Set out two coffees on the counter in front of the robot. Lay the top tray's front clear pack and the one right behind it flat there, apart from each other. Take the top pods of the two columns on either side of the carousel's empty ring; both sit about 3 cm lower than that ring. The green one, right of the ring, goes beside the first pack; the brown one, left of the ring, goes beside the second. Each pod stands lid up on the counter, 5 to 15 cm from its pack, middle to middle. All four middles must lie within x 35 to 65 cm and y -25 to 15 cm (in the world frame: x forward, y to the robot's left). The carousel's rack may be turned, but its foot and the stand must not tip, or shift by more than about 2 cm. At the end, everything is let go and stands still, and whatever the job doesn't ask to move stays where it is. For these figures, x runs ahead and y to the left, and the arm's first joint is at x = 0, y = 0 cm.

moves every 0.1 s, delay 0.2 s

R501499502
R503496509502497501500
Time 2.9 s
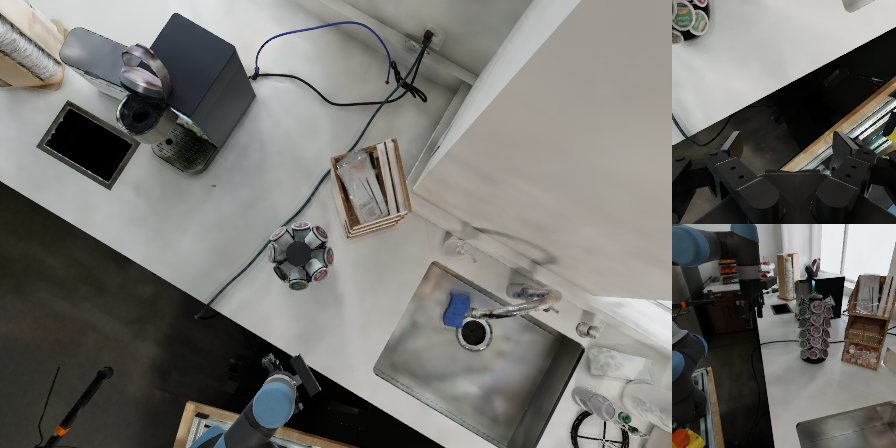C583 R474807188496600497554499416085

R507492519504493502500
R511488529506489503500
R516485539507486503500
R520483547509483504500
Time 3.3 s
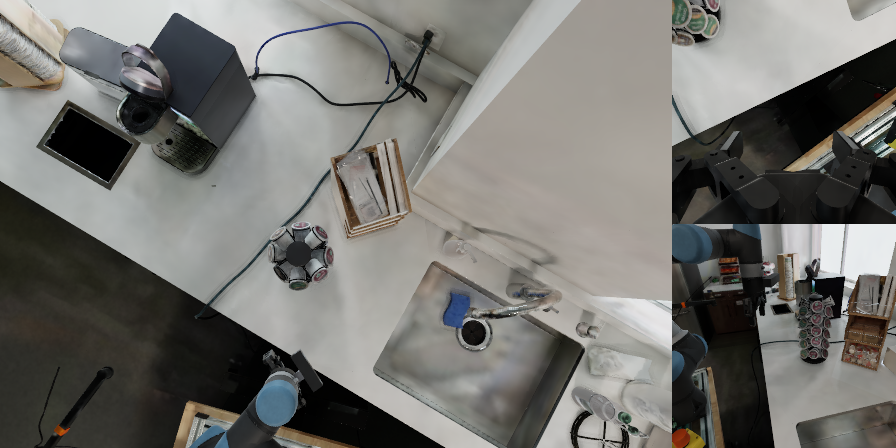C583 R476805192495600500558503419085

R524481555511480504500
R527480561513478503500
R531480567515476502500
R534481571516475501500
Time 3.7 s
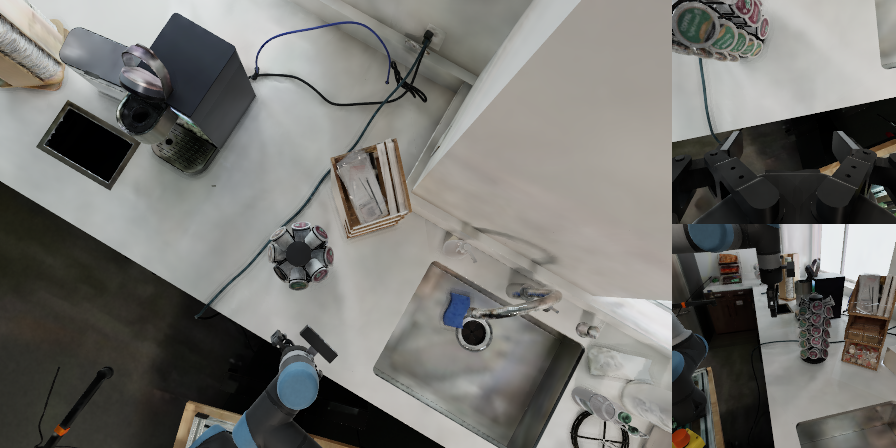C583 R483798210490599510574515434085

R537482573517473501500
R539483574518473499500
R541485574519473498500
R541488573520474496500
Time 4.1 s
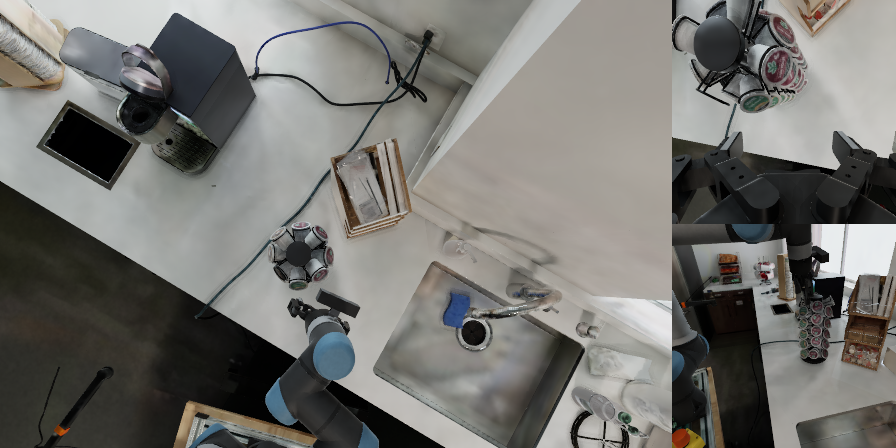C583 R495791236483595526590526466085

R541491570520474495500
R540494566520475494500
R539496561519476494500
R536499556518478493500
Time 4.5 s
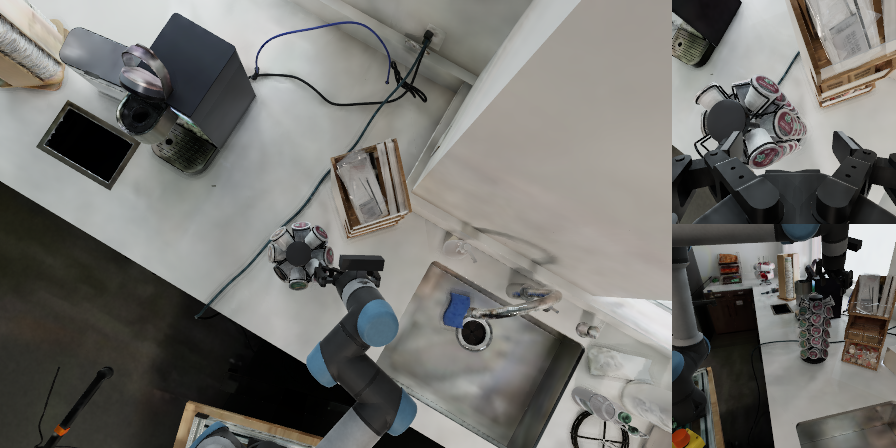C583 R510786263476587543597525504085

R533501549517480493500
R530502543515483493500
R526503535513486494500
R521504528511489495500
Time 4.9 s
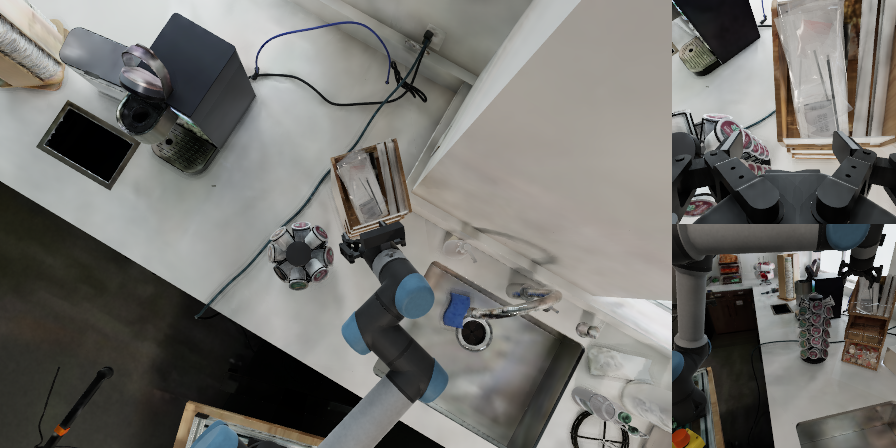C583 R522784283470578554593512535085

R515504520508492496500
R510503513505495497500
R505503505502498499500
R502503501
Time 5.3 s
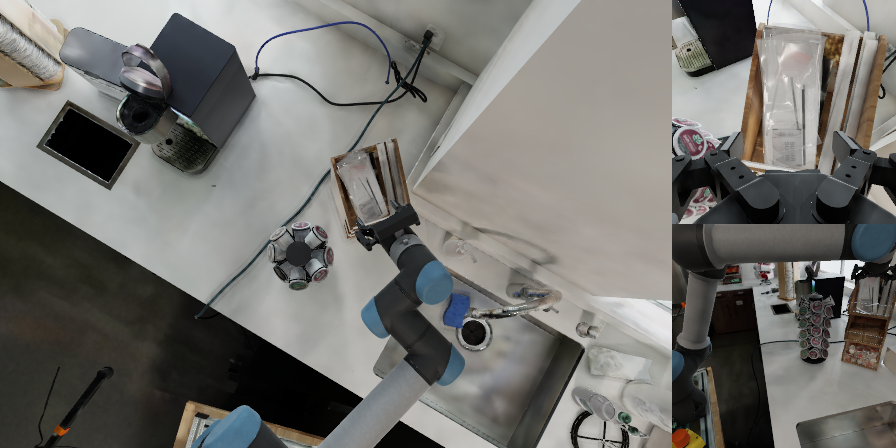C583 R529785292467573560588500548085

R501503500
R500503500
R500503500
R500503500
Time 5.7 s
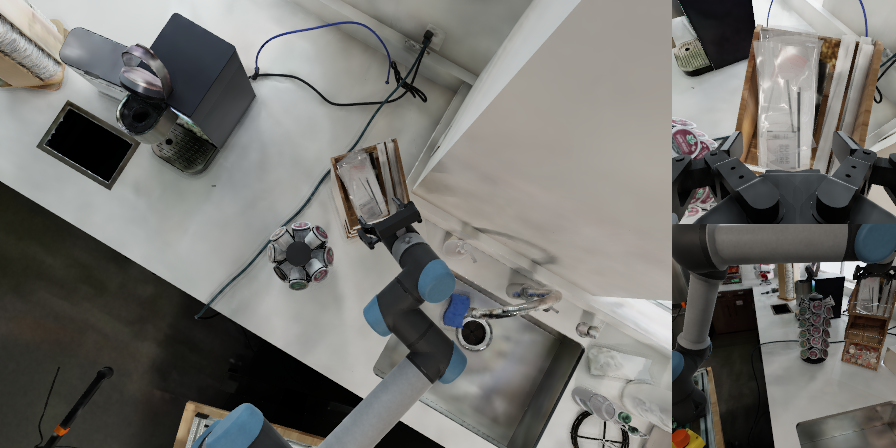C583 R530785293467572561587499549085

R500502500
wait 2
R498505504500500500485
R496508509500500500485
R496507509500500500485
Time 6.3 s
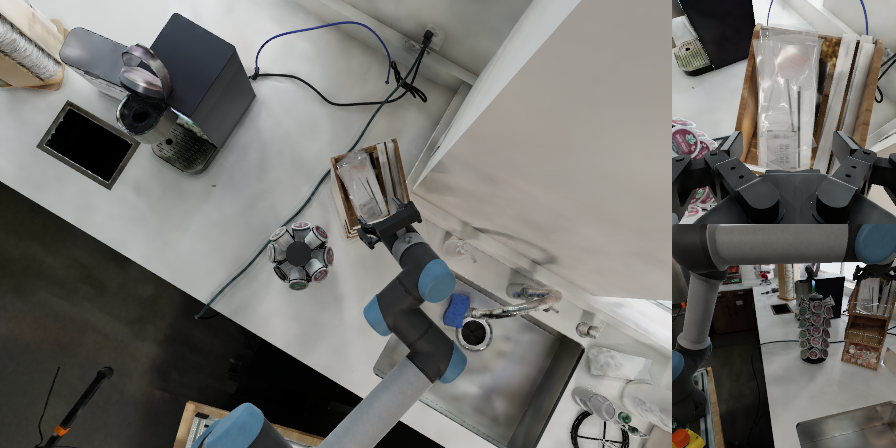C583 R530785293466572561587499549085

R496507509
R495507509
R495506509
R496505508500501499500
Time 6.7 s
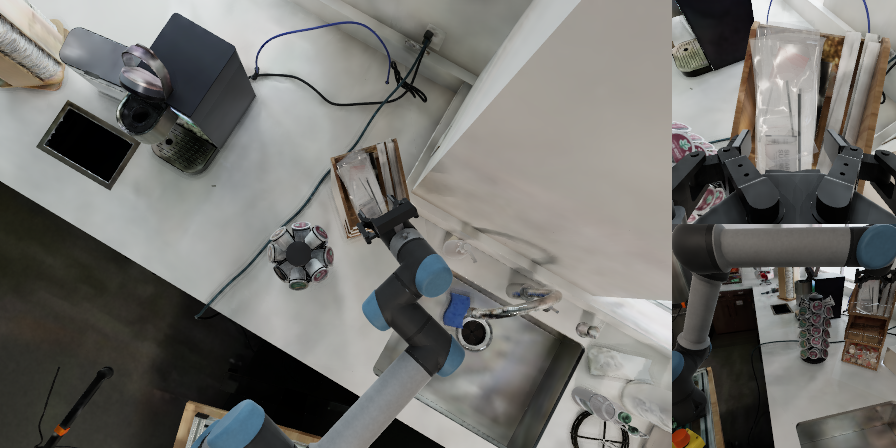C583 R528788296466572561587499549070

R497506507
R496507508
R496507507
R496507506
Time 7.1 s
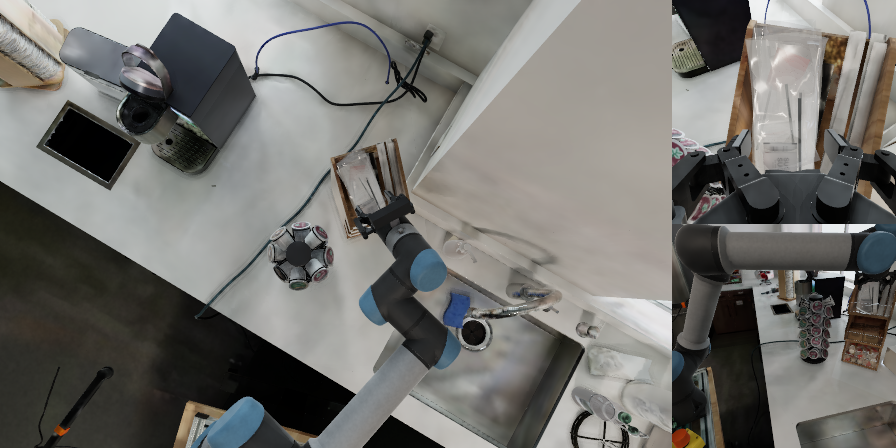C583 R527790299467572561588499548070

R497506505
R497506505
R497505505
R497504504
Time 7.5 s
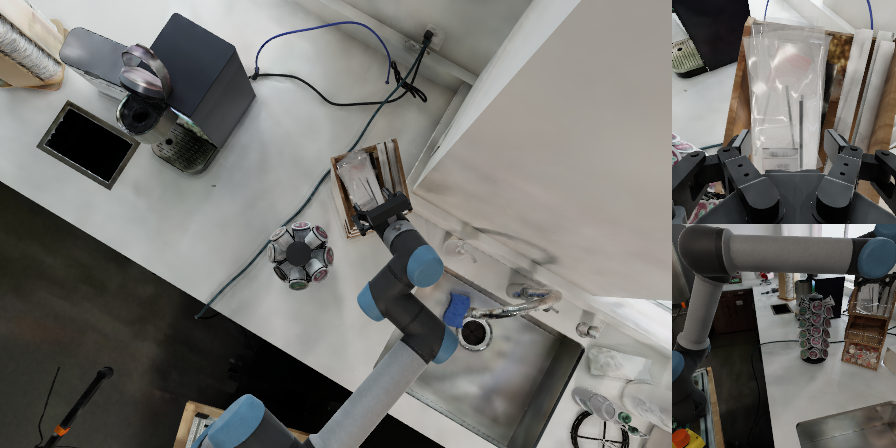C583 R526792301467572561588499548070

R498504504
R498504503
R498504503
R498503503
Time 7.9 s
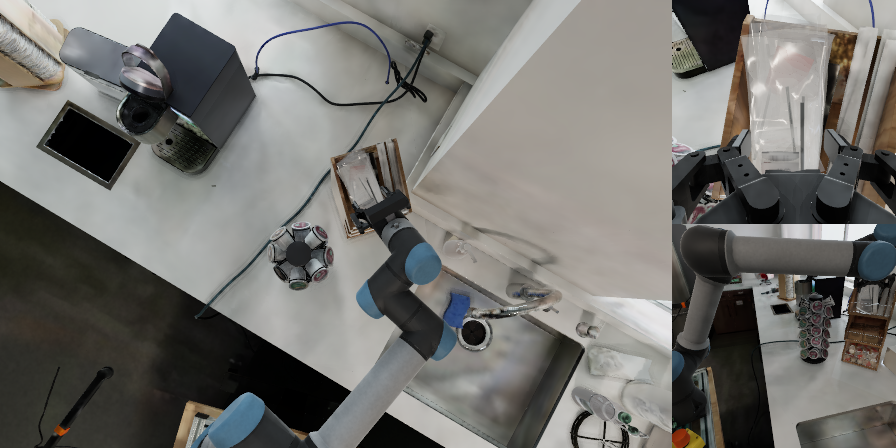C583 R525794302467572561588499548070

R498503503
R498503503
R498502503
R499502503
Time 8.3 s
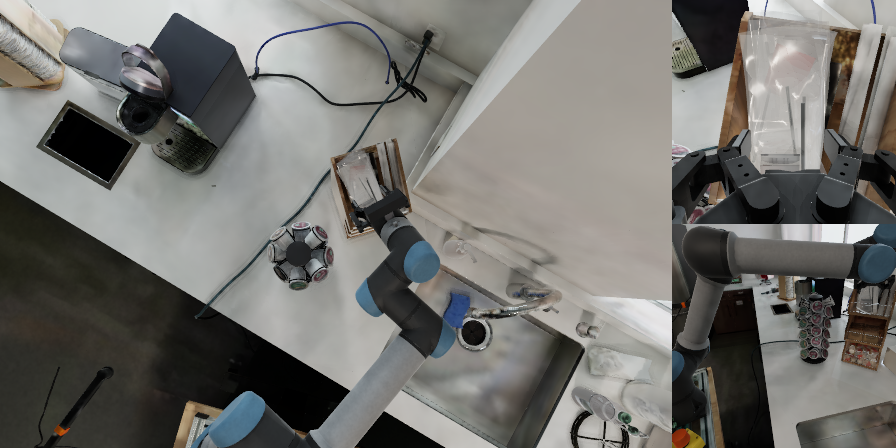C583 R525795303467572561588499548070

R499502502
R499502502
R498502502
R498502503
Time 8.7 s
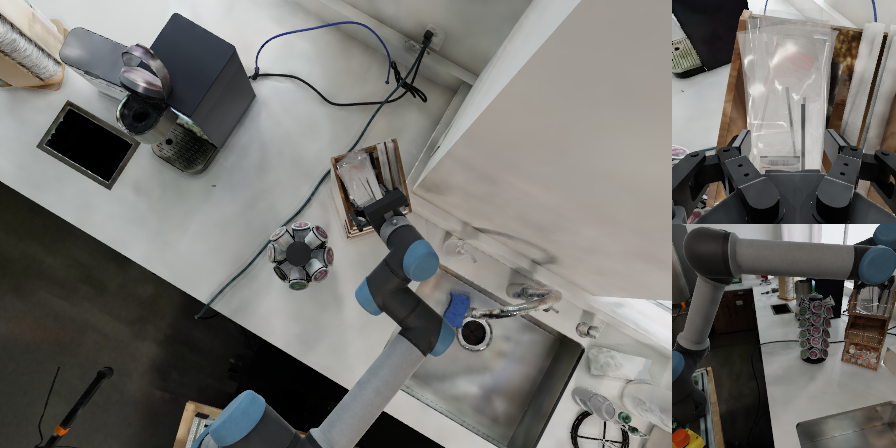C583 R525796304467572561588499548070

R498502503
R499502503
R499502502
R499501502
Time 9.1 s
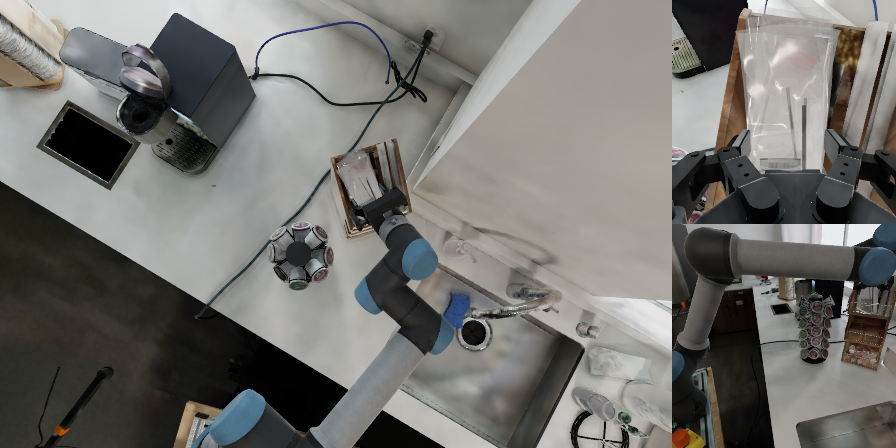C583 R524796304467572561588499548070

R499501501
hold
hold
hold
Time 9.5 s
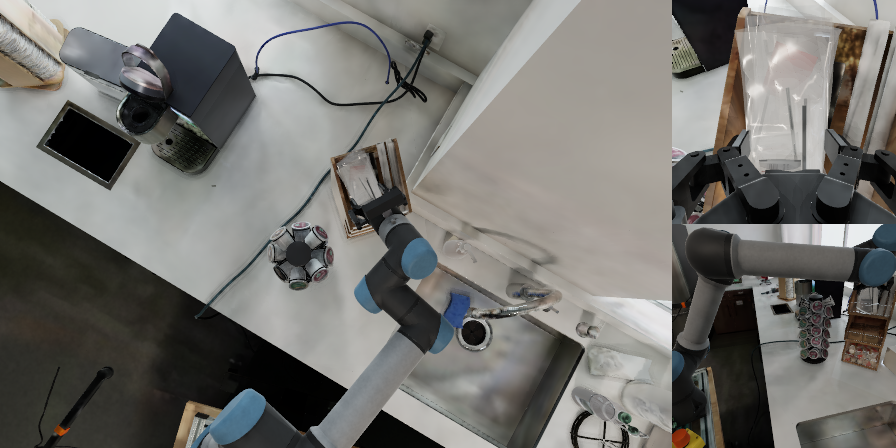C583 R524797305467572561588499548070

hold
R499499501500500500477
R499499501500500500477
R500500501500500500478
R500500500500500500491
R500500500500500500492
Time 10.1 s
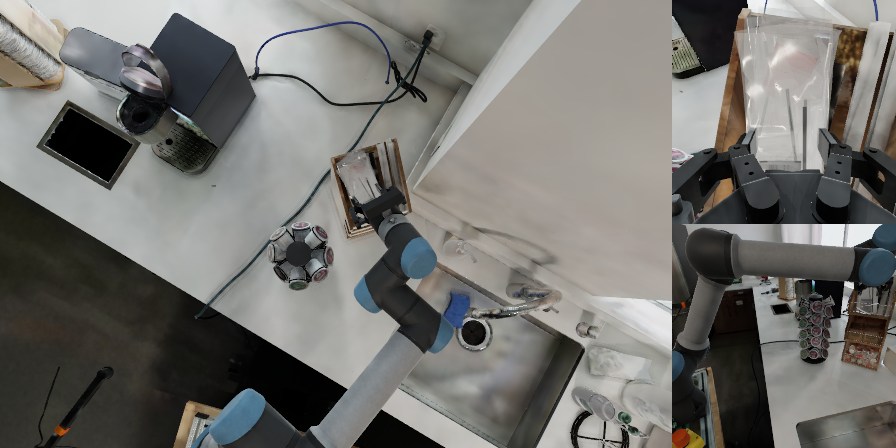C583 R524797305467572561588499548056

R500501500500500500492
R500501500500500500493
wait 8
R499494501
R498488502
R498486503
R499485503
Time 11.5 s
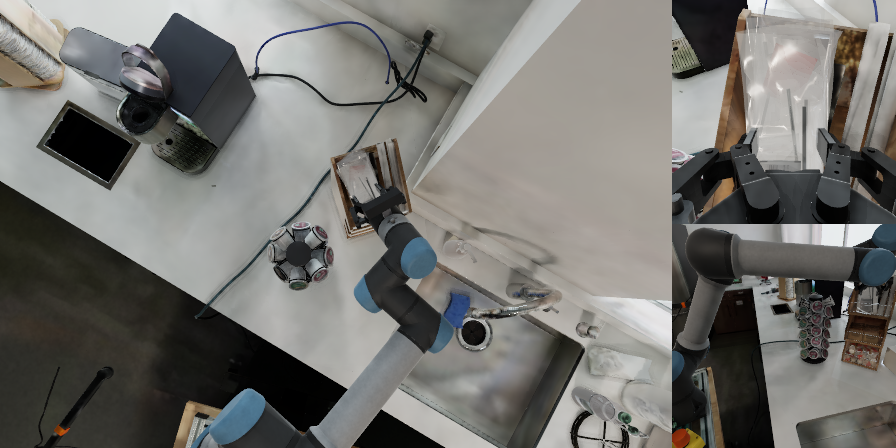C583 R524796305467572561588499548054

R499483503
R499485502
R499485502
R500484501
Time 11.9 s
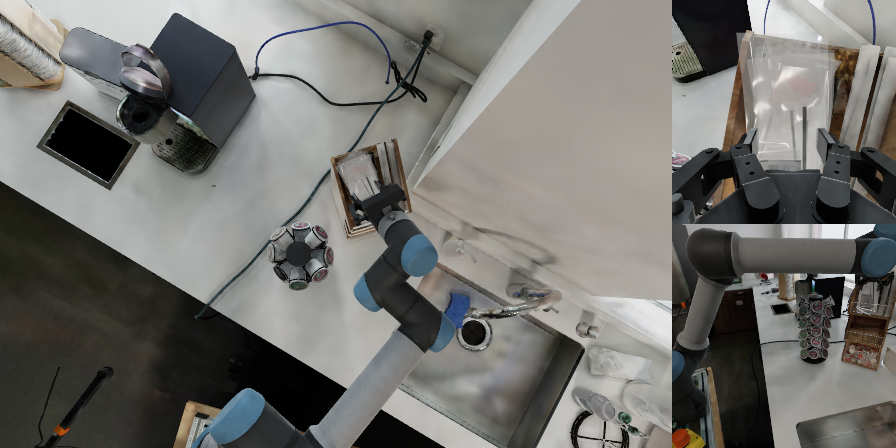C583 R523791306467572561588499548054

R500485501
R501485499
R501484499
R501481498
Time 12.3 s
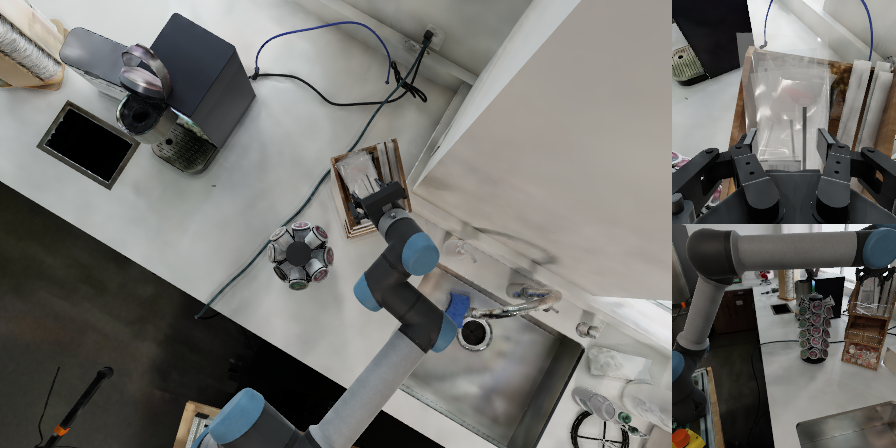C583 R523787306467572561588499548054

R501481498
R502479497
R502481497
R502482496500501499490
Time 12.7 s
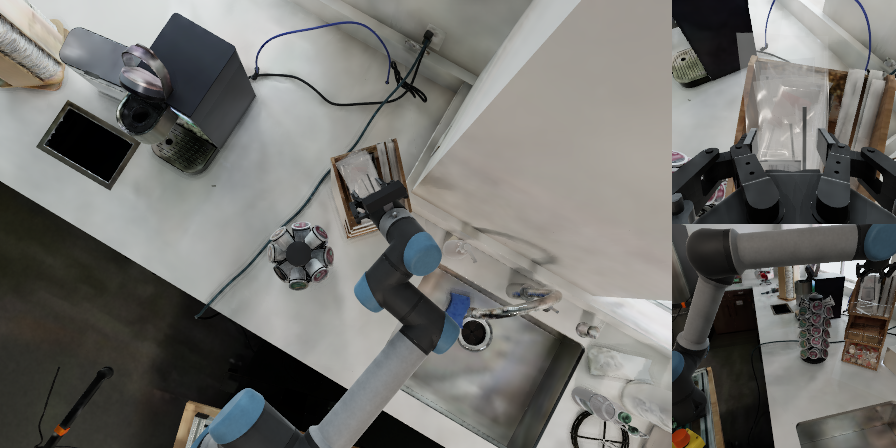C583 R523783306467573560587500548054

R501483495499502499490
R501484496
R500488497
R500491499
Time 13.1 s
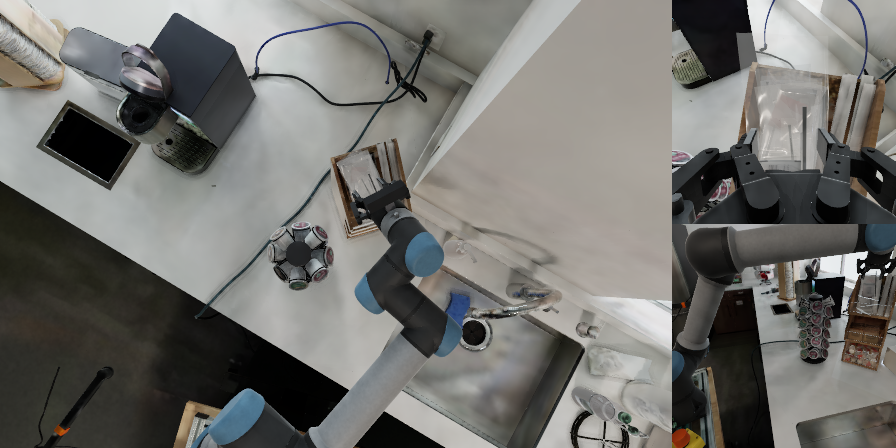C583 R524780305468574560588500547054

R500492499
R500492499
R500493499
R500495499
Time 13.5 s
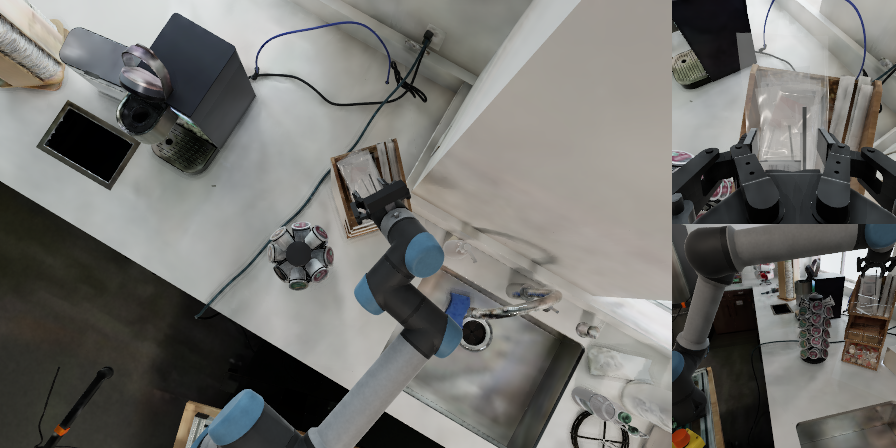C583 R524778305468574560588500547054

R500497499
R500498499
hold
hold
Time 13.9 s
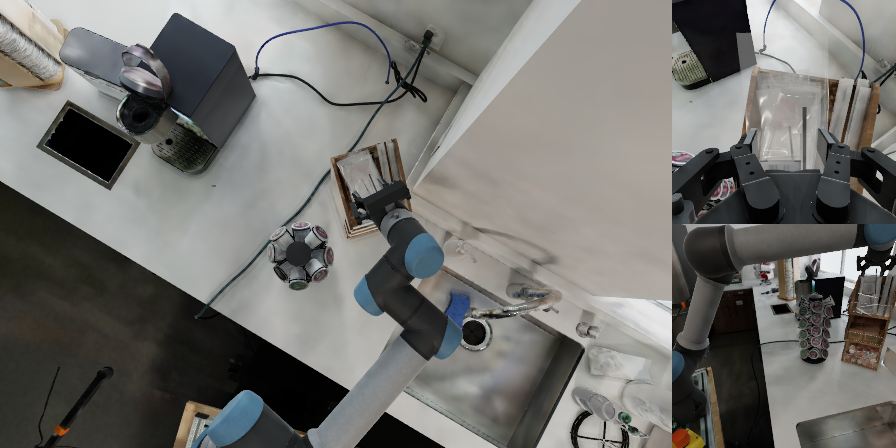C583 R524777304469574560588499547054

hold
R503503495499502500490
R510513479494507501490
R519527456489514501490
R525539435484520501490
R525546420482523501490
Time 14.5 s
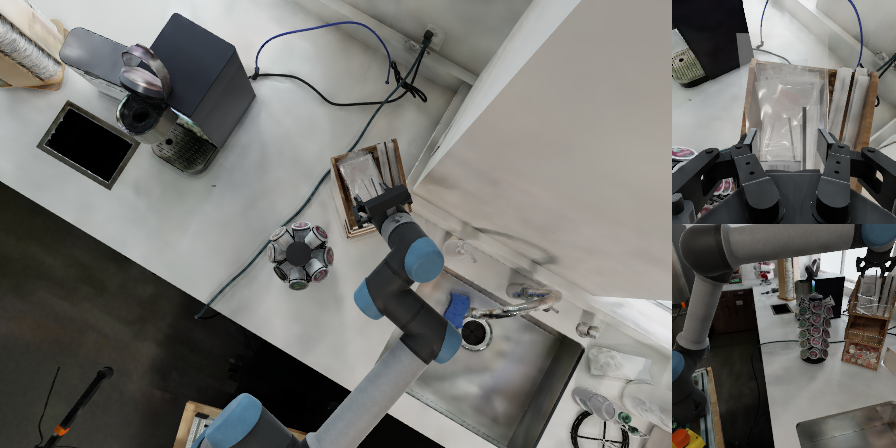C583 R526780300471576559591502542054

R521548414481524501490
R515546415482523501490
R509538429485519500490
R504525452490512500490
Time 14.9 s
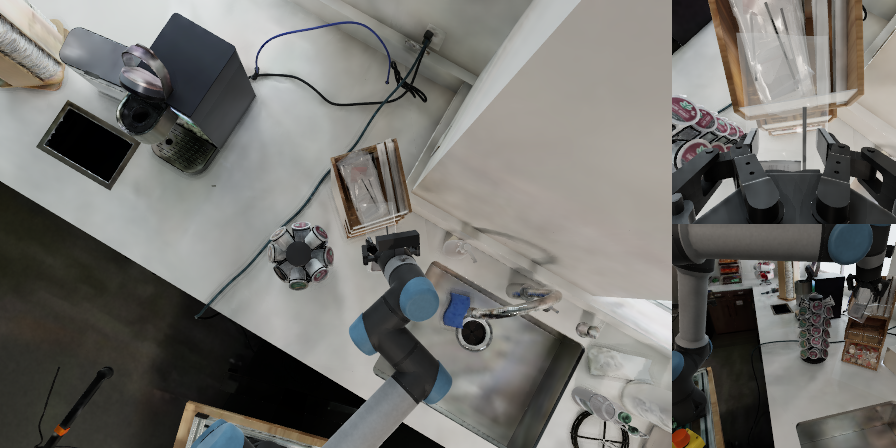C583 R534796272485587546599509514054

R501512478496505500490
R500504494
hold
hold
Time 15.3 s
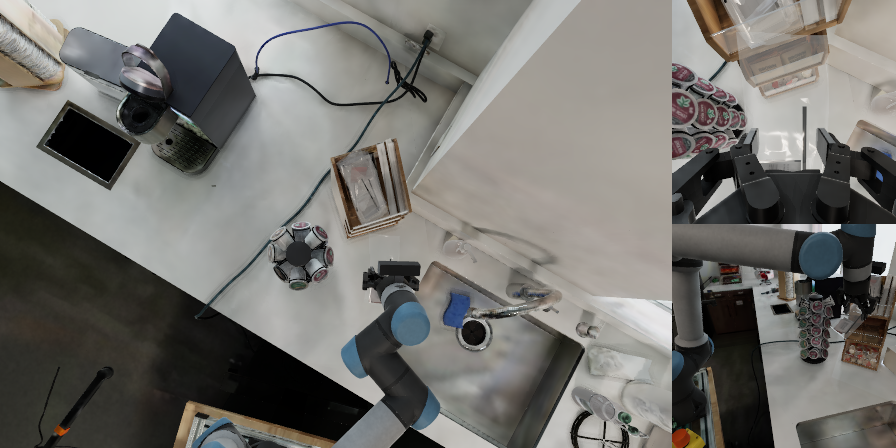C583 R536804256491592538600510499054

hold
R504519495497504500490
R512564479490512501490
R518620454482523503490
R513595462485518503490
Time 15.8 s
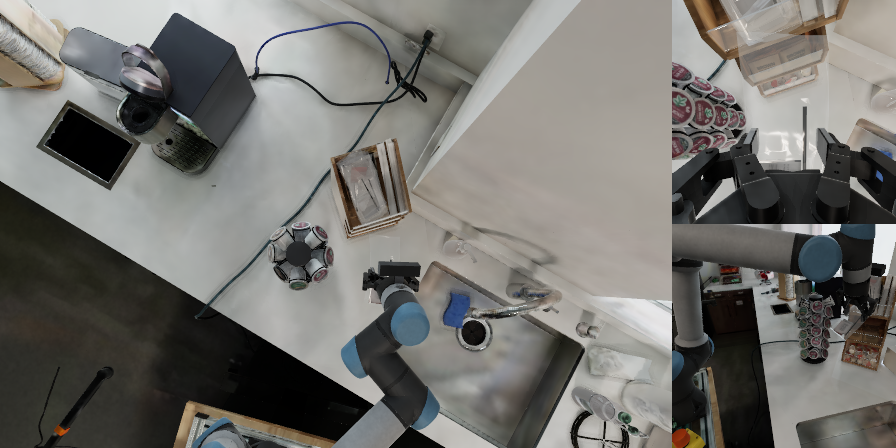C583 R537808255492593536599510496054

R505607447483521502490
R496613433481523500490
R494600440483520500490
R490573448486516500490
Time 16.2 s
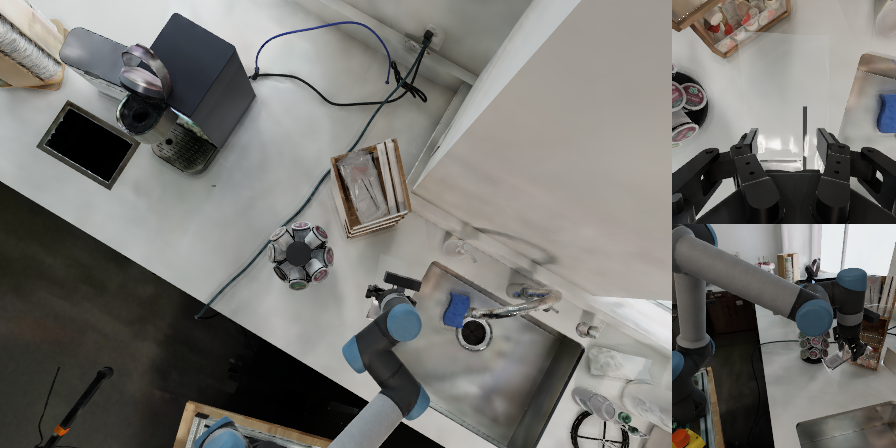C583 R541846238497598518595508469054

R491547463491511500490
R491541468492509500490
R498511492498502500490
R499503500
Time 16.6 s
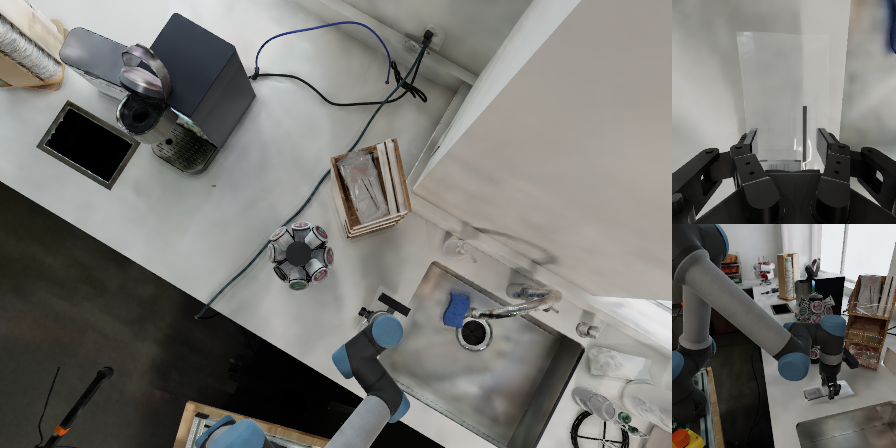C583 R538872220500600502586501450054

R499502500
R499502499
R499502499
hold
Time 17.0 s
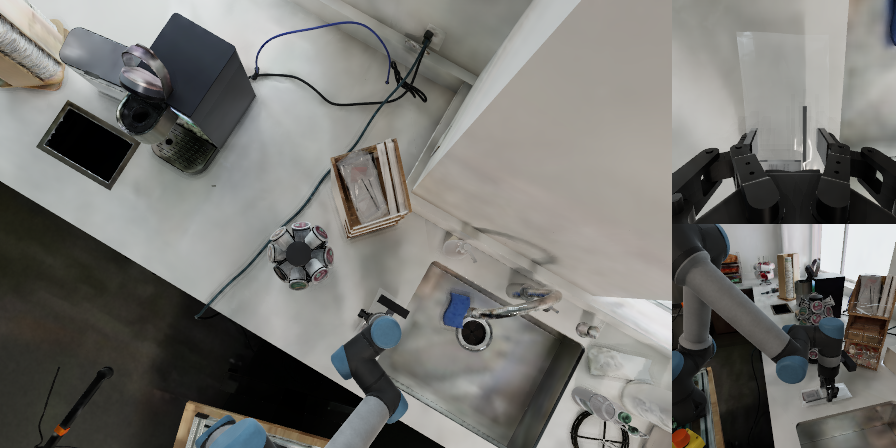C583 R538875218500600500586500448054

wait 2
R500503500
R500505500
R500507500
R500506500
R500505500
R500504500
R500504500
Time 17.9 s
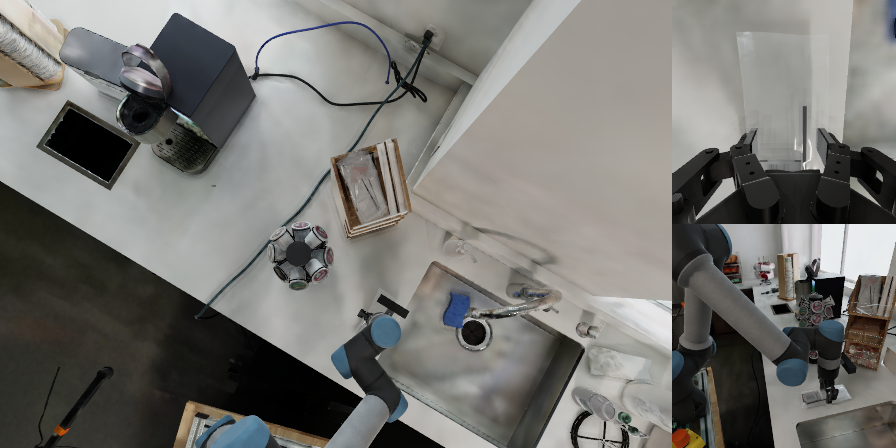C583 R538877218500600500586500448054

R500504500
R500504500
R500503500
R500503500
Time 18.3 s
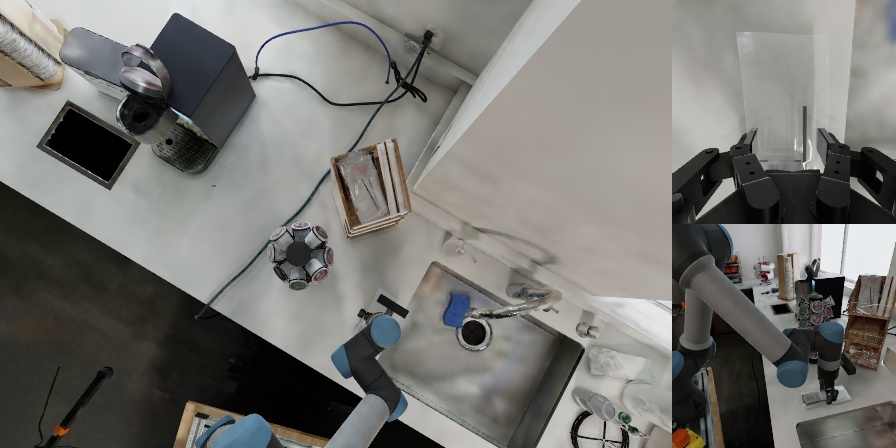C583 R538878218500600500586500448054

R500503500
R500503500
R500503500
R500503500
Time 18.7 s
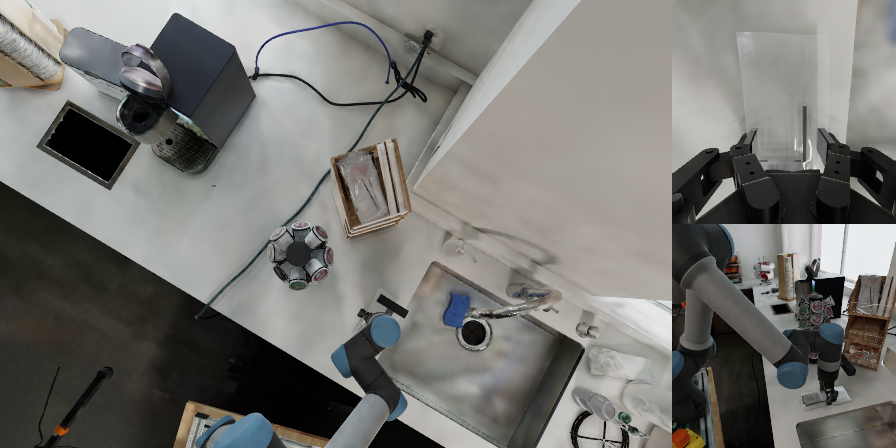C583 R538879218500600500586500448054

R500503500
R500503500
R500503500
R500504500
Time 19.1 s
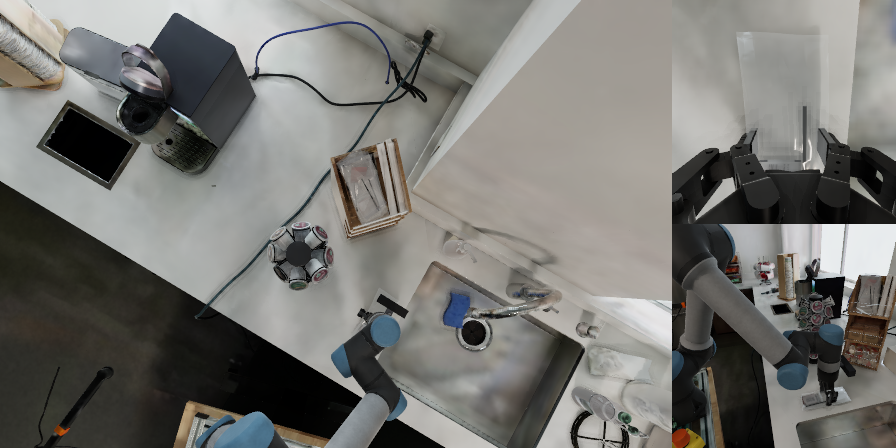C583 R538880218500600500586500448054

R500503500
hold
hold
hold
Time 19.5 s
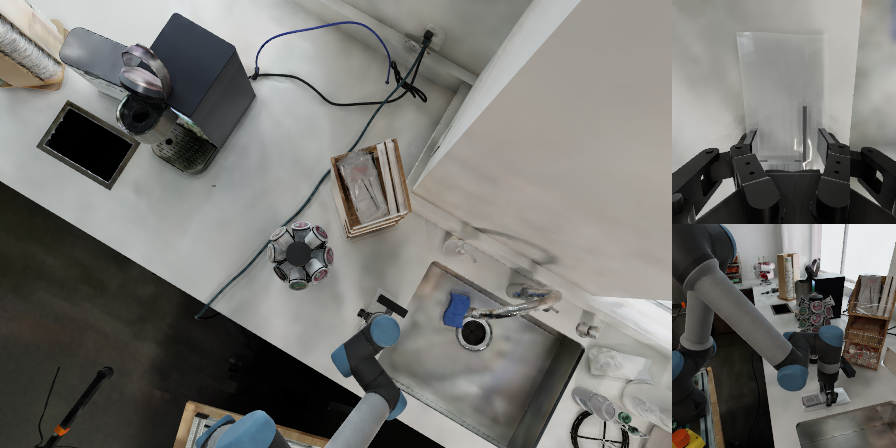C583 R538881218500600500586500448054

hold
R500500500500500500516
R500500500500500500516
R500500500500500500516
R500500500500500500509
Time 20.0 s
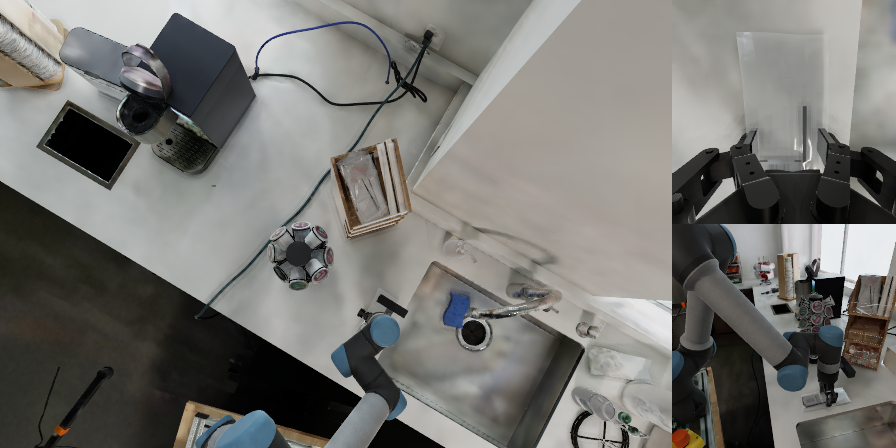C583 R538881218500600500586500448057

hold
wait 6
R500494500
R500488500
R500488500
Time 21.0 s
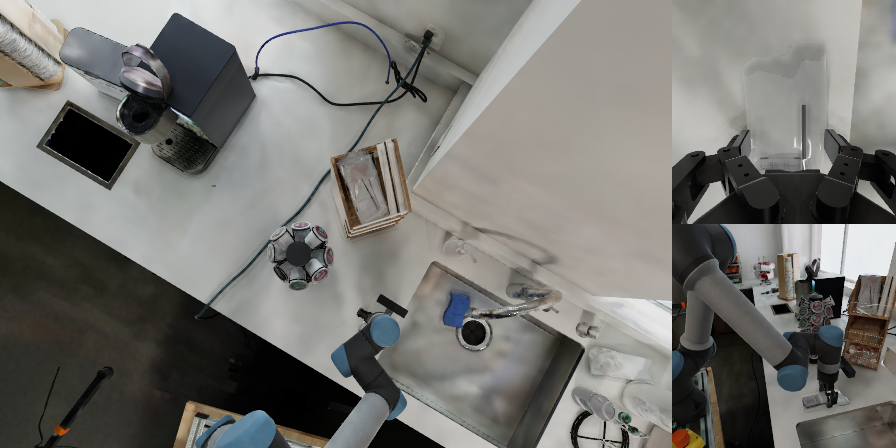C583 R537881218500600500586500448070

R501486501501500499500
R501485501
R501486500502500499500
R500489499505497499500
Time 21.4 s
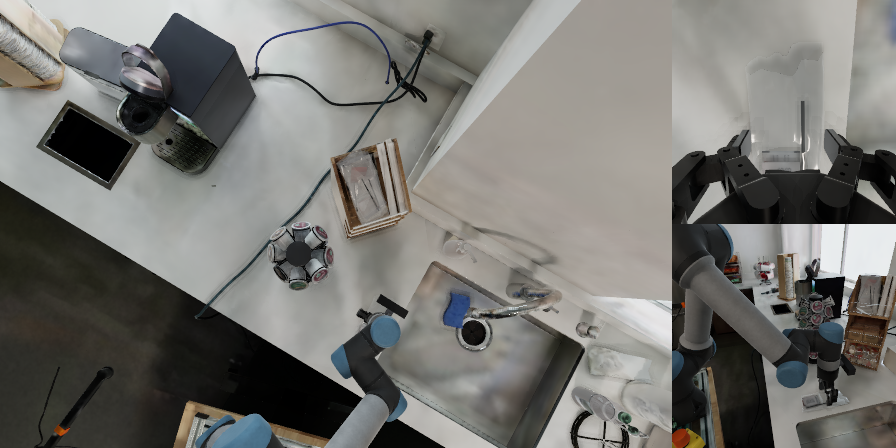C583 R537877218500600500586500448070

R500488499509495498500
R499488499513493496500
R499489499515493495500
R499492498514493496500
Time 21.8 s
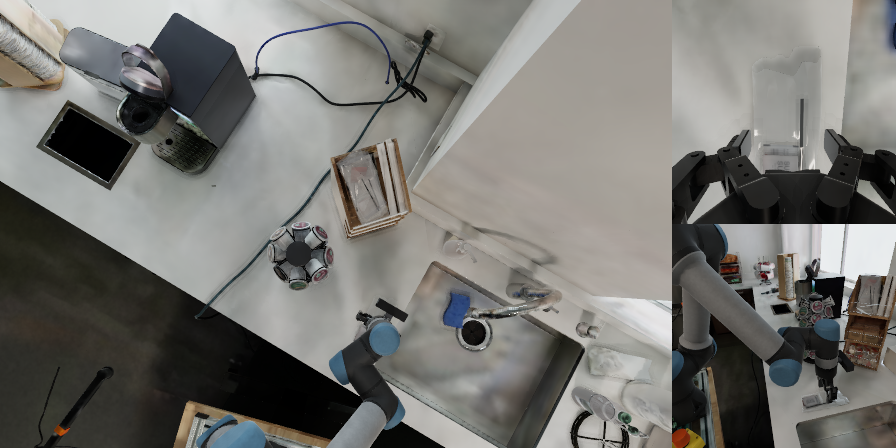C583 R537874217501600507588503452070

R500493499512494497500
R501495499507496498500
R501496500503499499500
R501497500
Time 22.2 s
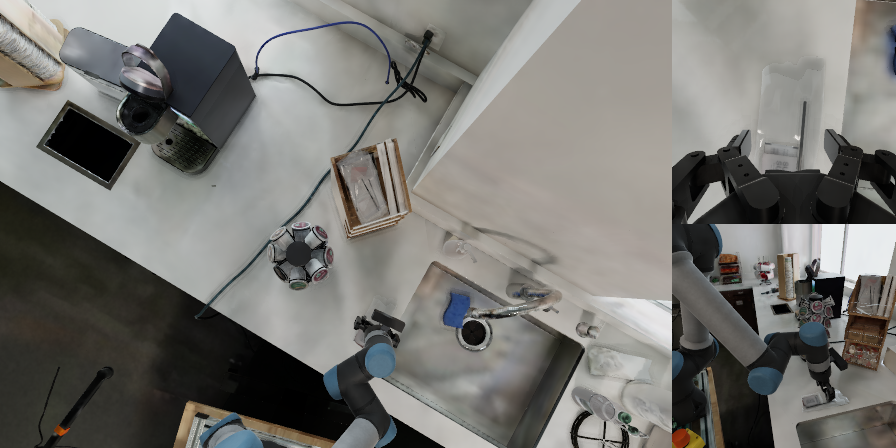C583 R537872217504597523591506460070

R501497501
R501497501
R501497501
hold
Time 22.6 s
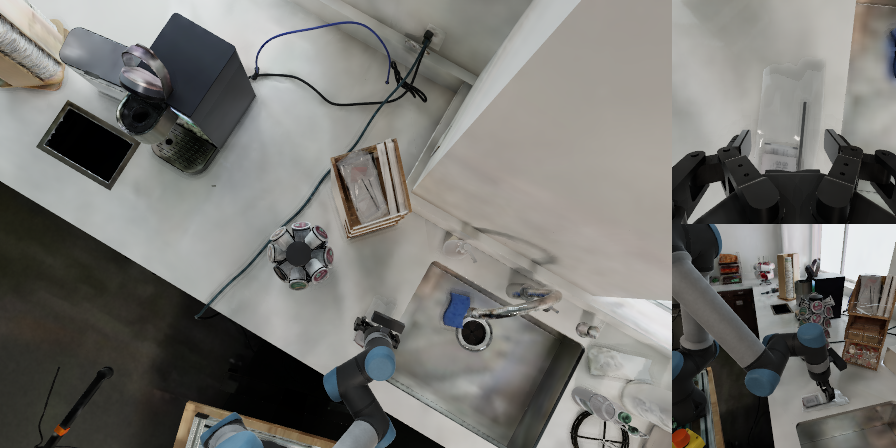C583 R537872216504597525592507460070

hold
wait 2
R496492505503499499500
R485472516511496497500
R468442530521492495500
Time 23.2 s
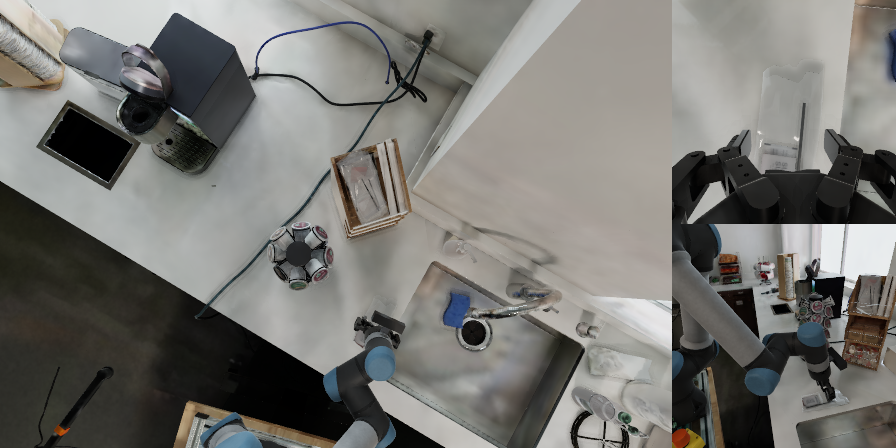C583 R537871217504597525592506460070

R450415539529488493500
R432396540534485492500
R417390533537482490500
R408393522536480490500
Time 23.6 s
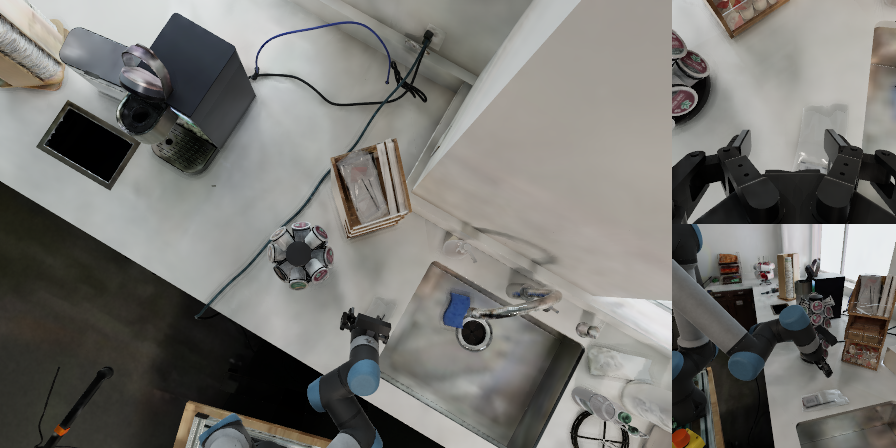C583 R524849227506586550596510472070

R410407509532480490500
R423427500525482492500
R448455497516488494500
R475481498507494497500
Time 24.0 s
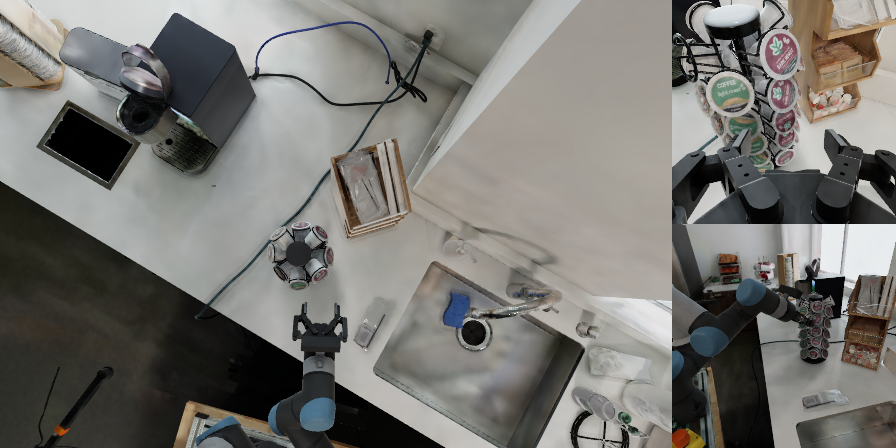C583 R493812234498556583600504500070

R493497499
hold
hold
hold
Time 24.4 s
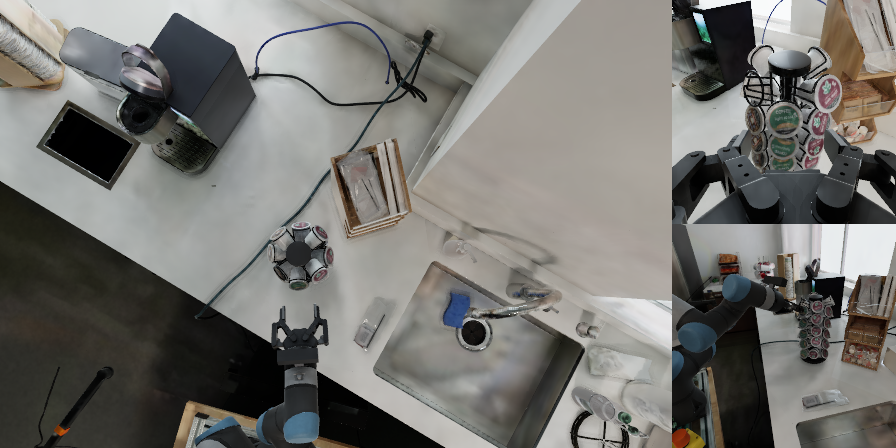C583 R483803233493548588600500508070

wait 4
R500503505500500500487
R499505510500501500487
R499505511500501500487
R499504510
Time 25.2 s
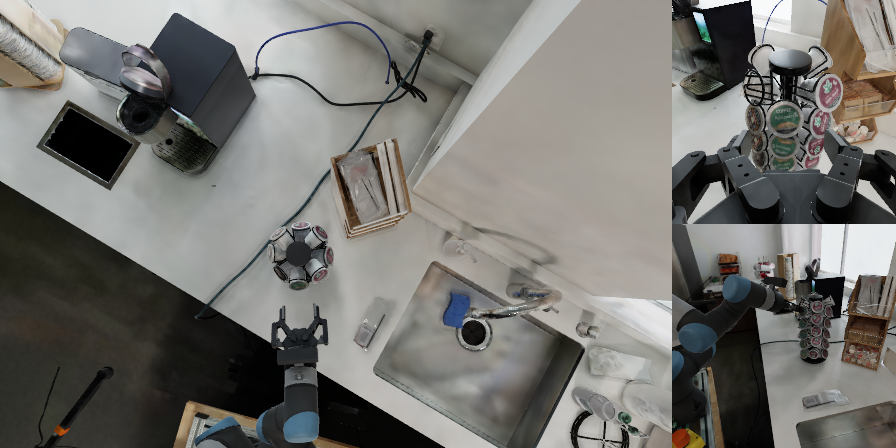C583 R483804234493548588600500508064

R499504509
R499504510
R499503508
R500502508
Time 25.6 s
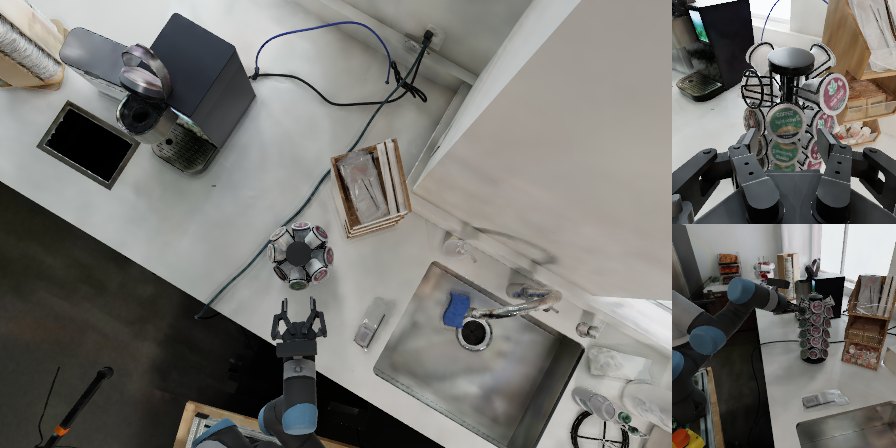C583 R482806237494548588600500507056

R500503507
R500502508
R500502507
R500501506
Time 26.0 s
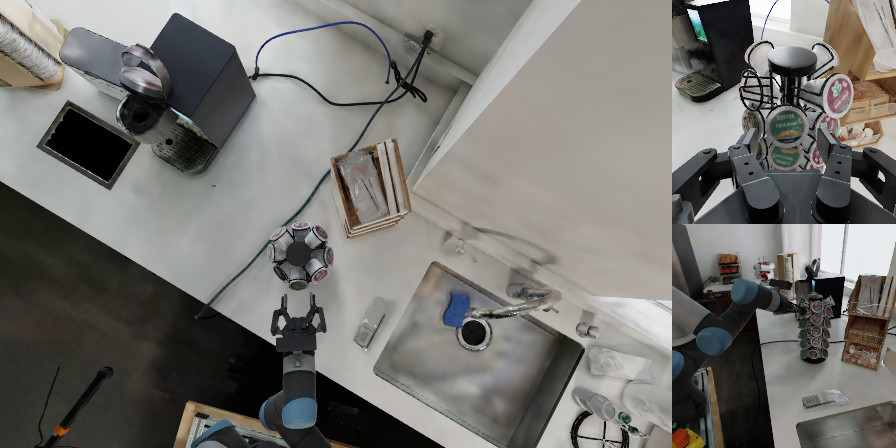C583 R482807240494548588600500507056

R501502505
R500501505
R500501505
R500501504
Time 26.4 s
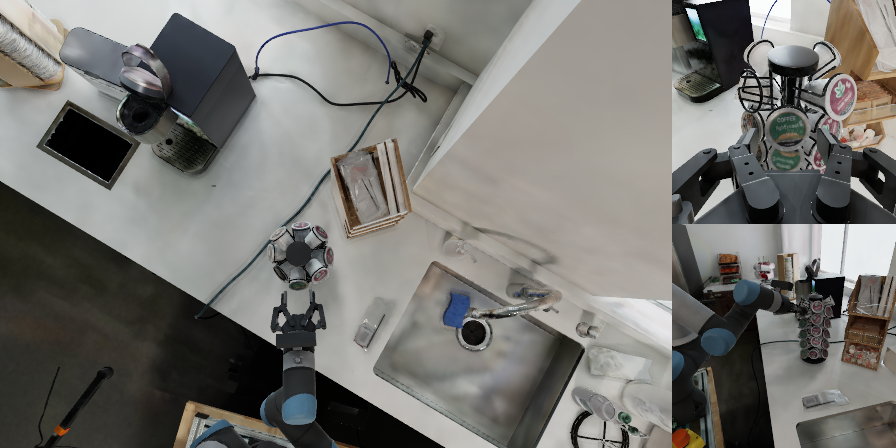C583 R482808242494548588600500507056

R501501504
R501500504
R501500504
R500500503
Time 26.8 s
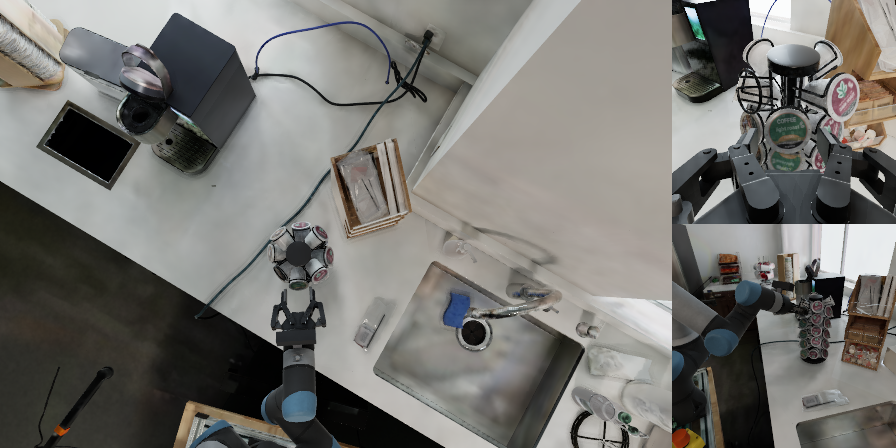C583 R482809243494548588600500507056

R500501503
R500500503
R501500504
R501500504
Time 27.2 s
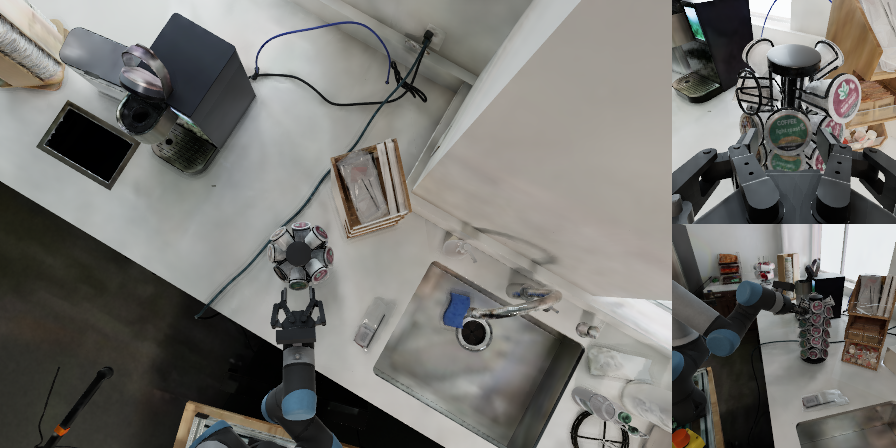C583 R481810244494548588600500507056

R501501504
R500501503
R500500503
R500500503
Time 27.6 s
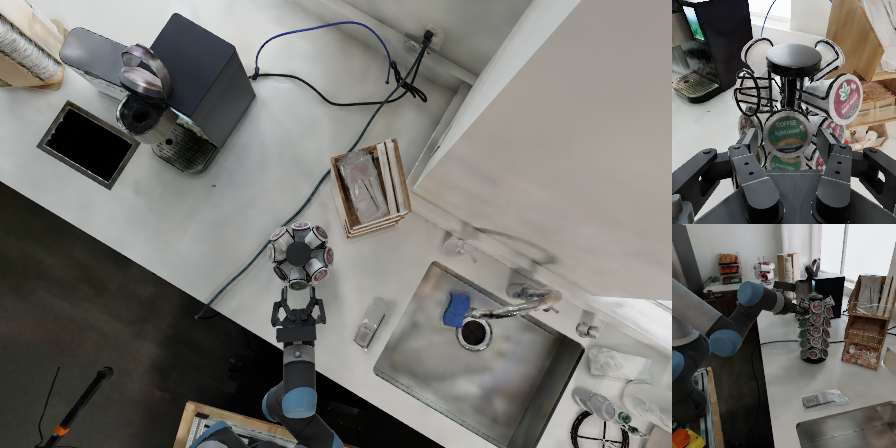C583 R482810245494548588600500507056

R501499502
hold
hold
hold
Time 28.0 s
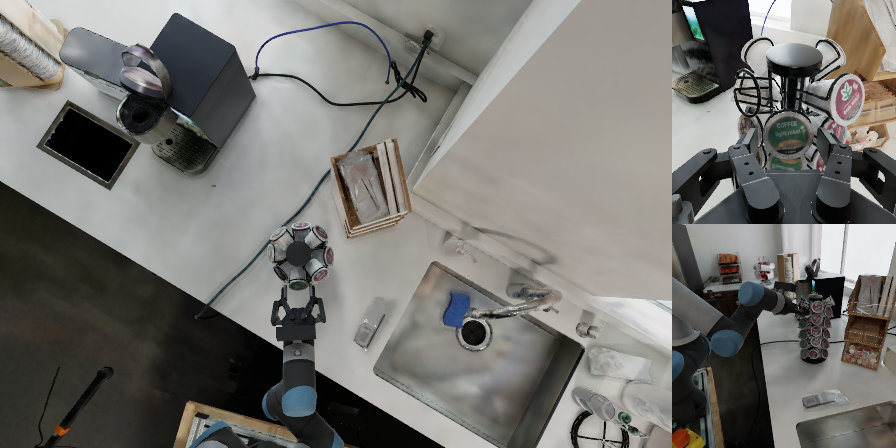C583 R481810245494548588600500507056

hold
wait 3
R500501500500500500482
R500501500500500500482
R500500500500500500482
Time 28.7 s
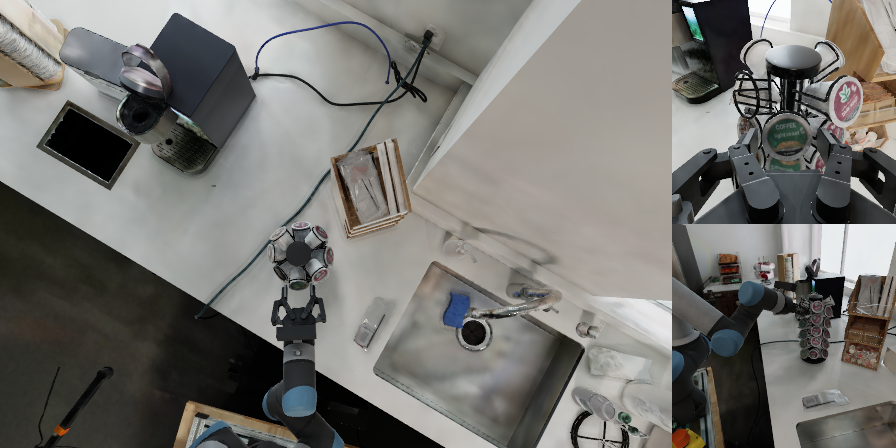C583 R482810246494548588600500507056

R499500500500500500493
R499500500500500500493
R500500500500500500493
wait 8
R500498498
R500496495
R500497496
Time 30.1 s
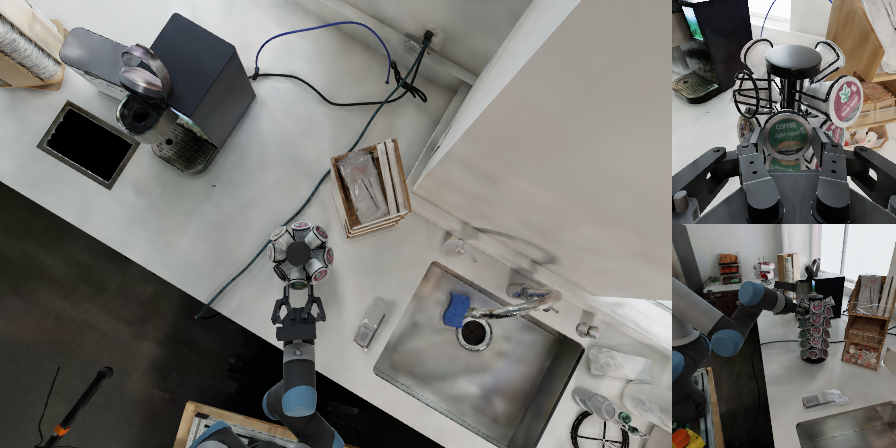C583 R482810246494548588600500507046

R500499498
hold
hold
hold
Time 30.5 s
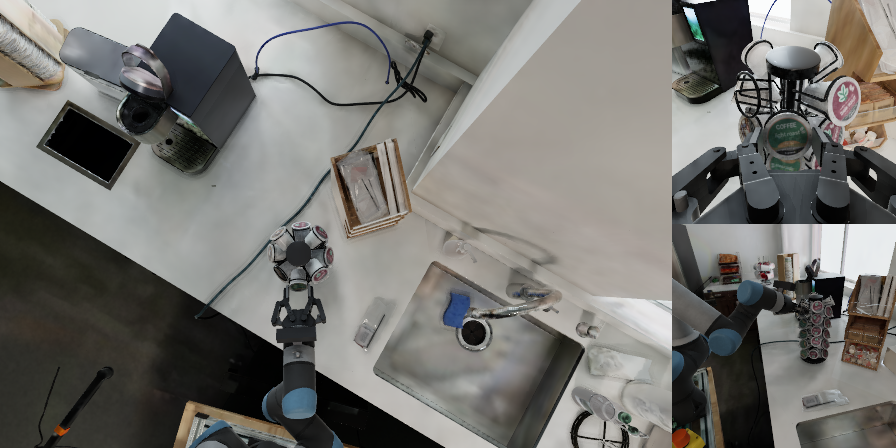C583 R482809245494548588600500507046

R500497494
R500494489
R501493488
R501493489
R501493488
R500492486
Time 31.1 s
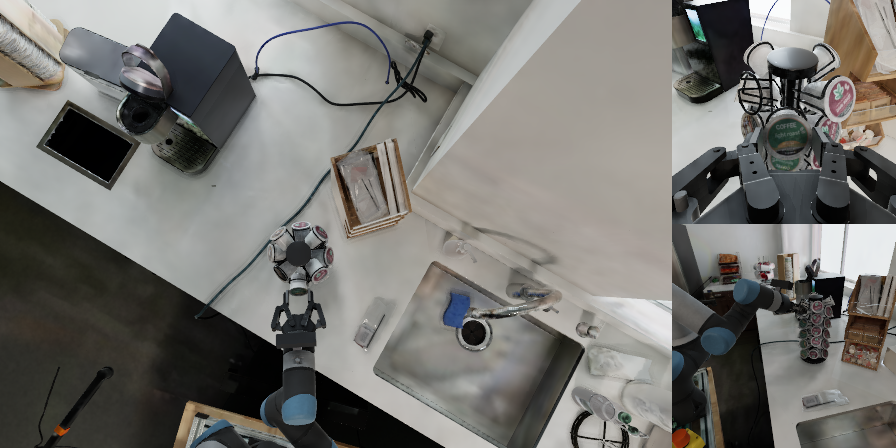C583 R482807241494548588600500507046

R500493486
R501493487
R501494488
R501495491
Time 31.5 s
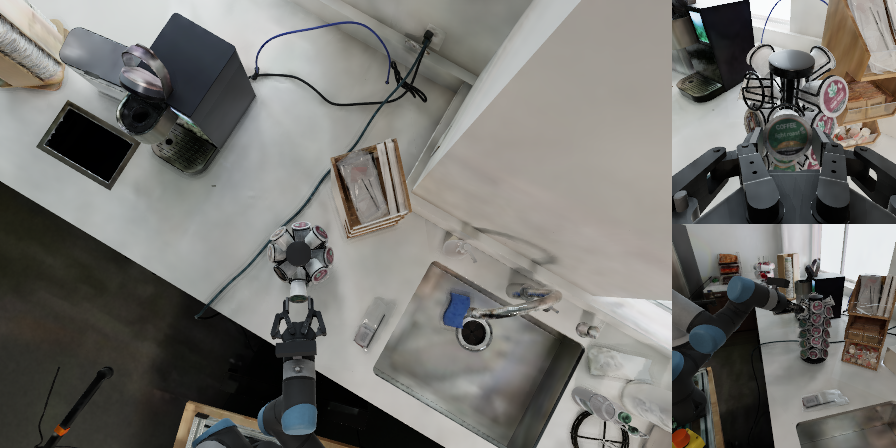C583 R482805237494548588600500507046

R500496492
R500496492
R500497492
R501497493499500500490
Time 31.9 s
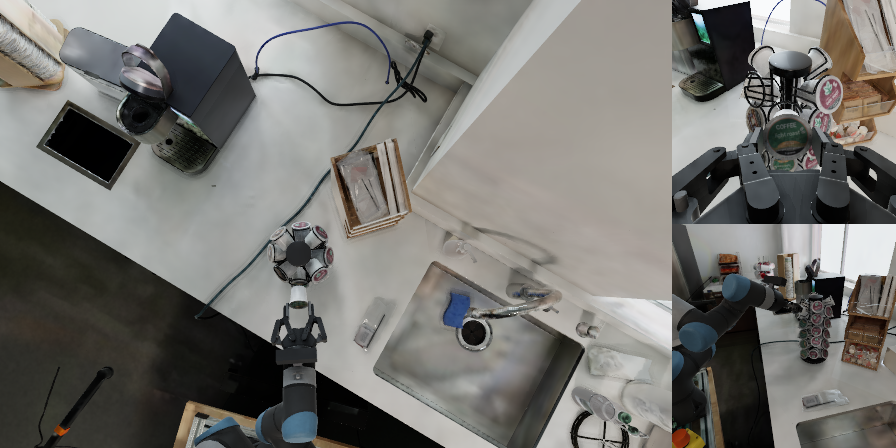C583 R482803233494548588600500507046

R501498495
R501498495498500501490
R501499495
R502499495498501501490
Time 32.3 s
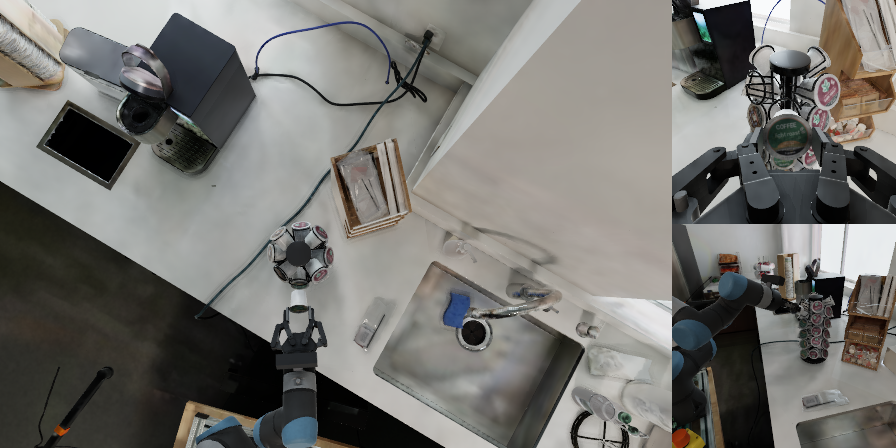C583 R483802231494549587600500507046

R502498496
R502498496498501500490
R502498496
R502498497
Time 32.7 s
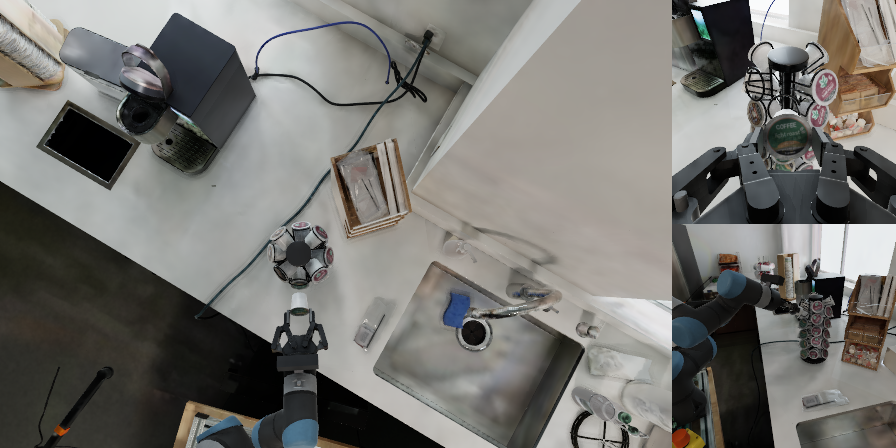C583 R483802229494551586600501506046

R502499497499501500490
R501499497
R502499497498502500490
R502499498
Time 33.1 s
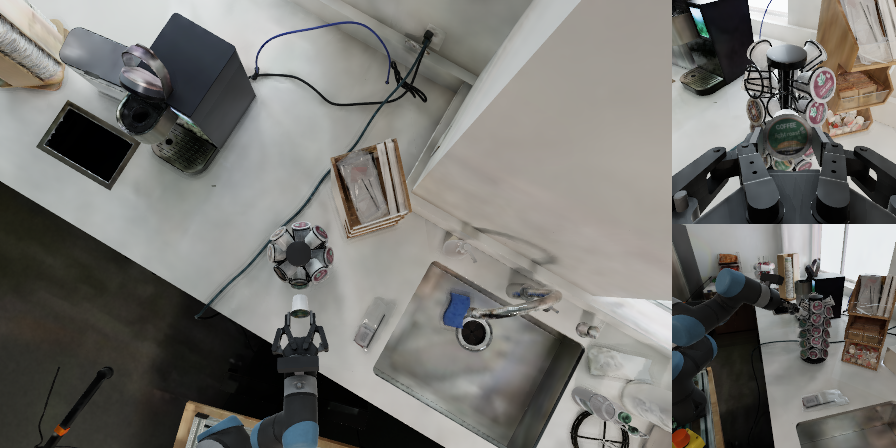C583 R484802228494552585600502506046

R502499498498501500490
R501499498
R502499497498501500490
R502500497
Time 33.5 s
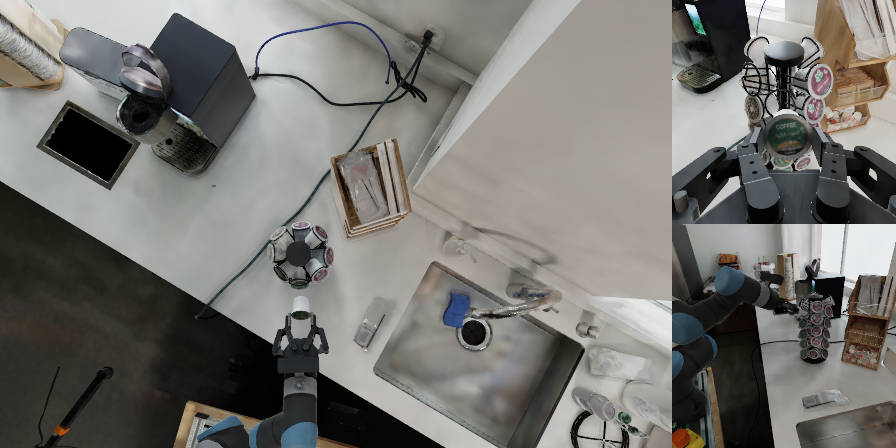C583 R484802227496554584600502504046

R502500497498501501490
R502499498498501501490
R502499498
hold
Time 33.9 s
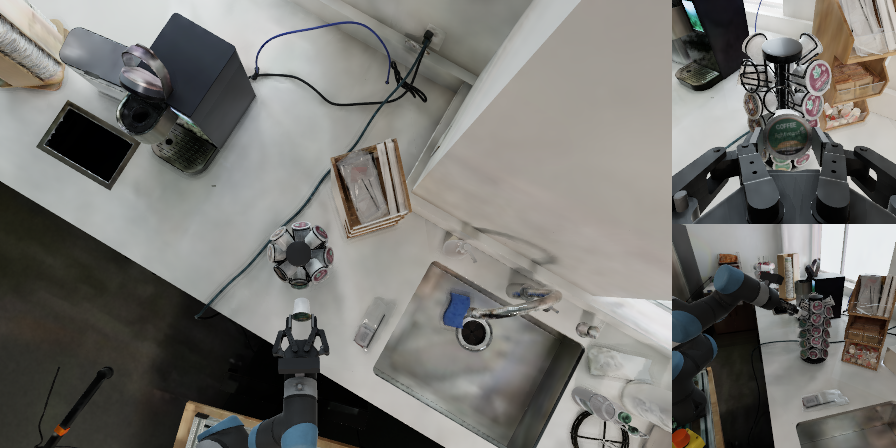C583 R485802226496555583600502503046

hold
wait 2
R504502502498501501490
R514511506493503504490
R528524511486507508490
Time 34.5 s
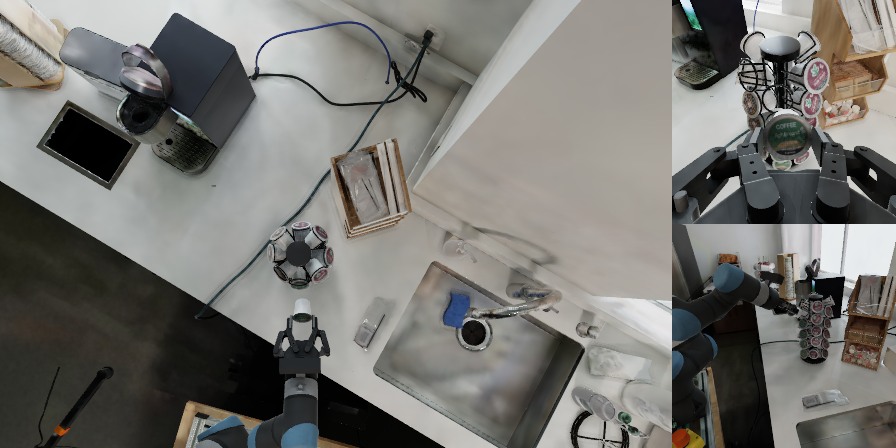C583 R485802226496556583600503502046

R541539516479511511490
R550553519473513513490
R553566521469515513490
R552576519466515511490
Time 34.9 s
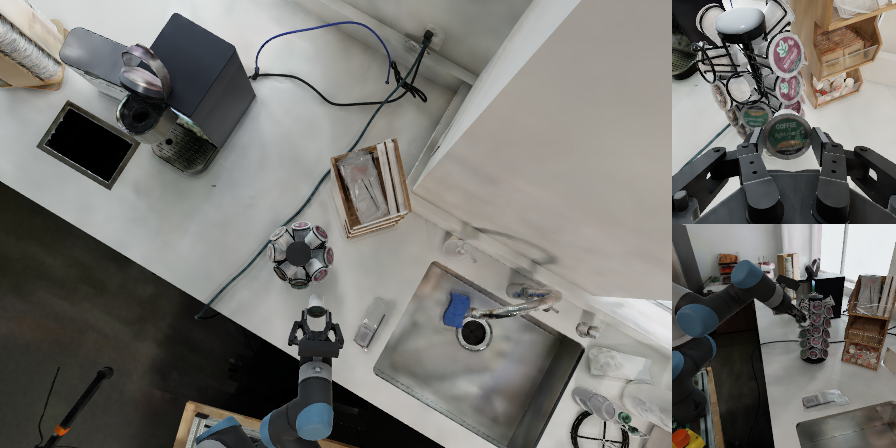C583 R493809229497568574599511494046

R547582517465514508490
R541583513465512505490
R533579510468511502490
R526569507472508500490
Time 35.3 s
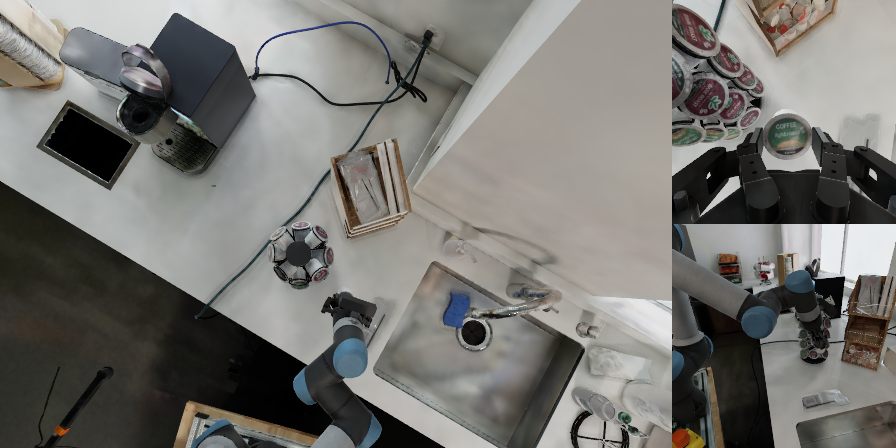C583 R514839237497593535593515467046

R518554505479506499490
R511534503486503499490
R504516501494501499490
R501505500
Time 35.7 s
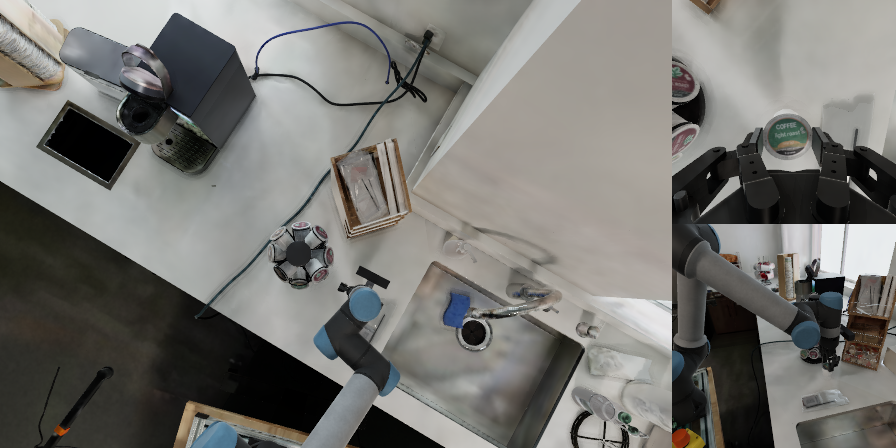C583 R523862239499600504589502455046

hold
hold
hold
R500503500
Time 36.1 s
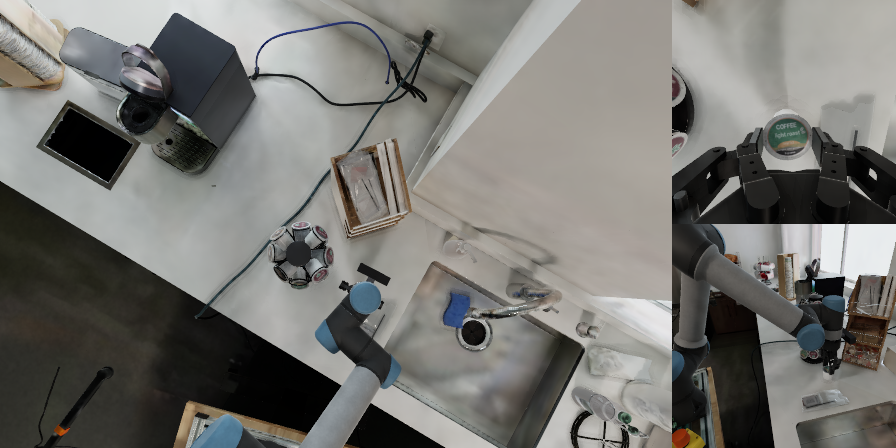C583 R524864239500600500589500454046

R500505500
R500507500
R499507500
R499506500
R499505500
R499505500
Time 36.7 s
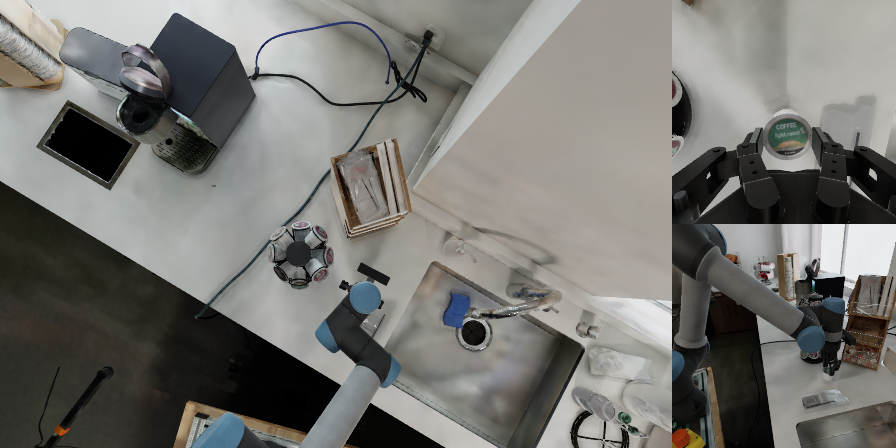C583 R524866240500600500589500454046

R499506499
R499506499
R499505499
R500504500
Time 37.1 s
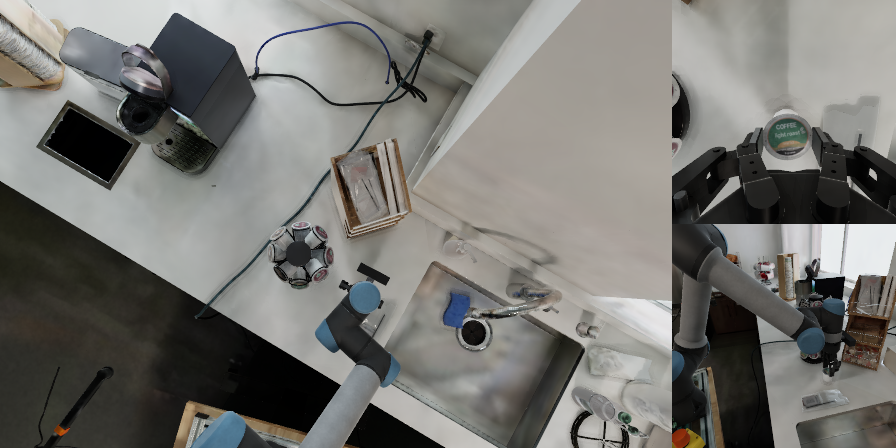C583 R524867240500600500589500454046

R500504500
R500505500
R500504500
R499504499
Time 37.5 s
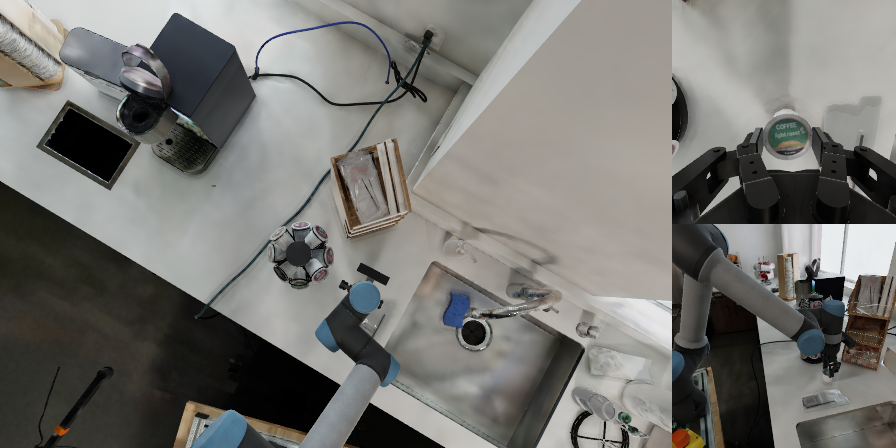C583 R524868240500600500589500454046

R499504499
R499505499
R500505500
R500504500
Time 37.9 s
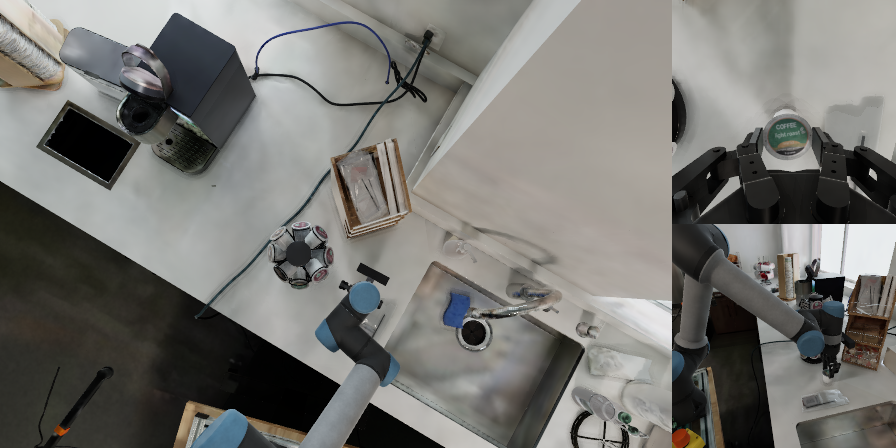C583 R524869240500600500589500454046

R500503500
R500502500
hold
hold
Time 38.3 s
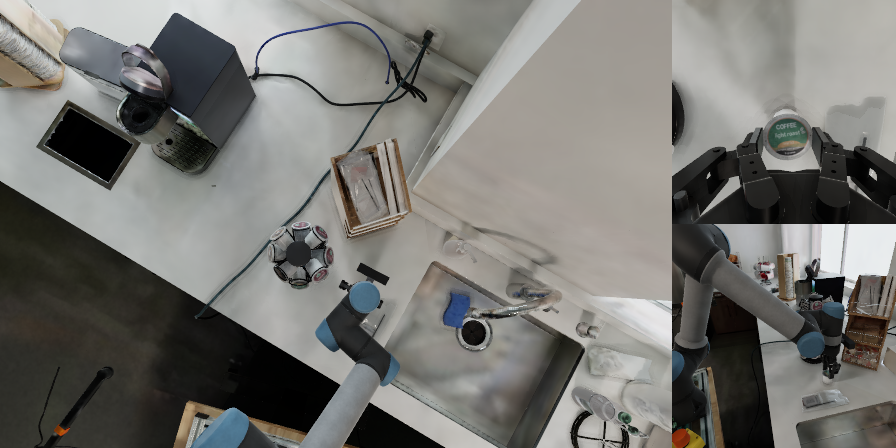C583 R524870240500600500589500454046

hold
hold
R499501499500500500524
R499500499500500500524
R500500500500500500524
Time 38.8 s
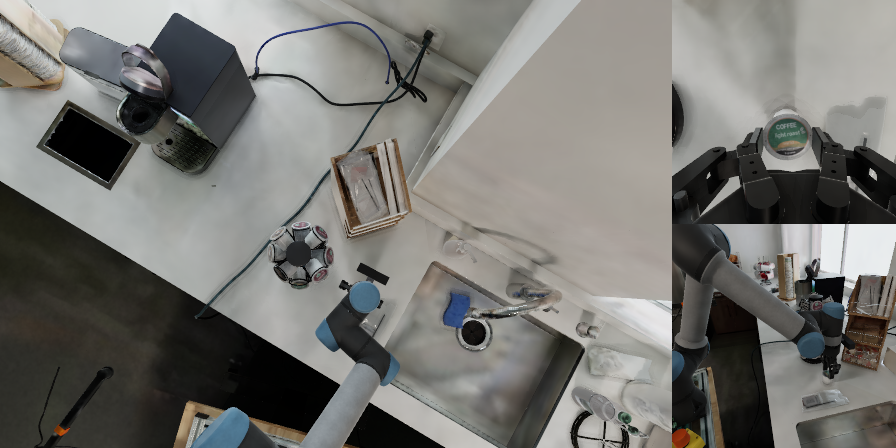C583 R524870240500600500589500454046

R500499500500500500516
R500499500500500500505
hold
hold
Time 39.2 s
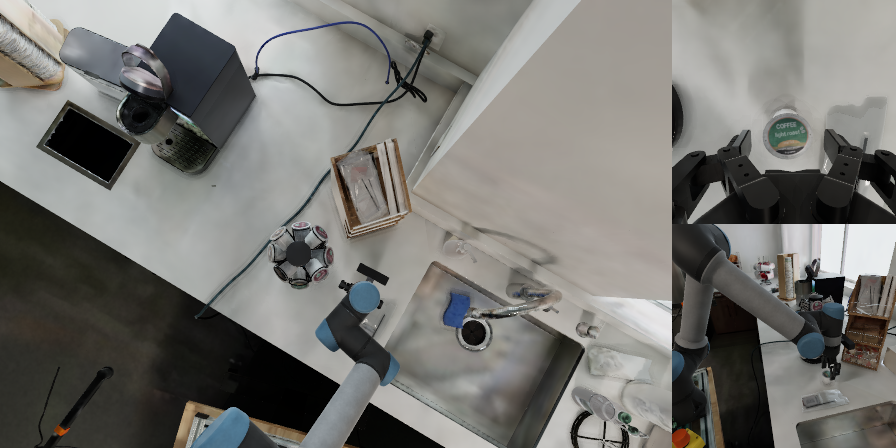C583 R524871239500600500589500454069

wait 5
R501494501
R500489501
R500484500
R500483500
R501483500
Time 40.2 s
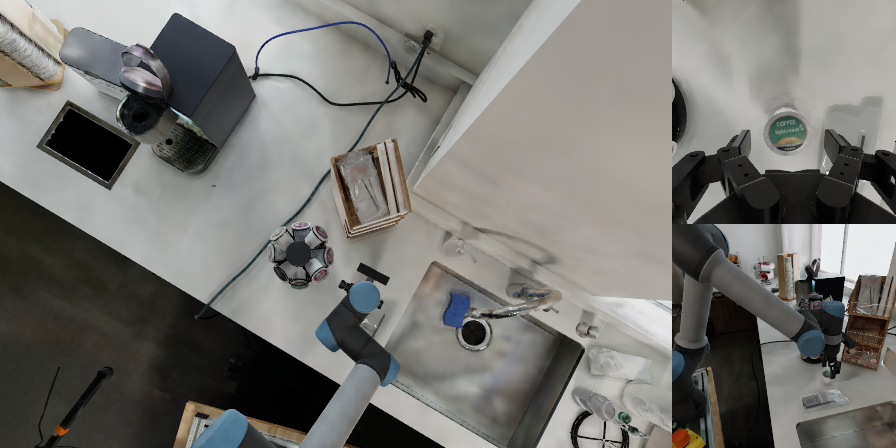C583 R524868239500600500589500454070

R501488500
R500495500
hold
hold
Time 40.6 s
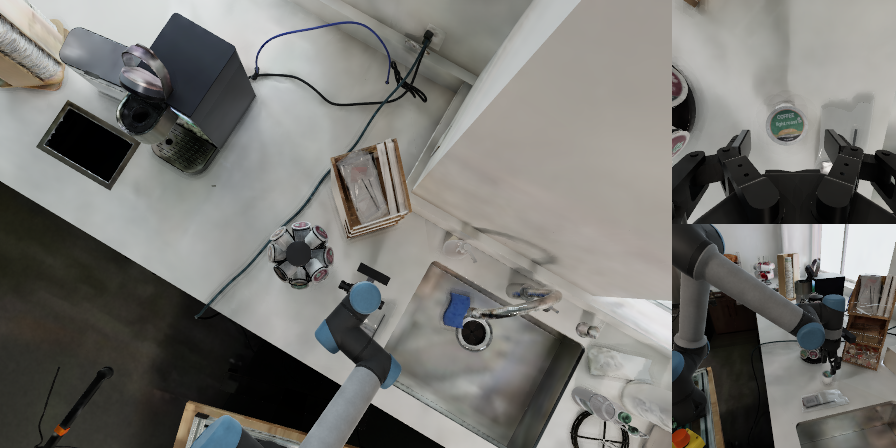C583 R524863239500600500589500454070

hold
R502494506502498501500
R506478521506493502500
R511453541513485504500
R515428557519478504500
R515407565524472503500
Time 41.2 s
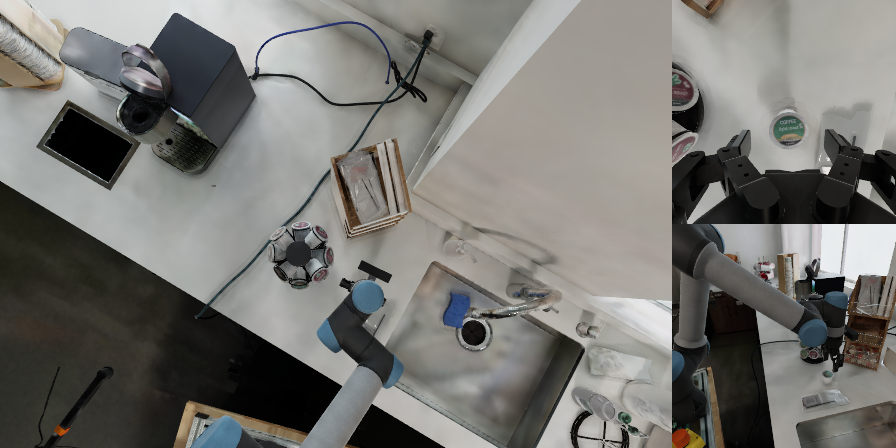C583 R525858244498600505591504459070

R513394564527470501500
R509388557527470499500
R505394545525473497500
R501411532521478496500
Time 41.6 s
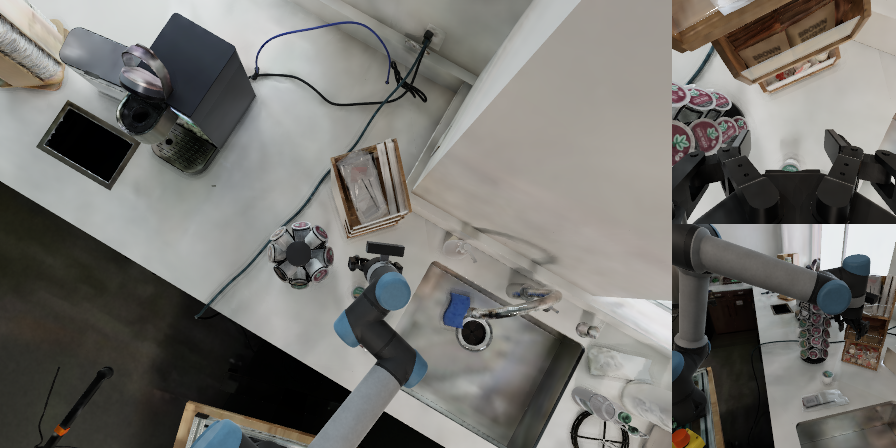C583 R530825267488594532599514496070

R500441518514486497500
R500473507506494498500
R500493501
hold
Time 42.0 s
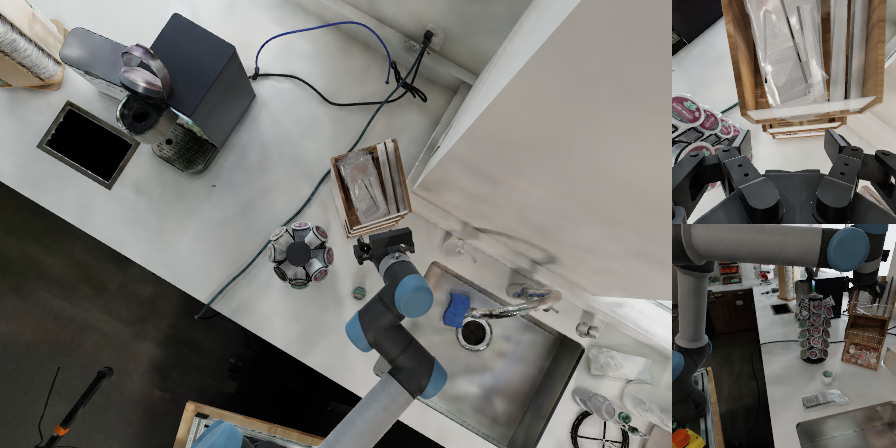C583 R530796278481585549597508523070

hold
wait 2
R500495512504495500500
R499482536512484501500
R498471556520475500500
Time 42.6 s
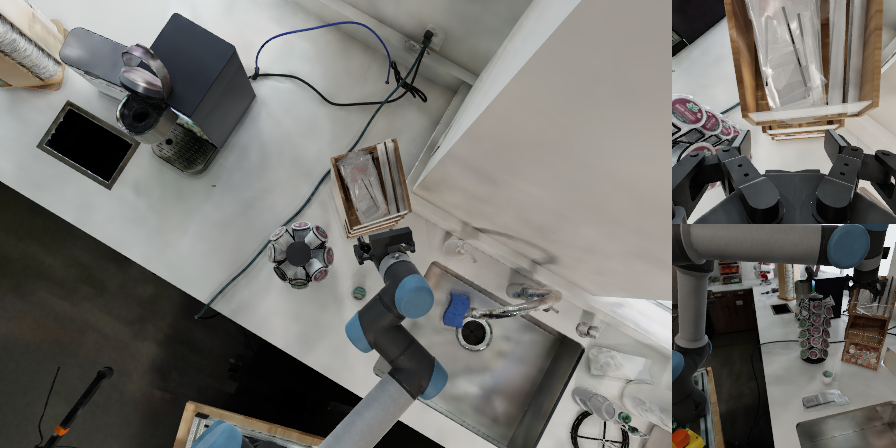C583 R530795278481585550597507524070

R498473551520477500500
R498488527511488500500
R500499508503496501500
R501504501
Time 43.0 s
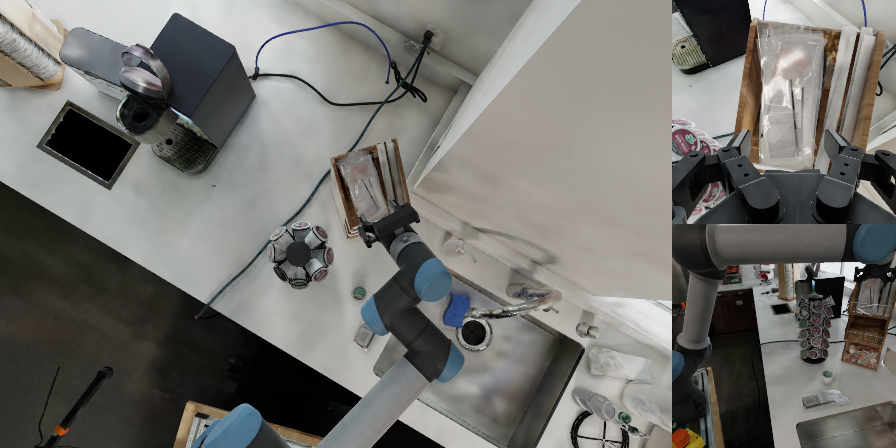C583 R529786294468573560588499548070

R501503501
R500503501
R501503501
R501503501
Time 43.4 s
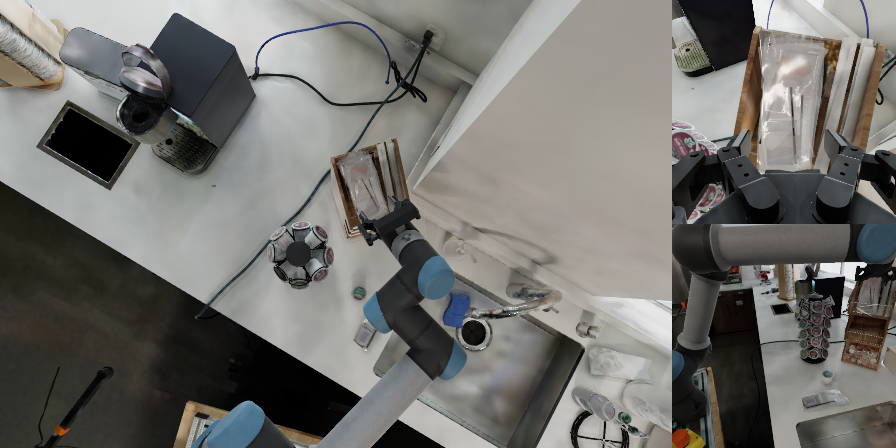C583 R529785295466572560587499550070

R500502500
hold
hold
hold
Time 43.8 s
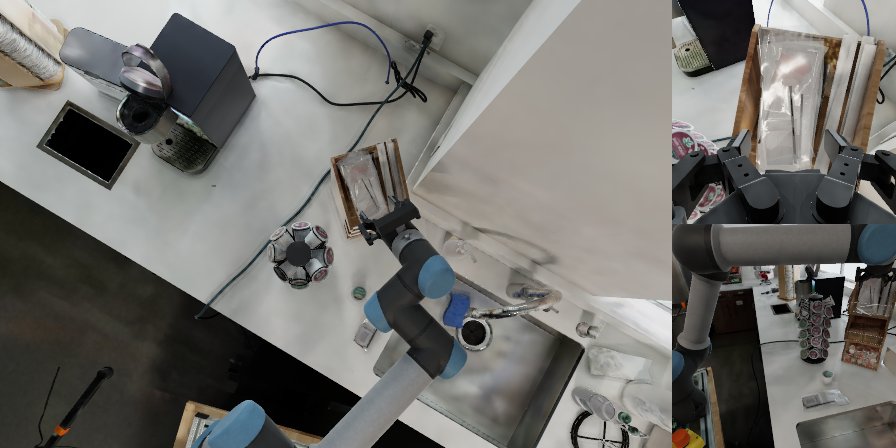C583 R529786295466572560587500550070

hold
R499503504499502499500
R497507508499504498500
R497508509499504498500
R496510508499503499500
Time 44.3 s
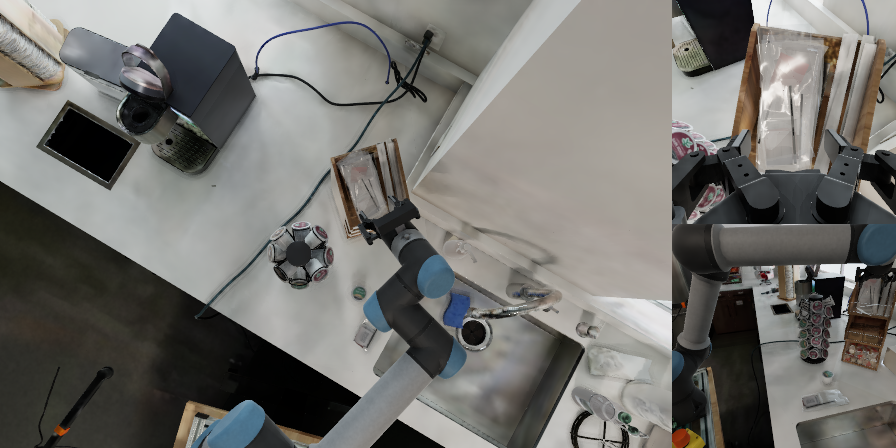C583 R529786295466572560587500549070

R496509507499503500500
R496510508499503500500
R497510507
R497510507
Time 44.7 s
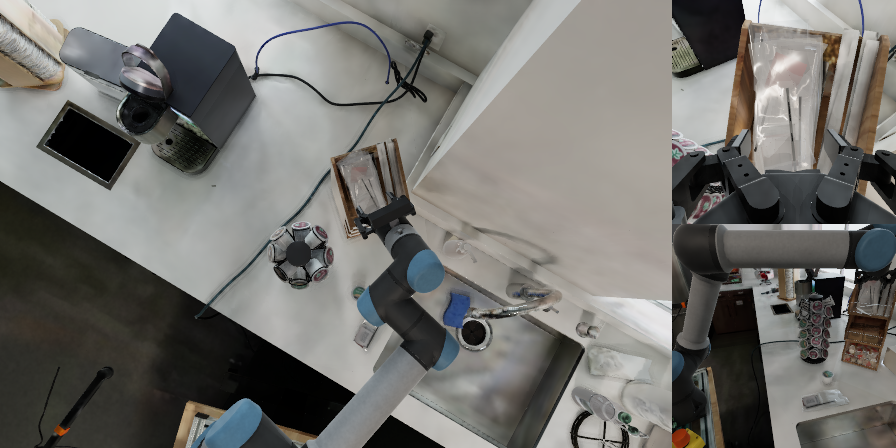C583 R528789299471574561590498544070

R497509506
R498508506
R498507504
R498506504
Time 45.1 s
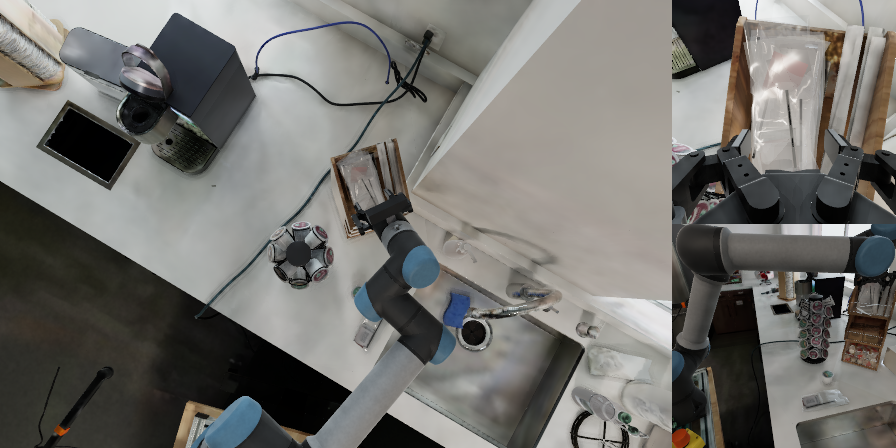C583 R527791301472574561590498544070

R498506503
R499506504
R499506504
R499505504
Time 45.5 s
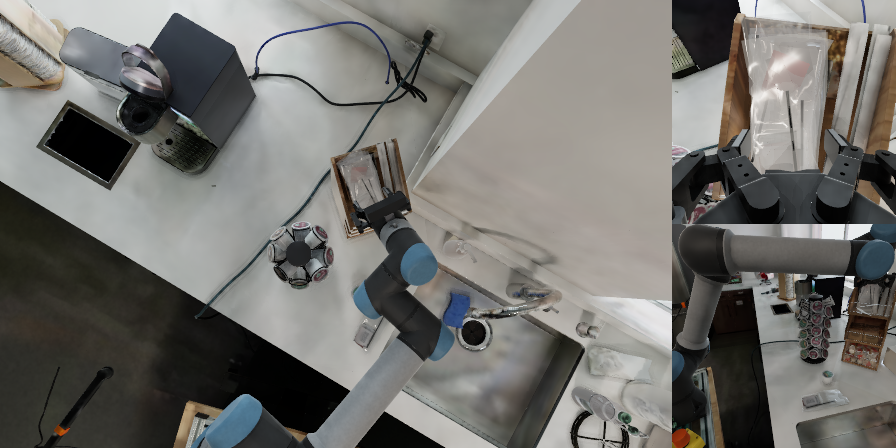C583 R526793302472574561590499544070

R498505503
R499504503
R499504502
R499504502
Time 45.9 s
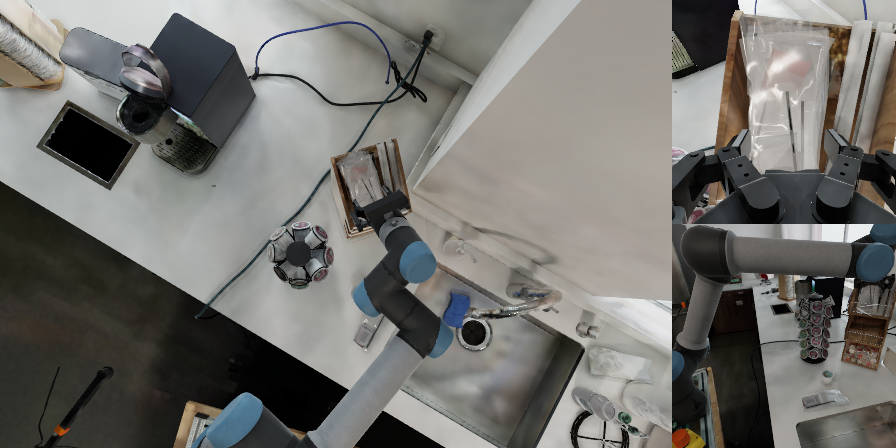C583 R526795303472574561590499544070

R499504502
R499504503
R499504502
R499504502
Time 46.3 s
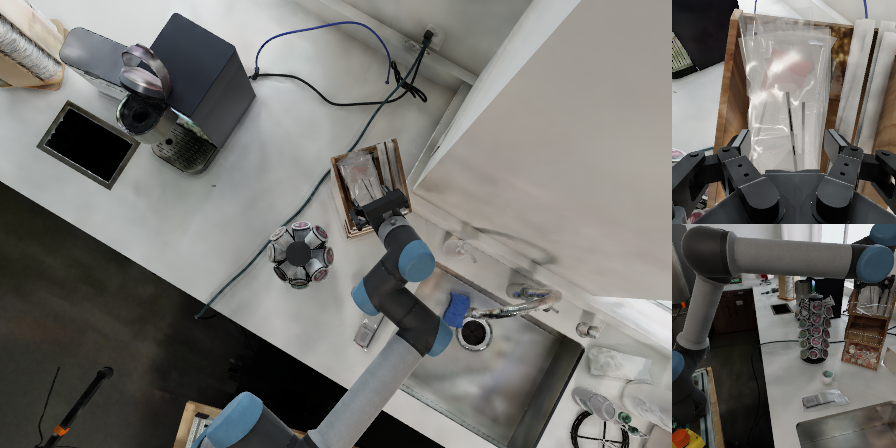C583 R526795304472574561590499544070

R499503502
R499504503
R499504503
R499504502
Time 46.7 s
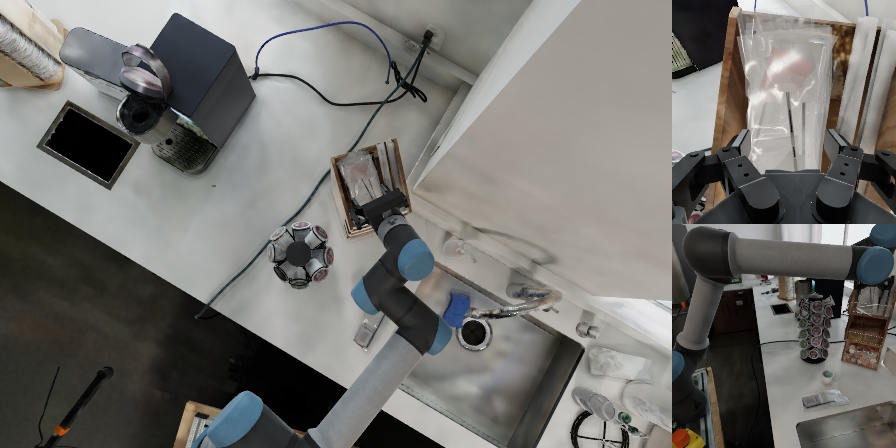C583 R525796304472574561590499544070

R499503502
R500502501
R500502501
hold
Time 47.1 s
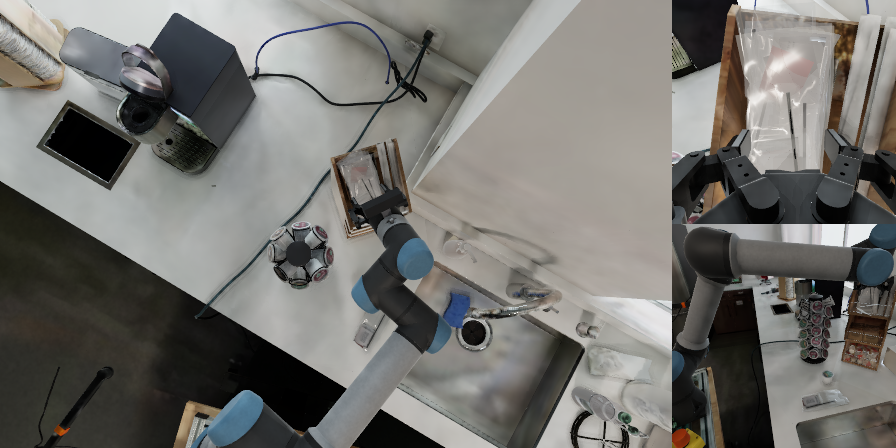C583 R525797305472574561590499544070

hold
R500501501499501500477
R500501501499501500477
R500500500500500500477
R500500500500500500490
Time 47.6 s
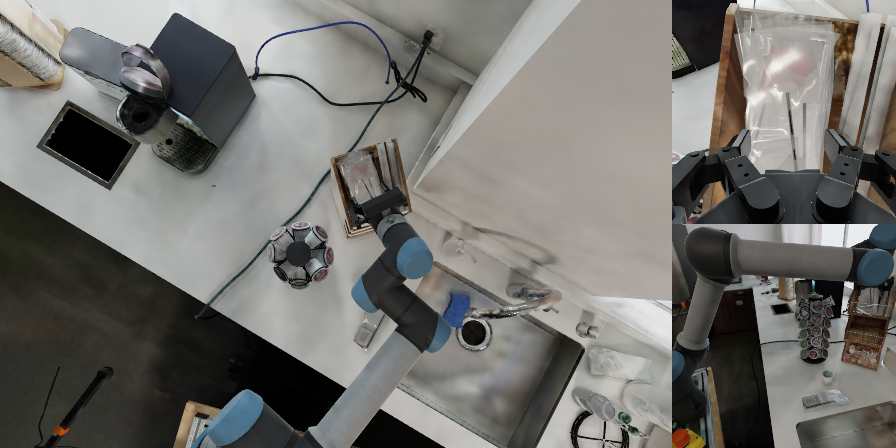C583 R525797305472574561590499543070

R500500500500500500492
R500500500500500500492
R500500499500500500492
hold
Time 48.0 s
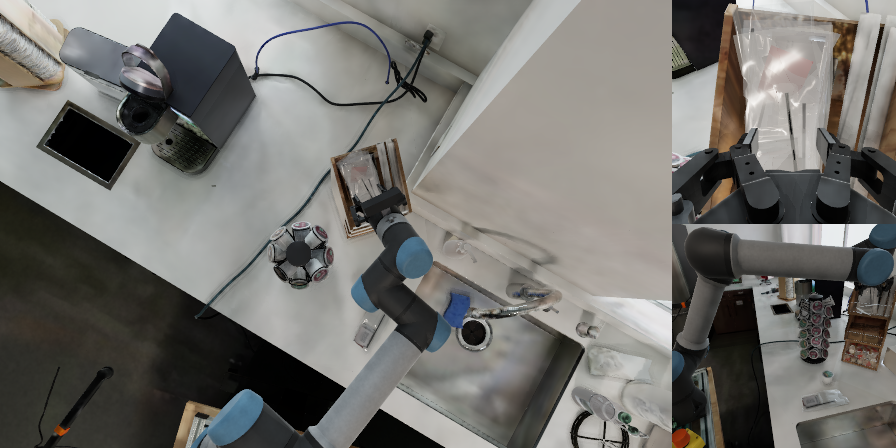C583 R525797305472574561590499543055

hold
hold
hold
hold
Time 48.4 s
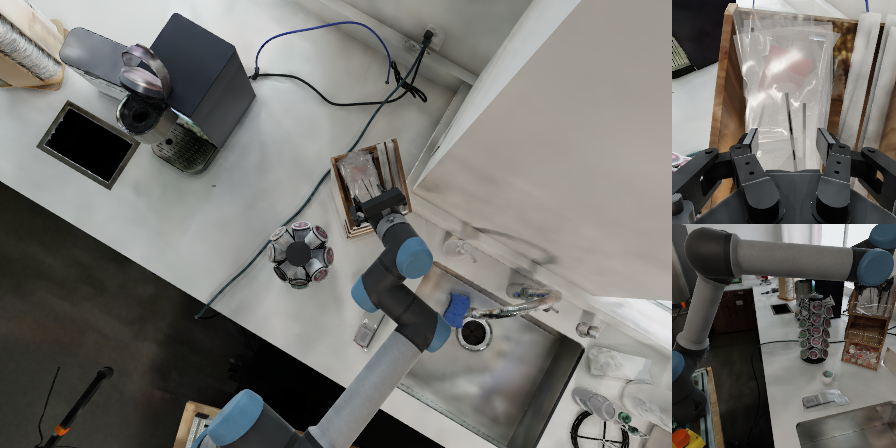C583 R525797305472574561590499543055

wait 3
R499494502
R498488503
R498487503
R499487503
R499485503
R499486503
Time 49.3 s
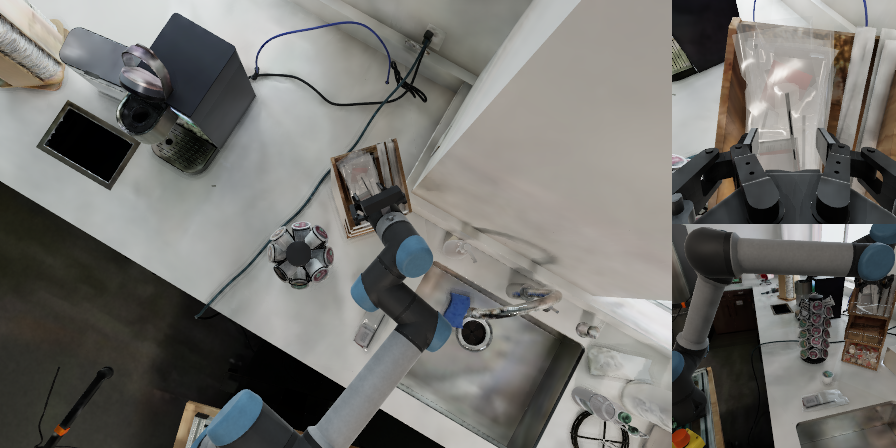C583 R525794306472574561590499543054

R499487502
R499486502
R500488502
R500488501
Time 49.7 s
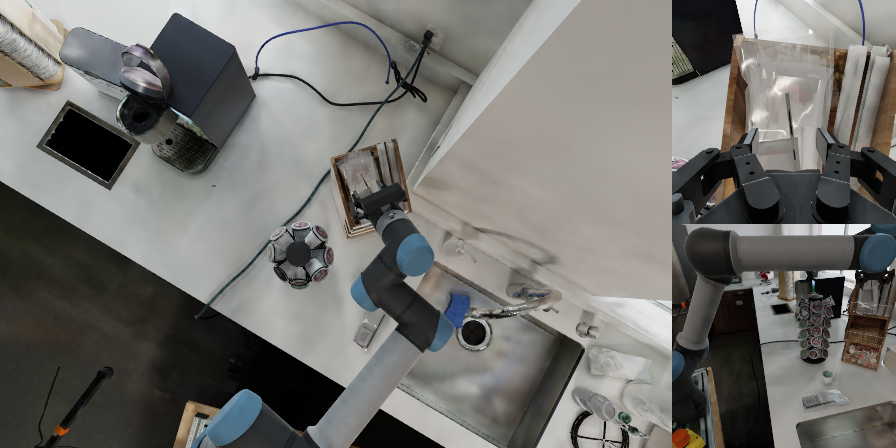C583 R524790306472574561590499543054

R501487500
R501488500
R501487499
R501485498
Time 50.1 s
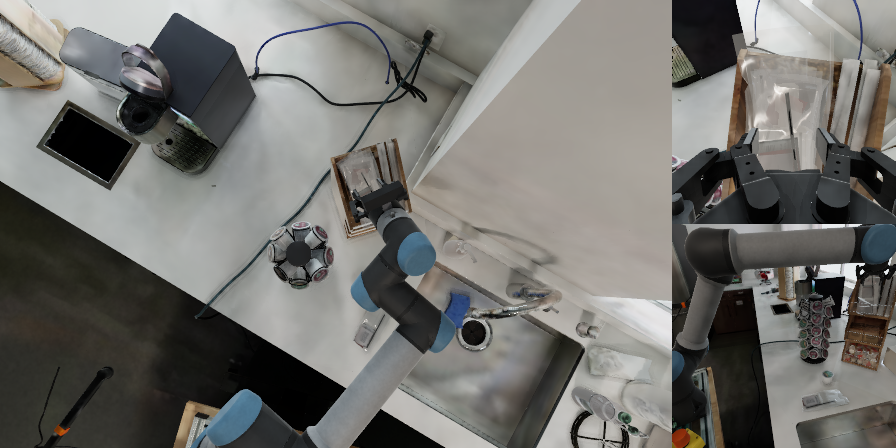C583 R524785306472574561590499543054

R501484498
R501484497
R501484497500501500490
R501487497
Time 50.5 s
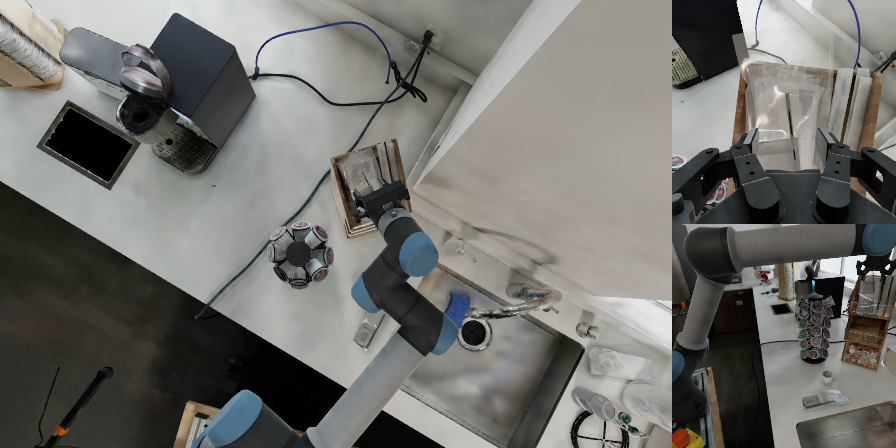C583 R524781306472575560590499543054

R501492499
R501496500
R501496500
R501496500
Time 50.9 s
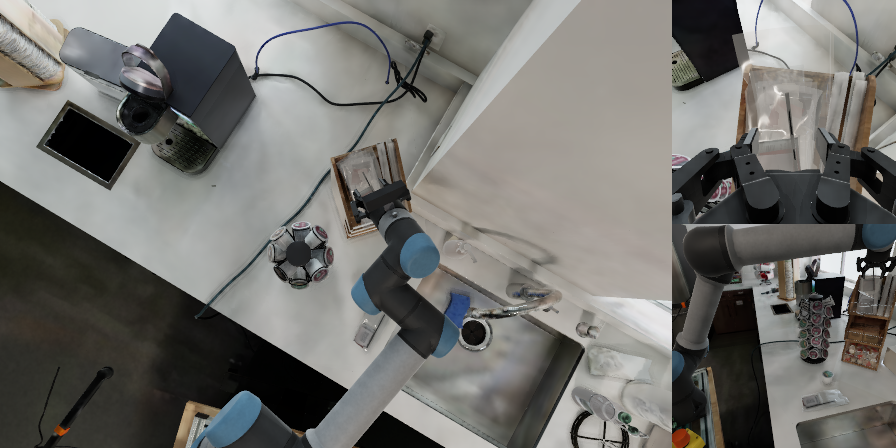C583 R525779305472575560591500542054

R501497500
R500498500
hold
hold
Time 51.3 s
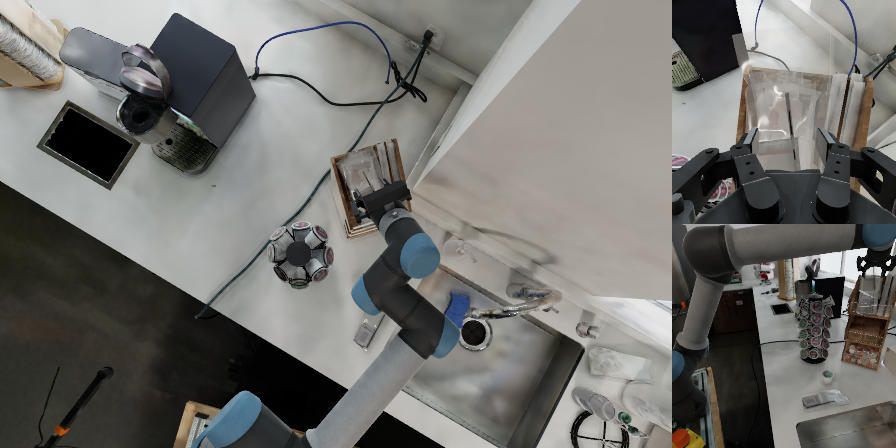C583 R525778305473575561591499542054

R501501496499501500490
R503507483495505500490
R505516464491510501490
R505526445486515502490
R503533429484519502490
R500538417481522501490
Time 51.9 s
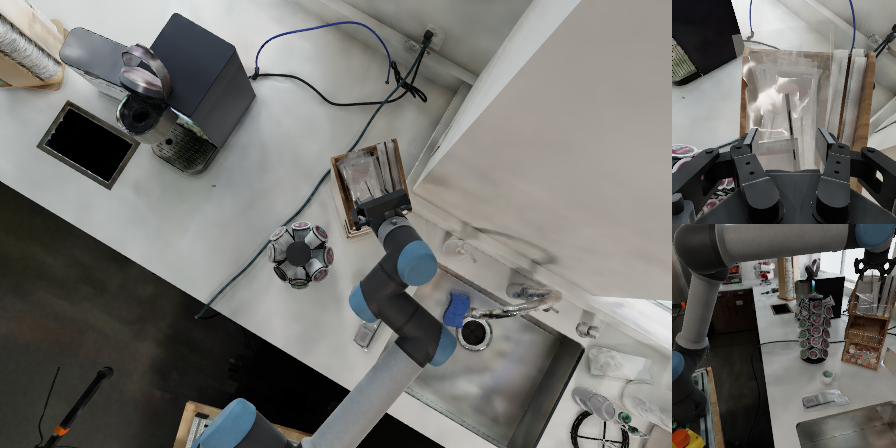C583 R526782297477579557594503535054

R496542409481523501490
R492544407481523501490
R488543411483521500490
R487539421485518499490
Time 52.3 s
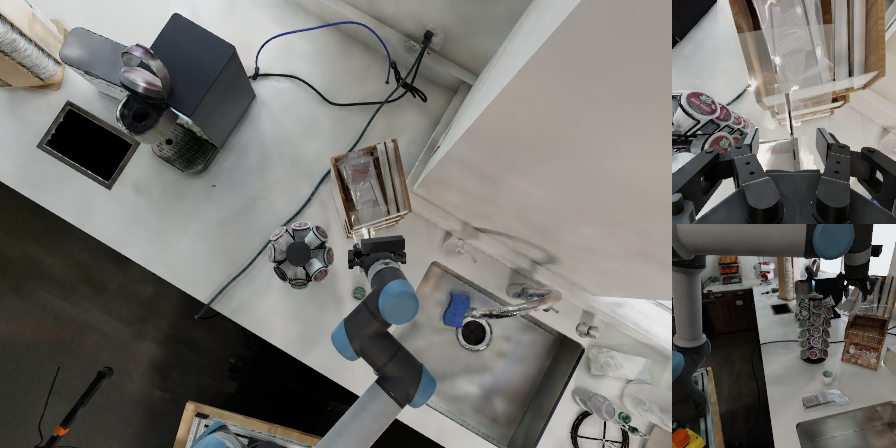C583 R526796267488590542599509507054

R488531437489514499490
R492520460493509500490
R496509482497505500490
R499503496
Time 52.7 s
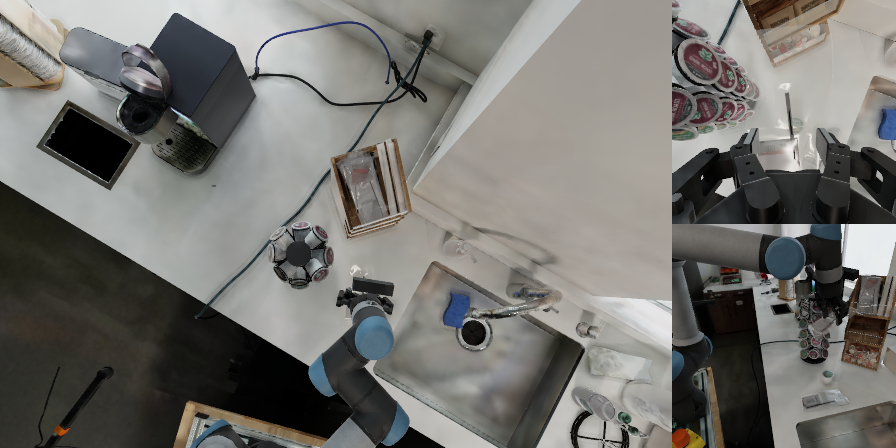C583 R522808240496596527598508484054

hold
hold
hold
hold
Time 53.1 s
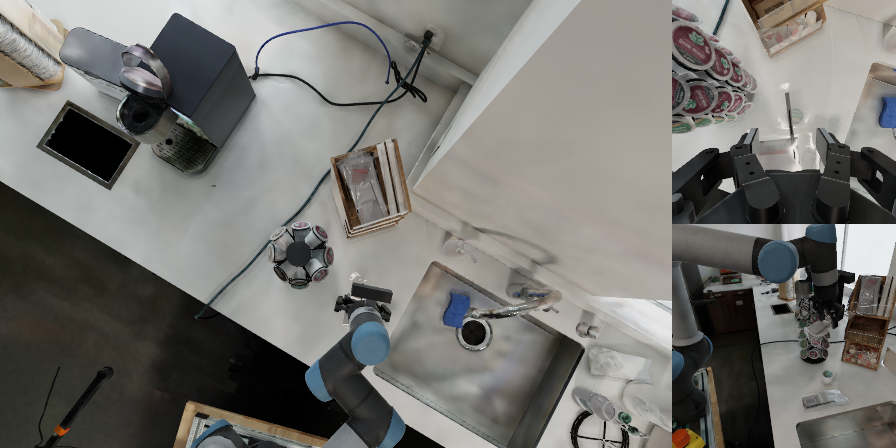C583 R521810237497597526598508481054

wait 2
R498509498499501500490
R492533493496504501490
R482565485492509502490
R471592475489513503490
R461604464487516502490
R455603455486516501490
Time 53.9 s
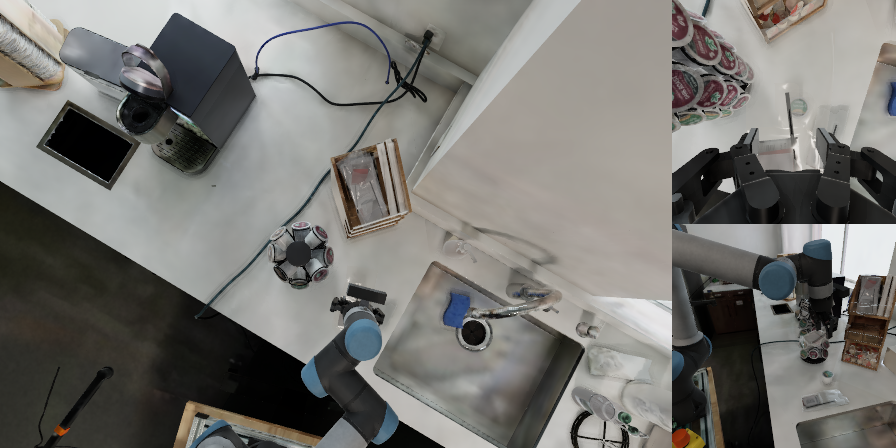C583 R517825234498598520596508474054

R454592451487515500490
R460571455489512499490
R473545468493508499490
R488520485497503500490
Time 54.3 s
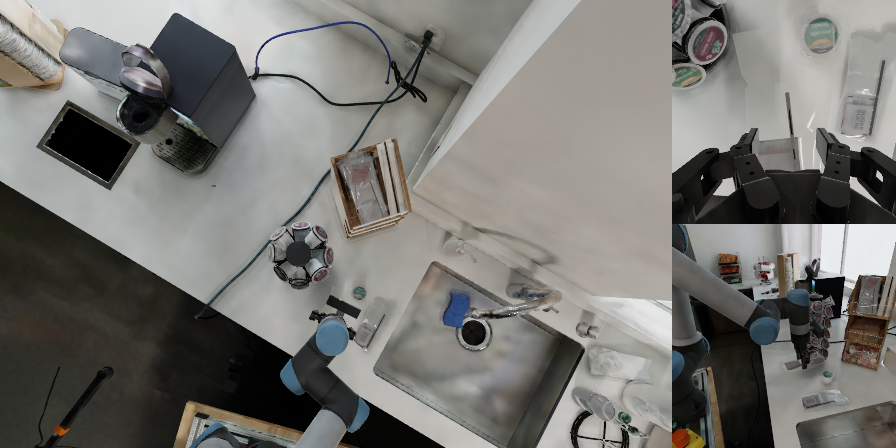C583 R502859218499600504589502455054

R497506496
hold
hold
hold
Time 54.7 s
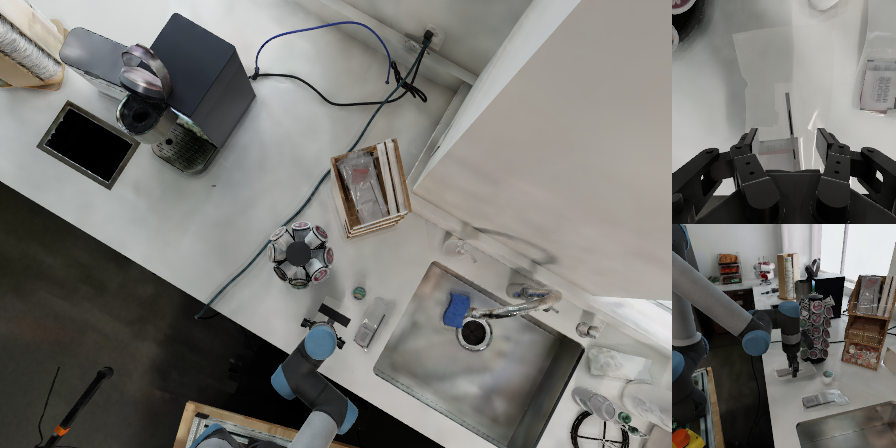C583 R497867212500600500587500451054

R499506501
R499511501
R499513502
R499512502
R499511502
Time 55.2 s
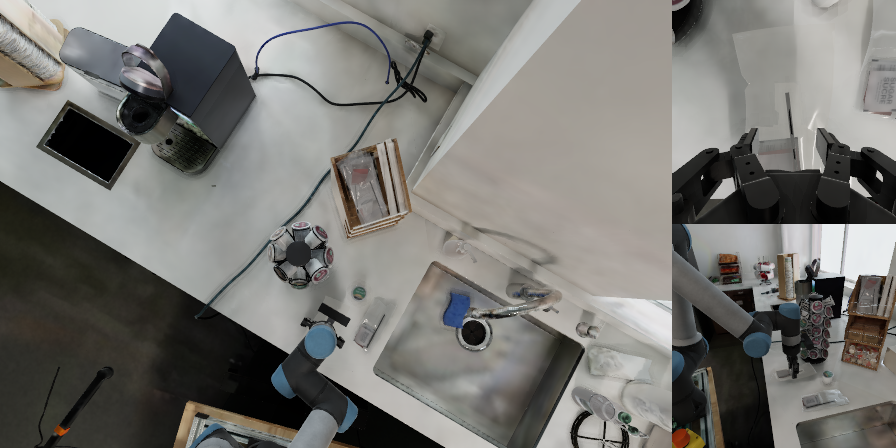C583 R497869212500600500587500451054

R499511501
R499508501
R499507501
R499507501
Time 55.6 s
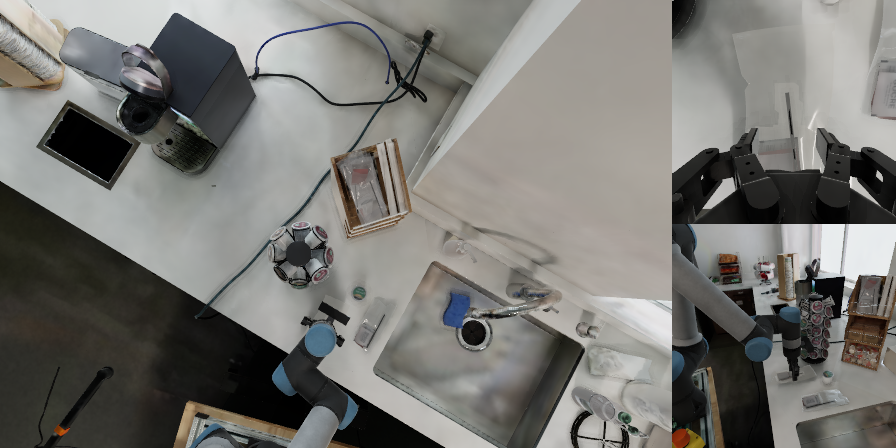C583 R497873213500600500587500451054

R500508500
R499507500
R499506500
R499505500
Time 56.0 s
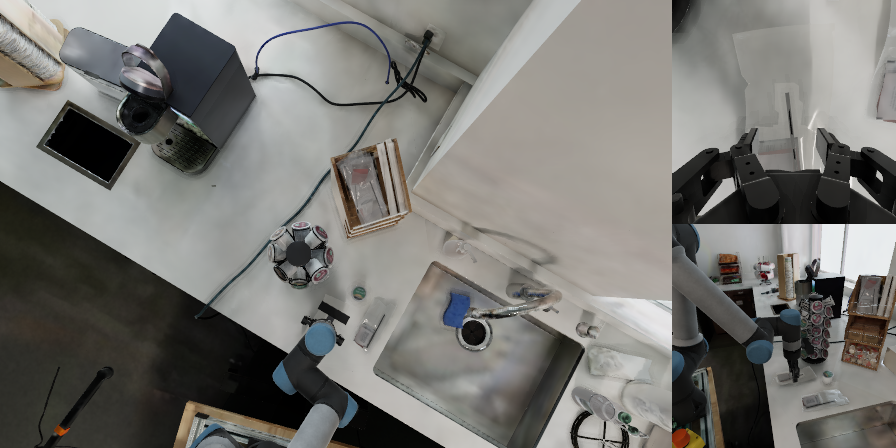C583 R497876213500600500587500451054

R500505500
R500504500
R500504500
R500504500
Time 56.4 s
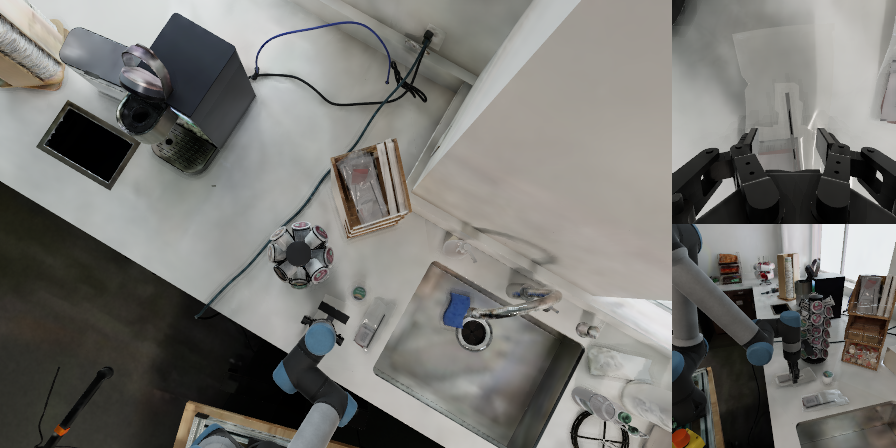C583 R496877213500600500587500451054

R500504500
R500504500
R499504500
R499504500
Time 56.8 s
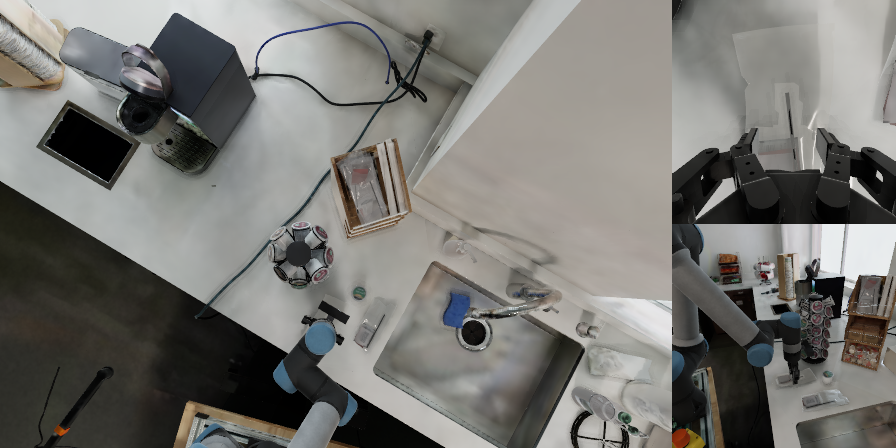C583 R497878213500600500587500451054

R500503500
R500503499
R500503499
R500504500
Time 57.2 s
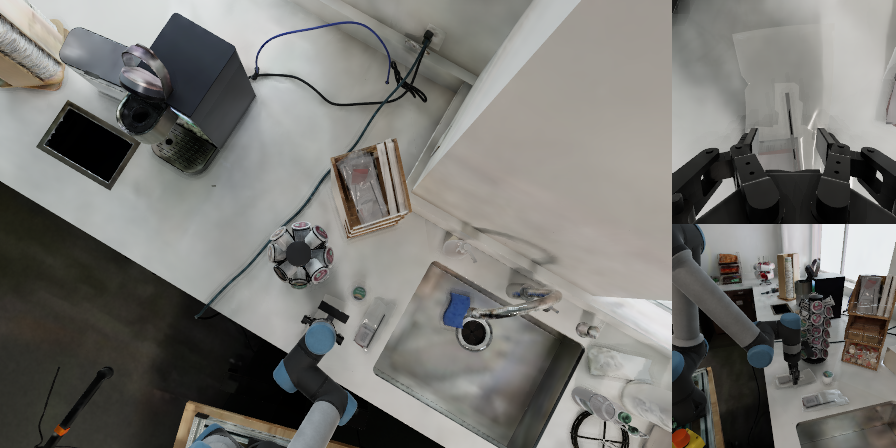C583 R496879213500600500587500451054

R500504500
R500504500
hold
hold
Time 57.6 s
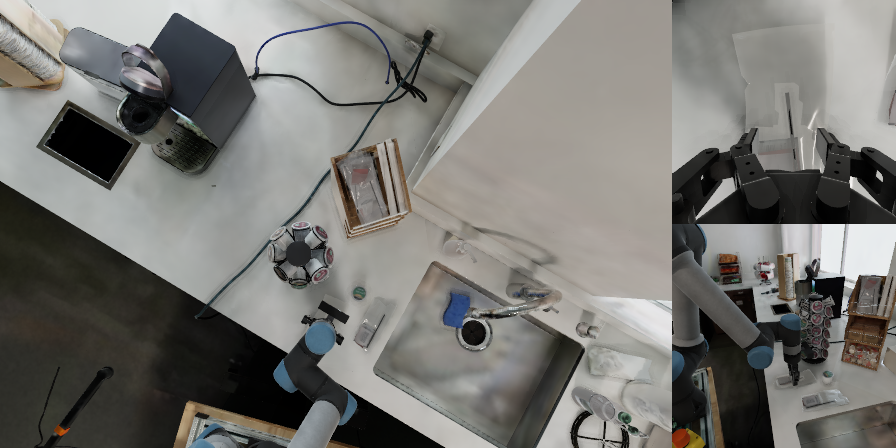C583 R496881213500600500587500451054

hold
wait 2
R500500500500500500516
R500500500500500500516
R500500500500500500516
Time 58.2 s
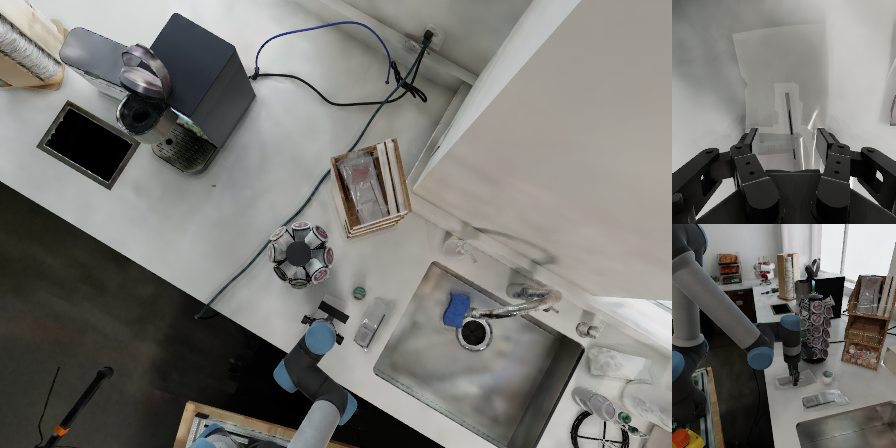C583 R496881213500600500587500451054

R500500500500500500509
hold
hold
hold
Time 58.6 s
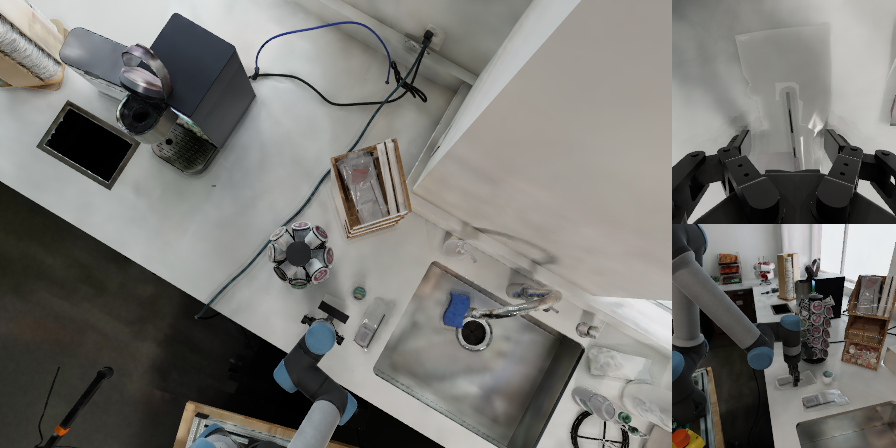C583 R496881213500600500587500451070

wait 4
R500494500
R500488500
R500484500
R501483500501501498500
R500483500503503496500
R500487501502503496500
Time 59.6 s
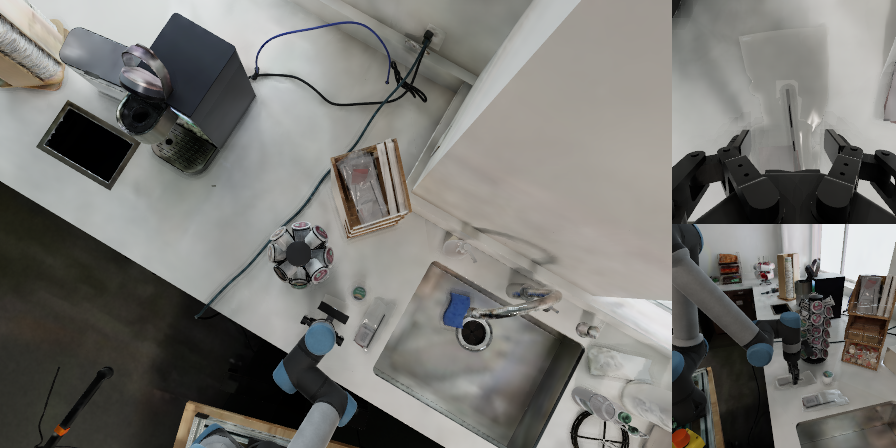C583 R496878213500600500587500451070

R499491500505506492500
R499493499507510489500
R498494498509512486500
R498495499507511488500
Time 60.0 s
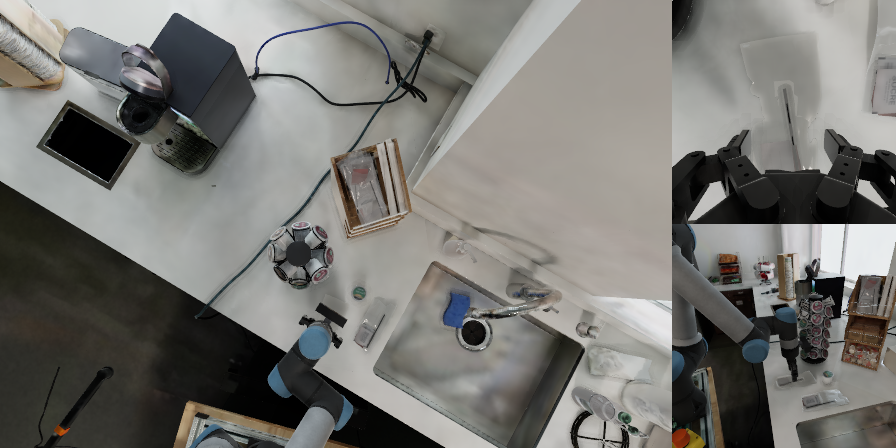C583 R496874212507600504584496446070

R499497499504506493500
R500498500502502497500
R500498500
hold
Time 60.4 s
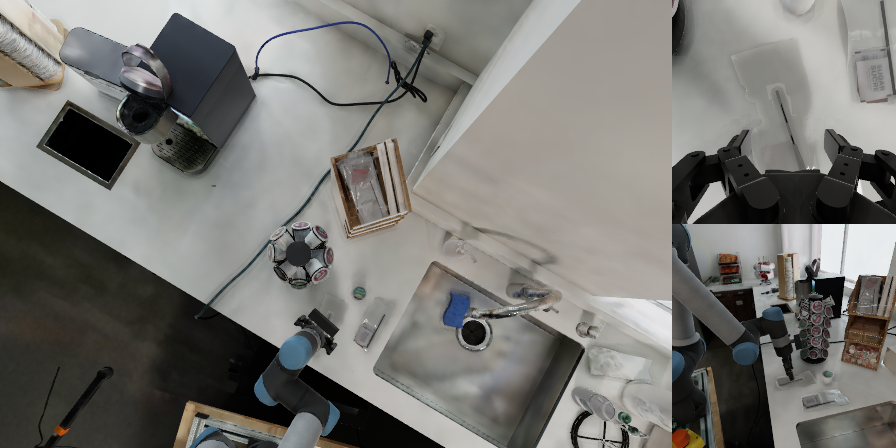C583 R496873212520597510576491436070

hold
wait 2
R498498501499501500500
R493496503499502498500
R486491506499504496500
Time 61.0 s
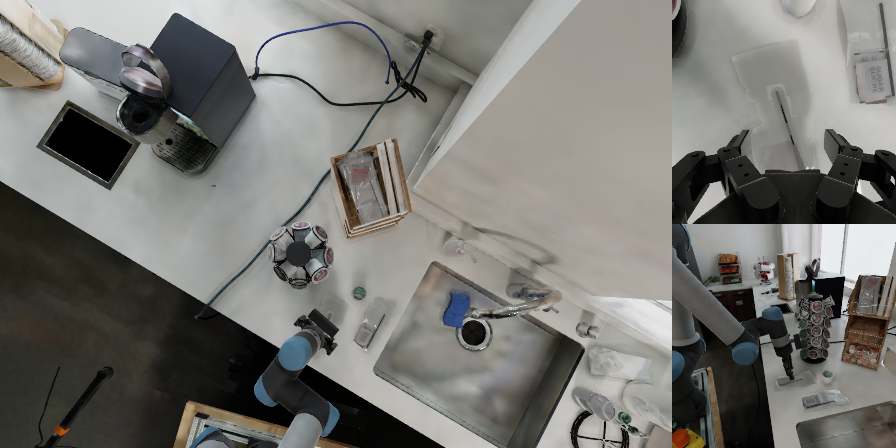C583 R495872212520597511576491436070

R478486508499506494500
R471480510499509493500
R465475511500510490500
R461471511502510488500
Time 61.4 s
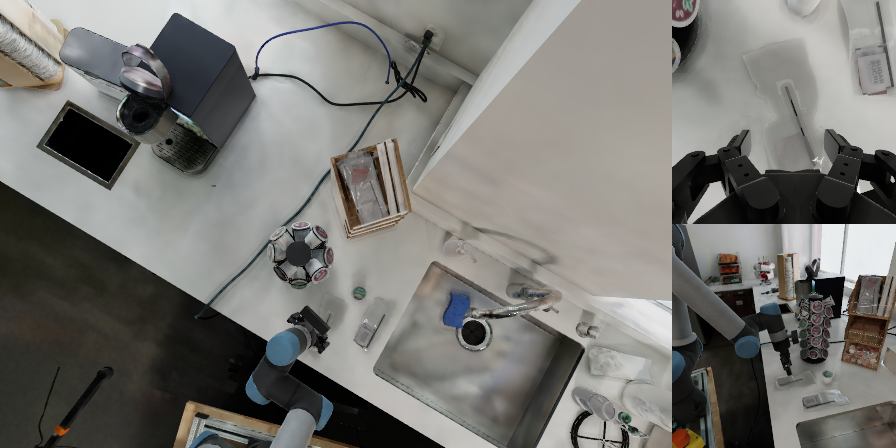C583 R490869214526596508572486432070

R458467511504510487500
R456463510506510487500
R455461509508510487500
R455460507510508487500
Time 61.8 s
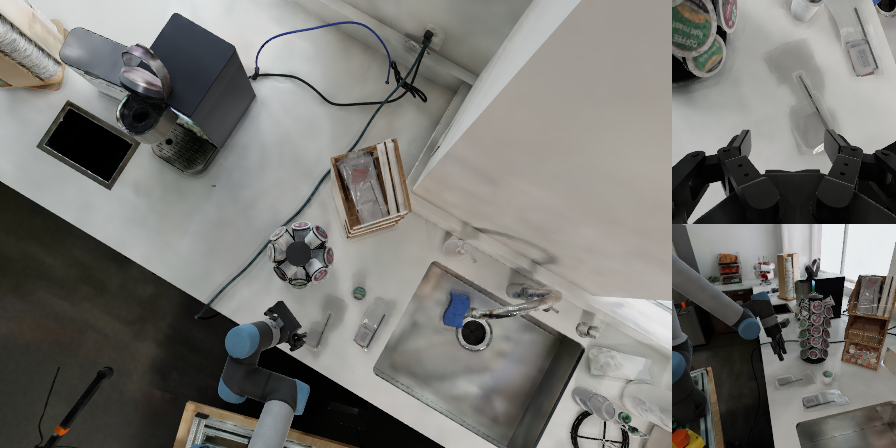C583 R475859217540591506560478423070

R457461505512507488500
R461463504512506489500
R467469502511505492500
R475475502509503494500
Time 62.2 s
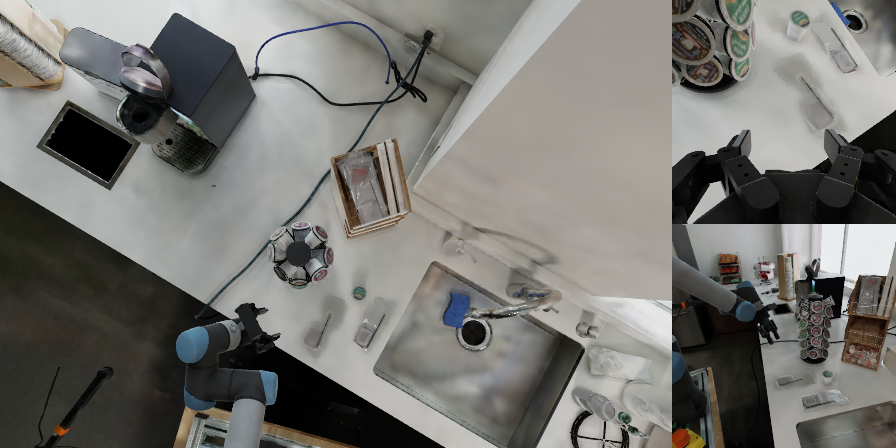C583 R459845219555583512548480415070

R484484501506501497500
R493492501503500498500
R498497501
hold
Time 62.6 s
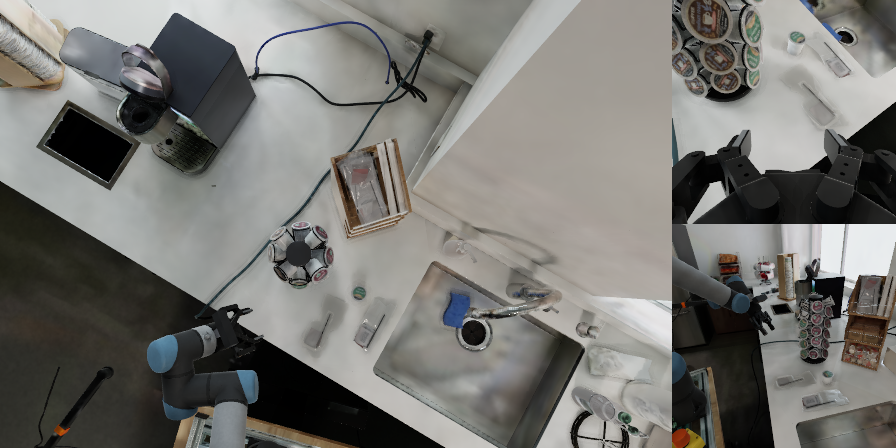C583 R451837219561577518544485411070

hold
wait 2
R501497504500502499500
R502491514501505497500
R504481529502510494500
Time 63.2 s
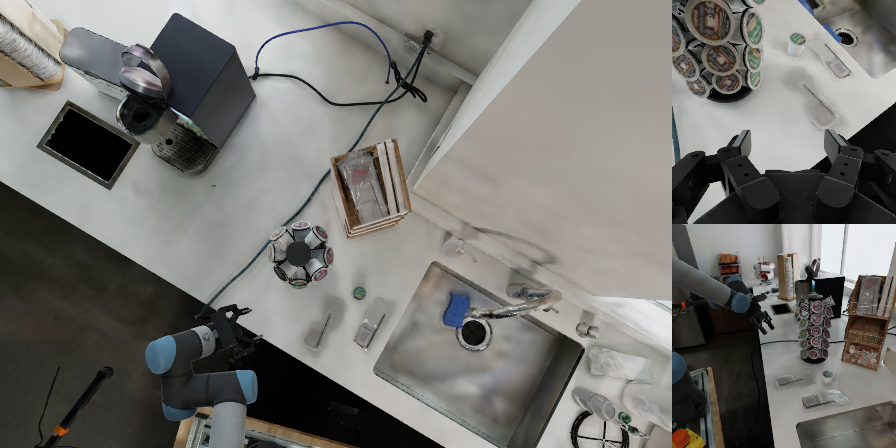C583 R450837219561577518544486411070

R505472543504513491500
R506465553505515487500
R504461559507515485500
R501458563508515483500
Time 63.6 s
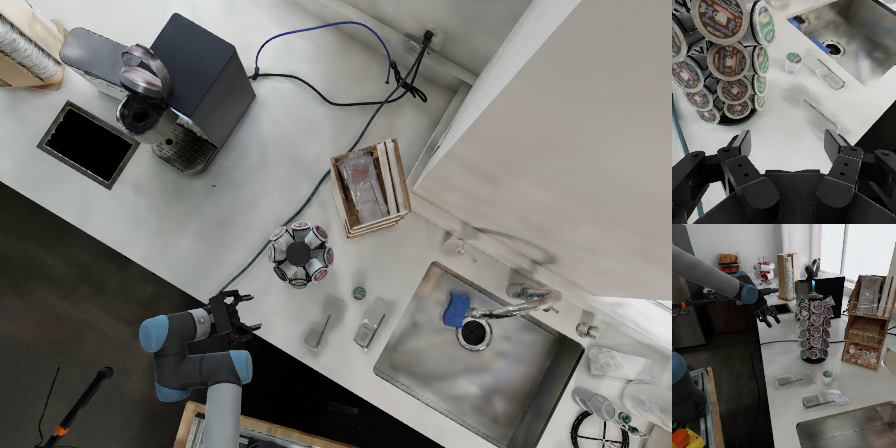C583 R452829230570571512531486406070

R497458563510513483500
R495461559510510484500
R494468551510507486500
R494476540508504489500
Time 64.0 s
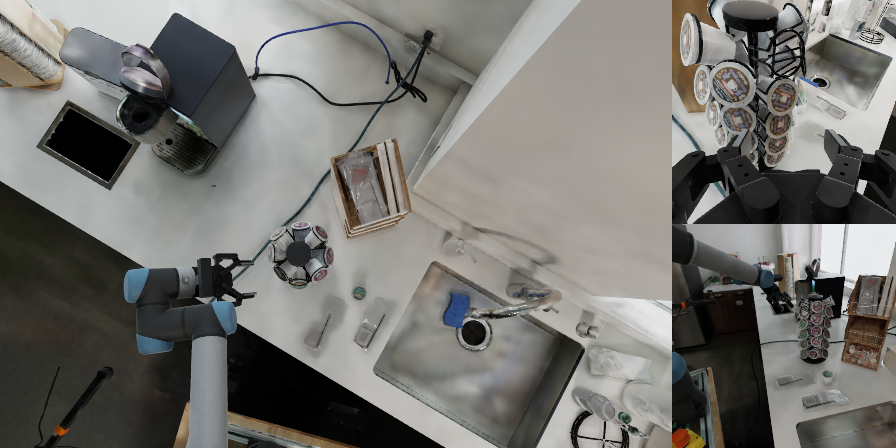C583 R452813253584554505512492401070

R495486525505502493500
R498495511502501497500
R500500503
R500502501
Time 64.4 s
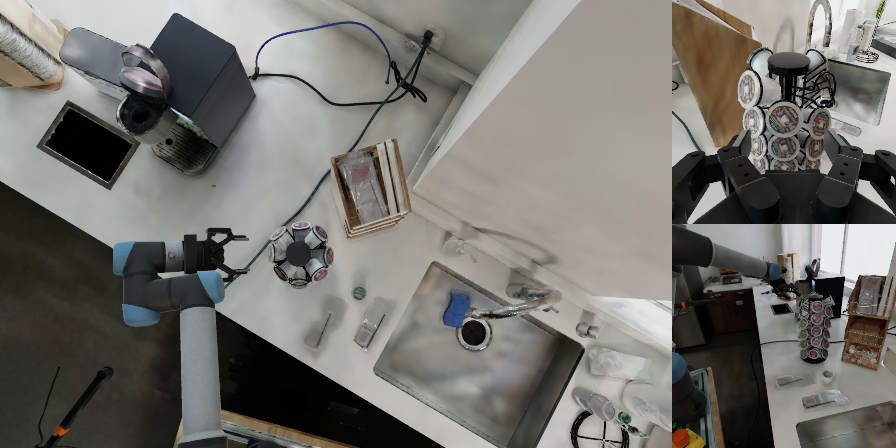C583 R450804266590542505506500400070

R500502501
R500502500
R500502500
hold
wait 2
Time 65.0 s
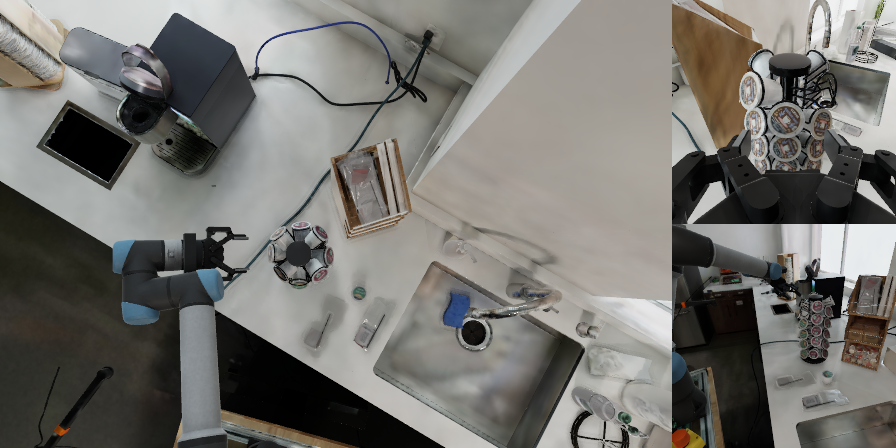C583 R450805266591542505505501400070

hold
R505503500499500500487
R510505501499500500487
R511505501500500500487
R510504501
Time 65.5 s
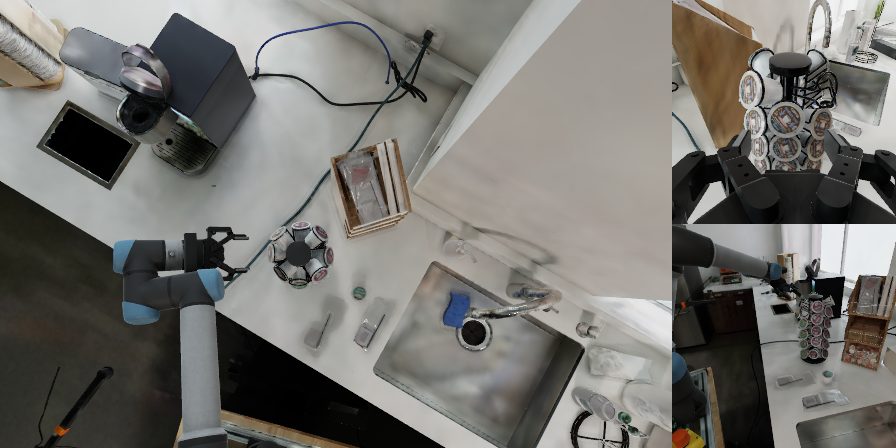C583 R451805266591542505505500400064

R509504500
R510503500
R508502500
R508501500
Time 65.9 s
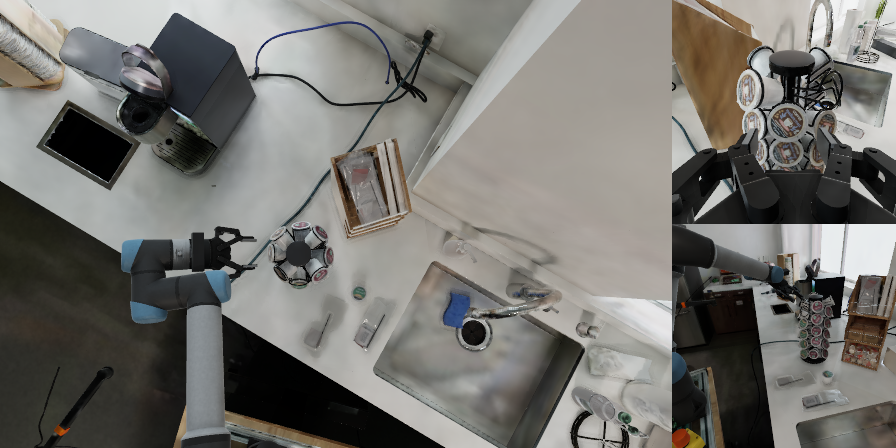C583 R454807267591542505505500400056

R508501499
R508501499
R507501499
R506500500
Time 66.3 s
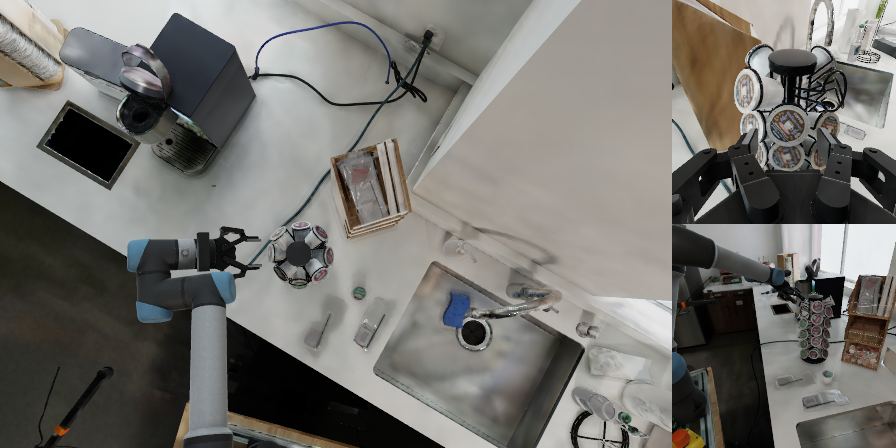C583 R457808267591542505506500400056

R505500500
R505499500
R505500499
R505500499
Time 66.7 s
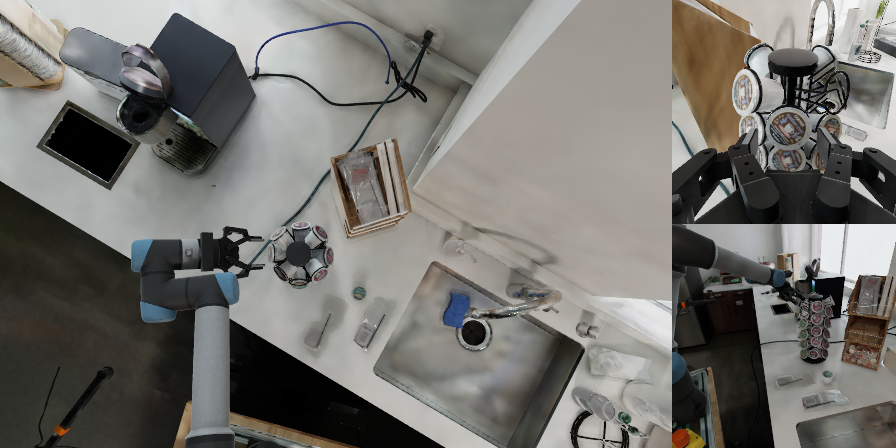C583 R458809267591542505506500400056

R504500499
R503499500
R503499500
R504499500
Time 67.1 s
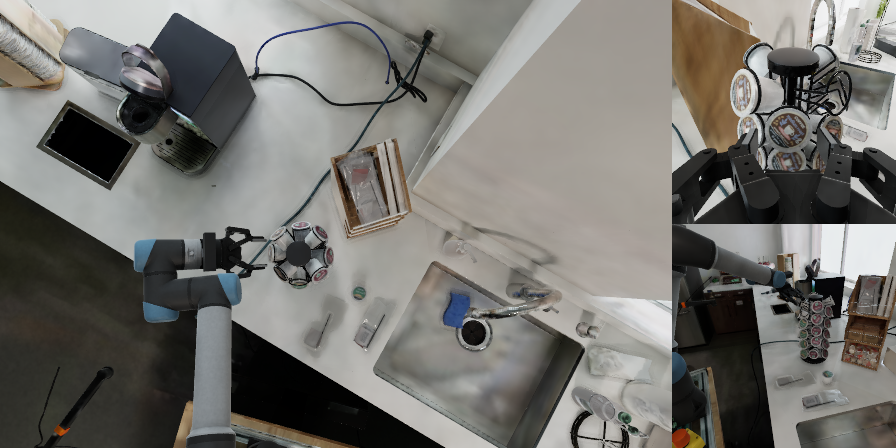C583 R460810267591542505506500400056

R504500499
R504500499
R503500499
R503499500
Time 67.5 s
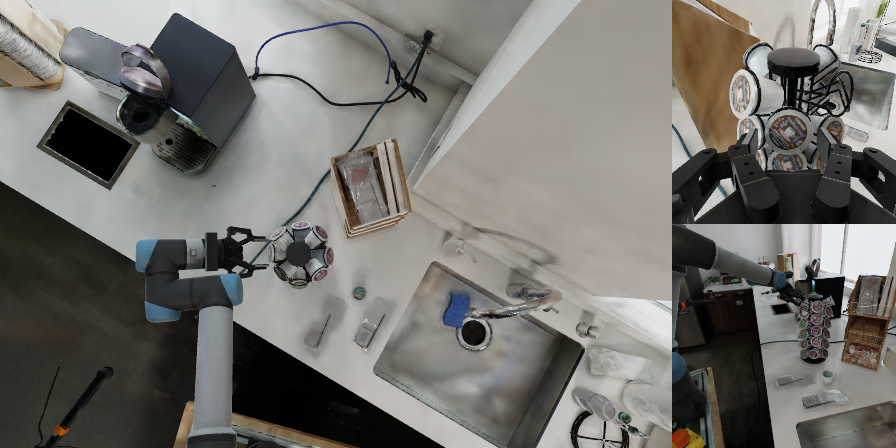C583 R461810267591542505506500400056

R503499500
R504499500
R504500499
R503500499
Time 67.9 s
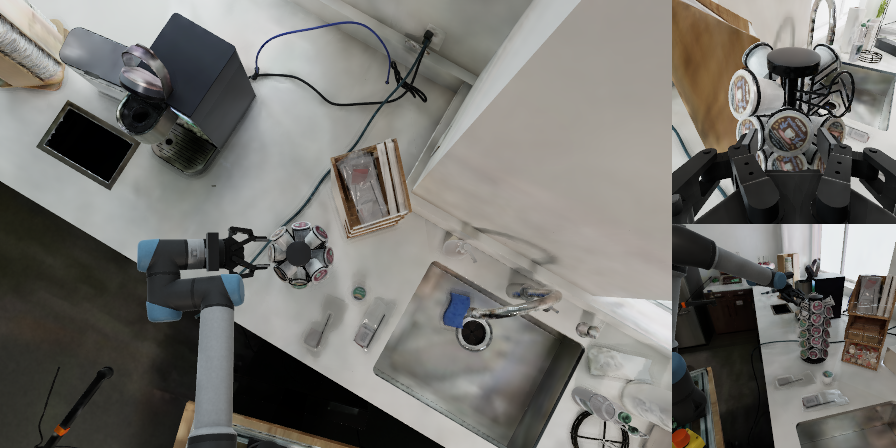C583 R461810267591542505506500400056

hold
R501498500
R501498500
hold
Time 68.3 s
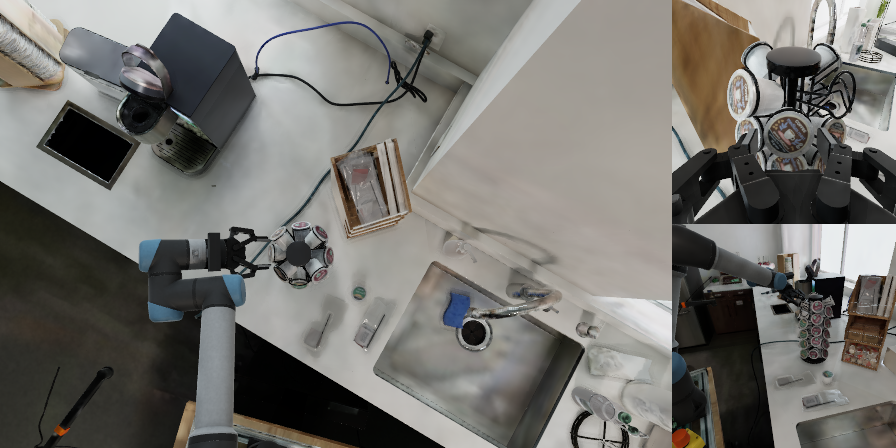C583 R462811267591542505506500400056

R500499500500500500480
R500499500500500500480
R500499500500500500480
R500499500500500500491
R500499500500500500492
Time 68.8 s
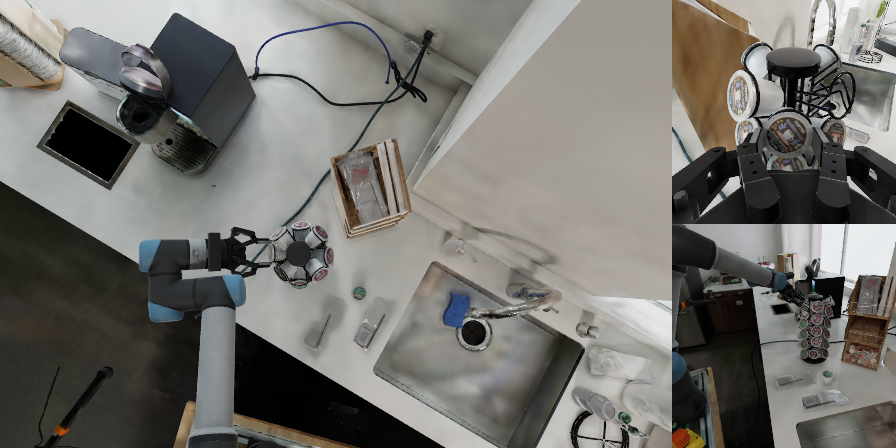C583 R462811267591542505505500400045

R500499500500500500492
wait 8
R498498500
R495497500
R496497500
R497499500
hold
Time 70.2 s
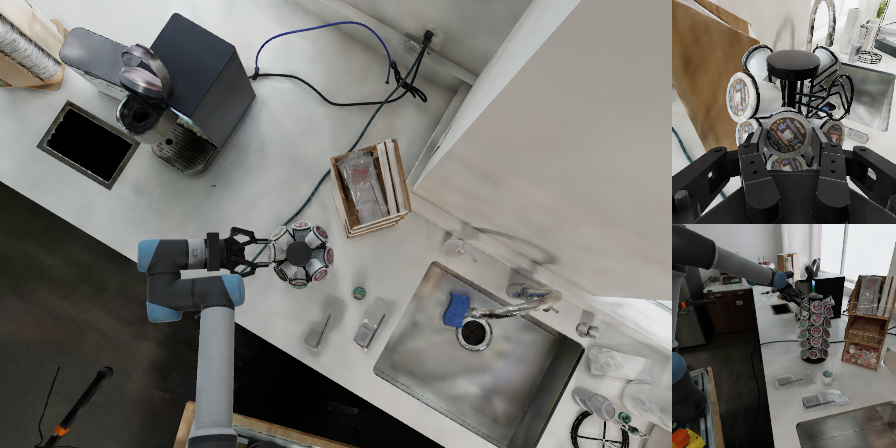C583 R462810267591542505505500400044

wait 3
R500501500
R501502500
R502502500
R502503500
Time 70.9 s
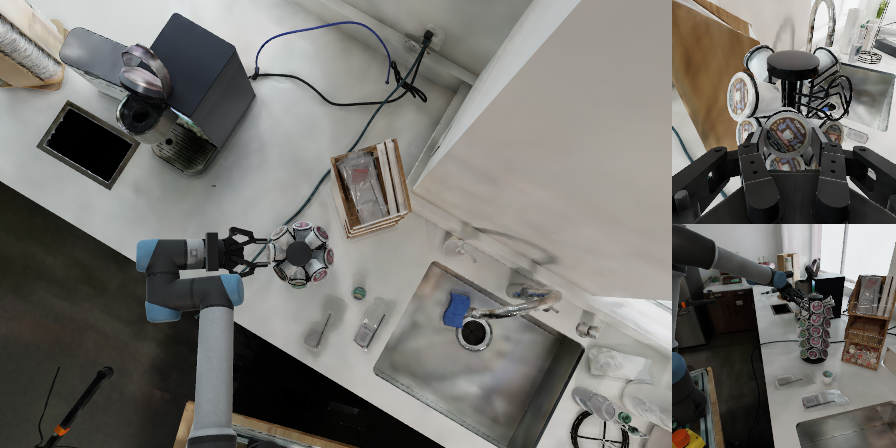C583 R461809267591542505505500400044

R503503499
R503504499
R503503499
R502502500500500500514
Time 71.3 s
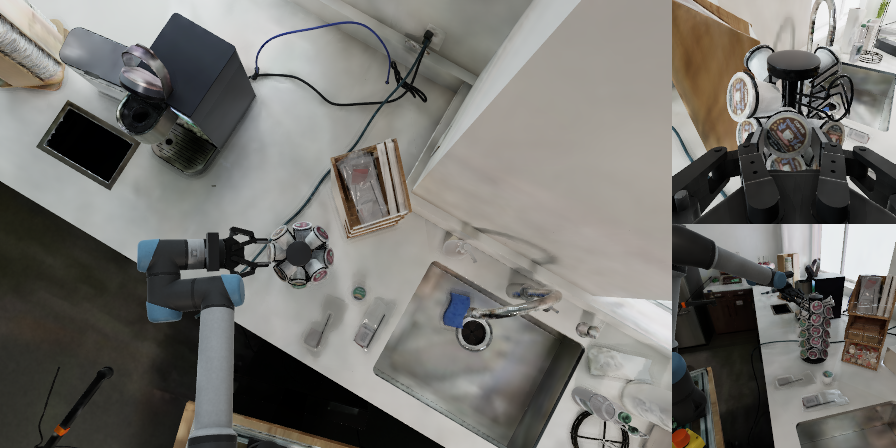C583 R462810267591542505506500400044

R501502500500500500510
R501502500500500500510
R501502499
R501502499
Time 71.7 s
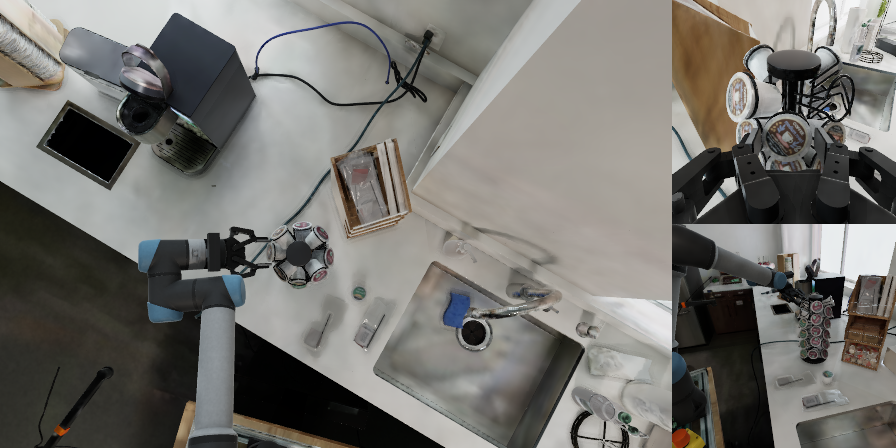C583 R462810267591542505506501400054

hold
hold
hold
hold
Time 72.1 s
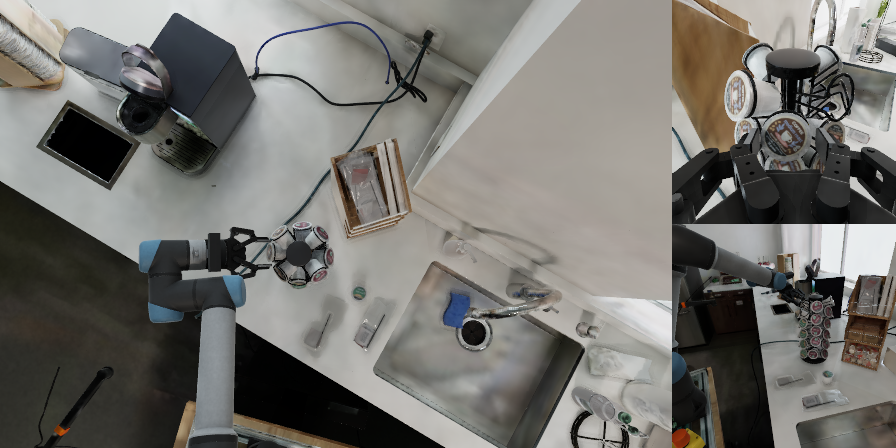C583 R462810267591542505506500400054

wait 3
R499500500
hold
R499500500500500500482
R500500501500500500482
R499500501500500500483
R499500501500500500491
R500500500500500500492
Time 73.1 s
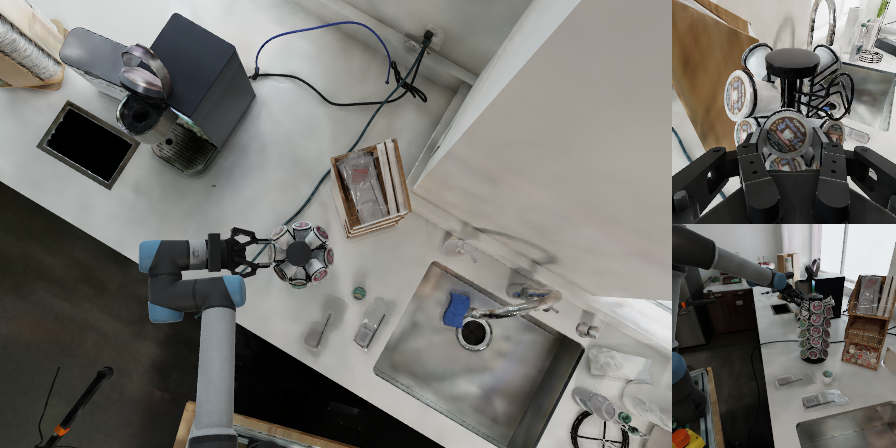C583 R462810267591542505506500400045

R500500500499500500492
hold
hold
hold
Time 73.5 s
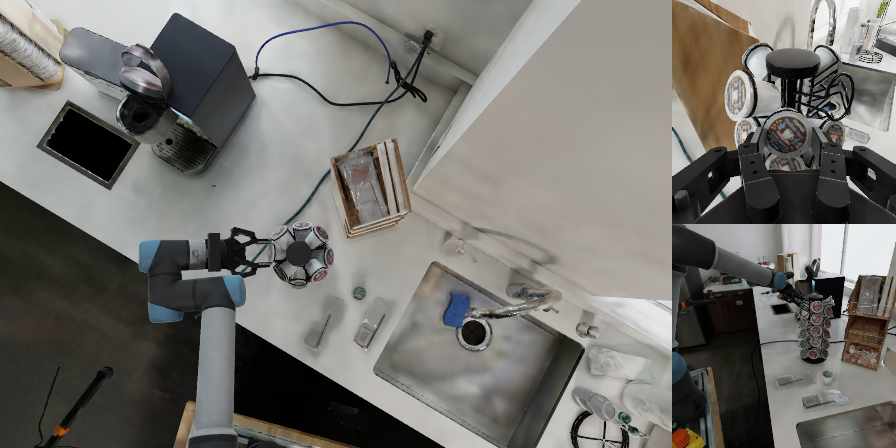C583 R462810267591542505506500400044

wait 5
R498499500
R495497500
R495497500
R498498500
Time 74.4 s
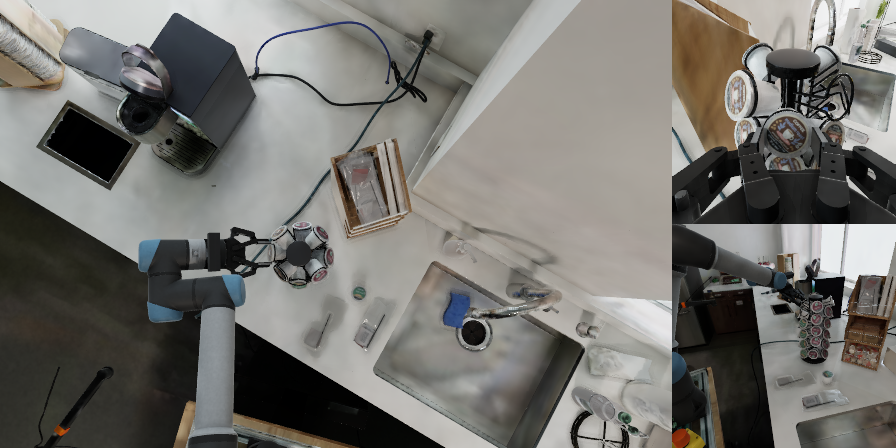C583 R462810267591542505506499400044

hold
hold
R494496500
R489494500
R488494500
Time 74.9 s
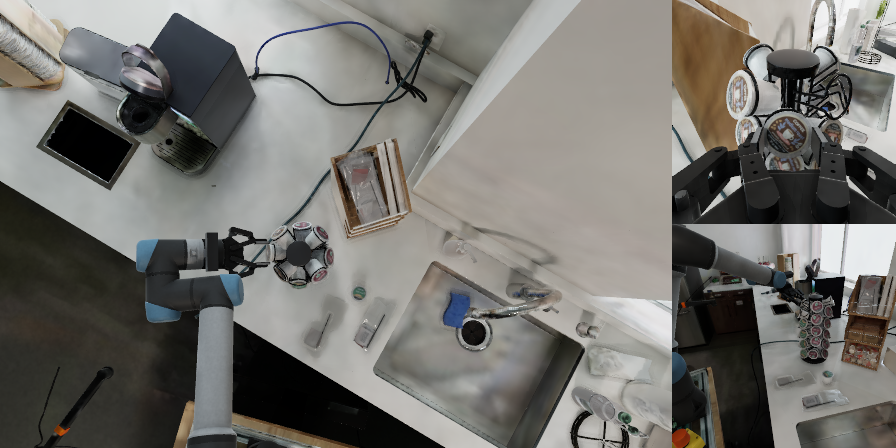C583 R461810267591542505506499400044

R488494499
R487493499
R485492499
R485492500
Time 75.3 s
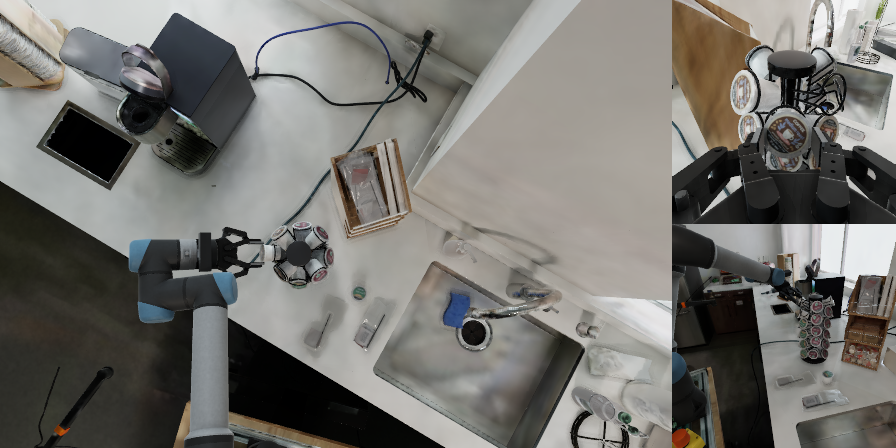C583 R457808266591542505505499400044

R485492500
R486493500
R486493499
R486494498
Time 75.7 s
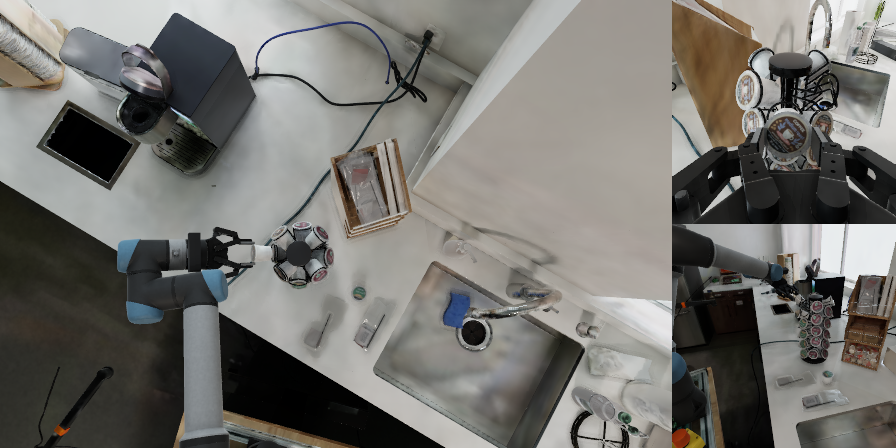C583 R451805266591542505505499400044

R489496498501500501490
R491498496501500502490
R492498495500500503490
R492497494500500503490
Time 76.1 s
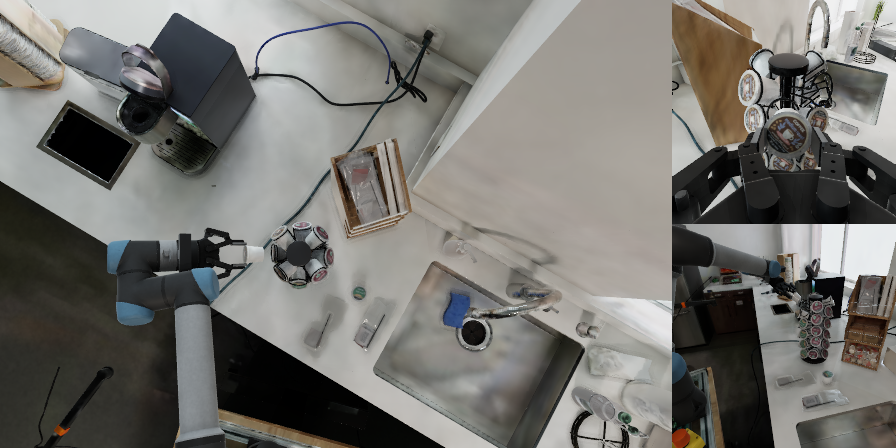C583 R447803265591542505505500400044

R494497493500500504490
R495497492501500504490
R495498492500500504490
R496498493501500503490
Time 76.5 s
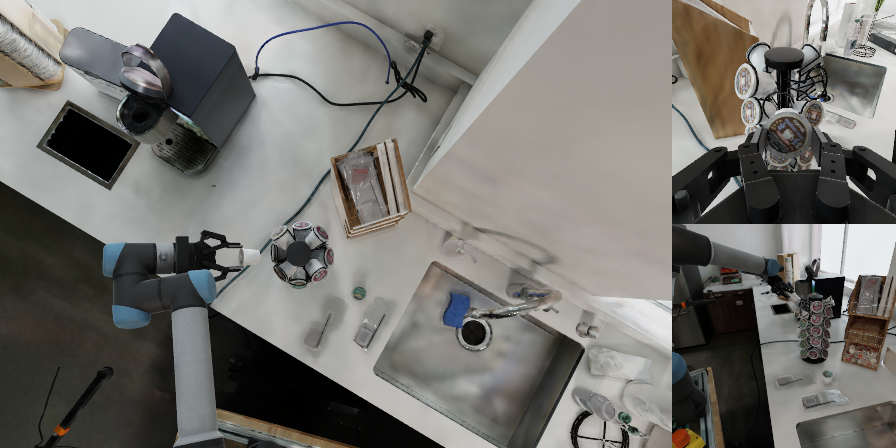C583 R445804263588546505505500400044

R496498493500500503490
R497497494
R497498495500500503490
R498498495
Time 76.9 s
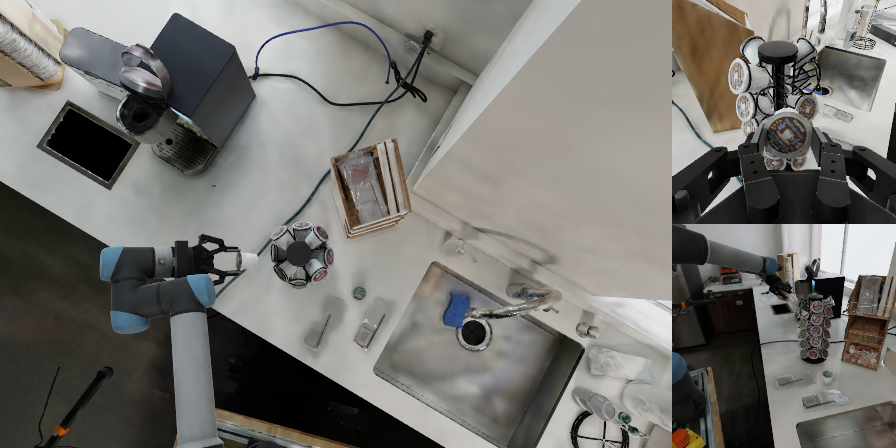C583 R443804261587550504505500400044

R498498495501500503490
R498498495
R498498496
R498498496500500502490
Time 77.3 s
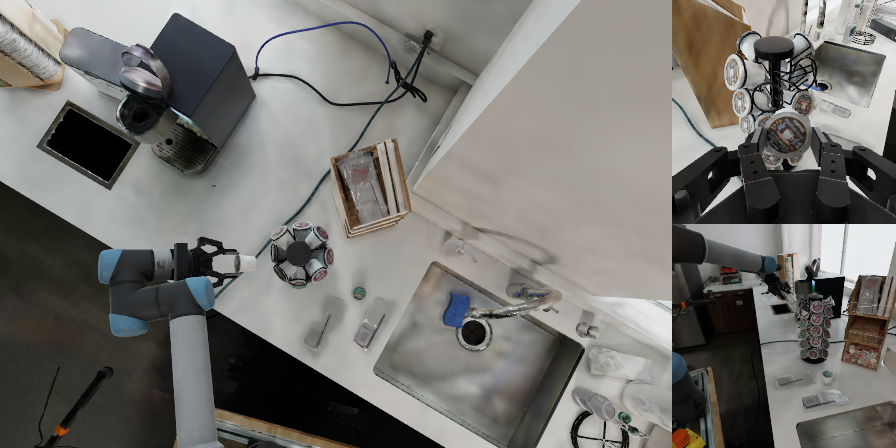C583 R442804259585552504505500400044

R499498497
R499498496
R499497497
R499497497501500501490
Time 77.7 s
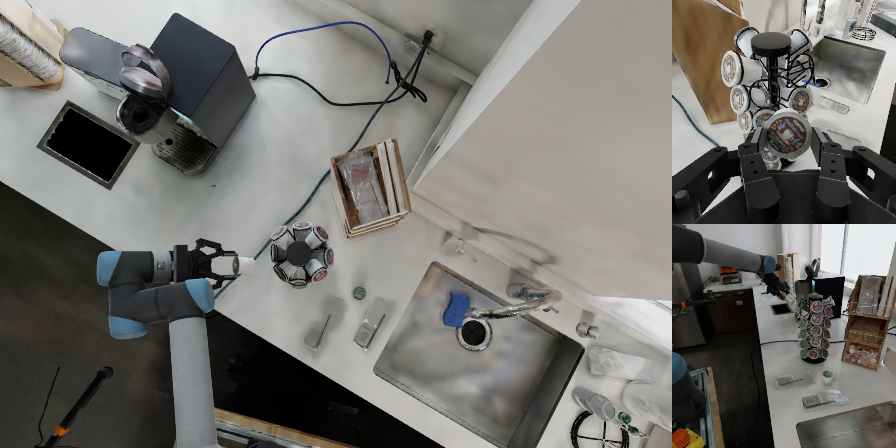C583 R442804258584554504505500400044

R499497497
R499498497501500502490
R499498497
R499498497500500502490
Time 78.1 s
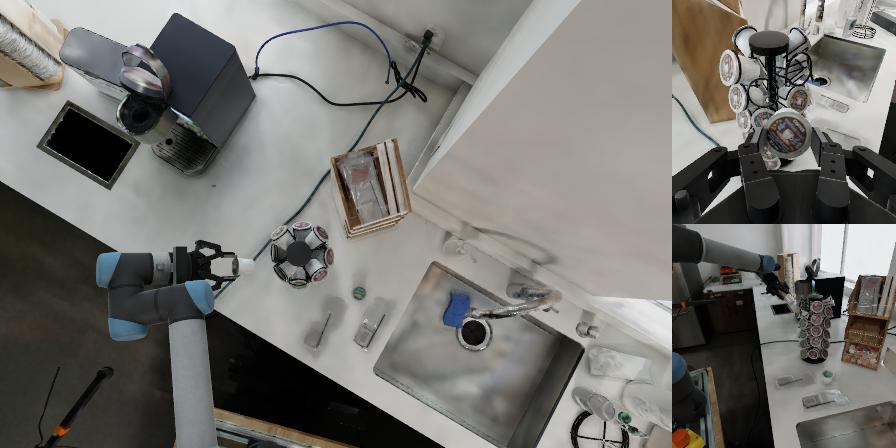C583 R441804258584555504505500400044

R499497496
R499498496
R499497497501500501490
R500498498
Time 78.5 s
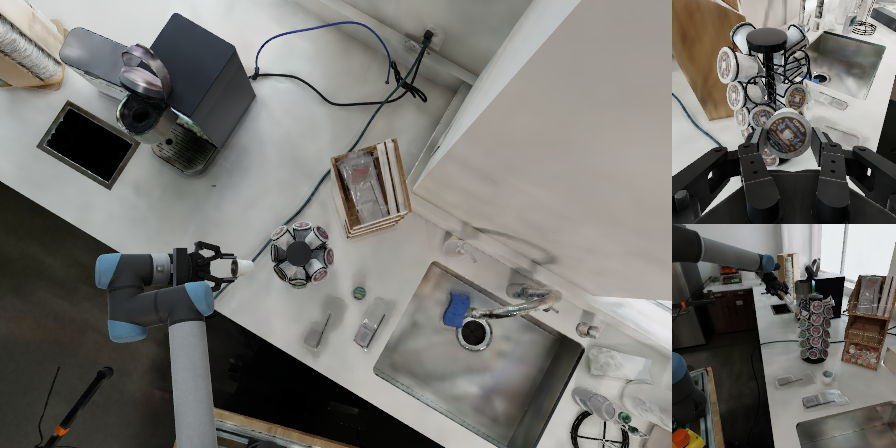C583 R441804257582556504505500400044

R500497499
R501498499
R501498500
R501498500
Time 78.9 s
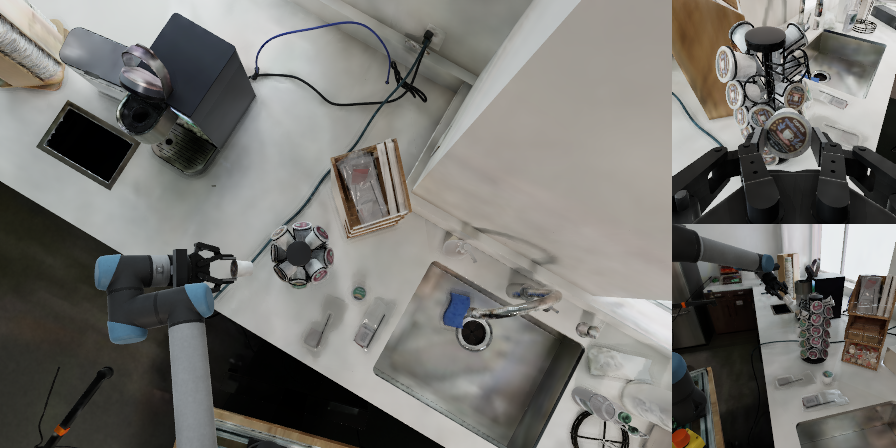C583 R440804256582557504505500400044

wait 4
R504505497499501502490
R513520488497503506490
R526540476495505513490
R535559463494506520490
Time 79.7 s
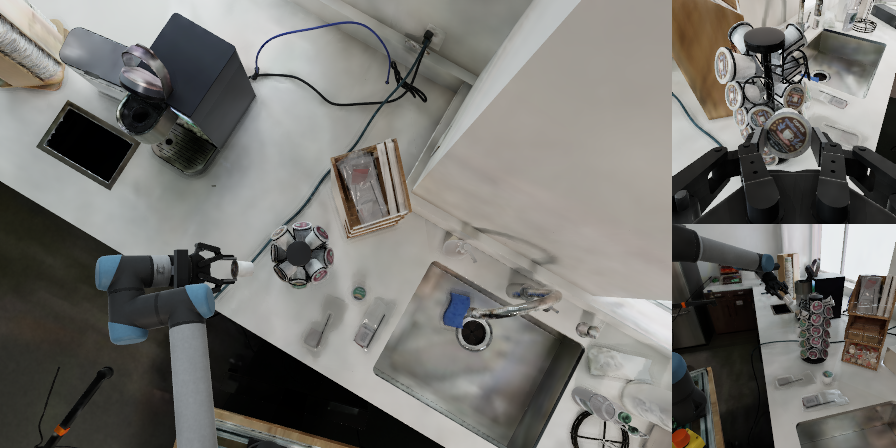C583 R441805255581558503504500400044

R538571454495506525490
R535577447497505528490
R528576444499503529490
R518570445502501528490
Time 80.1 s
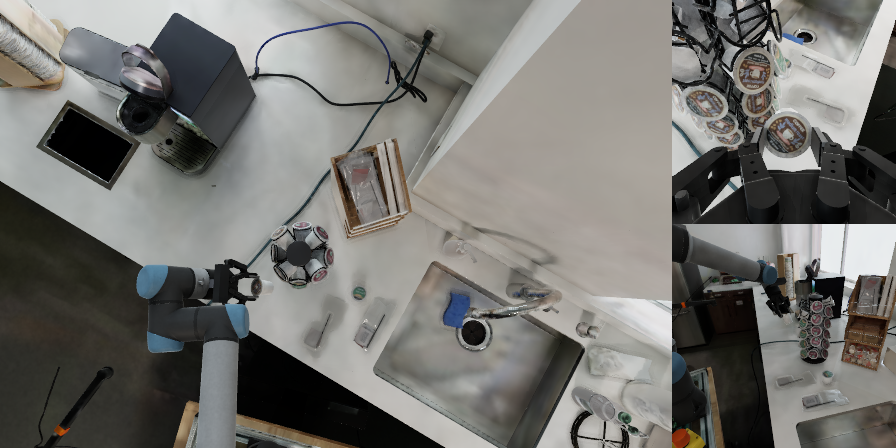C583 R454826242564577494498494400044

R509560450505499526490
R503549457506499522490
R499535467506498517490
R498521479504499510490
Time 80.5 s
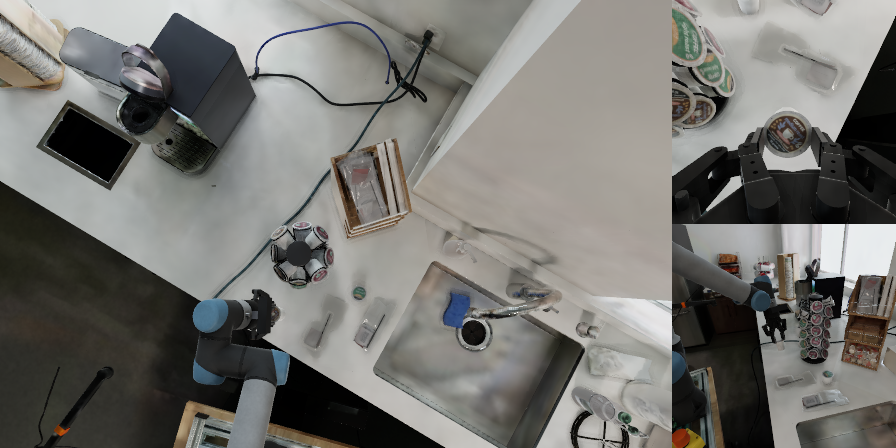C583 R460850223534594496499496400044

R498509491502499504490
R499503497
hold
hold
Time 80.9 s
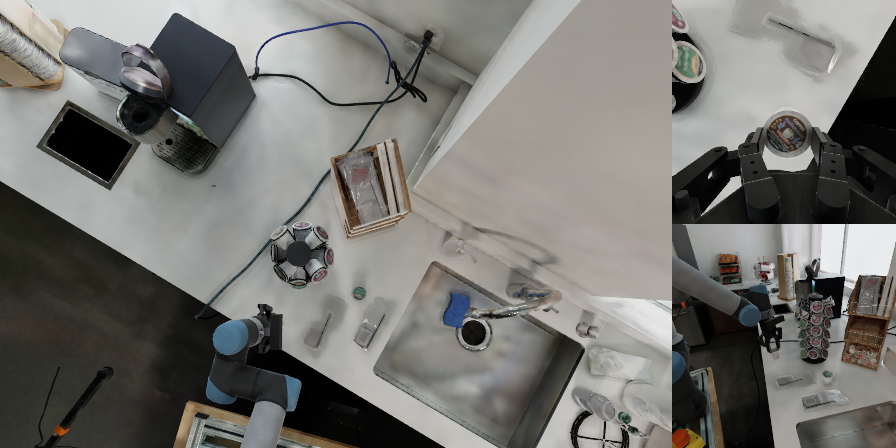C583 R460857216522597501500501400044

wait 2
R503504500500500503490
R507506499500500505490
R511509499500500508490
R511509499500501508490
R511509499500501508490
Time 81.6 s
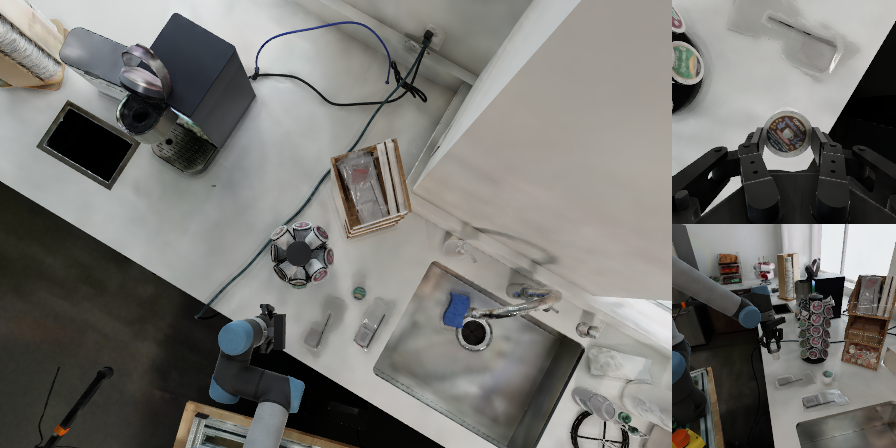C583 R461859216519598501501501400044

R510508499499501507490
R508507499499500506490
R506507499499500505490
R506507499500500505490
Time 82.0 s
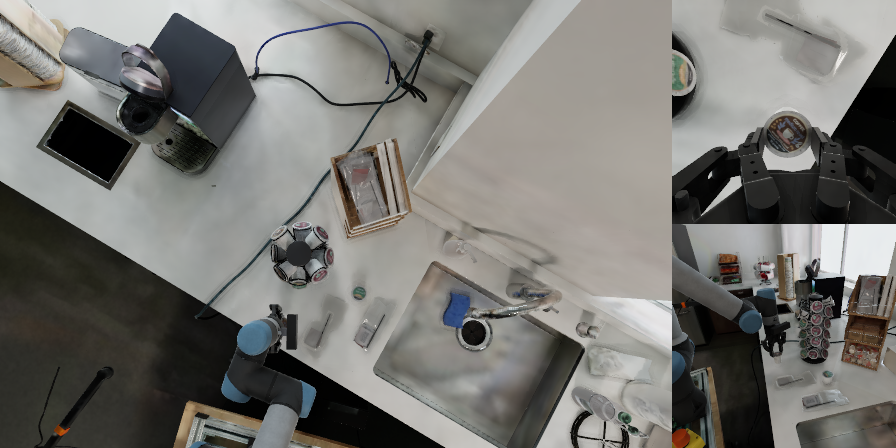C583 R465861216509600501500501400044

R506508499500500505490
R505506499500500504490
R503506499
R502507499
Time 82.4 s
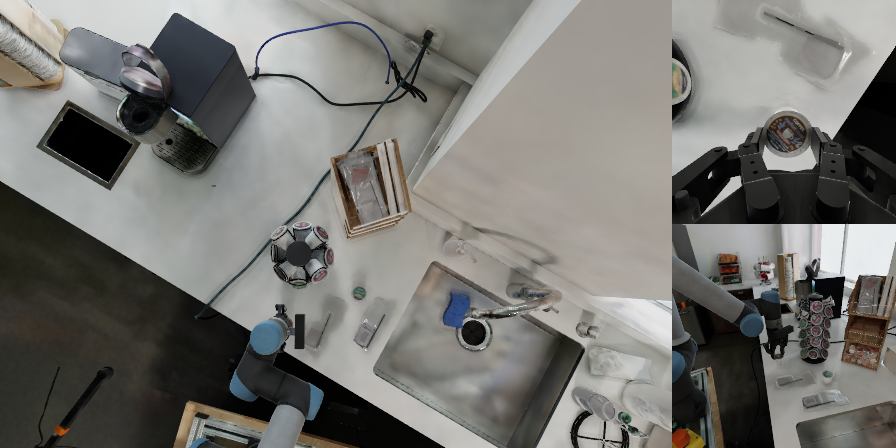C583 R468863216503600501500501400044

R502508499499500502490
R502507499
R502506499
R501505500500501501490
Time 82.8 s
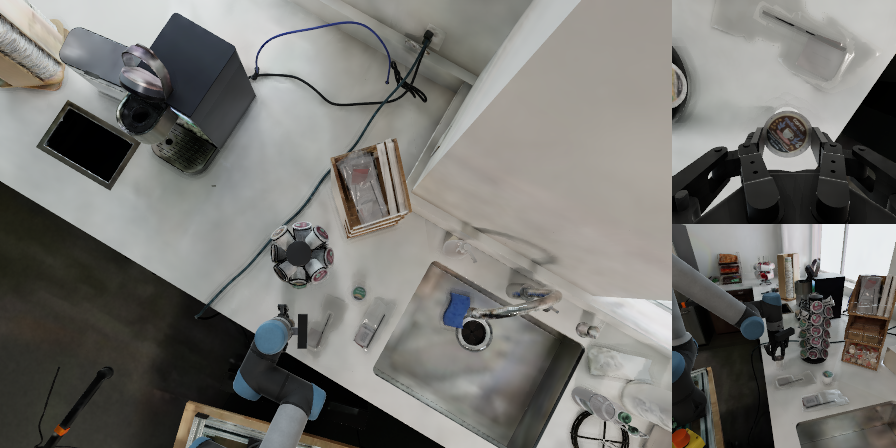C583 R469865216502600500500500400044

R501505500
R500505499
R500505499
R499505499
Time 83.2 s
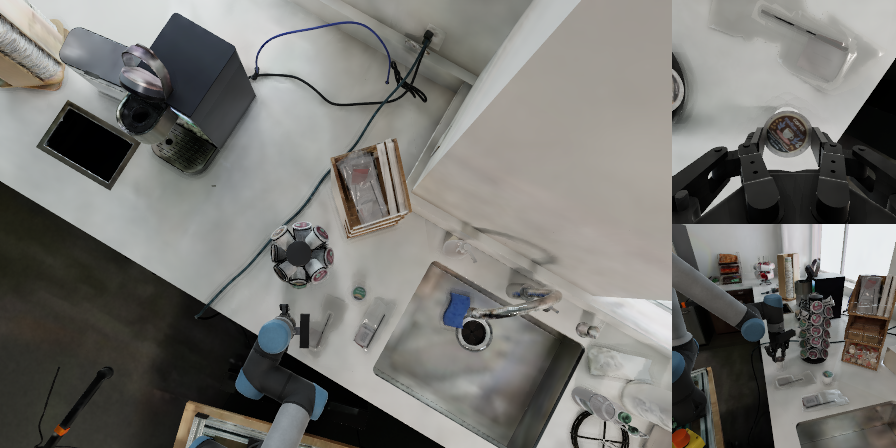C583 R469866216500600500499500400044

R500505500
R500504499
R500504499
R499504499
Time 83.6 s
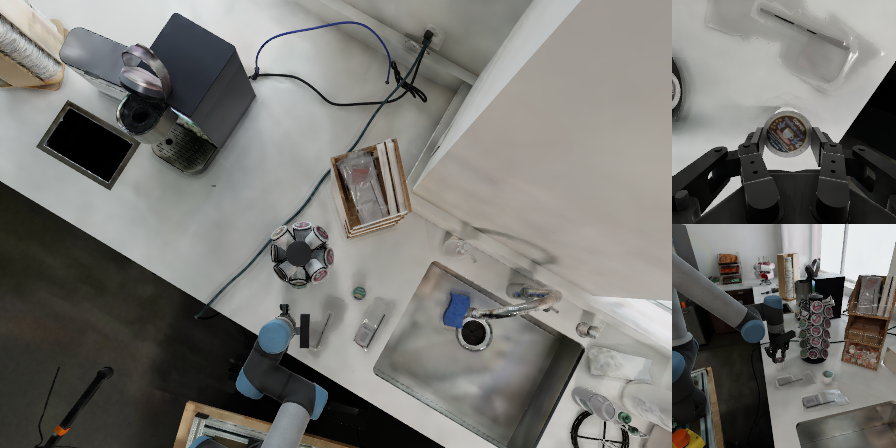C583 R469868216500600500499500400044

R500504500
R500504500
R500504500
R499504499
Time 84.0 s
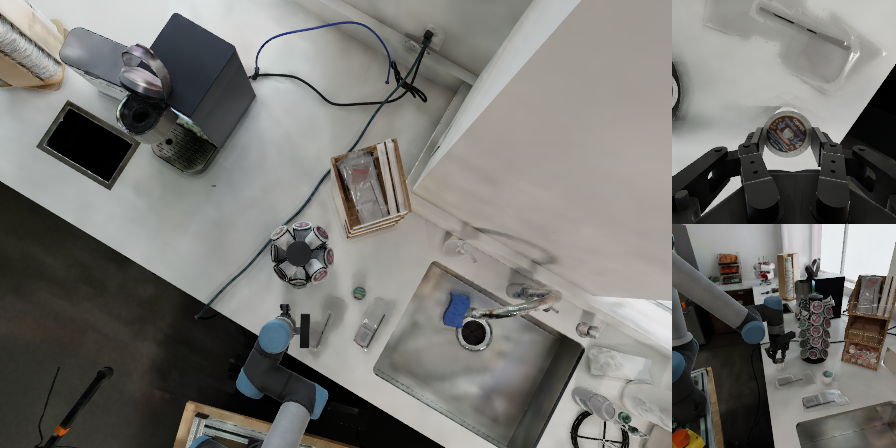C583 R469869216500600500499500400044

R499504499
R499505499
R499504500
R499503500
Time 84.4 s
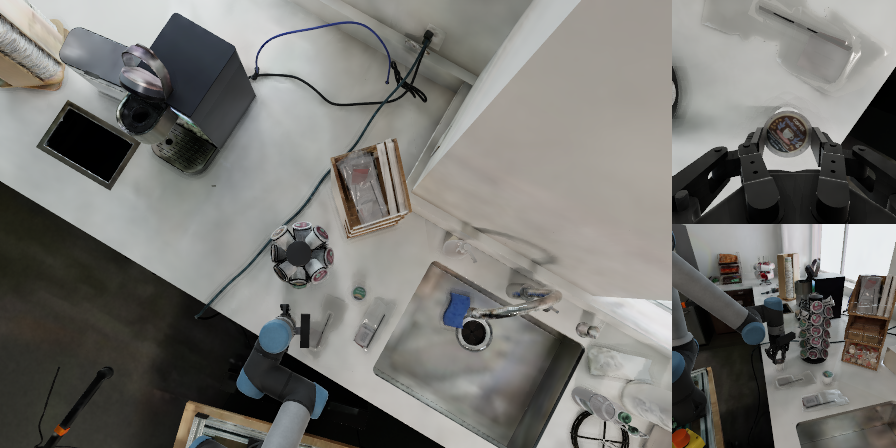C583 R469869215500600500499500400044

hold
hold
hold
hold
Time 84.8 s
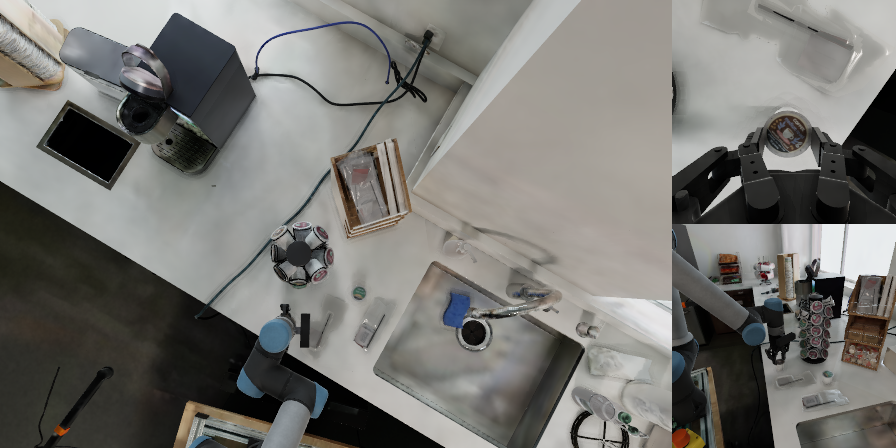C583 R469870215500600500499500400044

hold
R500500500500500500526
R500500500500500500526
R500499500500500500526
R500499500500500500518
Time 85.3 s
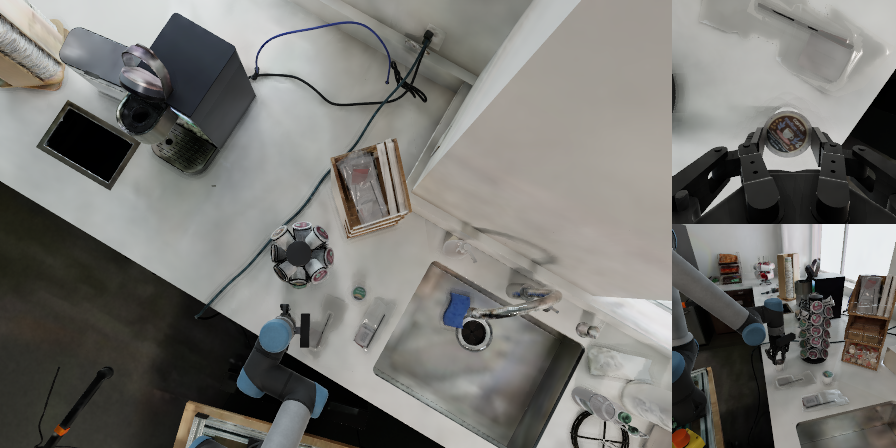C583 R469871215500600500499500400044

R500500500500500500506
hold
hold
hold
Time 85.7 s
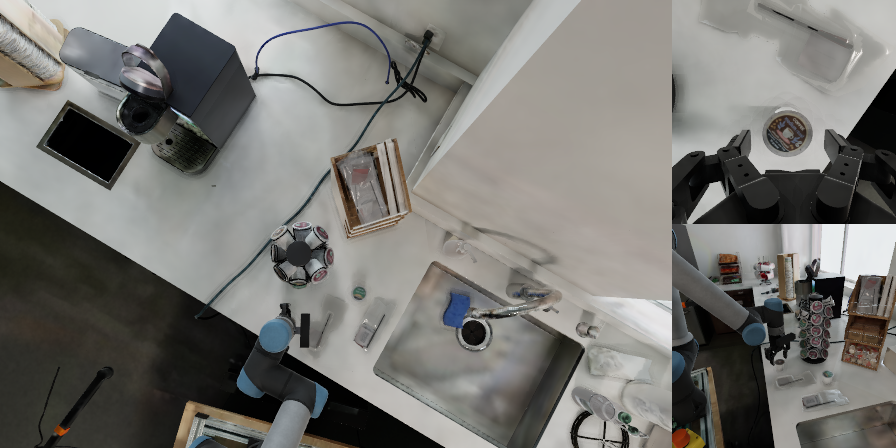C583 R469871215500600500499500400070

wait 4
R500493500
R500487500
R500487500
R500488500
R500487499
R500488500501500500500
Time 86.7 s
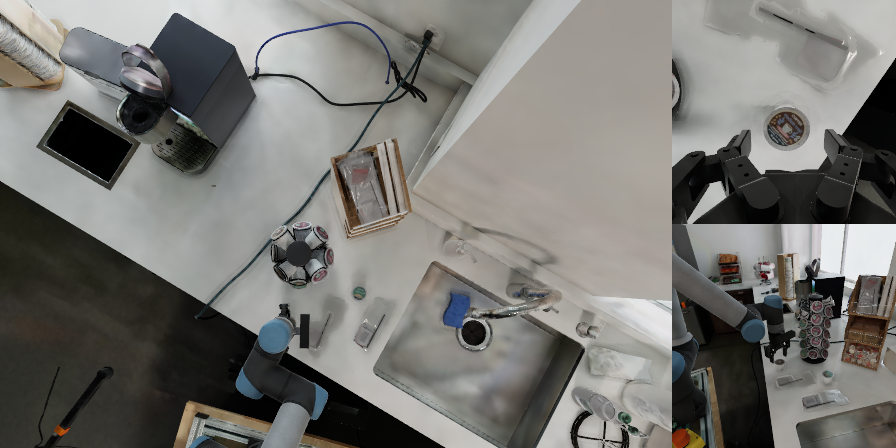C583 R469867215500600500499500400070

R500489497503500499500
R500488496505500499500
R499486492507500498500
R498487491508500498500
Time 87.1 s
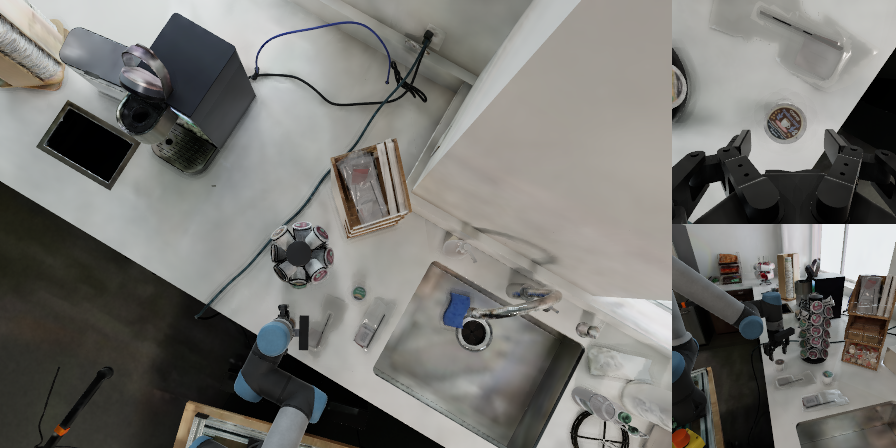C583 R468863215500600502499502400070

R498491493506500498500
R499491493506500498500
R499490492507500498500
R498488489509500497500
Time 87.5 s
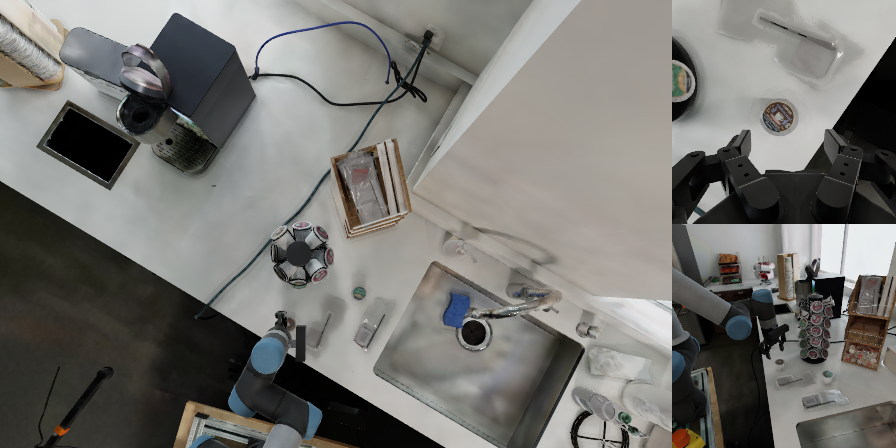C583 R468859212502600510499510400070

R497488489509500497500
R498492493506500498500
R499492493506500499500
R499491492506500498500
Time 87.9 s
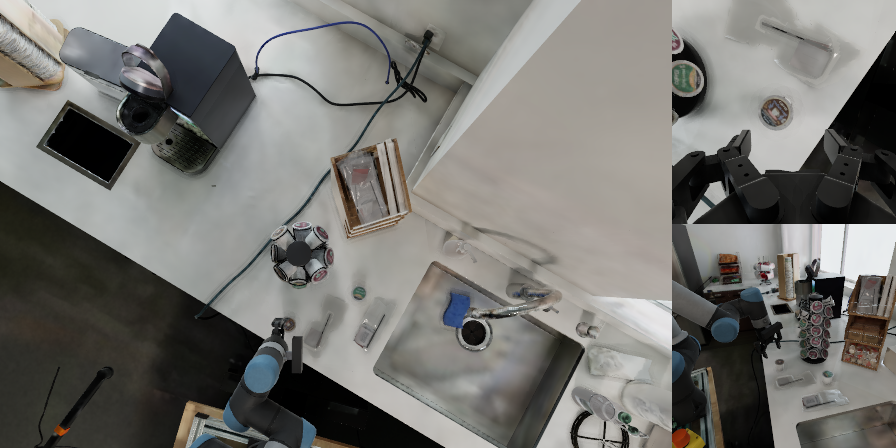C583 R467855208506598520500520402070

R498489490508500498500
R499493494505500498500
R500498498
hold
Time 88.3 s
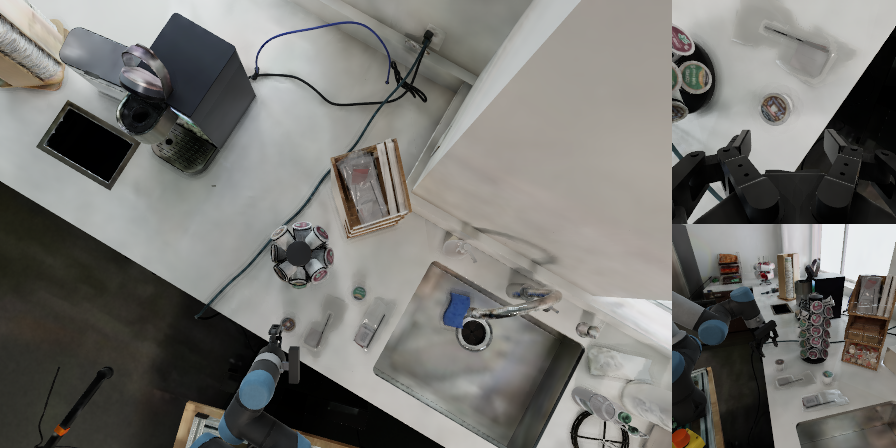C583 R466852206507596528500528404070

hold
hold
hold
hold
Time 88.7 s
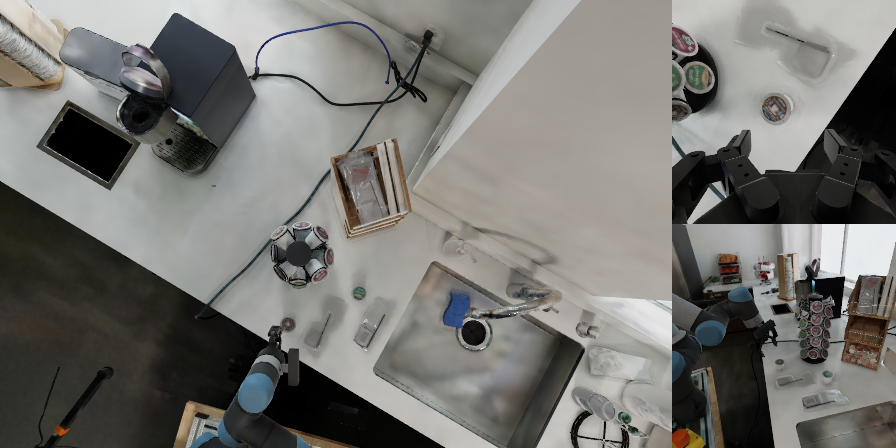C583 R466851205508595529500529404070

hold
hold
hold
hold
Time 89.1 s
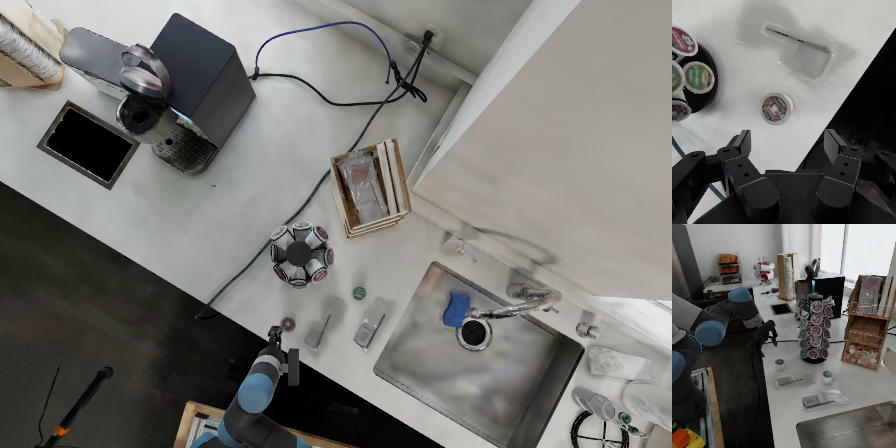C583 R466852205508595529500529404070

hold
hold
hold
hold
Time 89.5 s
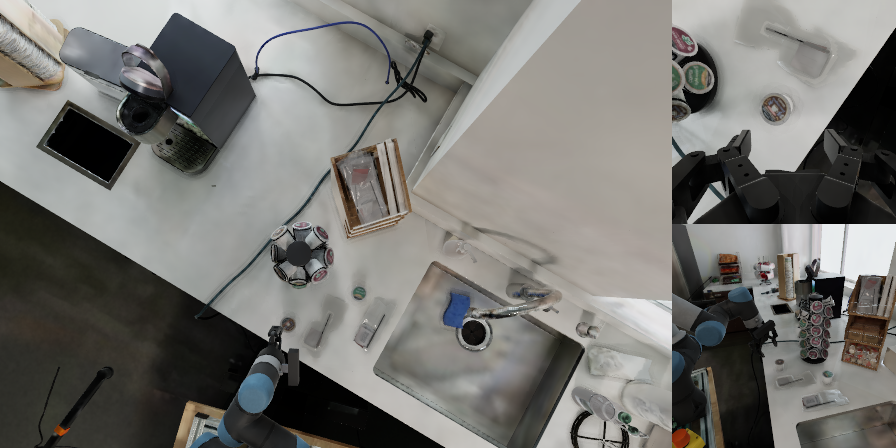C583 R466852205508595529500529404070

hold
hold
hold
hold
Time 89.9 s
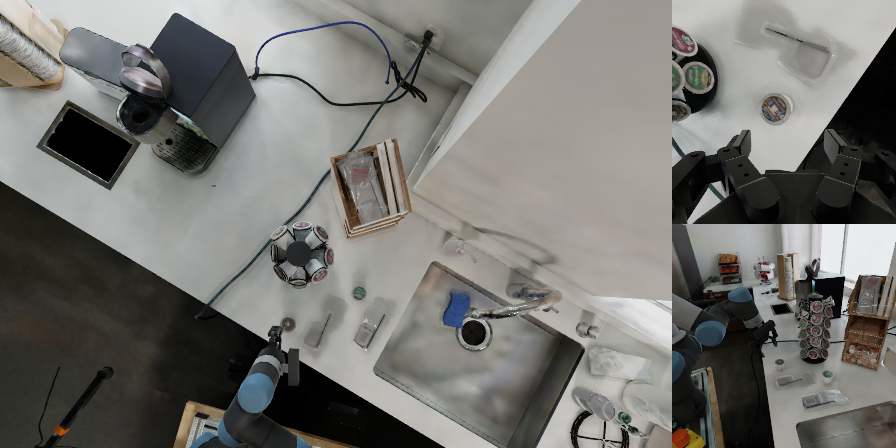C583 R466852205508595529500529404070

done
